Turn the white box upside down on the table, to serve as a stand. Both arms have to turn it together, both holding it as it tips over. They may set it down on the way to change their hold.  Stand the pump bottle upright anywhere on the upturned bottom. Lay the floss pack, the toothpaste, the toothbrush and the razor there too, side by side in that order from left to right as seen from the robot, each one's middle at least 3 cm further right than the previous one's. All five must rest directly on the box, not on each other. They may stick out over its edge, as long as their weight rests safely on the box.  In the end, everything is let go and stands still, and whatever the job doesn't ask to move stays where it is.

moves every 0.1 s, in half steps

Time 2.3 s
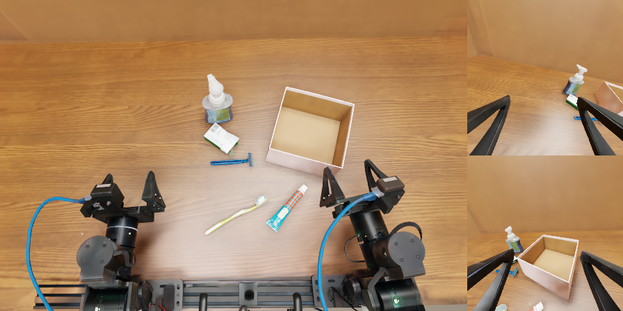C570 R559643297479502598597514520093 L447650295499515599598481504092

R496502505498494491500 L501502502497496487500
R491504512498486481500 L502502503494490472500
R512512536490492467494 L530504510483494455495
R531516554484496457494 L551498514478496441495
R552520581471500446491 L585482522468500432491
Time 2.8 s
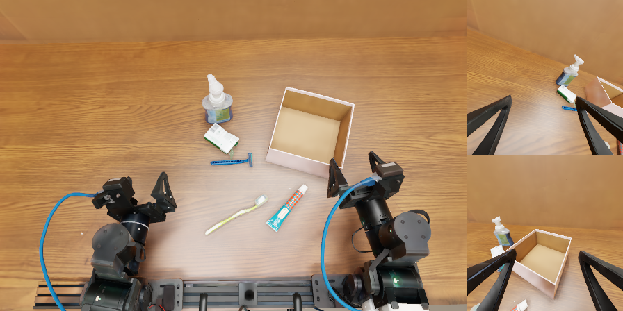C570 R565647304483515597598502517085 L455656296508531595593463505086

R560516600463498442493 L609472530461498426493
R555512611455488439490 L631476536448494426489
R549506613453482435493 L643480539441488430492
R539500609453472435492 L653480541434480437488
R535494604453468435495 L659484542429474444492
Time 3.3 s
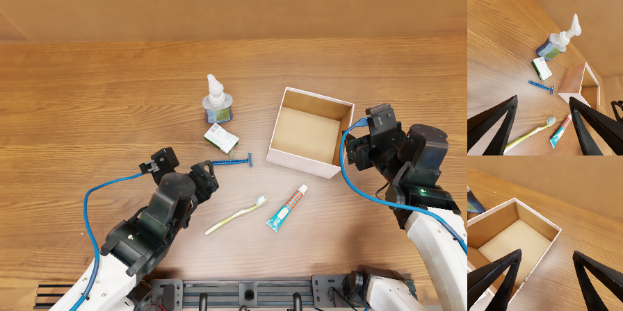C570 R574656325486561578593480532071 L484660301525567570576442529069

R533492598454462437494 L660484544427466451489
R529494594455458439500 L662480547426460453492
R518496589456450443494 L657482543428454462490
R512500584454446447495 L649484539428450469493
R507502581453442453493 L637486533431446482492
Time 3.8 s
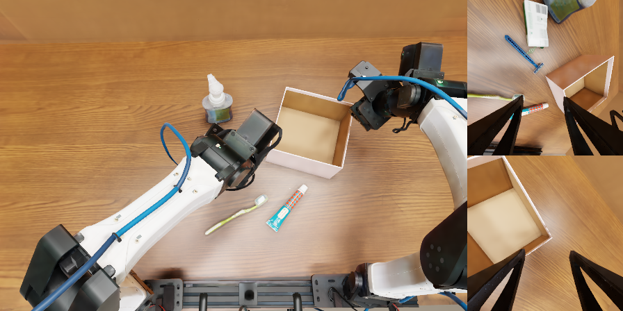C570 R578658341492591541571476566061 L512662308520593530556464574053

R500504578454438457495 L628488532434444493494
R482508572456440466492 L612490530444450500494
R464514565455444474494 L596494527455454504500
R447516543464450480492 L570494519470466503500
R435524527479456483494 L555496516483476501500
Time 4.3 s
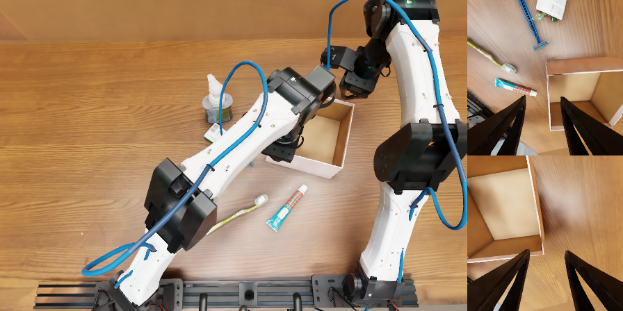C570 R571661351499600503540497592048 L529662313506600499534499594046

R456514511493470488500 L535494509490486497500
R479502506500482493500 L523494507498492494500
R500500503501492494500 L517496502499494496500
R506504501499496496500 L513498500
R506504501 L511498501
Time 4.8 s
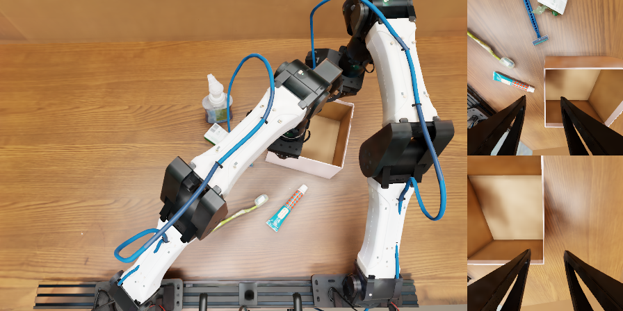C570 R566661352502600503530497595046 L531661314507600497530501595046

R503504500 L510502500
R503504500 L509504498
R503504500 L506502498
L503500498
hold
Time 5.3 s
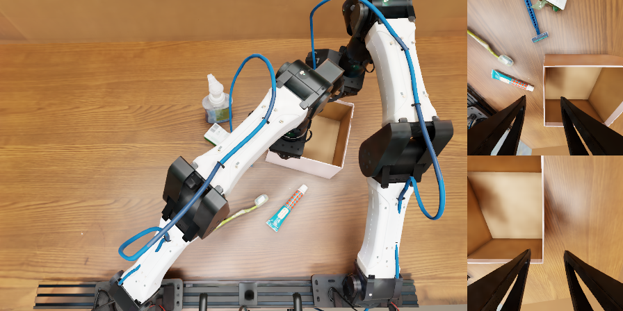C570 R567662352503600502529497596046 L532662314508600496530501596046

hold
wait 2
R500512500498502494500 L513502490493502488500
R502524499496506485500 L529506478483502475500
R498554497491504482500 L532522473478504459500
R490580493486504478500 L532524476478504446500
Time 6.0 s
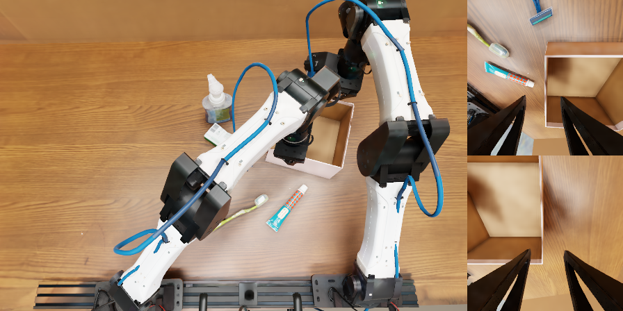C570 R568666352509600500529497596046 L538669311520597489531505595046

R485582491485502484500 L509522485483502442500
R488568491487504487500 L492522496487500444500
R498536494494504492500 L483512498491500456500
R500516497498504494500 L484504492494502469500
R498510497 L493484490500504480500
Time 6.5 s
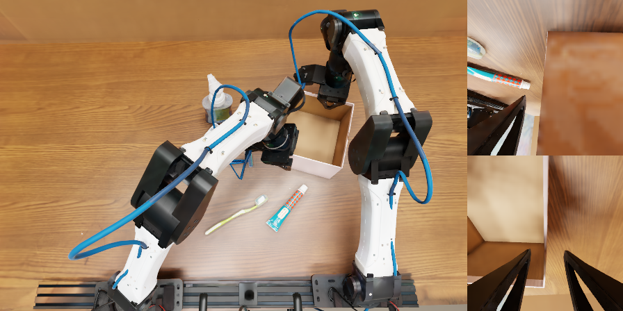C570 R566675351515599494529501596046 L538679311545587482530504595046

R495510496 L495472494502504486500
R495510496499504498460 L493474500503502490460
R495510496499504498460 L492474503504502492460
R495508496499502498478 L491474505505502494478
R500504503 L489476496
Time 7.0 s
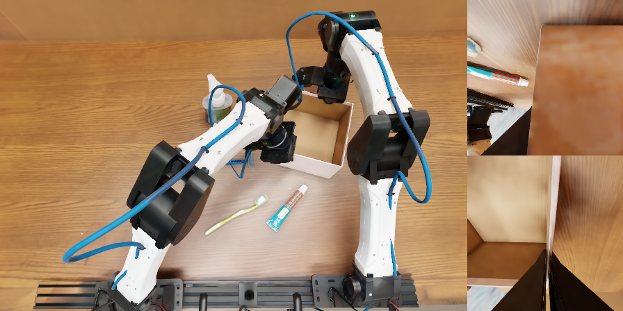C570 R566675351516598493529502596004 L538678313549586484530501595004

R500504503 L494482492
R501504502 L495484491
R502504503 L495484491
R501490494502506503498 L494470489504504499497
R497476487502508506498 L493456488506508501497
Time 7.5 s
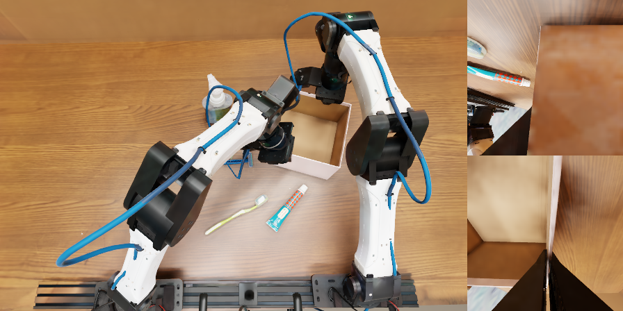C570 R564675349515598492528504596004 L536677311548586483530502595004

R499460476504516512498 L489442486510514507497
R508446471509524515498 L491430489516520508497
R520428457516534521498 L491416489524530514497
R530412444520542523498 L495406486529538518497
R534416426526552523498 L493410478535546519497
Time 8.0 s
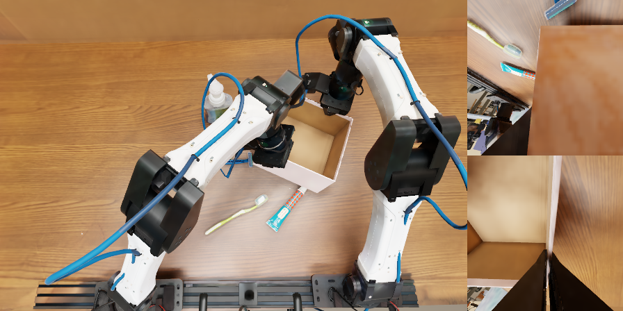C570 R563669338500600490541509591004 L530667304533592477543508590004

R529432417528556526498 L488426471536550520497
R522450407527560525498 L480440467536554520497
R517458404525560526498 L476446468534556522497
R512464407526564523498 L473448475536558520497
R510466411527566522498 L475450481536558518497
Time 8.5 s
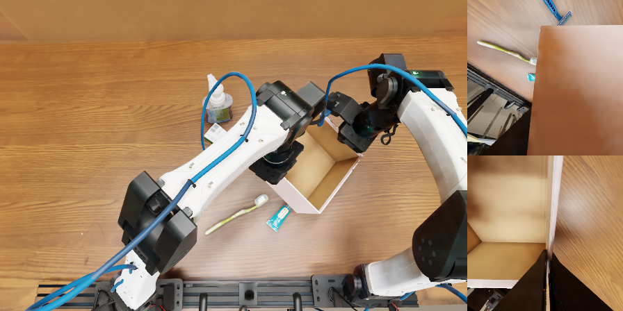C570 R566663316484598508568505573004 L524658295510598483569506572004

R510470421529568518498 L477454493538562516497
R510476424526568518498 L479458499535562516497
R511482436525570516498 L482462509534564514497
R513488445527572515498 L485466519533564513497
R517490457529576511498 L489468529534566512497
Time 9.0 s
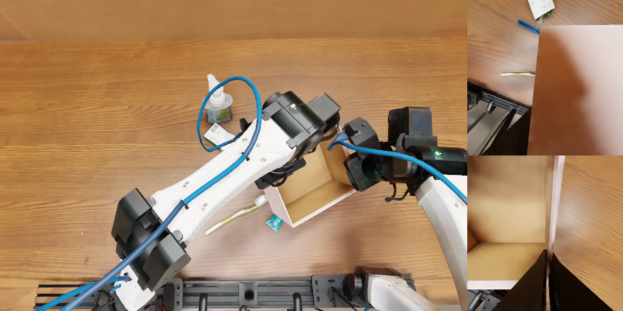C570 R565660301482593533590502544004 L519653295495600500590505542004

R522490463529578508498 L491468535533566510497
R528488474532582503498 L495470539533568507497
R533490477534586499498 L499472541532568506497
R535488483539588498498 L500476543532568506497
R539486488542592495498 L502478542531568504497
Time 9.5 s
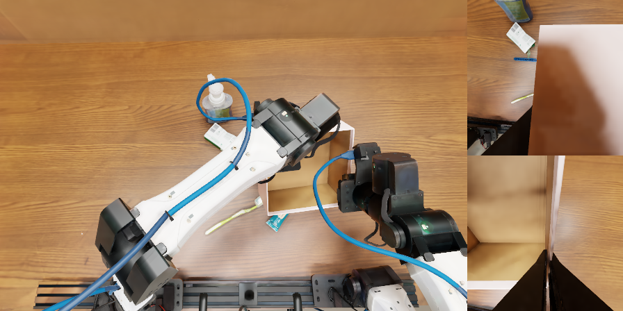C570 R563660294495583556600501508004 L518650303495597523600503507004

R538484496546590495498 L505480542531568501497
R536478500552590495498 L507482542531568501497
R532480506555586496498 L515486542532568498497
R527478509559582498498 L520486543532568496497
R525480516561576494498 L523490543532566493497
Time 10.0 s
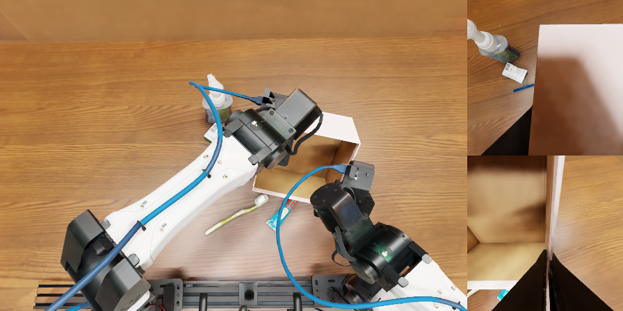C570 R559662292520568571596499473004 L519649314511590543596501472004

R522480519561570491498 L526492540534564492497
R523488523560558479498 L529498541536556488497
R522490529558546470498 L530502542538550484497
R527504535550532464498 L525510539538538481497
R528516539544522459498 L522518536540528479497
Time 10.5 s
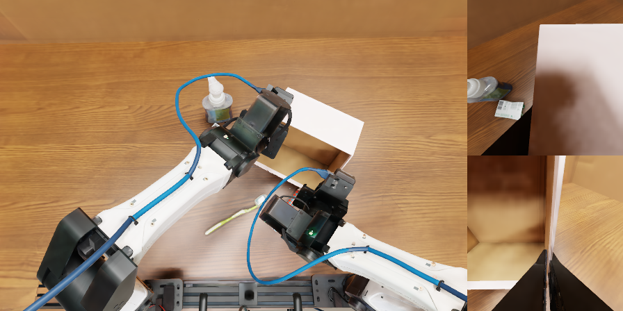C570 R558668297548543576585498447004 L523654326536573559585500448004

R535520529534514462498 L519520521532520483497
R539516521524510466498 L519520511525514486497
R541512514517506469498 L519520505517510489497
R540516512511506471498 L518528504511508491497
R538520506506506475498 L515534503507508492497
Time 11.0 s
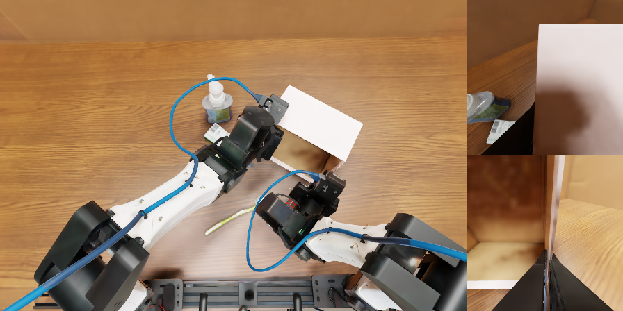C570 R559675303553523581583503445004 L524657329544557569583504444004

R538522504504508479498 L518542504504506492497
R537522499501508482498 L518544501500506493497
R535520496499510483498 L517544499497506492497
R532510496496510485498 L514534499495506494497
R531502494497510487498 L514524499495506496497
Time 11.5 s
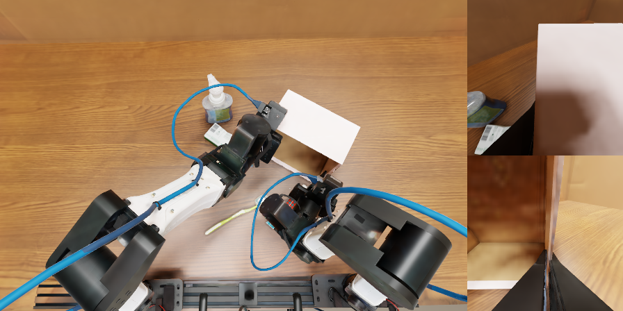C570 R560680304553519582583503445004 L525662329546555570582504443004

R529496495499510488498 L516516498495506496497
R529494495499510488498 L516514498496506495497
R529494495499510488498 L516514498496506495497
R529494495499510488498 L514514499496506495497
R529494495499510488498 L514514499496506495497
R529494495499510488498 L516514498496506495497
R529494495499510488540 L516514498496506495540
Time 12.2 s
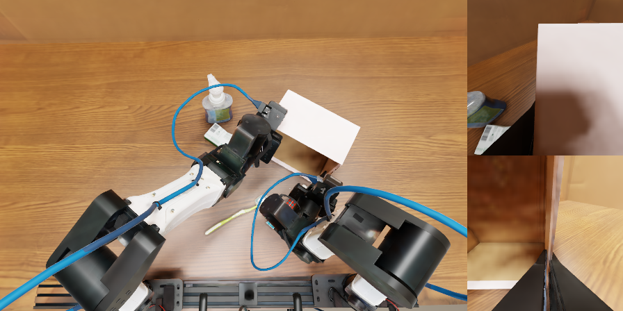C570 R561680304554519582583503444011 L525663329546555570582503443011

R529494495499510488540 L516514498496506495540
R522492496500506490525 L511514501498502497525
R509492498500502493500 L504516505
R504494499 L499516506
R500496500 L496512505
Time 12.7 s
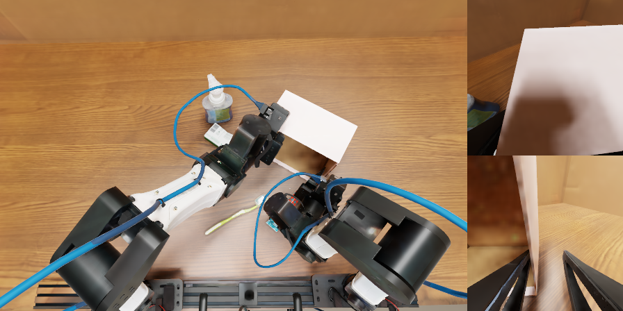C570 R564679303558517580581497442044 L527664328550555567580501440043

L496504505
R487498500497494510500 L489496499
R474500500492486516500 L484492492500494500500
R458490492485474529500 L476484476500498503500
R448486482476464534500 L472470466502500503500
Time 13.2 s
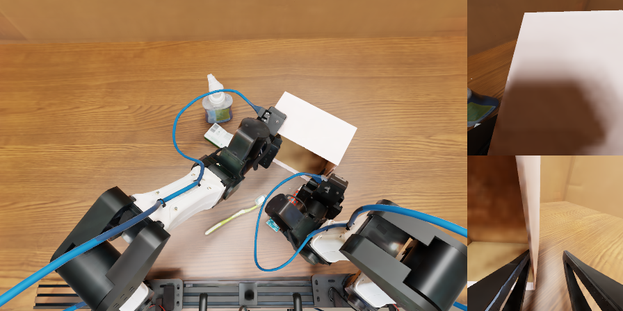C570 R563677301553524581584493447044 L525667326548558566580500440043

R442486471468456540500 L470454458506508508500
R439492466461452541500 L474450457510518513500
R445496462449446532500 L479458460510532525500
R448496459441440525500 L482468463508544534500
R466478468440438514507 L490468475508558537496
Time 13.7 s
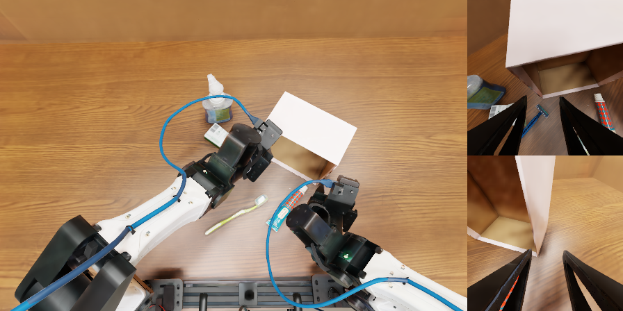C570 R561673293528555579595494471046 L518666316547569556570510429042

R479456483441438505507 L497452492511564534500
R485444494445434497508 L506440511516572528494
R485444497447426493505 L508444517517576525500
R480452500450418493507 L507460525511580521494
R476452506454414500505 L506478531509582521495
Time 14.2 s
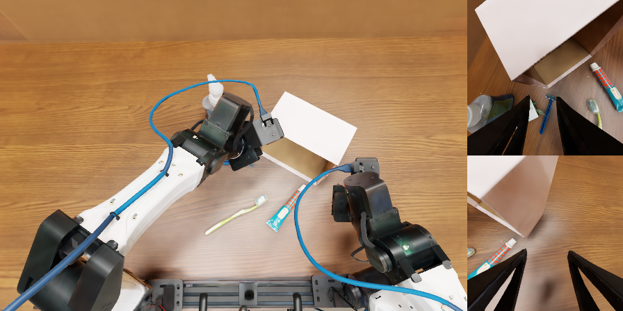C570 R568664290514581557598482501058 L515663318548580534534519408034

R471460515459408509506 L509482538508584514492
R467464523465406517500 L513480540509586505494
R462468532474406532506 L523480543509586495492
R462470539481406545500 L529484544509586488494
R462474549495412559500 L539492544509582478490
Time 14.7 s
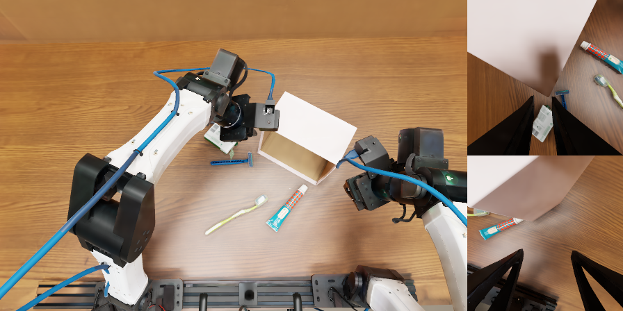C570 R572662293486595526589501546067 L515665326553585505487514402020

R462474559508418570500 L543498543509578473493
R466482567517432578500 L545502539508572468491
R469488572522446581500 L548502536509564465494
R477496568524464577500 L544500531507552467500
R483498563523478573500 L541500527507544470500
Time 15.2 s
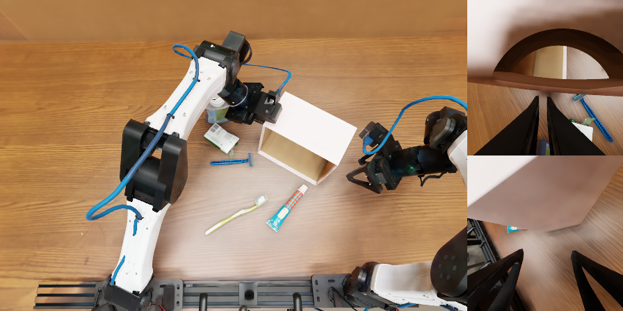C570 R572667301441580509562538568067 L522670334560577480453515413009

R486494554523488556500 L531496521506532475500
R488490547521496544500 L525494519506522478500
R487480535519500528500 L516488511505514484500
R489476531516502521500 L509484505505508486500
R490476526514504515500 L506486501504506489500
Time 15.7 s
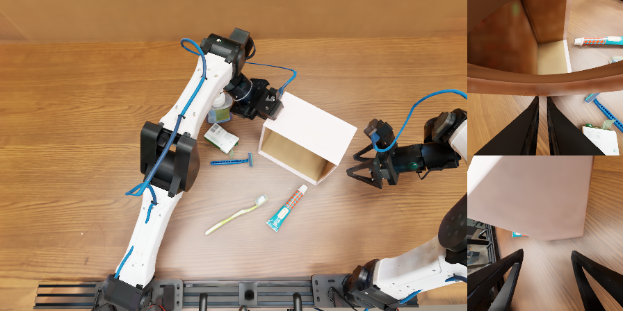C570 R571669304427568509551545573067 L525672337563574475445519419009

R491478525511504514500 L504486499501504492500
R491482522510506513500 L502486496498504491500
R491482522510506513500 L503486498501502492500
R493484518506504511500 L504490499500502493500
R495488514506504508500 L502492496
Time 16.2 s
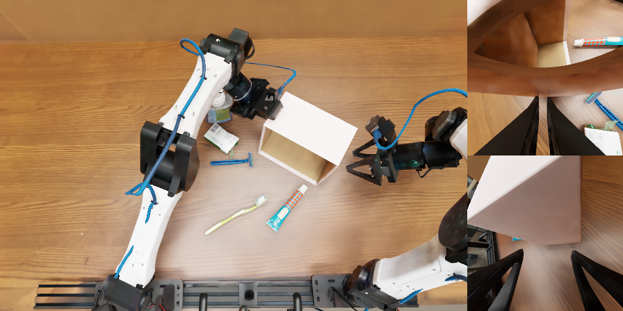C570 R571667307425565513551545574067 L526671336565572474444521420009

R496492508504502505500 L503490500
R497496502 L503496500
hold
L499504498
L499504498
L499504498
L500504500
L499504498
L500504500
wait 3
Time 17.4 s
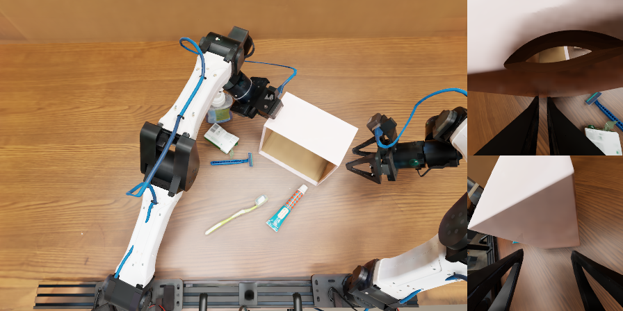C570 R570666307423563514550545574067 L526670337566571474444522420009

hold
hold
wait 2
R491502502497500502500 L492490496501496504500
R480500507495500506500 L485482494502492509500
R471496512496500511500 L492468486501492504500
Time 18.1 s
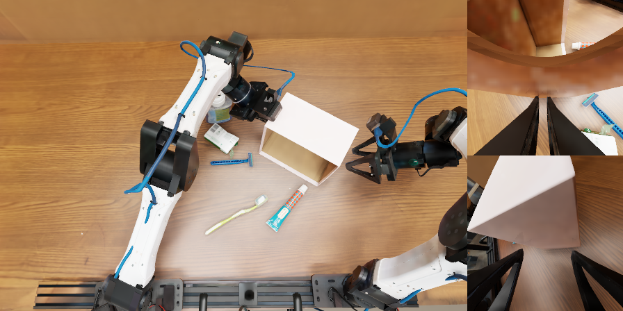C570 R569666307423563513550545574067 L525673335565571472445517418009

R463492518498500517500 L503444488507494500500
R457480526504502522500 L536434465501502489500
R454468533511504527500 L566426444496510478500
R453462534511504527500 L583426428493516475500
R445454537512504531500 L605420407488522469500
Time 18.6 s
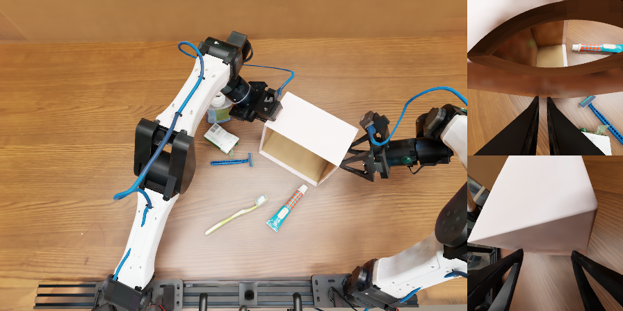C570 R566665308420559512547547575067 L525671334565571474448517417009

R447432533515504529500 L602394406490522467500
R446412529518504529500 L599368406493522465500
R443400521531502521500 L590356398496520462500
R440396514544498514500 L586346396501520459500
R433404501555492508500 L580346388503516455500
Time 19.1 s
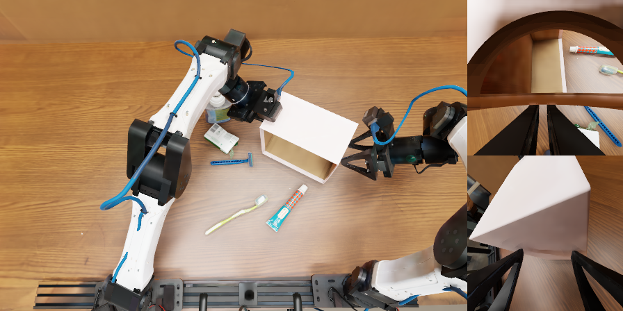C570 R565657308424562519549536580067 L524667333565573477449519416009

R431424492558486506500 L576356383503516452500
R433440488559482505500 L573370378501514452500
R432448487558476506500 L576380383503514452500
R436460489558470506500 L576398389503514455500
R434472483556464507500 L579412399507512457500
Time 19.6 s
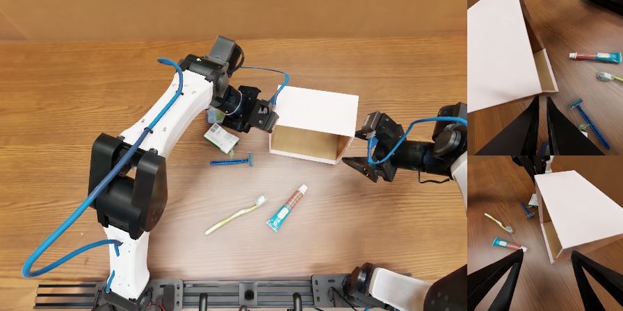C570 R565652310434564539547494588067 L522660326571569490457532416009

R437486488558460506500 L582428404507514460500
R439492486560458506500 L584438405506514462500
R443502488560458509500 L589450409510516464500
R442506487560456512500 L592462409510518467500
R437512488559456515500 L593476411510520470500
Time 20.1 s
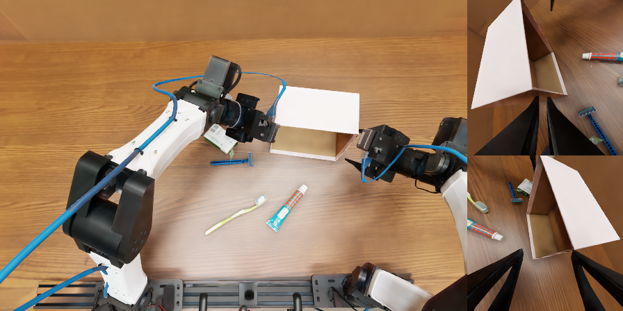C570 R570658313442560555534456583067 L524661326578562508469549418009

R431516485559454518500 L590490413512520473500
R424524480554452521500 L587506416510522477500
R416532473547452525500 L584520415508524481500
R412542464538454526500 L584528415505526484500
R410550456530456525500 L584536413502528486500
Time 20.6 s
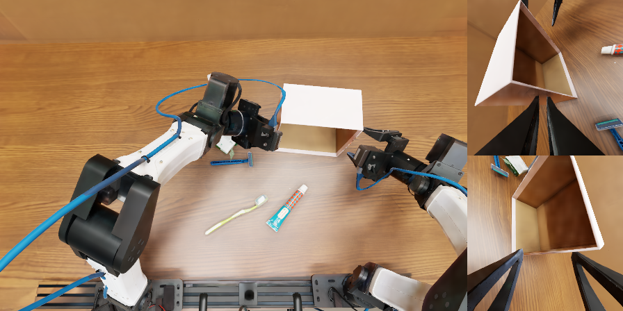C570 R574665319445544571521425563068 L527664328582553522478564426009

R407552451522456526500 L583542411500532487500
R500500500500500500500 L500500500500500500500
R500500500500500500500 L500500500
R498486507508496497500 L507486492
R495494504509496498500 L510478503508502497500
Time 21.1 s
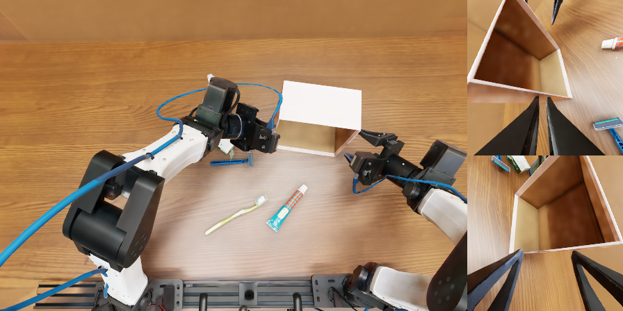C570 R573667319443540572518421558068 L526668328581554522479562425009

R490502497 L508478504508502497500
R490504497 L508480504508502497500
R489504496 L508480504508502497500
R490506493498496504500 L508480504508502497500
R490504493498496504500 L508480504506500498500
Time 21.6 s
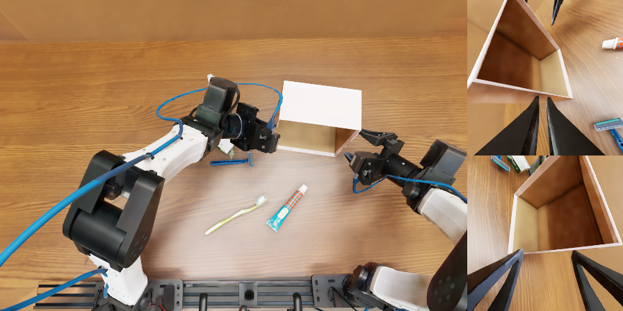C570 R573667319443539572517420557068 L526668328581554522479563425009

R491504495 L507482502506500498500
R494504495 L507482502
R505504494498496501500 L497482502505502496500
R518504491502496499500 L486484501
R536504500495500496500 L479482511490500500500
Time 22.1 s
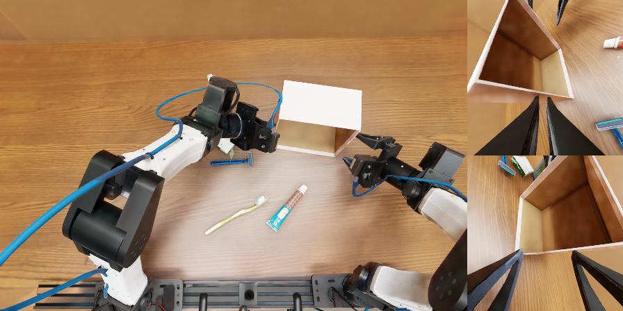C570 R573670317440541569519424562068 L526667328582554521478563425009

R551498517489506496500 L471482522477496503500
R556490540472508496493 L477486536458490507500
R554490554455508497493 L483504543443486514500
R550492565440504494490 L495522546429484519500
R545496569431500490493 L502526552425482520500
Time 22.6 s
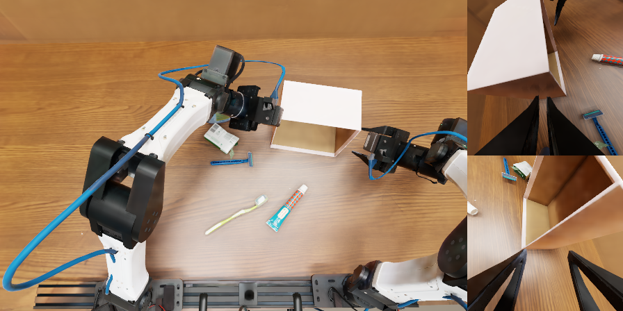C570 R578669322436557551525453585056 L526663334575567503476531408009

R534498564429494487491 L504518558433482518500
R531500560428492485494 L505512559444482516500
R519498551432490484494 L500514546459486512500
R510498545439488484500 L497518535470488508500
R506500538458490485500 L490522520481490505500
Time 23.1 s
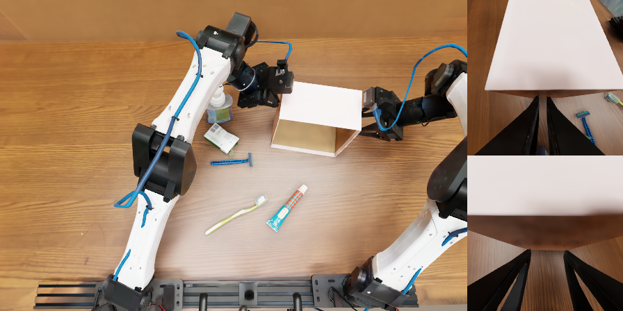C570 R577668332431572508515503599046 L529662342568572486480500402009

R511502534476492486500 L488524514490492503500
R517502519489498486500 L486524505490494503500
R517500512496500488500 L485522504490494503500
R516500505497500490500 L484526502490494503500
R515500503498500491500 L483528501488494504500
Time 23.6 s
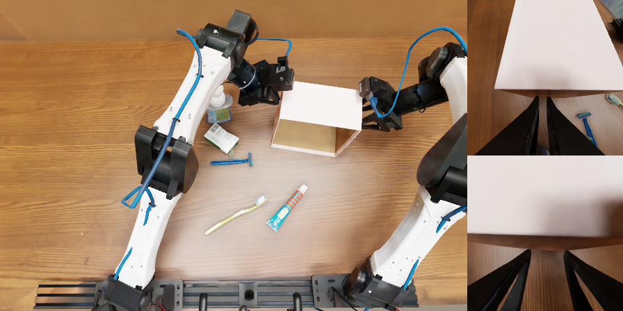C570 R577668335433574501513510599046 L529661343568572487482500402009

R514502502498500491500 L484528499488496504500
R514502502498500491500 L489522499490498503500
R511500501498502494500 L496514501
R508500501
R504500499 L502488503
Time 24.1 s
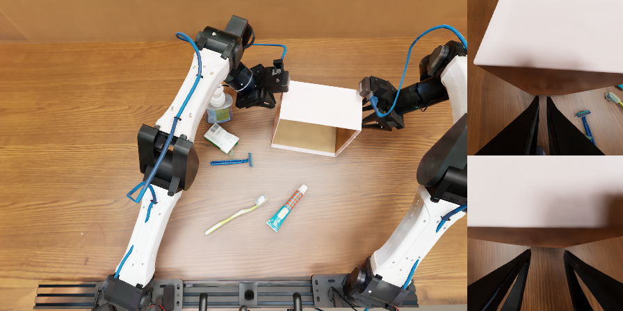C570 R578668335436577501513510599046 L527666343567572484483494402009

L501488502
L500494500
hold
hold
L499506498
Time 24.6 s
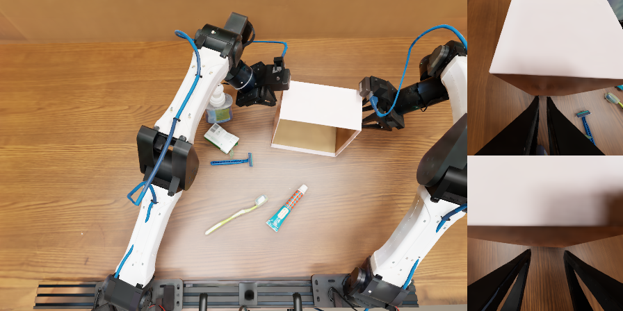C570 R579668335436577501514511599046 L527664344568572485483495402009

L499506498
L499504498
L498504497
L498504497
L499504498
L498504497
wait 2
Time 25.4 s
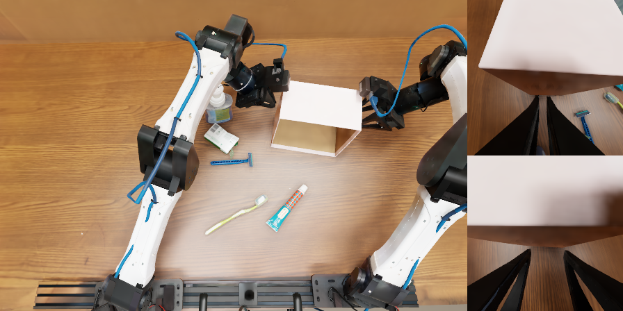C570 R579668335436577501514511599046 L527665343567572484483494402009

hold
L500494500
L500494500
L501494502
R494498505502502499500 L504500502507500500500
R489498509502506499500 L508504504513500500500
R490498507 L515498493513500497500
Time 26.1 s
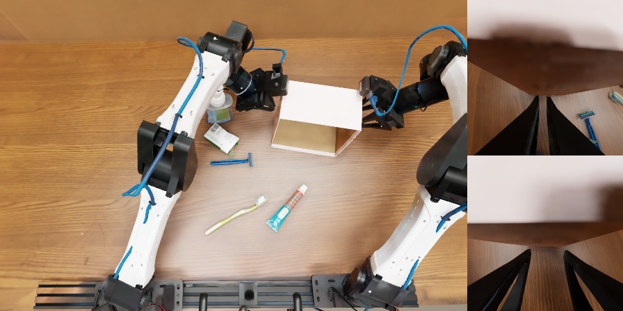C570 R579669336436577502515510598046 L527671343567572484483494402009

R487494500 L523472490515502491500
R453474508504500515500 L551444471511508481500
R420456514509498531500 L582430449503518475500
R403450514510496535500 L600430433499524473500
R389446513509494538500 L617426420498528468500
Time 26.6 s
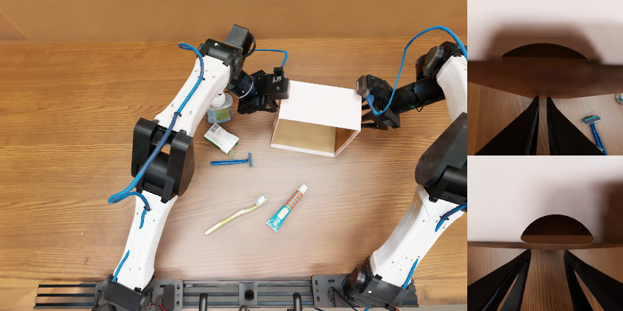C570 R577669336435576502516511598046 L529670343569571487483499402009

R390420511513494540500 L613402418503528468500
R391396509518494539500 L611378417506528468500
R393382502529494538500 L606366408514528466500
R394372496541492537500 L605354404525528463500
R396382487551490537500 L605356397534530459500
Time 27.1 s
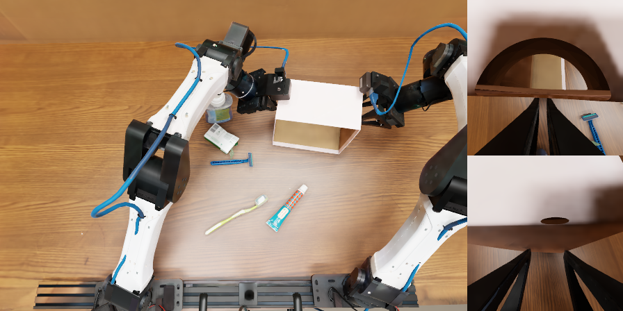C570 R576660335436576509516502599046 L528665342568573495484508402009

R401398480554486537500 L605366391537530459500
R406412476558484536500 L609378386539532459500
R409418474562482535500 L611386385544534461500
R412424477565478536500 L613394388548536461500
R413426482566476537500 L614402389549538462500
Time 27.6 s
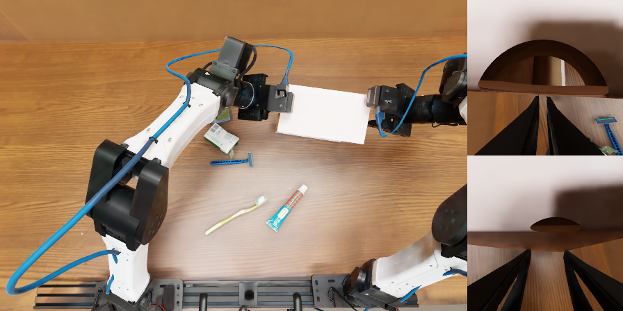C570 R577654332440572535514467593046 L529658339572566521487543411009

R413440486566472537500 L618418394549540465500
R413448486565470538500 L619432396548542468500
R415458488565466538500 L622446399550542469500
R412462487565464538500 L623454400551544471500
R409466484562462538500 L622460403548544473500
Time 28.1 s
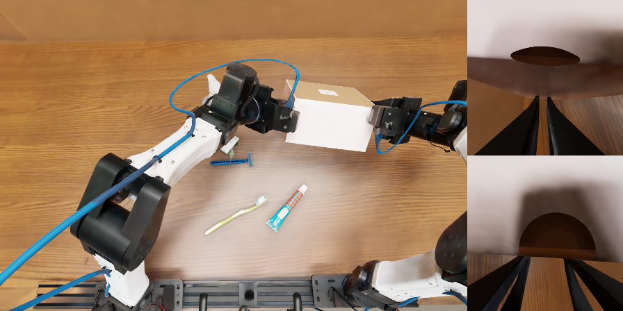C570 R581658335443557559510433574046 L533658340575550544491573432009

R406468479556458537500 L622466403546546475500
R402472477554456537500 L620472407543546477500
R398480475550454535500 L620486413540546479500
R392496467540450535500 L618504414533544484500
R388512463532448536500 L615518414530544487500
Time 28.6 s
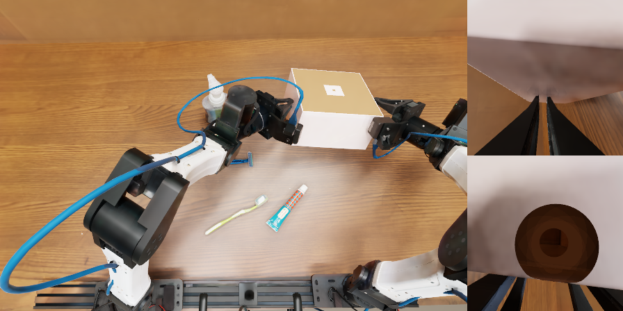C570 R585661339445538574505413549046 L537660342577531556495590457009

R385520459528446534500 L616514411530546487500
R385520455526446533500 L617510410530548487500
R383522454524444532500 L618506407530548487500
R384526451523444530500 L618506404530548487500
R383528449519442528500 L618506401529550488500
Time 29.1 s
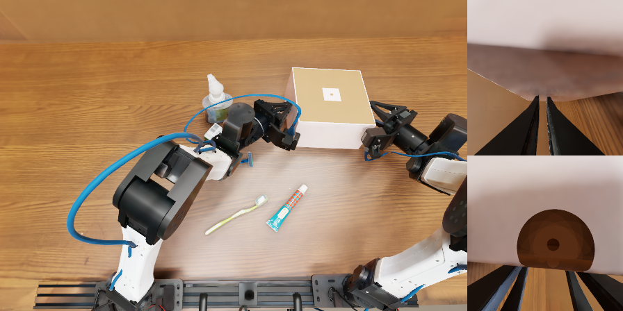C570 R586668342444523580502404529046 L538669345576519562497597474009

R380532446517442525500 L617506400528550491500
R380534446517442522500 L617504400528550491500
R379538444516442521500 L617506400528552491500
R379540442513440517500 L617506400525552490500
R380540443511440514500 L618504401524552489500
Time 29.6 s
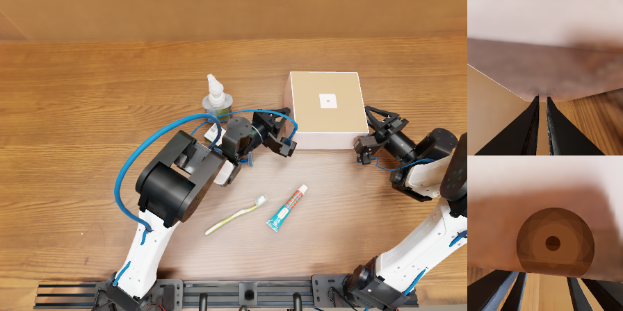C570 R586676343444510582500401512046 L538677345577510564496599488009

R379532442504440515500 L617500402517552489500
R381528440497442515500 L618498404511552491500
R382522442492442516500 L620490403508552494500
R382520442492444516500 L618488401508552494500
R381520440492444516500 L617486400506554495500
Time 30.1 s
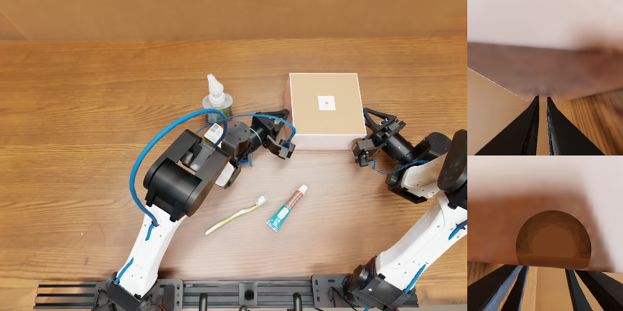C570 R586677344443507582498400507046 L538679345576507564498600492009

R381520440491444517500 L617488400506554495500
R381520440489444516500 L619486398506552495500
R381520440489444516500 L619488398506554495500
R381518440491444515500 L617488400506554495500
R382518442491444515500 L617486400506552495500
R418514462493462510500 L585488430505536496500
R454512483496480505500 L551490461506520498500
R477506490500486503500 L524492479504512499500
R498502494500494500500 L498494497503504500500
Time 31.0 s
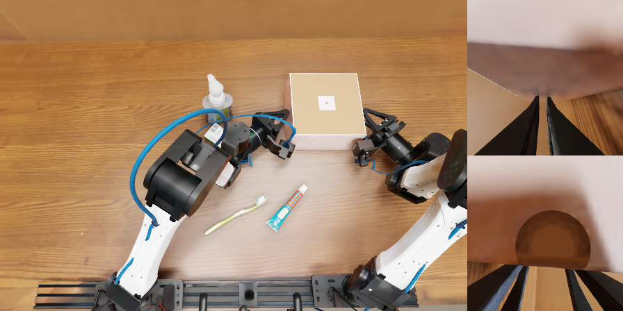C570 R586677344443507582498400507046 L538679345576507564498600492009

R507500490500492500500 L494484492
R516492485500492500500 L491474489
R528478481503492498500 L483454488500502497500
R544462479508496494500 L469428496500496497500
R538422464513500490500 L443420488490490500500
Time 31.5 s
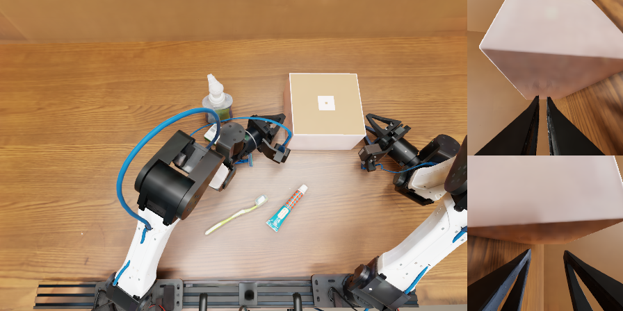C570 R590678340440509579503401513046 L534678341577513562494599487009

R524390446513500490500 L425426477481486505500
R498374428500504500500 L399430461469482509513
R482376421487508513500 L385432452462480509513
R448406436468510527507 L374426448455476507517
R425436455451512538507 L374424448452476504512
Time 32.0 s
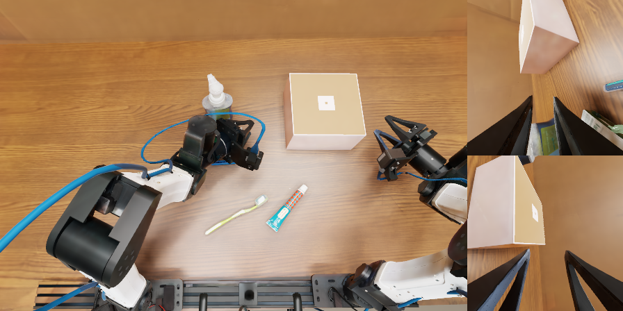C570 R587657326441513580514405527051 L509671330565545561483587454029

R399480484434514546507 L374424448450474498517
R381506503425516547500 L377428448449474496512
R375528515416522545505 L378432450445472492516
R378538518411530541500 L384420461447470487511
R375538521412536533505 L388408473451468482516
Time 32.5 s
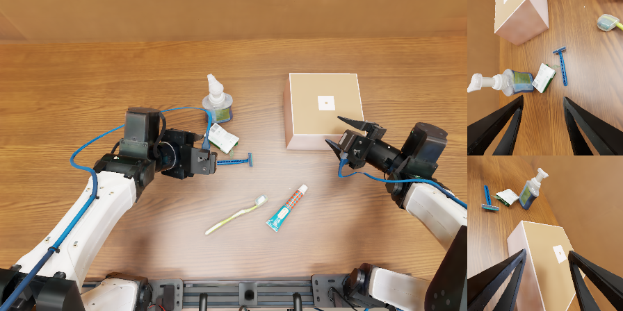C570 R556660324434536566538440570060 L479664313552575541496550414056

R374532526413540524500 L388410475453468478511
R370520532421542515505 L392422477456466473514
R368514536428544508500 L394432481460466471510
R366524533436544502505 L412450487465470471510
R364528529444544496500 L425462495473474475506
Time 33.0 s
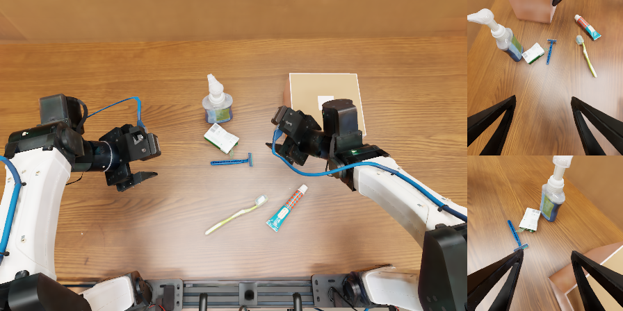C570 R522667325438564546549486586067 L455653304556580524529509405076

R361528529457538490505 L450470501485484481505
R358526531469534489500 L465476507493490488500
R375526531480526490500 L484482512501496494500
R391528529488520491500 L491486515
R436526524495516494500 L495488514
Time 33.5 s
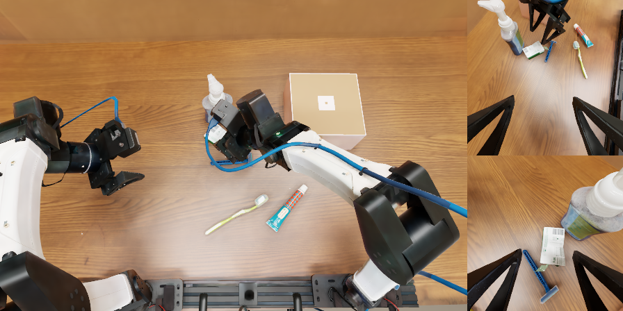C570 R493675327446577535556502583071 L450651302559577522536499407080

R467524520499514496500 L495488514
R491512517502510496500 L497488512
R495498519506508498500 L497488512
R492490516507506500500 L497492510
R493488513507504500500 L499496506
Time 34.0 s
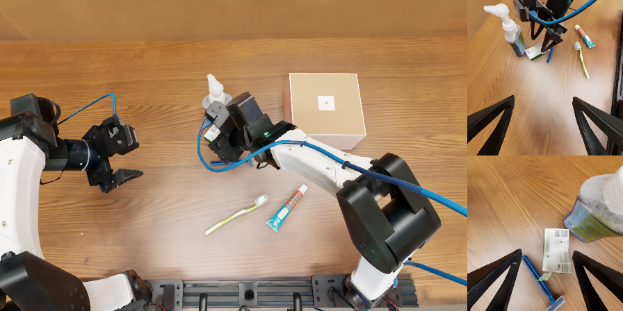C570 R491679327449579535559503580071 L449649304559577524536501407080

R493488513507504500500
R493488513507502500500
R496492511507502500500
R498496507
hold
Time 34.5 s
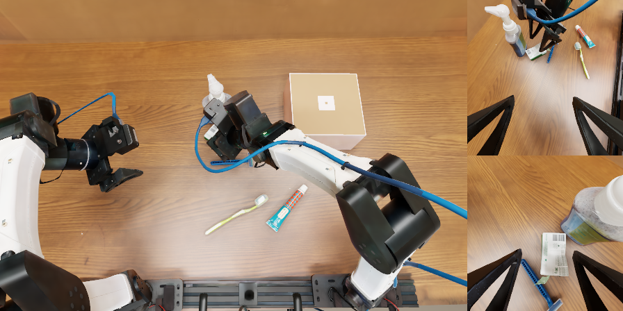C570 R490677329450578538560500580071 L449649304559577524536501407080

hold
hold
hold
R503508508503502498500
R508516514506504495500
R509540518507506492505
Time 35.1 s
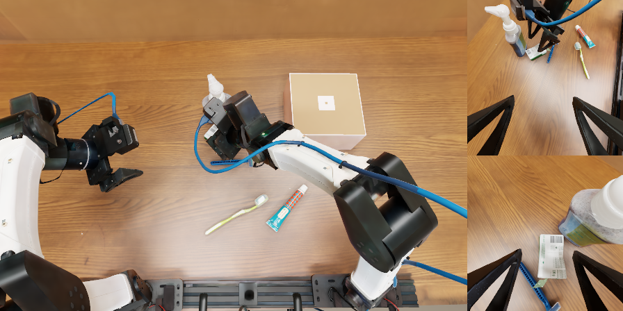C570 R490678331450576541561497579072 L449649304559577524536501407080

R507560520508506491505
R510578510503504490500
R515586496498502491500
R517574487495500491500
R515558483495500494500
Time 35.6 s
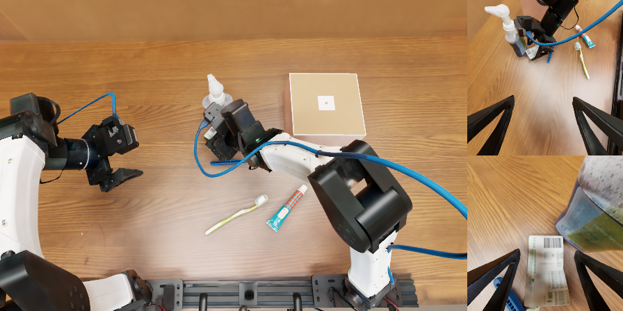C570 R489689335453576545564493577076 L449649304559577524536501407080

R515536486496498495500
R512524486496498495500
R513522485496498495495
R512520486496498495495
R512520486496498495491
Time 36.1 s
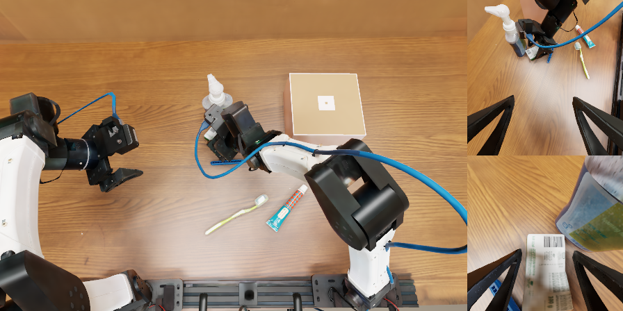C570 R490691335453576545564493577070 L449649304559577524536501407080

R512522486496498495493
R511516489496498495488
R507510492498498497491
R503502498499498498487
R503502498499500498491
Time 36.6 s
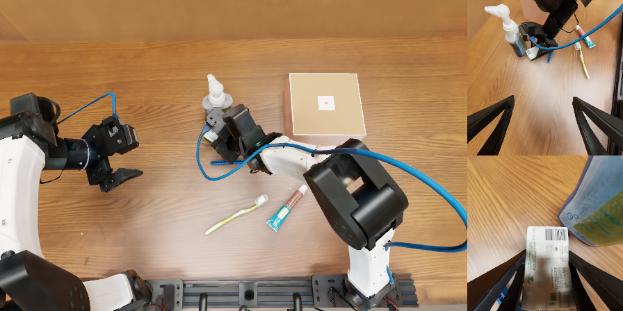C570 R491693333454577544563493577051 L449649304559577524536501407080

R500492503501500502487
R498482504502500503488
R493456510506500505491
R489428516509500508492
R491406512508500507491
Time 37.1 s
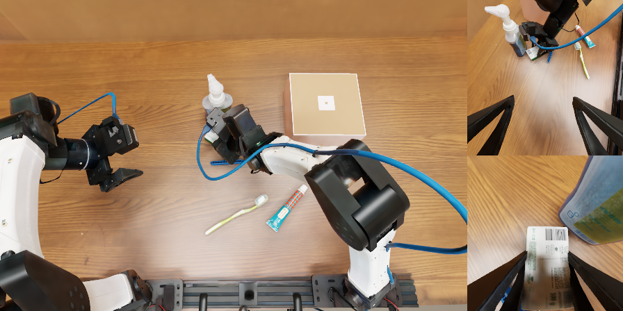C570 R492692332455579543563494578048 L449649304559577524536501407080

R490386510508498507492
R491368517512496509490
R491358522514494512490
R518356524514496512490
R540358522511498511490
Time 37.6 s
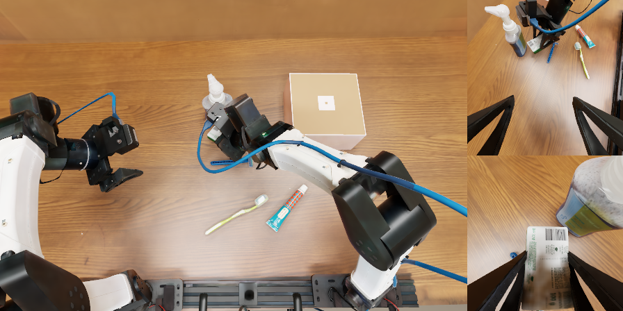C570 R496680329458582539561494579048 L449649304559577524536501407080

R553356530511502511490
R550352532515502513490
R529370531517500515490
R517390525515498513490
R502416519513498513490
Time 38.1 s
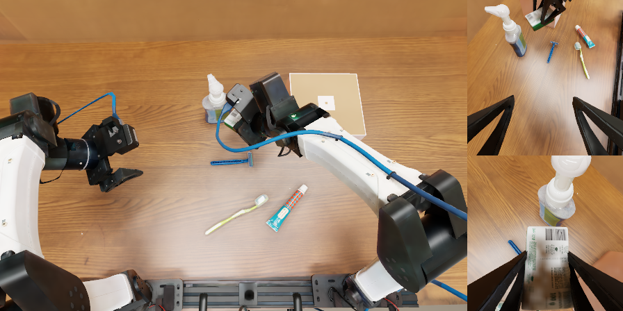C570 R506666332459582540563494577048 L449649304559577524536501407080

R497430515511498511490
R492434516513498513490
R492434516513498513490
R491434517513500513490
R491434517513500513490
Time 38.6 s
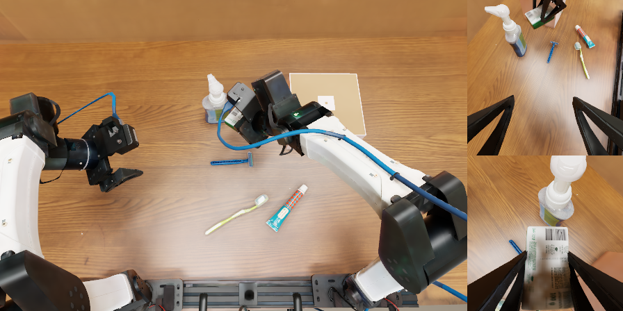C570 R506664332458581541563494578048 L449649304559577524536501407080

R494442515511500511490
R496464508508500507490
R498488504
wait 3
R498504501
R498504501
hold
hold
R500504500
R500504500
R500504500
R500504500
R500504500
R500504500
R500504500
R500504500
R500504500
R516504505496518498490
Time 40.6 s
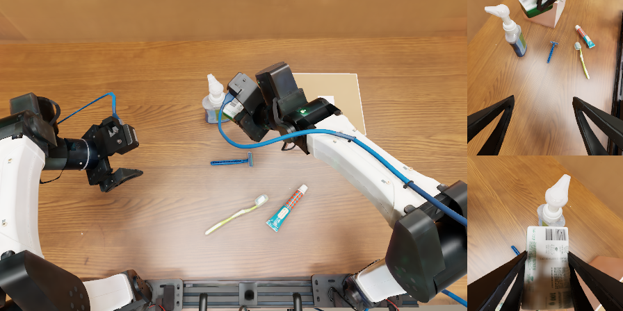C570 R505657334454577544563493577048 L449649304559577524536501407080

R534504512495534496490
R560502512493558498490
R581500511493572498490
R615500505495586496490
R643500499498596497490
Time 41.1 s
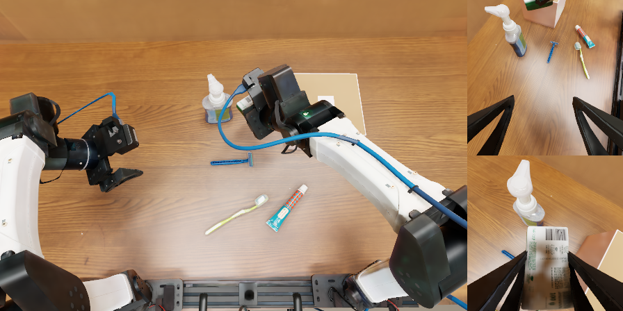C570 R516658336472579554585494553048 L449649304559577524536501407080

R661498502502598499490
R665496504504594499490
R640504501504576499490
R613514496503560498490
R574534491503540498490
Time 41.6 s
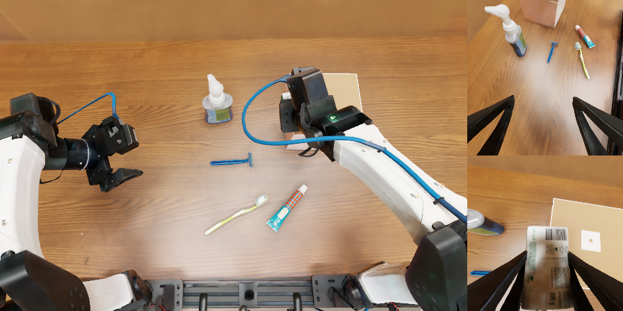C570 R539659339500578562599493508048 L449649304559577524536501407080

R548546491503526498490
R533550487500516497490
R529552485496512495490
R526542485496510495490
R525536486495510494490
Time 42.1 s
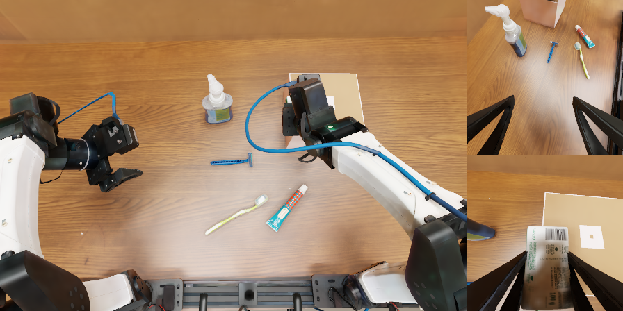C570 R541664339503576564600494503048 L449649304559577524536501407080

R525528486495508494490
R523524487495508494490
R522524486494508495490
R522524486494508495490
R519520488496506495490
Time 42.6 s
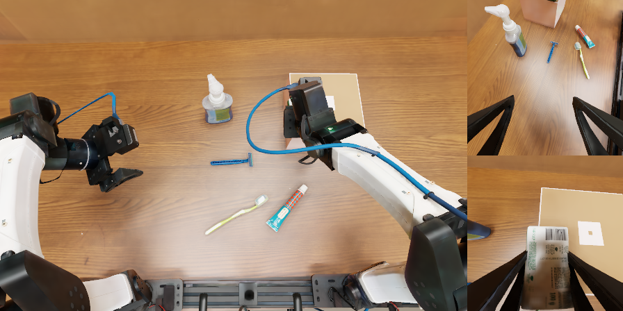C570 R543666338505577563600493501048 L449649304559577524536501407080

R512512493498504497490
R508506497
R504504499
R504504499
R503504498
R503502498
R503502498
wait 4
R502502499499500498514
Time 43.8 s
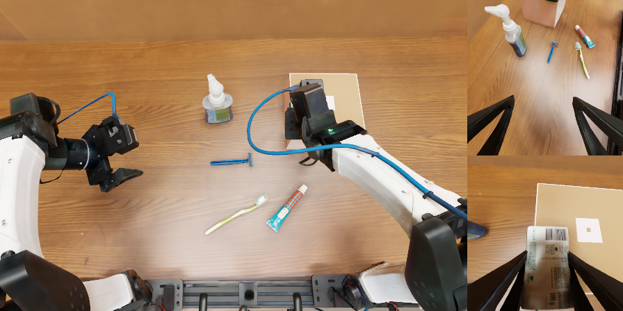C570 R544667338506577563600492499049 L449649304559577524536501407080

R502500499499500498508
R498488504503500500512
R490474510505498504506
R486446518509498505504
R482418526513498507500
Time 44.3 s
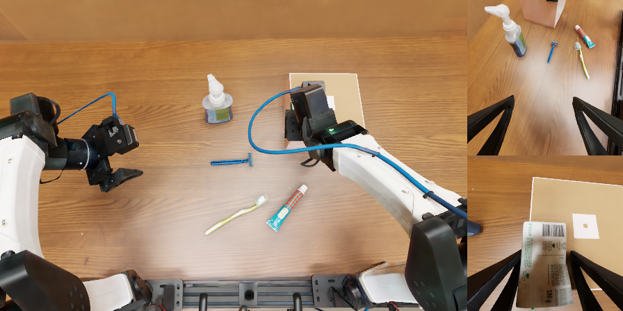C570 R546667337509579561600490498063 L449649304559577524536501407080

R481398522513500507500
R486396511509500508500
R488412494505506514500
R483428488503510520500
R478454464498522530500
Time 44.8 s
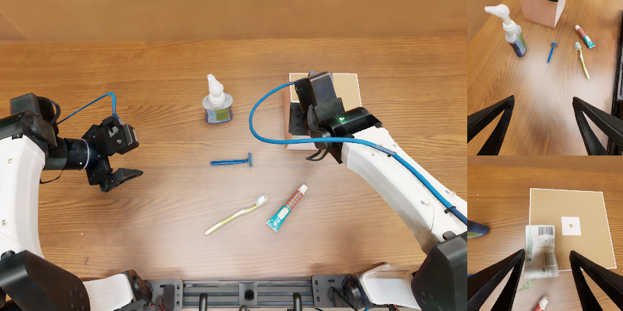C570 R547658334511582557599491493063 L449649304559577524536501407080

R469470446493532540500
R464494417485544547500
R453518390478552550500
R453550370470562543495
R453564367466568538495
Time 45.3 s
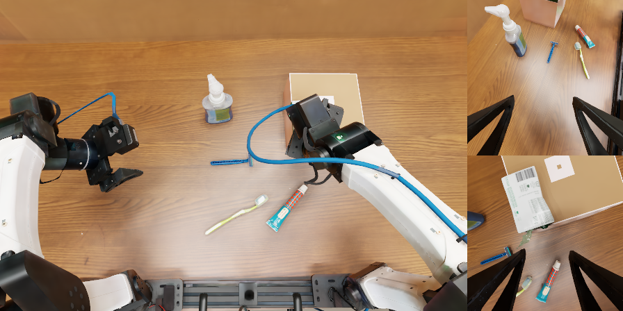C570 R545664312512592537593503463059 L449649304559577524536501407080

R457568369469568529495
R461568371472564519500
R465554386480548513500
R472546398483536508500
R477534434490522507500
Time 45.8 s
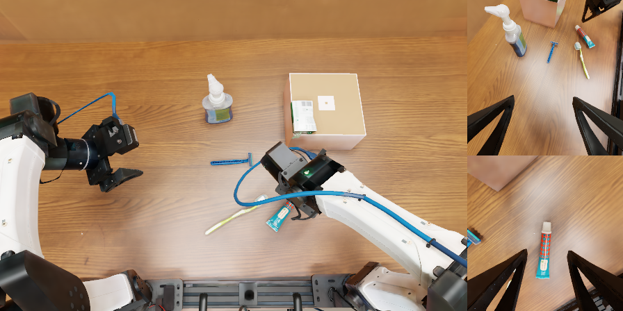C570 R542679288518597516578496437056 L449649304559577524536501407080

R479528463496514508500
R481514485500508510500
R478504491500502510500
R478498494499500508500
R476496496499498508500
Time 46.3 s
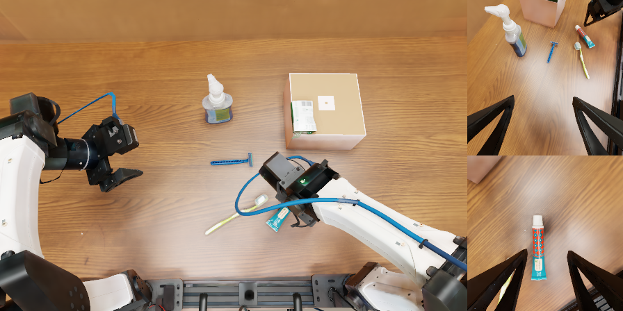C570 R543682285519597514574495433056 L449649304559577524536501407080

R476496496499498508500
R476496496499496508500
R480496497500498507500
R486496501500498507500
R490496503
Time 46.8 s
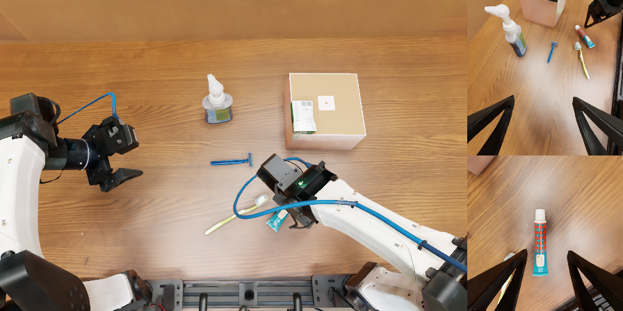C570 R541682284516598513574496433056 L449649304559577524536501407080

R494494505
R496494505
R496494505
R498494504
R499496506
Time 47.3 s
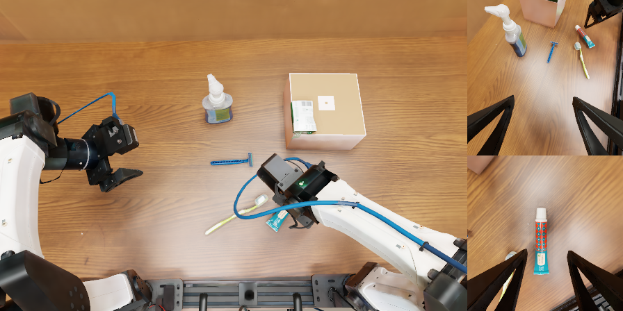C570 R540682284515598513574497433056 L449649304559577524536501407080

R498496504
hold
hold
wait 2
R500508503
R498516507500502497500
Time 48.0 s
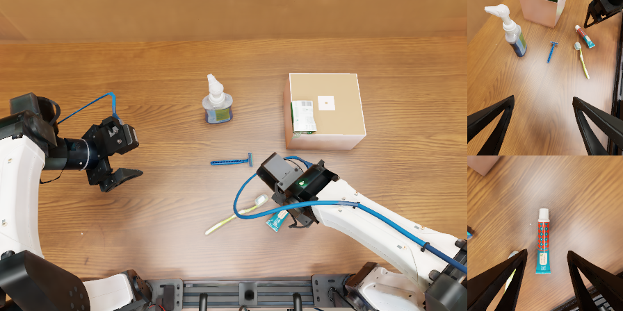C570 R539681285514598514575499433056 L449649304559577524536501407080

R496540508
R500562507496502495500
R509570495495502494500
R521570481491502489500
R523556480491502489500
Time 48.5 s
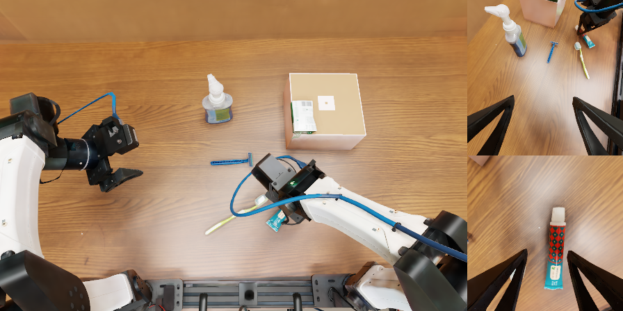C570 R536690288512598517575503434056 L449649304559577524536501407080

R521548481493502490500
R522534483494502492495
R523528480493502490495
R521522481493502490488
R519522483494502492491
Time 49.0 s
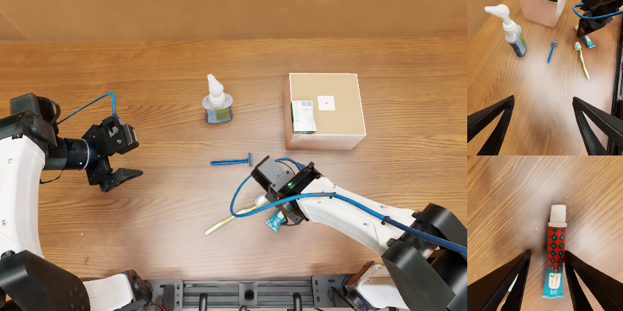C570 R537693288512598516575502434044 L449649304559577524536501407080

R521520484494502492486
R521520484494502492490
R516516488495502494484
R510508493498502497489
R506500498500502497483
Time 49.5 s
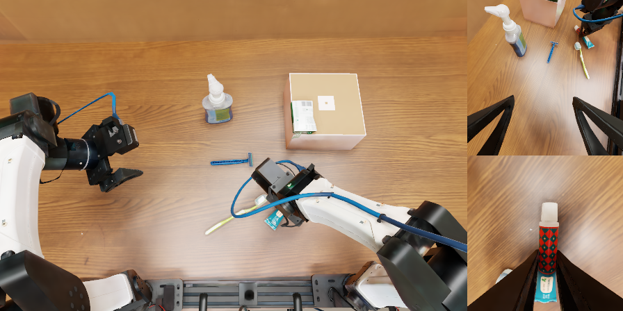C570 R538694287513598515575500434021 L449649304559577524536501407080

R501494502503502500487
R493476510505502504491
R487456520509502505492
R486430521509498505492
R478408530512496509492
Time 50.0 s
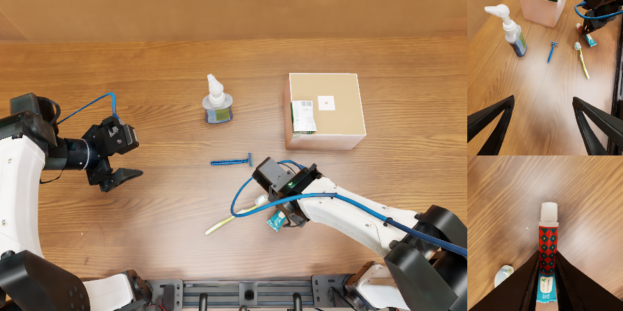C570 R539690286515598513575497433019 L449649304559577524536501407080

R485398539510494507490
R494398545506494505490
R509394554504496502490
R519388561504498502490
R514390565506498505490
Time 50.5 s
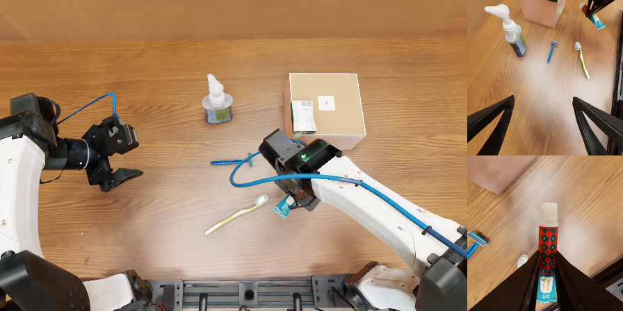C570 R542672292518598510574493433019 L449649304559577524536501407080

R508394567510498507490
R502418554510496507490
R499440541508496507490
R498464524504496505490
R496476518
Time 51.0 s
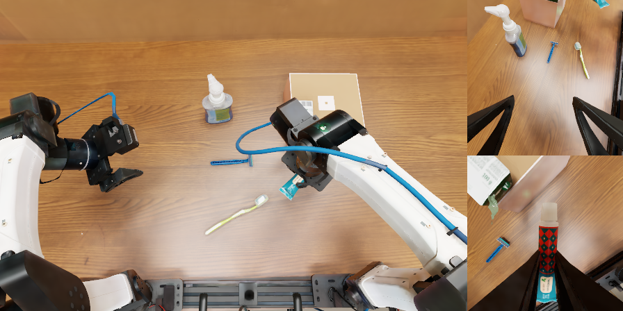C570 R543661300516598512574496433019 L449649304559577524536501407080

R494482512
R494482512
R496482511
R494482512
R495486509
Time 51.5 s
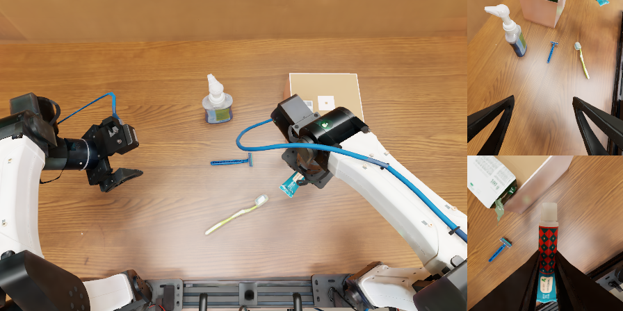C570 R543660301516598513574497433019 L449649304559577524536501407080

R495490504
R497496500
hold
hold
hold
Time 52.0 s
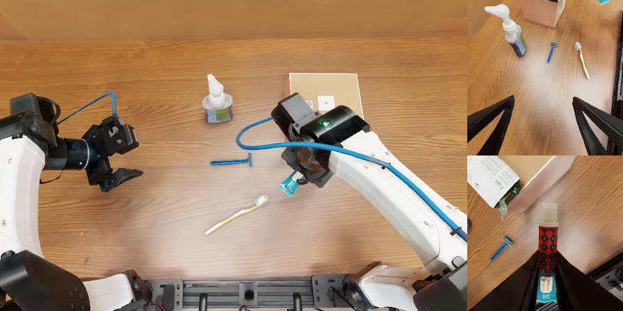C570 R543659301515598513575498433019 L449649304559577524536501407080

hold
R503494510500492500490
R506490524497484500490
R514482555496474498490
R521482580494464499490
R531480610493450500490
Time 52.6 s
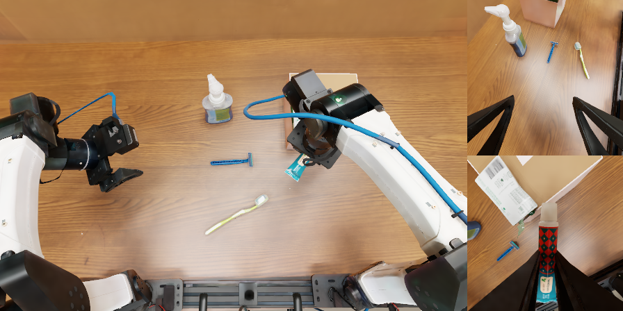C570 R546655312512598515581499441019 L449649304559577524536501407080

R539478626493436500490
R536494619494422499490
R531510600497410500490
R526526596497418500490
R526532609500428500490
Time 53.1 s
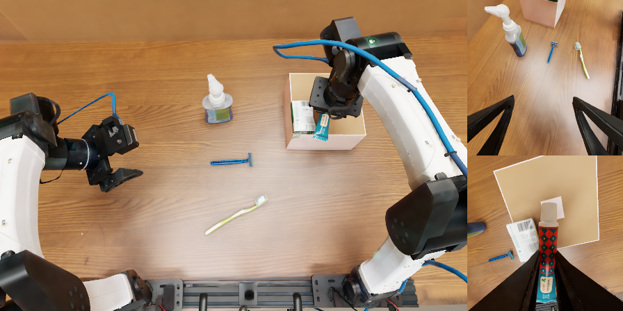C570 R556653336505598517597499478019 L449649304559577524536501407080

R519546607503450500490
R514556593501466502490
R502560554498480501490
R495562529498488501490
R492556509498492501490
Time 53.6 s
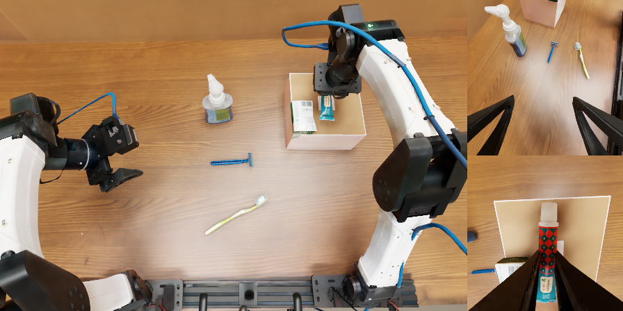C570 R559662352503598521600498494019 L449649304559577524536501407080

R494560495496496501490
R493552488493496500490
R493536488493498500490
R494524492494498502490
R494522492
R494522492
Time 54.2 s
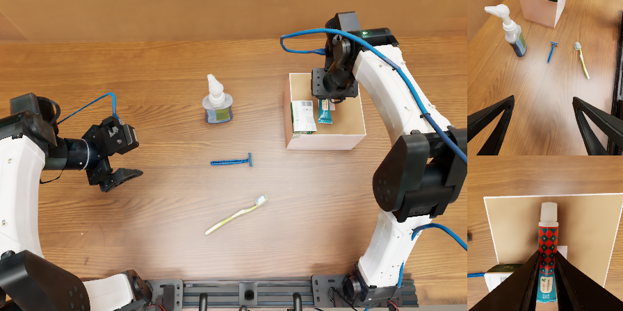C570 R559666351503598520600498495019 L449649304559577524536501407080

R494522492
R495520494
R495516496
R496512498
R498506497
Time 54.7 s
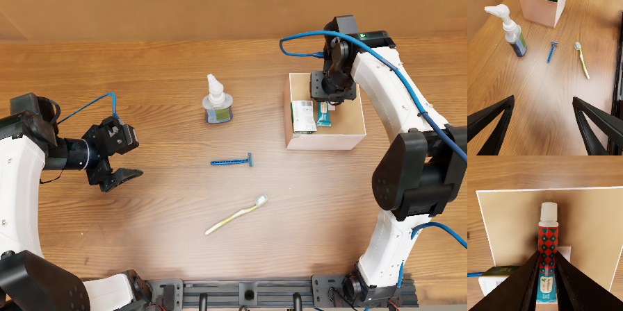C570 R559668351502598519600499495019 L449649304559577524536501407080

R499504498
hold
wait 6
R499502498500500500514
R499500498500500500509
R498490504503500500516
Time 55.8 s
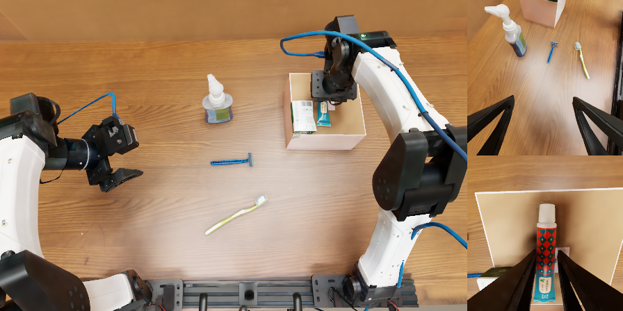C570 R559668351502598519600499495030 L449649304559577524536501407080

R497482510504500502509
R495458519508500501505
R495434529514500502500
R497420515508498501500
R500420493500496500500
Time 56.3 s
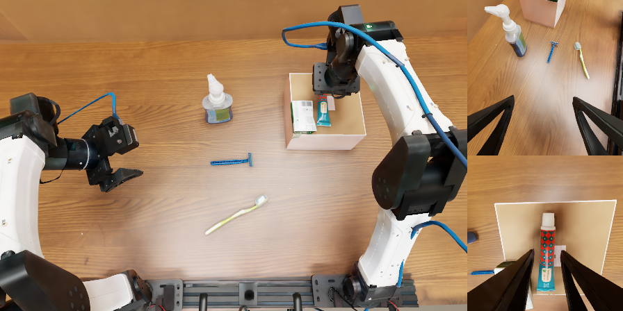C570 R559662352501598520600499496037 L449649304559577524536501407080

R493436478496486498500
R487450477499476498500
R467460467502456499500
R447456457504440499500
R427458428504422499500
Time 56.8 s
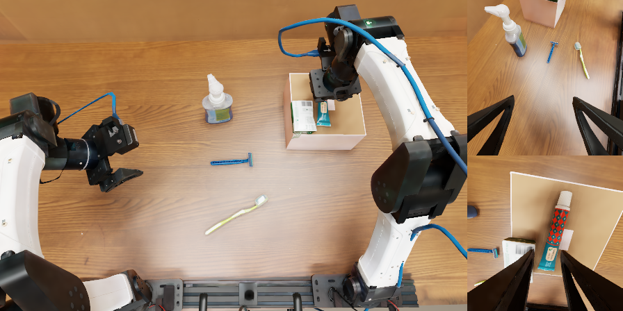C570 R554660344499599512598499518037 L449649304559577524536501407080

R418456409507412502500
R415460399508408504500
R412468396508406504500
R410482390508404504500
R409492388508404507500
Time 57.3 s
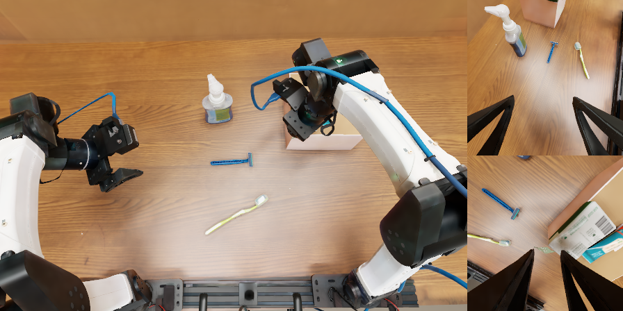C570 R537660321492599507572501570037 L449649304559577524536501407080

R411500387508404507500
R412506389506404508500
R414514392506404508505
R417518395506404511505
R420522400506404511500
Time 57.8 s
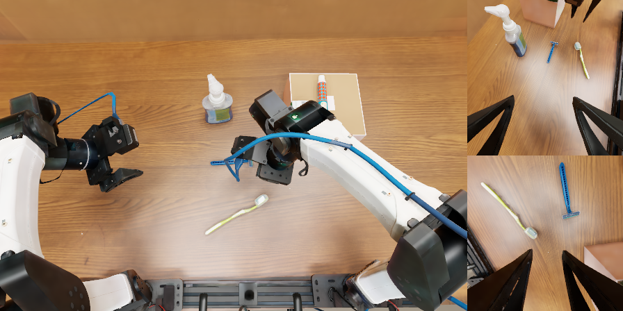C570 R519669298487599498516504599042 L449649304559577524536501407080

R421524404504404512500
R425526409504410512500
R428530414504414512500
R440534425503430510500
R451536437500444507500
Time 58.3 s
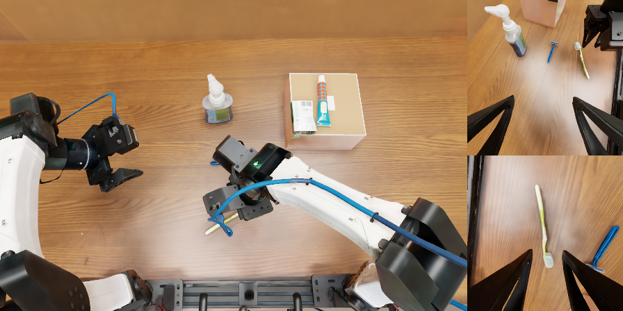C570 R505678281484598491461502592042 L449649304559577524536501407080

R471532459498464504500
R483526475497478502500
R491512489500490503500
R492500493500494503500
R491492495
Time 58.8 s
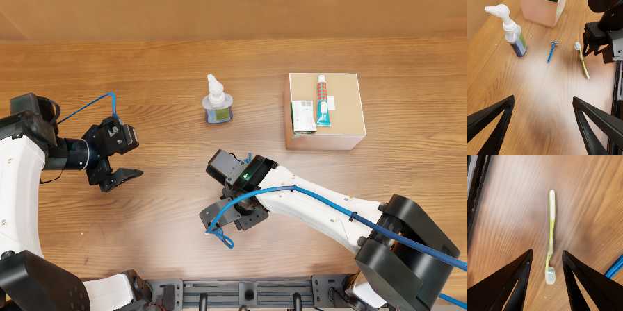C570 R503683277485598488450502587042 L449649304559577524536501407080

R490492497
R490492497
R492490496
R493492498
R493492500
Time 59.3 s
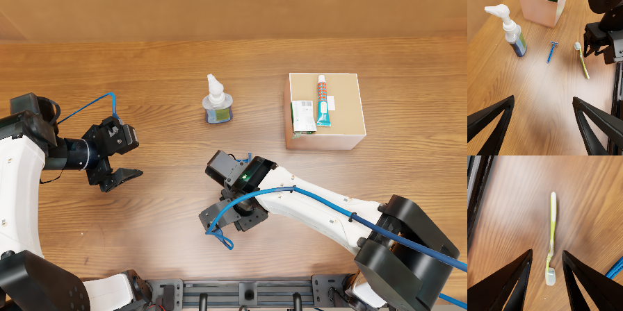C570 R503683276484598488450503586042 L449649304559577524536501407080

R494492502
R494492502
R495492504
R494492505
R495494504
R497496502
hold
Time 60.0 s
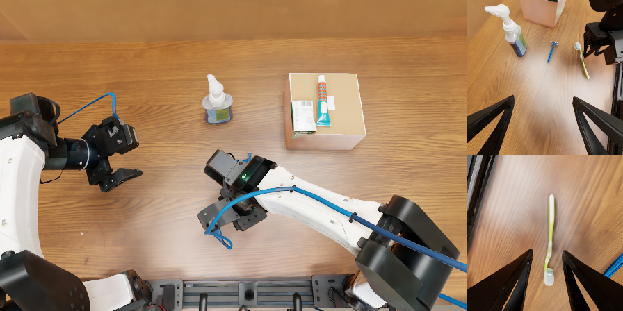C570 R502682276484598488449502586042 L449649304559577524536501407080

hold
R498504504500504500500
R496512505502508499500
R496534508502508499500
R495556509502510499500
R507570500498508494500
R523574490494506489500
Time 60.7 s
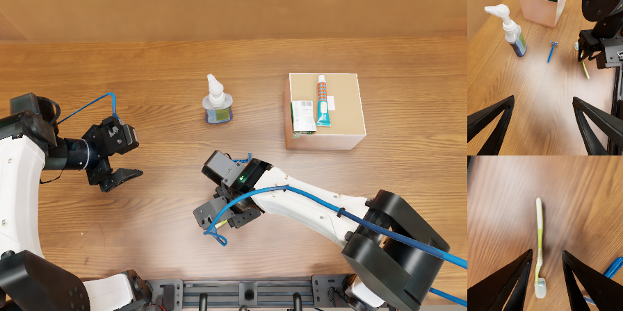C570 R498687279479597492451497587042 L449649304559577524536501407080

R524560489494506489500
R523550490494506489500
R521538491495504491500
R520532493495504491500
R520526493497504492489
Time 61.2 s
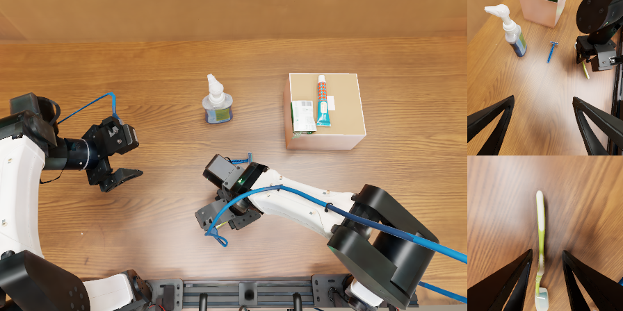C570 R498692279480597491451498587039 L449649304559577524536501407080

R520526493497504492489
R520526493497504492484
R520524493495504491489
R516518495497504492484
R512510499499504496489
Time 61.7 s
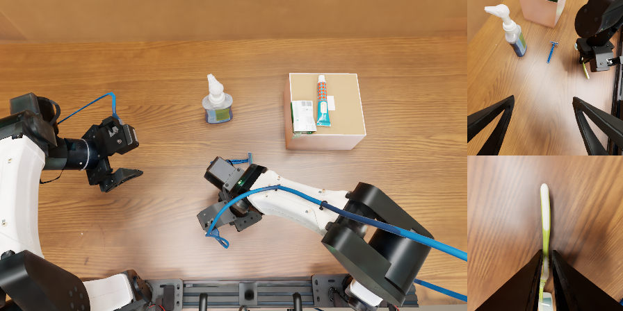C570 R500694277482598489452501588012 L449649304559577524536501407080

R504500505502504499486
R499492508506502501491
R491472512506500505494
R485452517508500507494
R485426517508498507494
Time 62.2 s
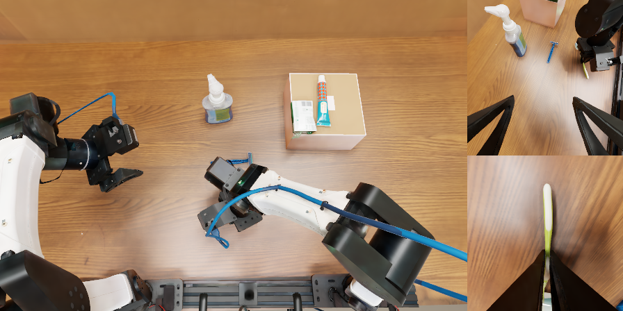C570 R501693277483598489453502588007 L449649304559577524536501407080

R482404519510496510494
R489390529511494511494
R501390534510492510494
R523388543506494505494
R539384554504496505494
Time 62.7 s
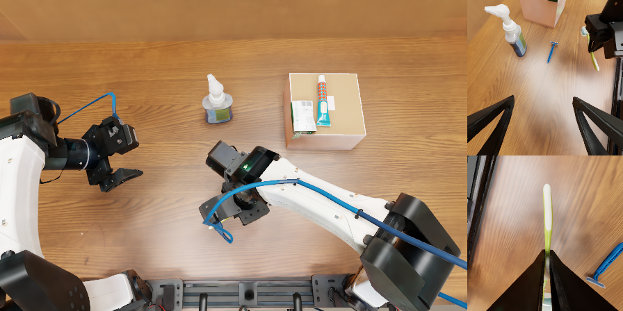C570 R505677279487598486453506588007 L449649304559577524536501407080

R536384556506498508494
R523386556510496513494
R510408543511496514494
R504426532510496513494
R499448518509494511494
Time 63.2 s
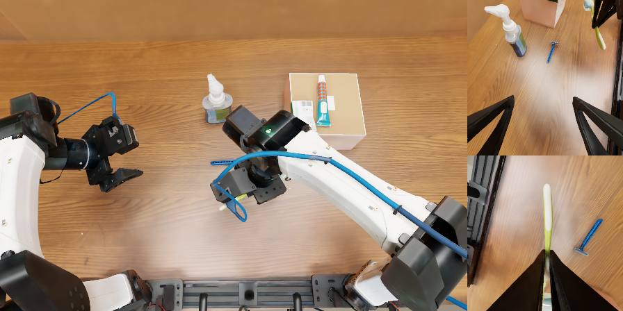C570 R511663287487598487455505589007 L449649304559577524536501407080

R495460514509494511494
R495466509507496510494
R495468509507496510494
R495466509507496510494
R495466509507498510494
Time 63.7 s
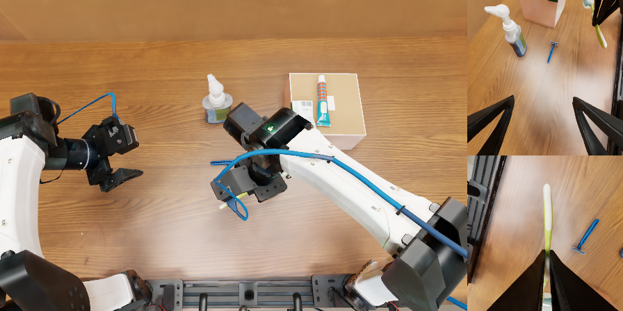C570 R511661288485598488453504588007 L449649304559577524536501407080

R495472506506498508494
R497482502502498506494
R497494500
hold
hold
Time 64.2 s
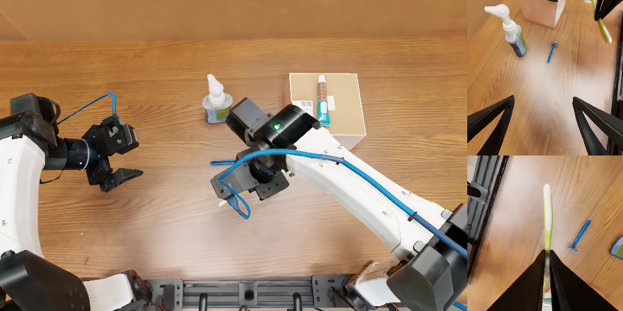C570 R510658289482598490452500588007 L449649304559577524536501407080

hold
hold
hold
R508500504499518496494
R515500509498534494494
R525496516500556493494
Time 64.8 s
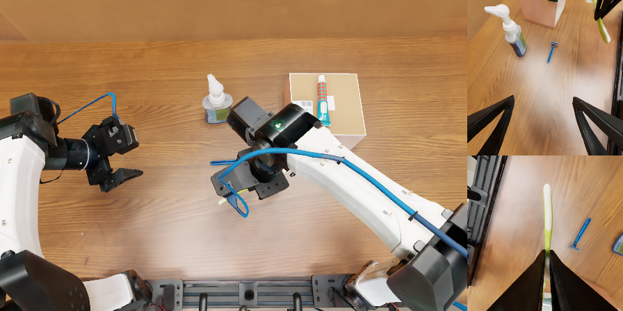C570 R511658289482598490459502591007 L449649304559577524536501407080

R536492523500570490494
R548490529501584489494
R558494533500594487494
R565498536500600487494
R568500536499602488494
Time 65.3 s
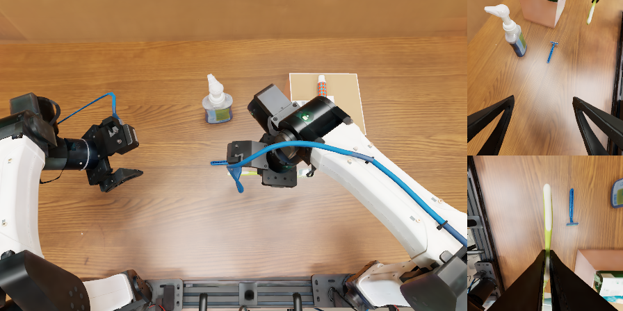C570 R519654296482598500510502600007 L449649304559577524536501407080

R572502541499602488494
R574504544498602491494
R578504549500600493494
R580502555502600493494
R586504565504598495494
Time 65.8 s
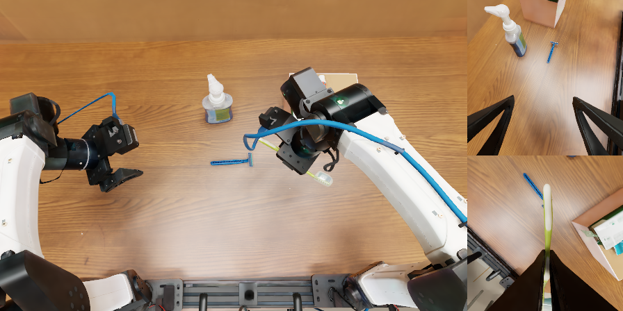C570 R532653305487599508566503575007 L449649304559577524536501407080

R589502576505598496494
R599504596505598496494
R604510612505596496494
R608522621502588496494
R608526624501580494494
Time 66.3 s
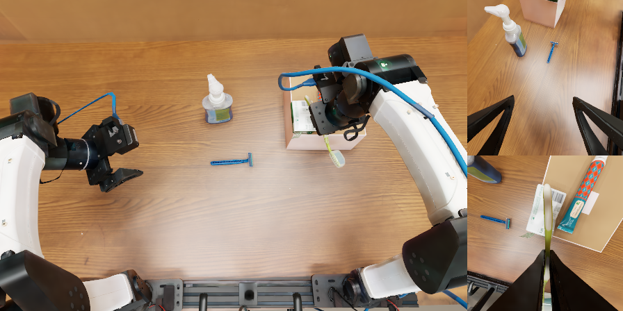C570 R552652326493598517597502525007 L449649304559577524536501407080

R599528628504564495494
R593532628501552494494
R575544607501536494494
R560554585498526494494
R537564548495516494494
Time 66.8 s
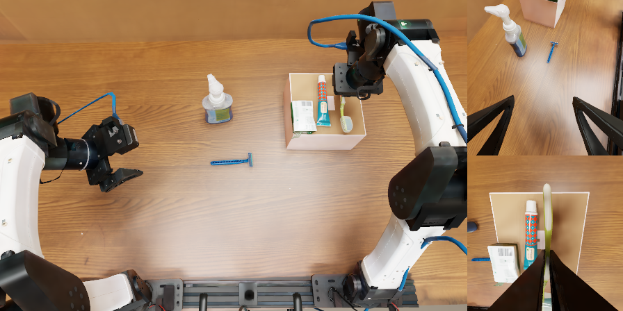C570 R567657348498598520600503498007 L449649304559577524536501407080

R521568527498510494494
R513564510498508494494
R512568496492506493494
R513554490492506493494
R512542493492506493494
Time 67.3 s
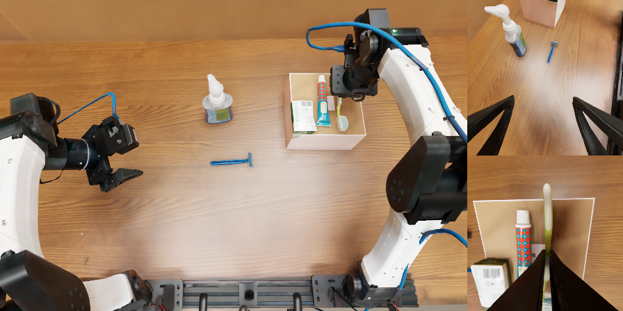C570 R568664351498597522600503497007 L449649304559577524536501407080

R512536493492506493494
R511530494494506492494
R511530494492506493494
R512530493492506493494
R509528495494504495494
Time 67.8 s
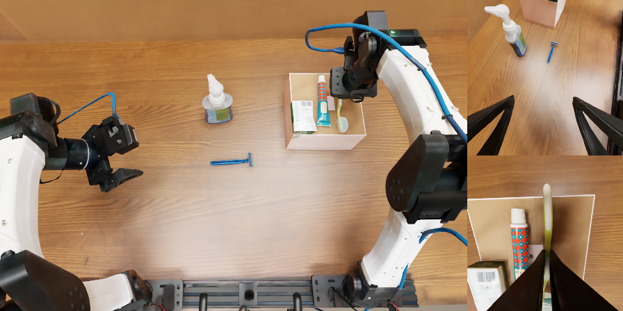C570 R569666351499598521600502495007 L449649304559577524536501407080

R506522495495502496494
R504512499
R502504499
hold
hold
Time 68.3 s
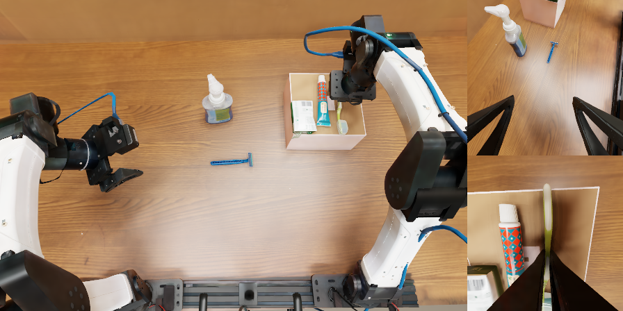C570 R570668350501598519600500494007 L449649304559577524536501407080

hold
hold
R498498501500500500514
R500498500500500500511
R498498501500500500507
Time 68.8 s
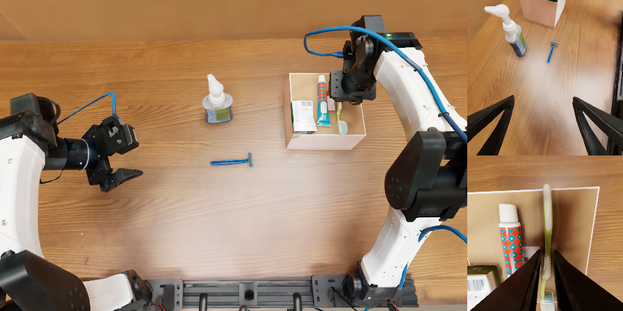C570 R570668350501598519600500494018 L449649304559577524536501407080

hold
hold
hold
R499490508504500499513
R499482516507500500513
R498458524512500499507
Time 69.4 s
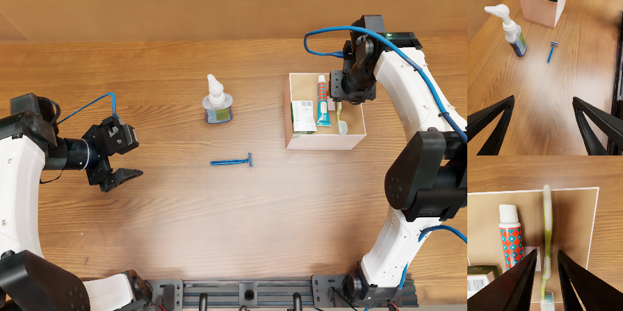C570 R570667351501598520600500494030 L449649304559577524536501407080

R498432534516500501500
R498426514507498500500
R498432491497494500500
R489452479493482498500
R478464481494468499500
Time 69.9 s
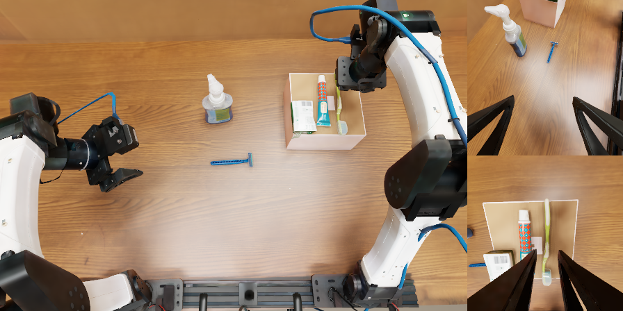C570 R570655350501598519600499497030 L449649304559577524536501407080

R456476479497446500500
R433480478500428500500
R405486465500410500500
R387486448500402503500
R372484435501398504506
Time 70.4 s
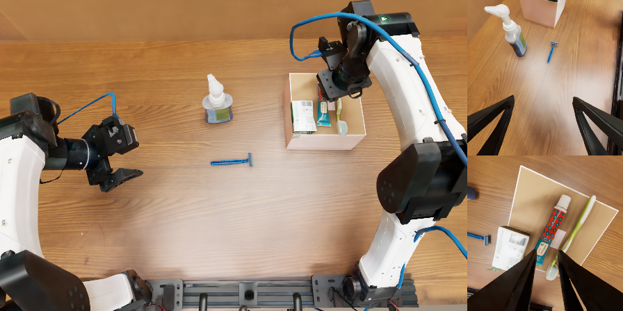C570 R557657344497599513592498539032 L449649304559577524536501407080

R362476432505396506506
R350486426506394508505
R345498423507394510500
R353524417506396511500
R361542415504398512500
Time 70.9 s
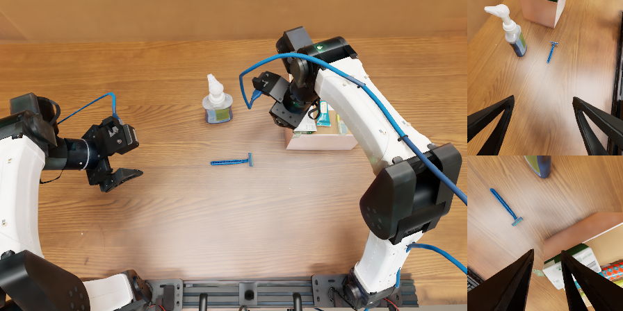C570 R528663330488599507549500587038 L449649304559577524536501407080

R378558414503404510505
R389568419503410510505
R411564430500426510500
R428562439499440508500
R454554457496460505500
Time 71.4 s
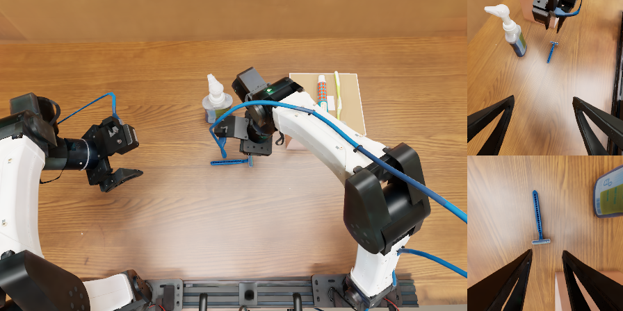C570 R509677319482598502504498600042 L449649304559577524536501407080

R473550465494474505500
R484530477495484504500
R485514481495488504500
R487506483495490504500
R485504484496492505500
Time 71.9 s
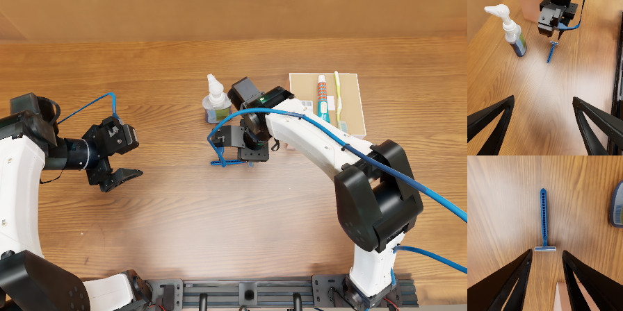C570 R508681317483598501498499600042 L449649304559577524536501407080

R486502485496492505500
R486502485496492505500
R489502486495494504500
R493502490
R498502494
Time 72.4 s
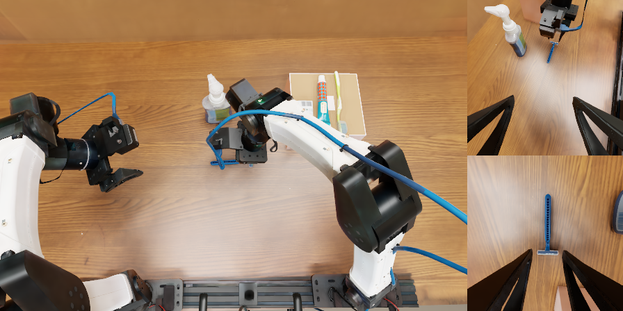C570 R507681315481598499495500600042 L449649304559577524536501407080

hold
hold
hold
hold
R498508501
R495516504
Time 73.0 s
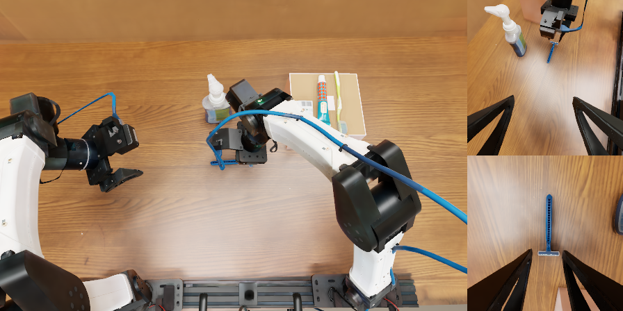C570 R506682315481598498495501600042 L449649304559577524536501407080

R491536505
R488552507
R494556502
R499552498
R500536500
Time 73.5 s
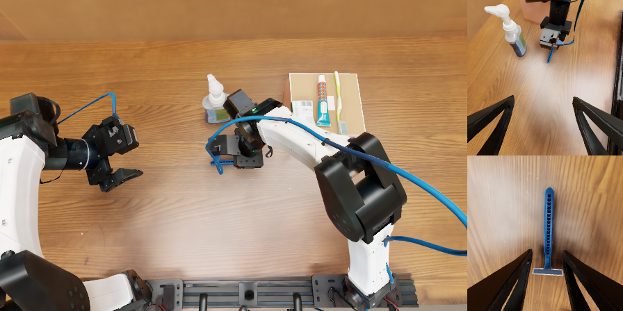C570 R505693315481598497494502600042 L449649304559577524536501407080

R500524503
R498512504
R498506504
R498506504503502500489
R500506503503502500489
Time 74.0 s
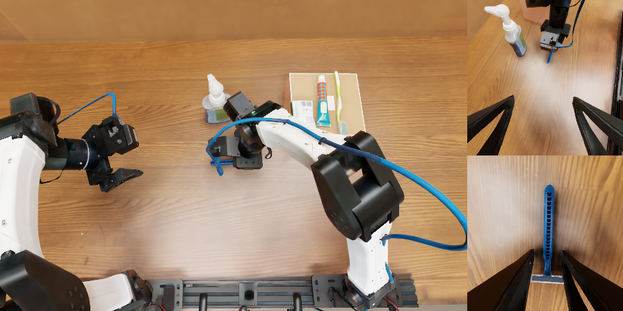C570 R505694315480598497494501600035 L449649304559577524536501407080

R501506502502502499484
R504506502502502499489
R505506504502502496484
R506506505502502496489
R505500509505502496485
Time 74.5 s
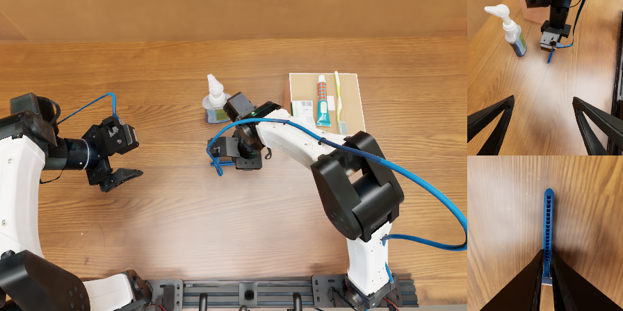C570 R504694315479598497494502600011 L449649304559577524536501407080

R500492513506502498489
R496472518508502501491
R491450525512502503491
R493426523510502503491
R493400520511500504491
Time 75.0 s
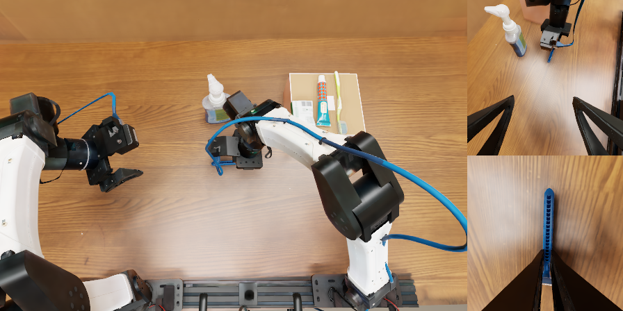C570 R505692315481598495494503600010 L449649304559577524536501407080

R498384524512498506491
R508374530513496507491
R532368536512498506491
R553366540511498504491
R560368545513502507491
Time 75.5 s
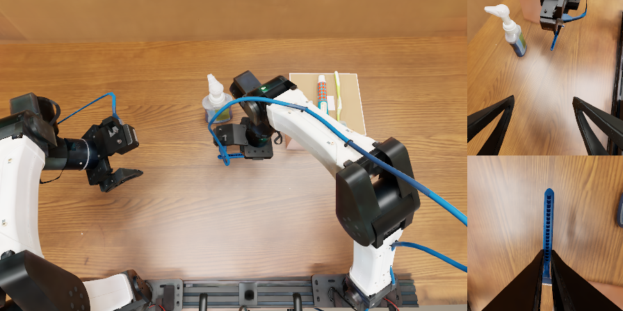C570 R511676315484598492493507600010 L449649304559577524536501407080

R552370548516502511491
R535390539515500509491
R522410531515500509491
R509436521515500509491
R507448515512500509491
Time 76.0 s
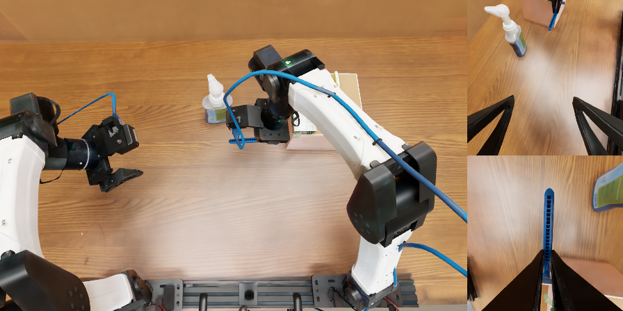C570 R517665320483598494494506600010 L449649304559577524536501407080

R504452512510500507491
R503452513510500507491
R503452513512502509491
R503454513512502509491
R502462509510502507491
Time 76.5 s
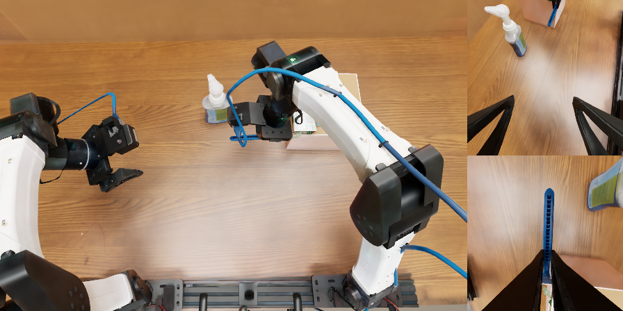C570 R518661321482598497494502600010 L449649304559577524536501407080

R498472507506500505491
R497488502
hold
R500504497
R502504499
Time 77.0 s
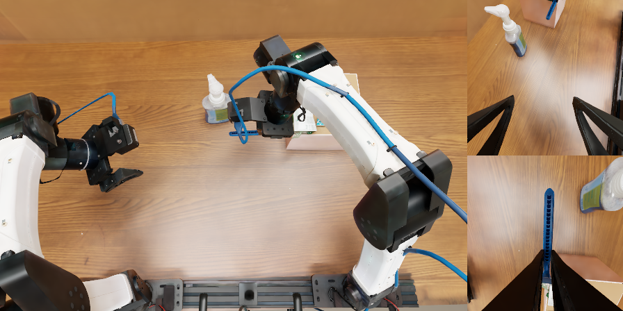C570 R518658322480598499494500600010 L449649304559577524536501407080

R502504499
R502504499
R502504499
R502504499
R502504499
R502504499
R500504500
R499504498
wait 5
R510502503499514498491
R518500504498528497491
R540496509496548495491
R559488515498564494491
R585478525501580494491
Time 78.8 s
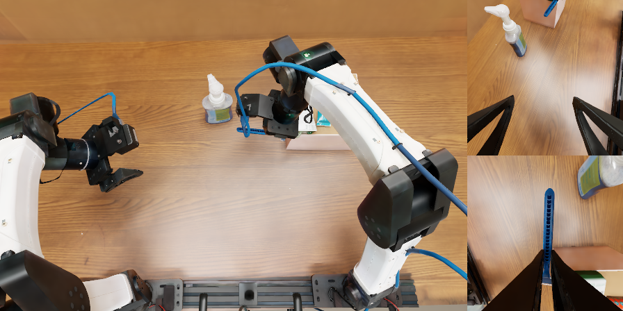C570 R524659323481598499516504599010 L449649304559577524536501407080

R603470532502588493491
R619472542505596494491
R625478545504598492491
R635486550504600492491
R641488558505602494491
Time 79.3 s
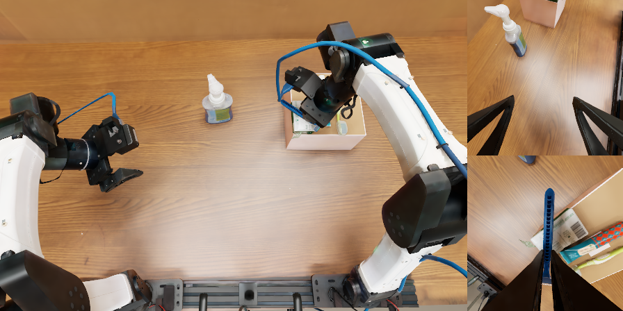C570 R548656331486599507569504572010 L449649304559577524536501407080

R640492561506604495491
R634494566508604494491
R617504564506598495491
R606518559505594496491
R586532550505578496491
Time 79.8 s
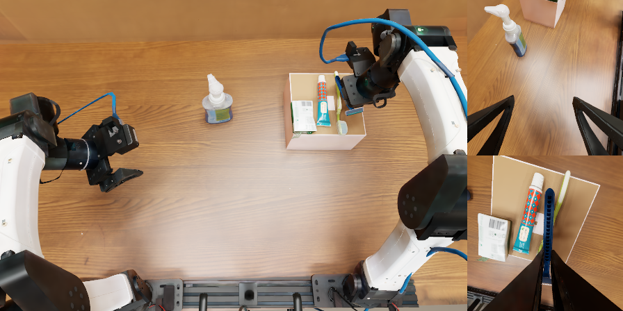C570 R572657341494598517598502519010 L449649304559577524536501407080

R573538542505562496491
R546548527502540496491
R528558514499526496491
R516562501496516495491
R512560496494510495491
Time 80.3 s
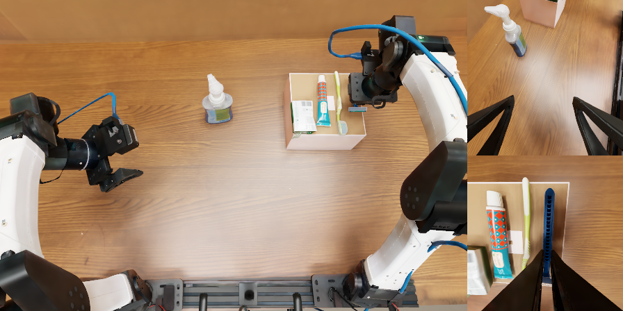C570 R578664346497598521600503499010 L449649304559577524536501407080

R513542497495508494491
R512528499495506494491
R512520499498506494491
R513518500498504494491
R512518499498504494491
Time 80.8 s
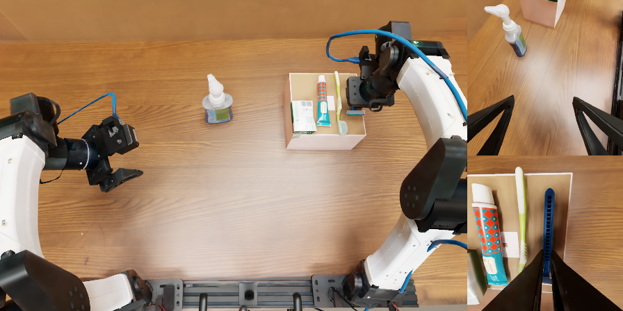C570 R578667346498598520600502499010 L449649304559577524536501407080

R513514500498504494491
R510514500496504495491
R507510500
R504506499
R503504500
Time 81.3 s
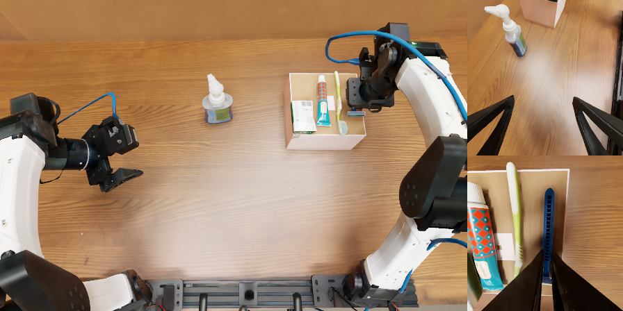C570 R579668346500598519600501497010 L449649304559577524536501407080

R503504500
R503504500
hold
R502502499499500498514
R502502499499500498511
R502492506502500499520
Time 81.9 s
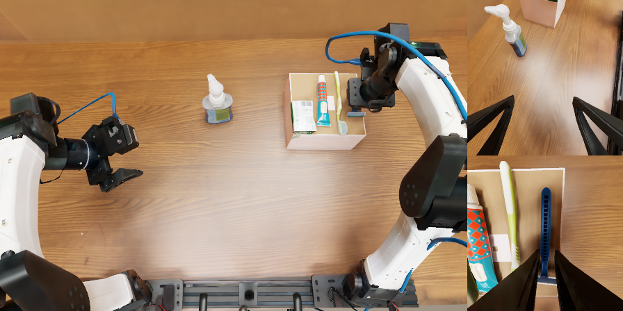C570 R580668346502598519600499496024 L449649304559577524536501407080

R495482514507500502511
R494456522511498501506
R493432530514498502500
R488420514508496504500
R484420492500494507500
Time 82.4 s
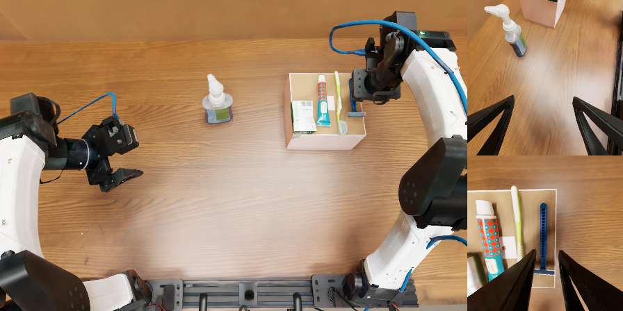C570 R581662347503598520600498496032 L449649304559577524536501407080

R467440483500482513500
R448452492506472518500
R414460503518452524508
R386458509530436530508
R351460504538420536512
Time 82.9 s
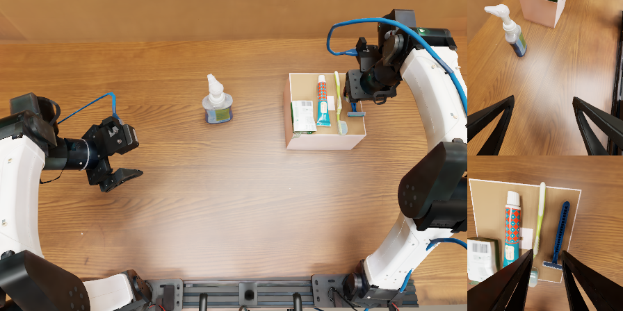C570 R572660347491597522599506514042 L449649304559577524536501407080

R328454493543410540508
R316452488546406540512
R311450481547404542509
R309450478548404539513
R309448475549406541509
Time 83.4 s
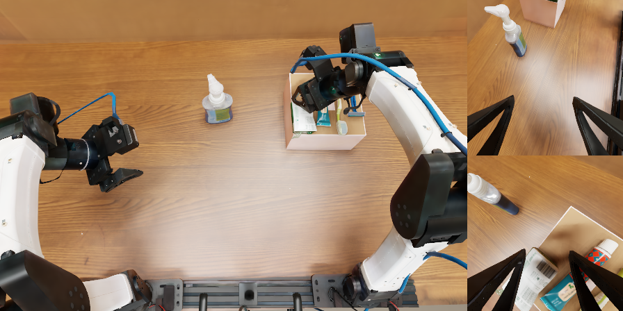C570 R540661349457584532575514565062 L449649304559577524536501407080

R312444476549412538512
R318446474545416536509
R342460475536430530509
R363478479527442525505
R399482487519460518500
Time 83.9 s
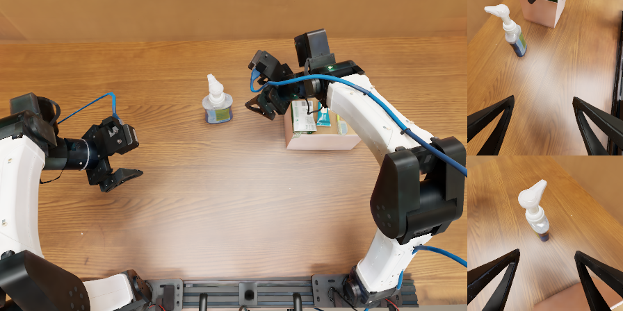C570 R511660348433569526541506591077 L449649304559577524536501407080

R421476493517472515500
R448466495514480515500
R464462495511484511500
R472462494509486511500
R475460494510488510500
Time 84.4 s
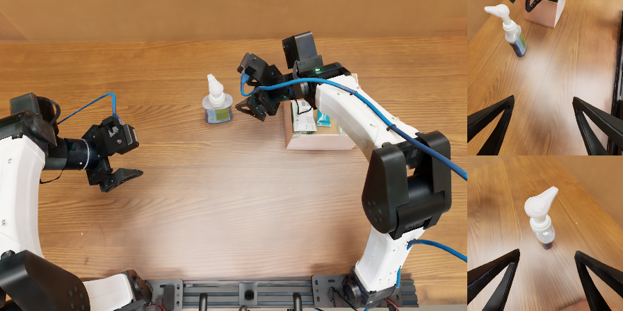C570 R506661348430567524536504593077 L449649304559577524536501407080

R474462492509488511500
R474464492509488511500
R477466493509488508500
R485472494506492505500
R493480498505496504500
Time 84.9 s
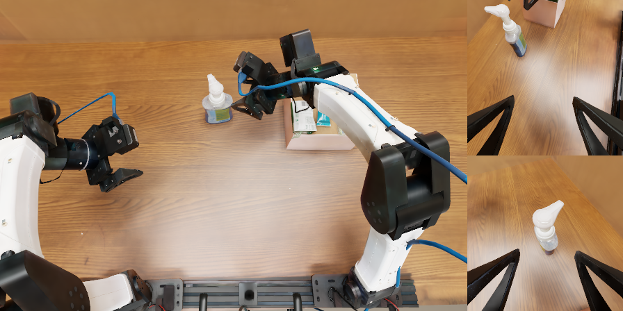C570 R503658347426563522531502595077 L449649304559577524536501407080

R499486498
R502490499
R502490499
R502490499
R502490499
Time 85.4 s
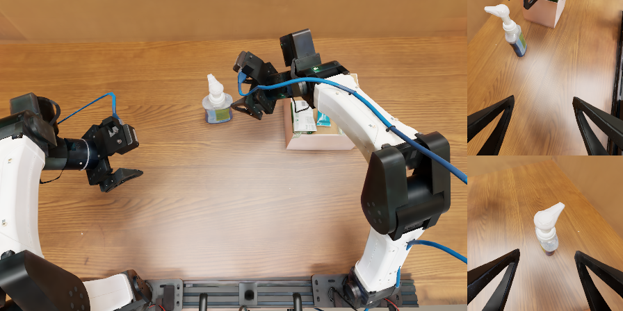C570 R503657347426563522530502595077 L449649304559577524536501407080

R502494499
hold
R502504499
R502506499
R502506499
R502506499
R502506499
R502506499
R502506499
R502506499
R502506499
R502504499
R502504499
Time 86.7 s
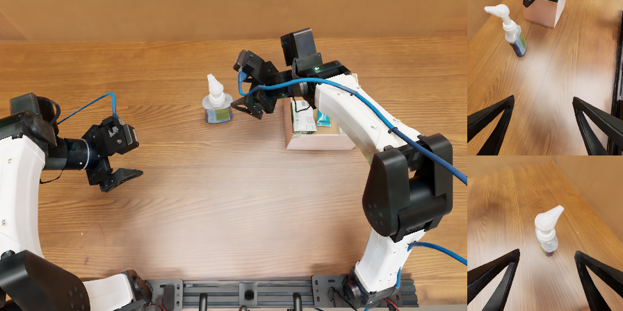C570 R503656347425562523530501595077 L449649304559577524536501407080

hold
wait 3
R492506503497502500500
R483514508496504498500
R459532512
R436550519
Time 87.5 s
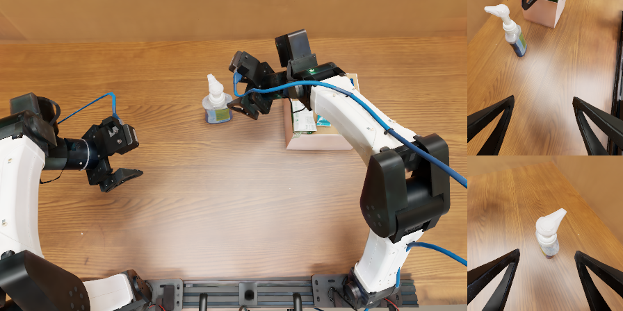C570 R499656347426562524530499595077 L449649304559577524536501407080

R430570524494502499500
R436580524493502498500
R454562525
R466542524497504500500
R480522520
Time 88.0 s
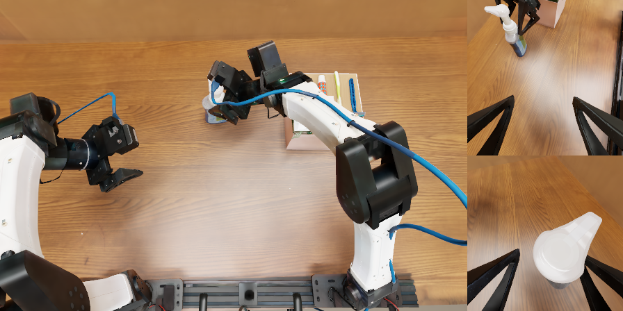C570 R488667349426563523529500596077 L449649304559577524536501407080

R489516519
R494516515498502501495
R494518515498502501495
R495520514497502500489
R496522511496502501491
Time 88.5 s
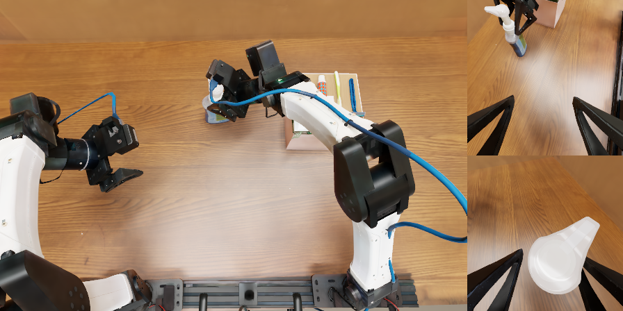C570 R488667350426563523530500595066 L449649304559577524536501407080

R497518510496502501486
R498508507497500500490
R499498506500500500485
R500498500500500500489
R500492500501500502482
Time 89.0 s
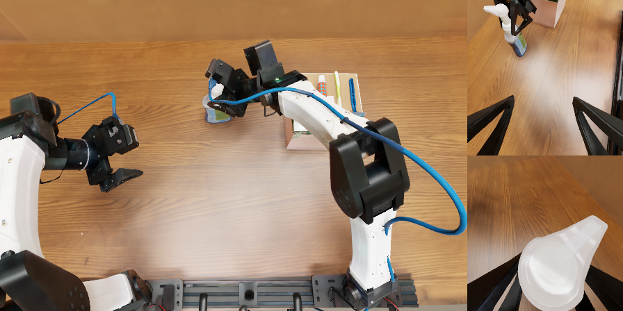C570 R487668351425562523530501595047 L449649304559577524536501407080

R500484503501500502483
R499462508506500501488
R498436517510502503489
R495410514511500504489
R495386509512498506490
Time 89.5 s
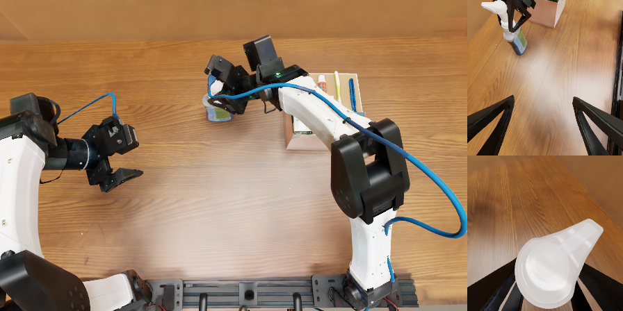C570 R487665352427565522531503595045 L449649304559577524536501407080

R502372506513494507490
R510360507516492508490
R535346509515492509490
R556338510515494509490
R567332519517496512490
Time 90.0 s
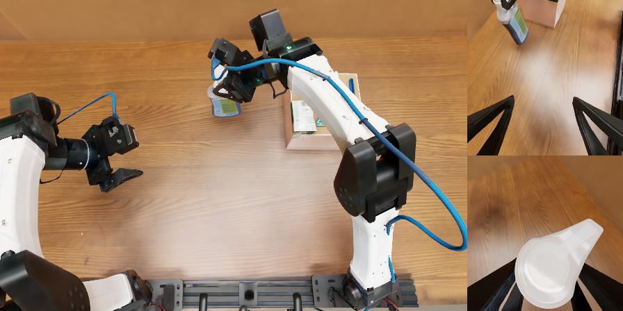C570 R493652351430569517532509595045 L449649304559577523536501407080

R564328521521498514490
R541348514522494516490
R522380506521492514490
R506420498514490512490
R501446494510492510490
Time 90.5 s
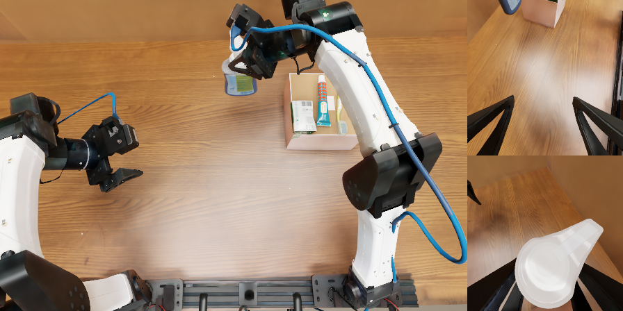C570 R501634355429567522533504594045 L449649304559577523536501407080

R499462498510492510490
R500470497509494508490
R500470497507494510490
R500470497507494510490
R502472496506494508490
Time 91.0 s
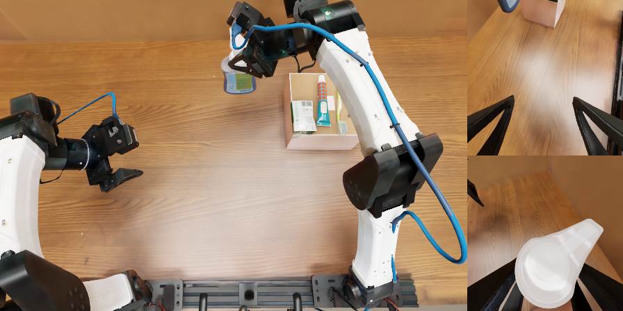C570 R501633355427565522531503595045 L449649304559577523536501407080

R500476497506496505490
R499478496505498504490
R499480496
R499482496
R499484496
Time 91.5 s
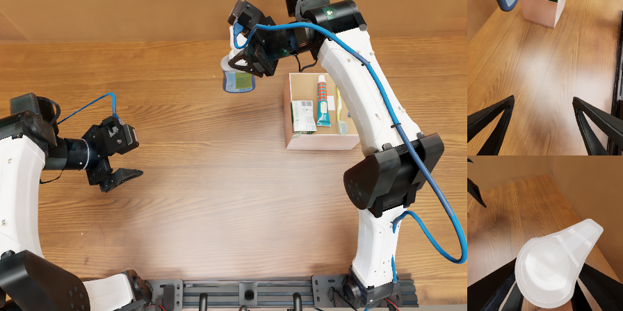C570 R501632355426564521530503595045 L449649304559577523536501407080

R500484497
R502484496
R500486497
R500492497
hold
hold
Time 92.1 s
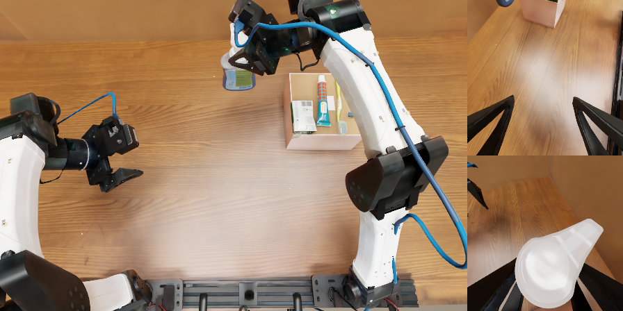C570 R501629354425563523530501595045 L449649304559577523536501407080

R500506500
R500506500
R500506500
R500506500
R500506500
R500506500
R500506500
R500506500
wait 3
R510508510491520492490
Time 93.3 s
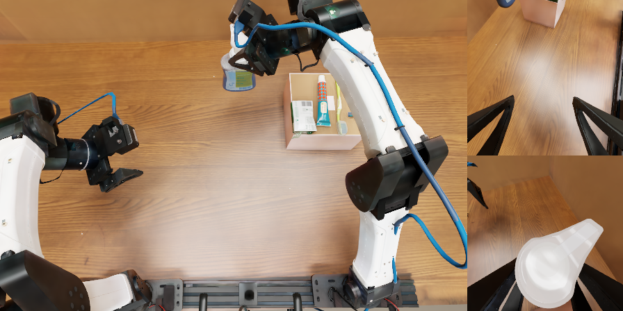C570 R501630354426563523531502595045 L449649304559577523536501407080

R522516519482540483490
R529512521474564477490
R528504516471578472490
R527486512476590473490
R529472518488598474490
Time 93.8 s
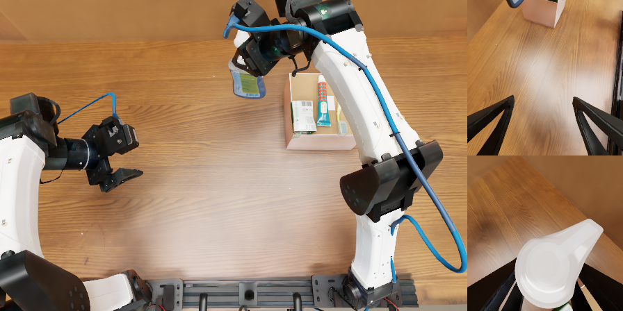C570 R505633356448578535564508576045 L449649304559577523536501407080

R546478523494604479490
R562478525501608482490
R587474531509608483490
R606470529515606483490
R646468536521608484490
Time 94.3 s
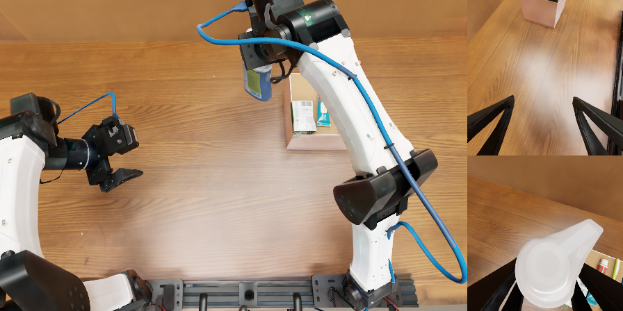C570 R514631359483583554596501528045 L449649304559577523536501407080

R679472539523612484490
R684476535530614487490
R685476534536618485490
R643488516539604485490
R600496502542588485490
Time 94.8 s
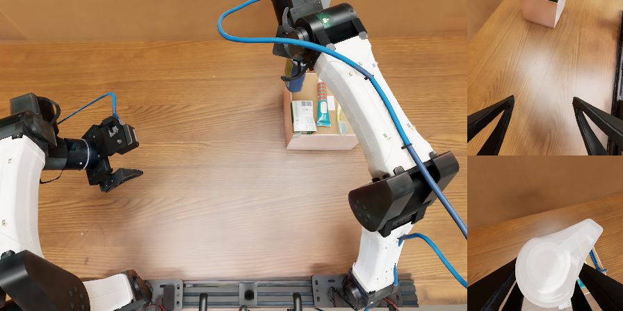C570 R540631364524574563594497467045 L449649304559577523536501407080

R568516493533564487490
R548526491526548488490
R532532493519530488490
R526534495513522487490
R525526493510516487490
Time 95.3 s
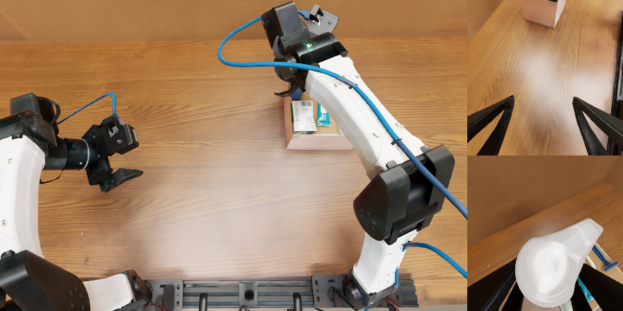C570 R545641363537568564586501449045 L449649304559577523536501407080

R524518494509514485490
R521510494506512485490
R522508496503510485490
R520508497502510486490
R520508497502510486490
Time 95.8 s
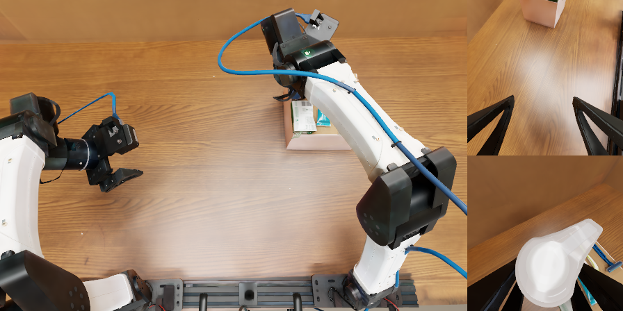C570 R545642363538565565585502448045 L449649304559577523536501407080

R520508497500510487490
R520508497500510487490
R520506497500508487490
R516506498500508487490
R512506499500506490490
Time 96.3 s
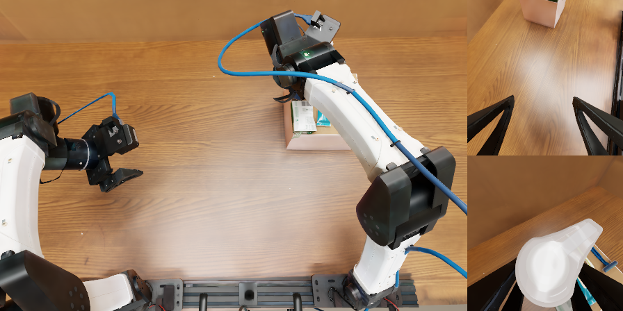C570 R547642362543563565584500445045 L449649304559577523536501407080

R507506500500504493490
R502506503
R498508504
R497506502
R497506502
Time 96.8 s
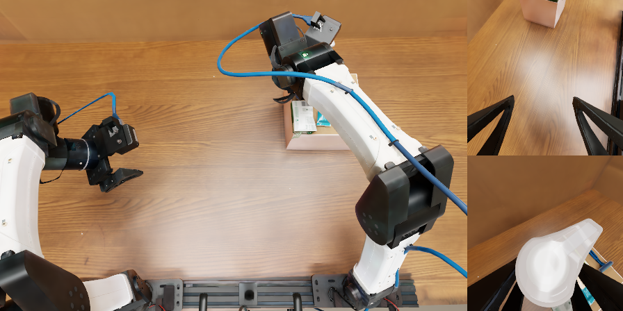C570 R548642362545562564583498444045 L449649304559577523536501407080

R497506502
R497506502
R497504502
R497504502
R497504502
R497504502
R498504501
R498504501
R498504501
R497504500
R497504500
R497504500497498502514
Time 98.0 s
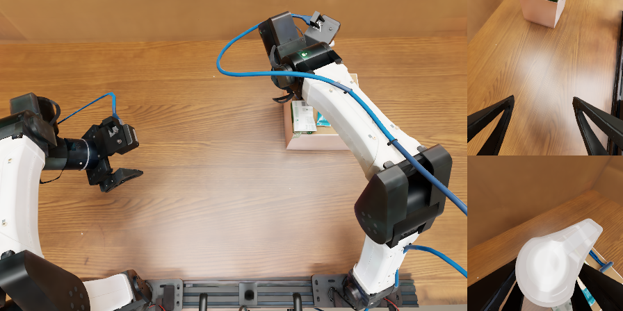C570 R548642363546562564583497444046 L449649304559577523536501407080

R497504500498498501509
R497502500500498503516
R499498498500498503509
R500490500501500502516
R502482499504502502511
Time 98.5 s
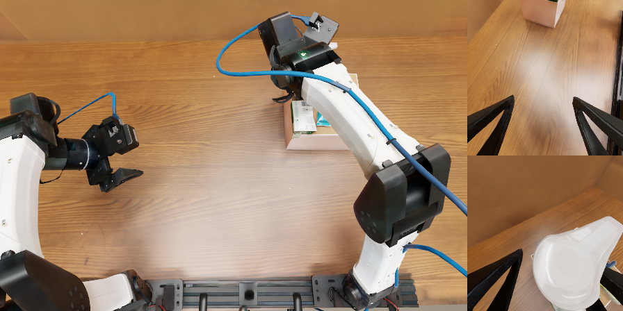C570 R547643363544563564583498445071 L449649304559577523536501407080

R498460494510504503505
R494440489514506505500
R482424471512506506500
R468414452510504503500
R462416438508500501500
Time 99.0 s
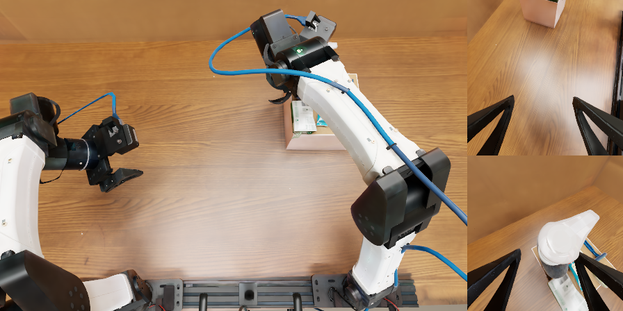C570 R543639358544566561583495445074 L449649304559577523536501407080

R469416433507500500500
R490428435508498501500
R502438440511496504500
R531464413504492505500
R549490389499486506500
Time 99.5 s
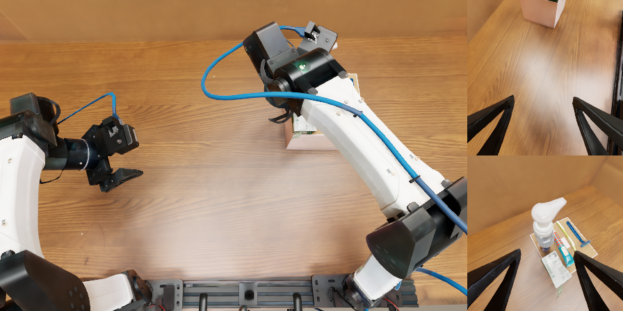C570 R542633343541567562586495448074 L449649304559577523536501407080

R562504371495482506500
R569508363492480506500
R573514363494480505505
R577518367496484505505
R569520383498488504500
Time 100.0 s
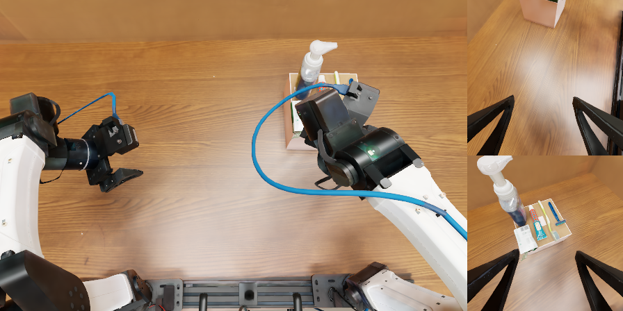C570 R556636315531571563591498458078 L449649304559577523536501407080

R560518401498492501500
R543518429
R534516449
R521512471
R514508482
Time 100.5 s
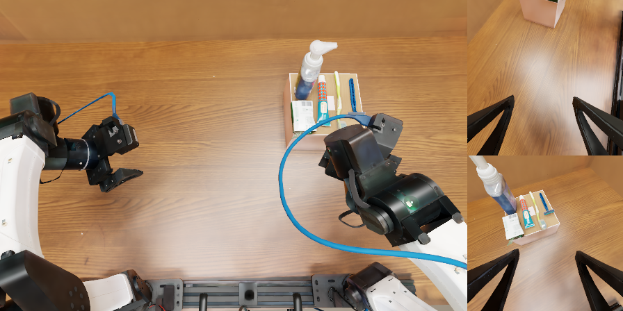C570 R562638304528572564592499461078 L449649304559577523536501407080

R511506489
R511504489
R511504489
R511504489
R510502493
R508502497
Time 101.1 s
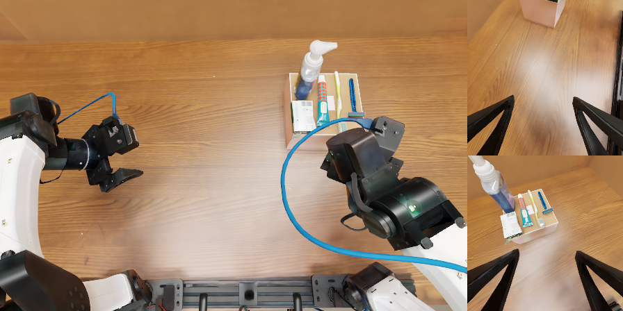C570 R563638302528572563592499461078 L449649304559577523536501407080

R504500499
hold
hold
hold
hold
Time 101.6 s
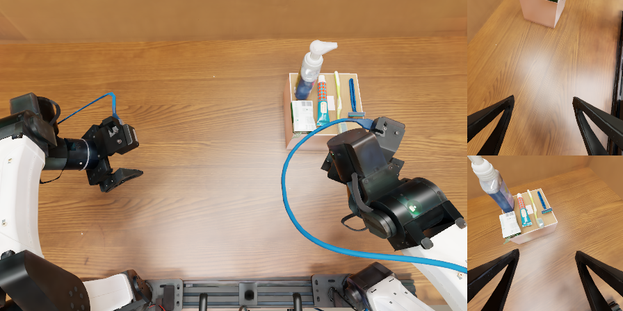C570 R564639302528572563592498461078 L449649304559577523536501407080

hold
hold
hold
hold
hold
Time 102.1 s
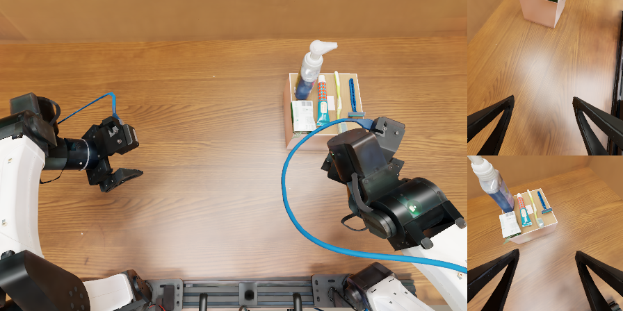C570 R564639302528572563592498461078 L449649304559577523536501407080

hold
hold
hold
hold
hold
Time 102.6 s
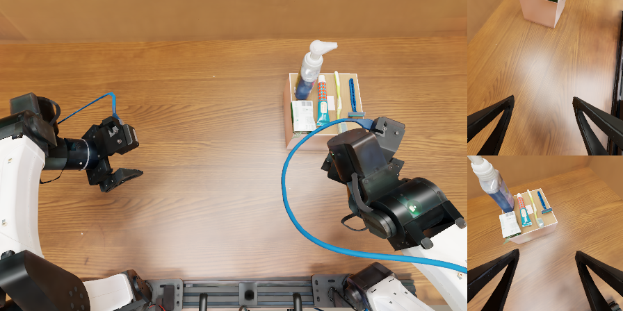C570 R564639302528572563592498461078 L449649304559577523536501407080

done
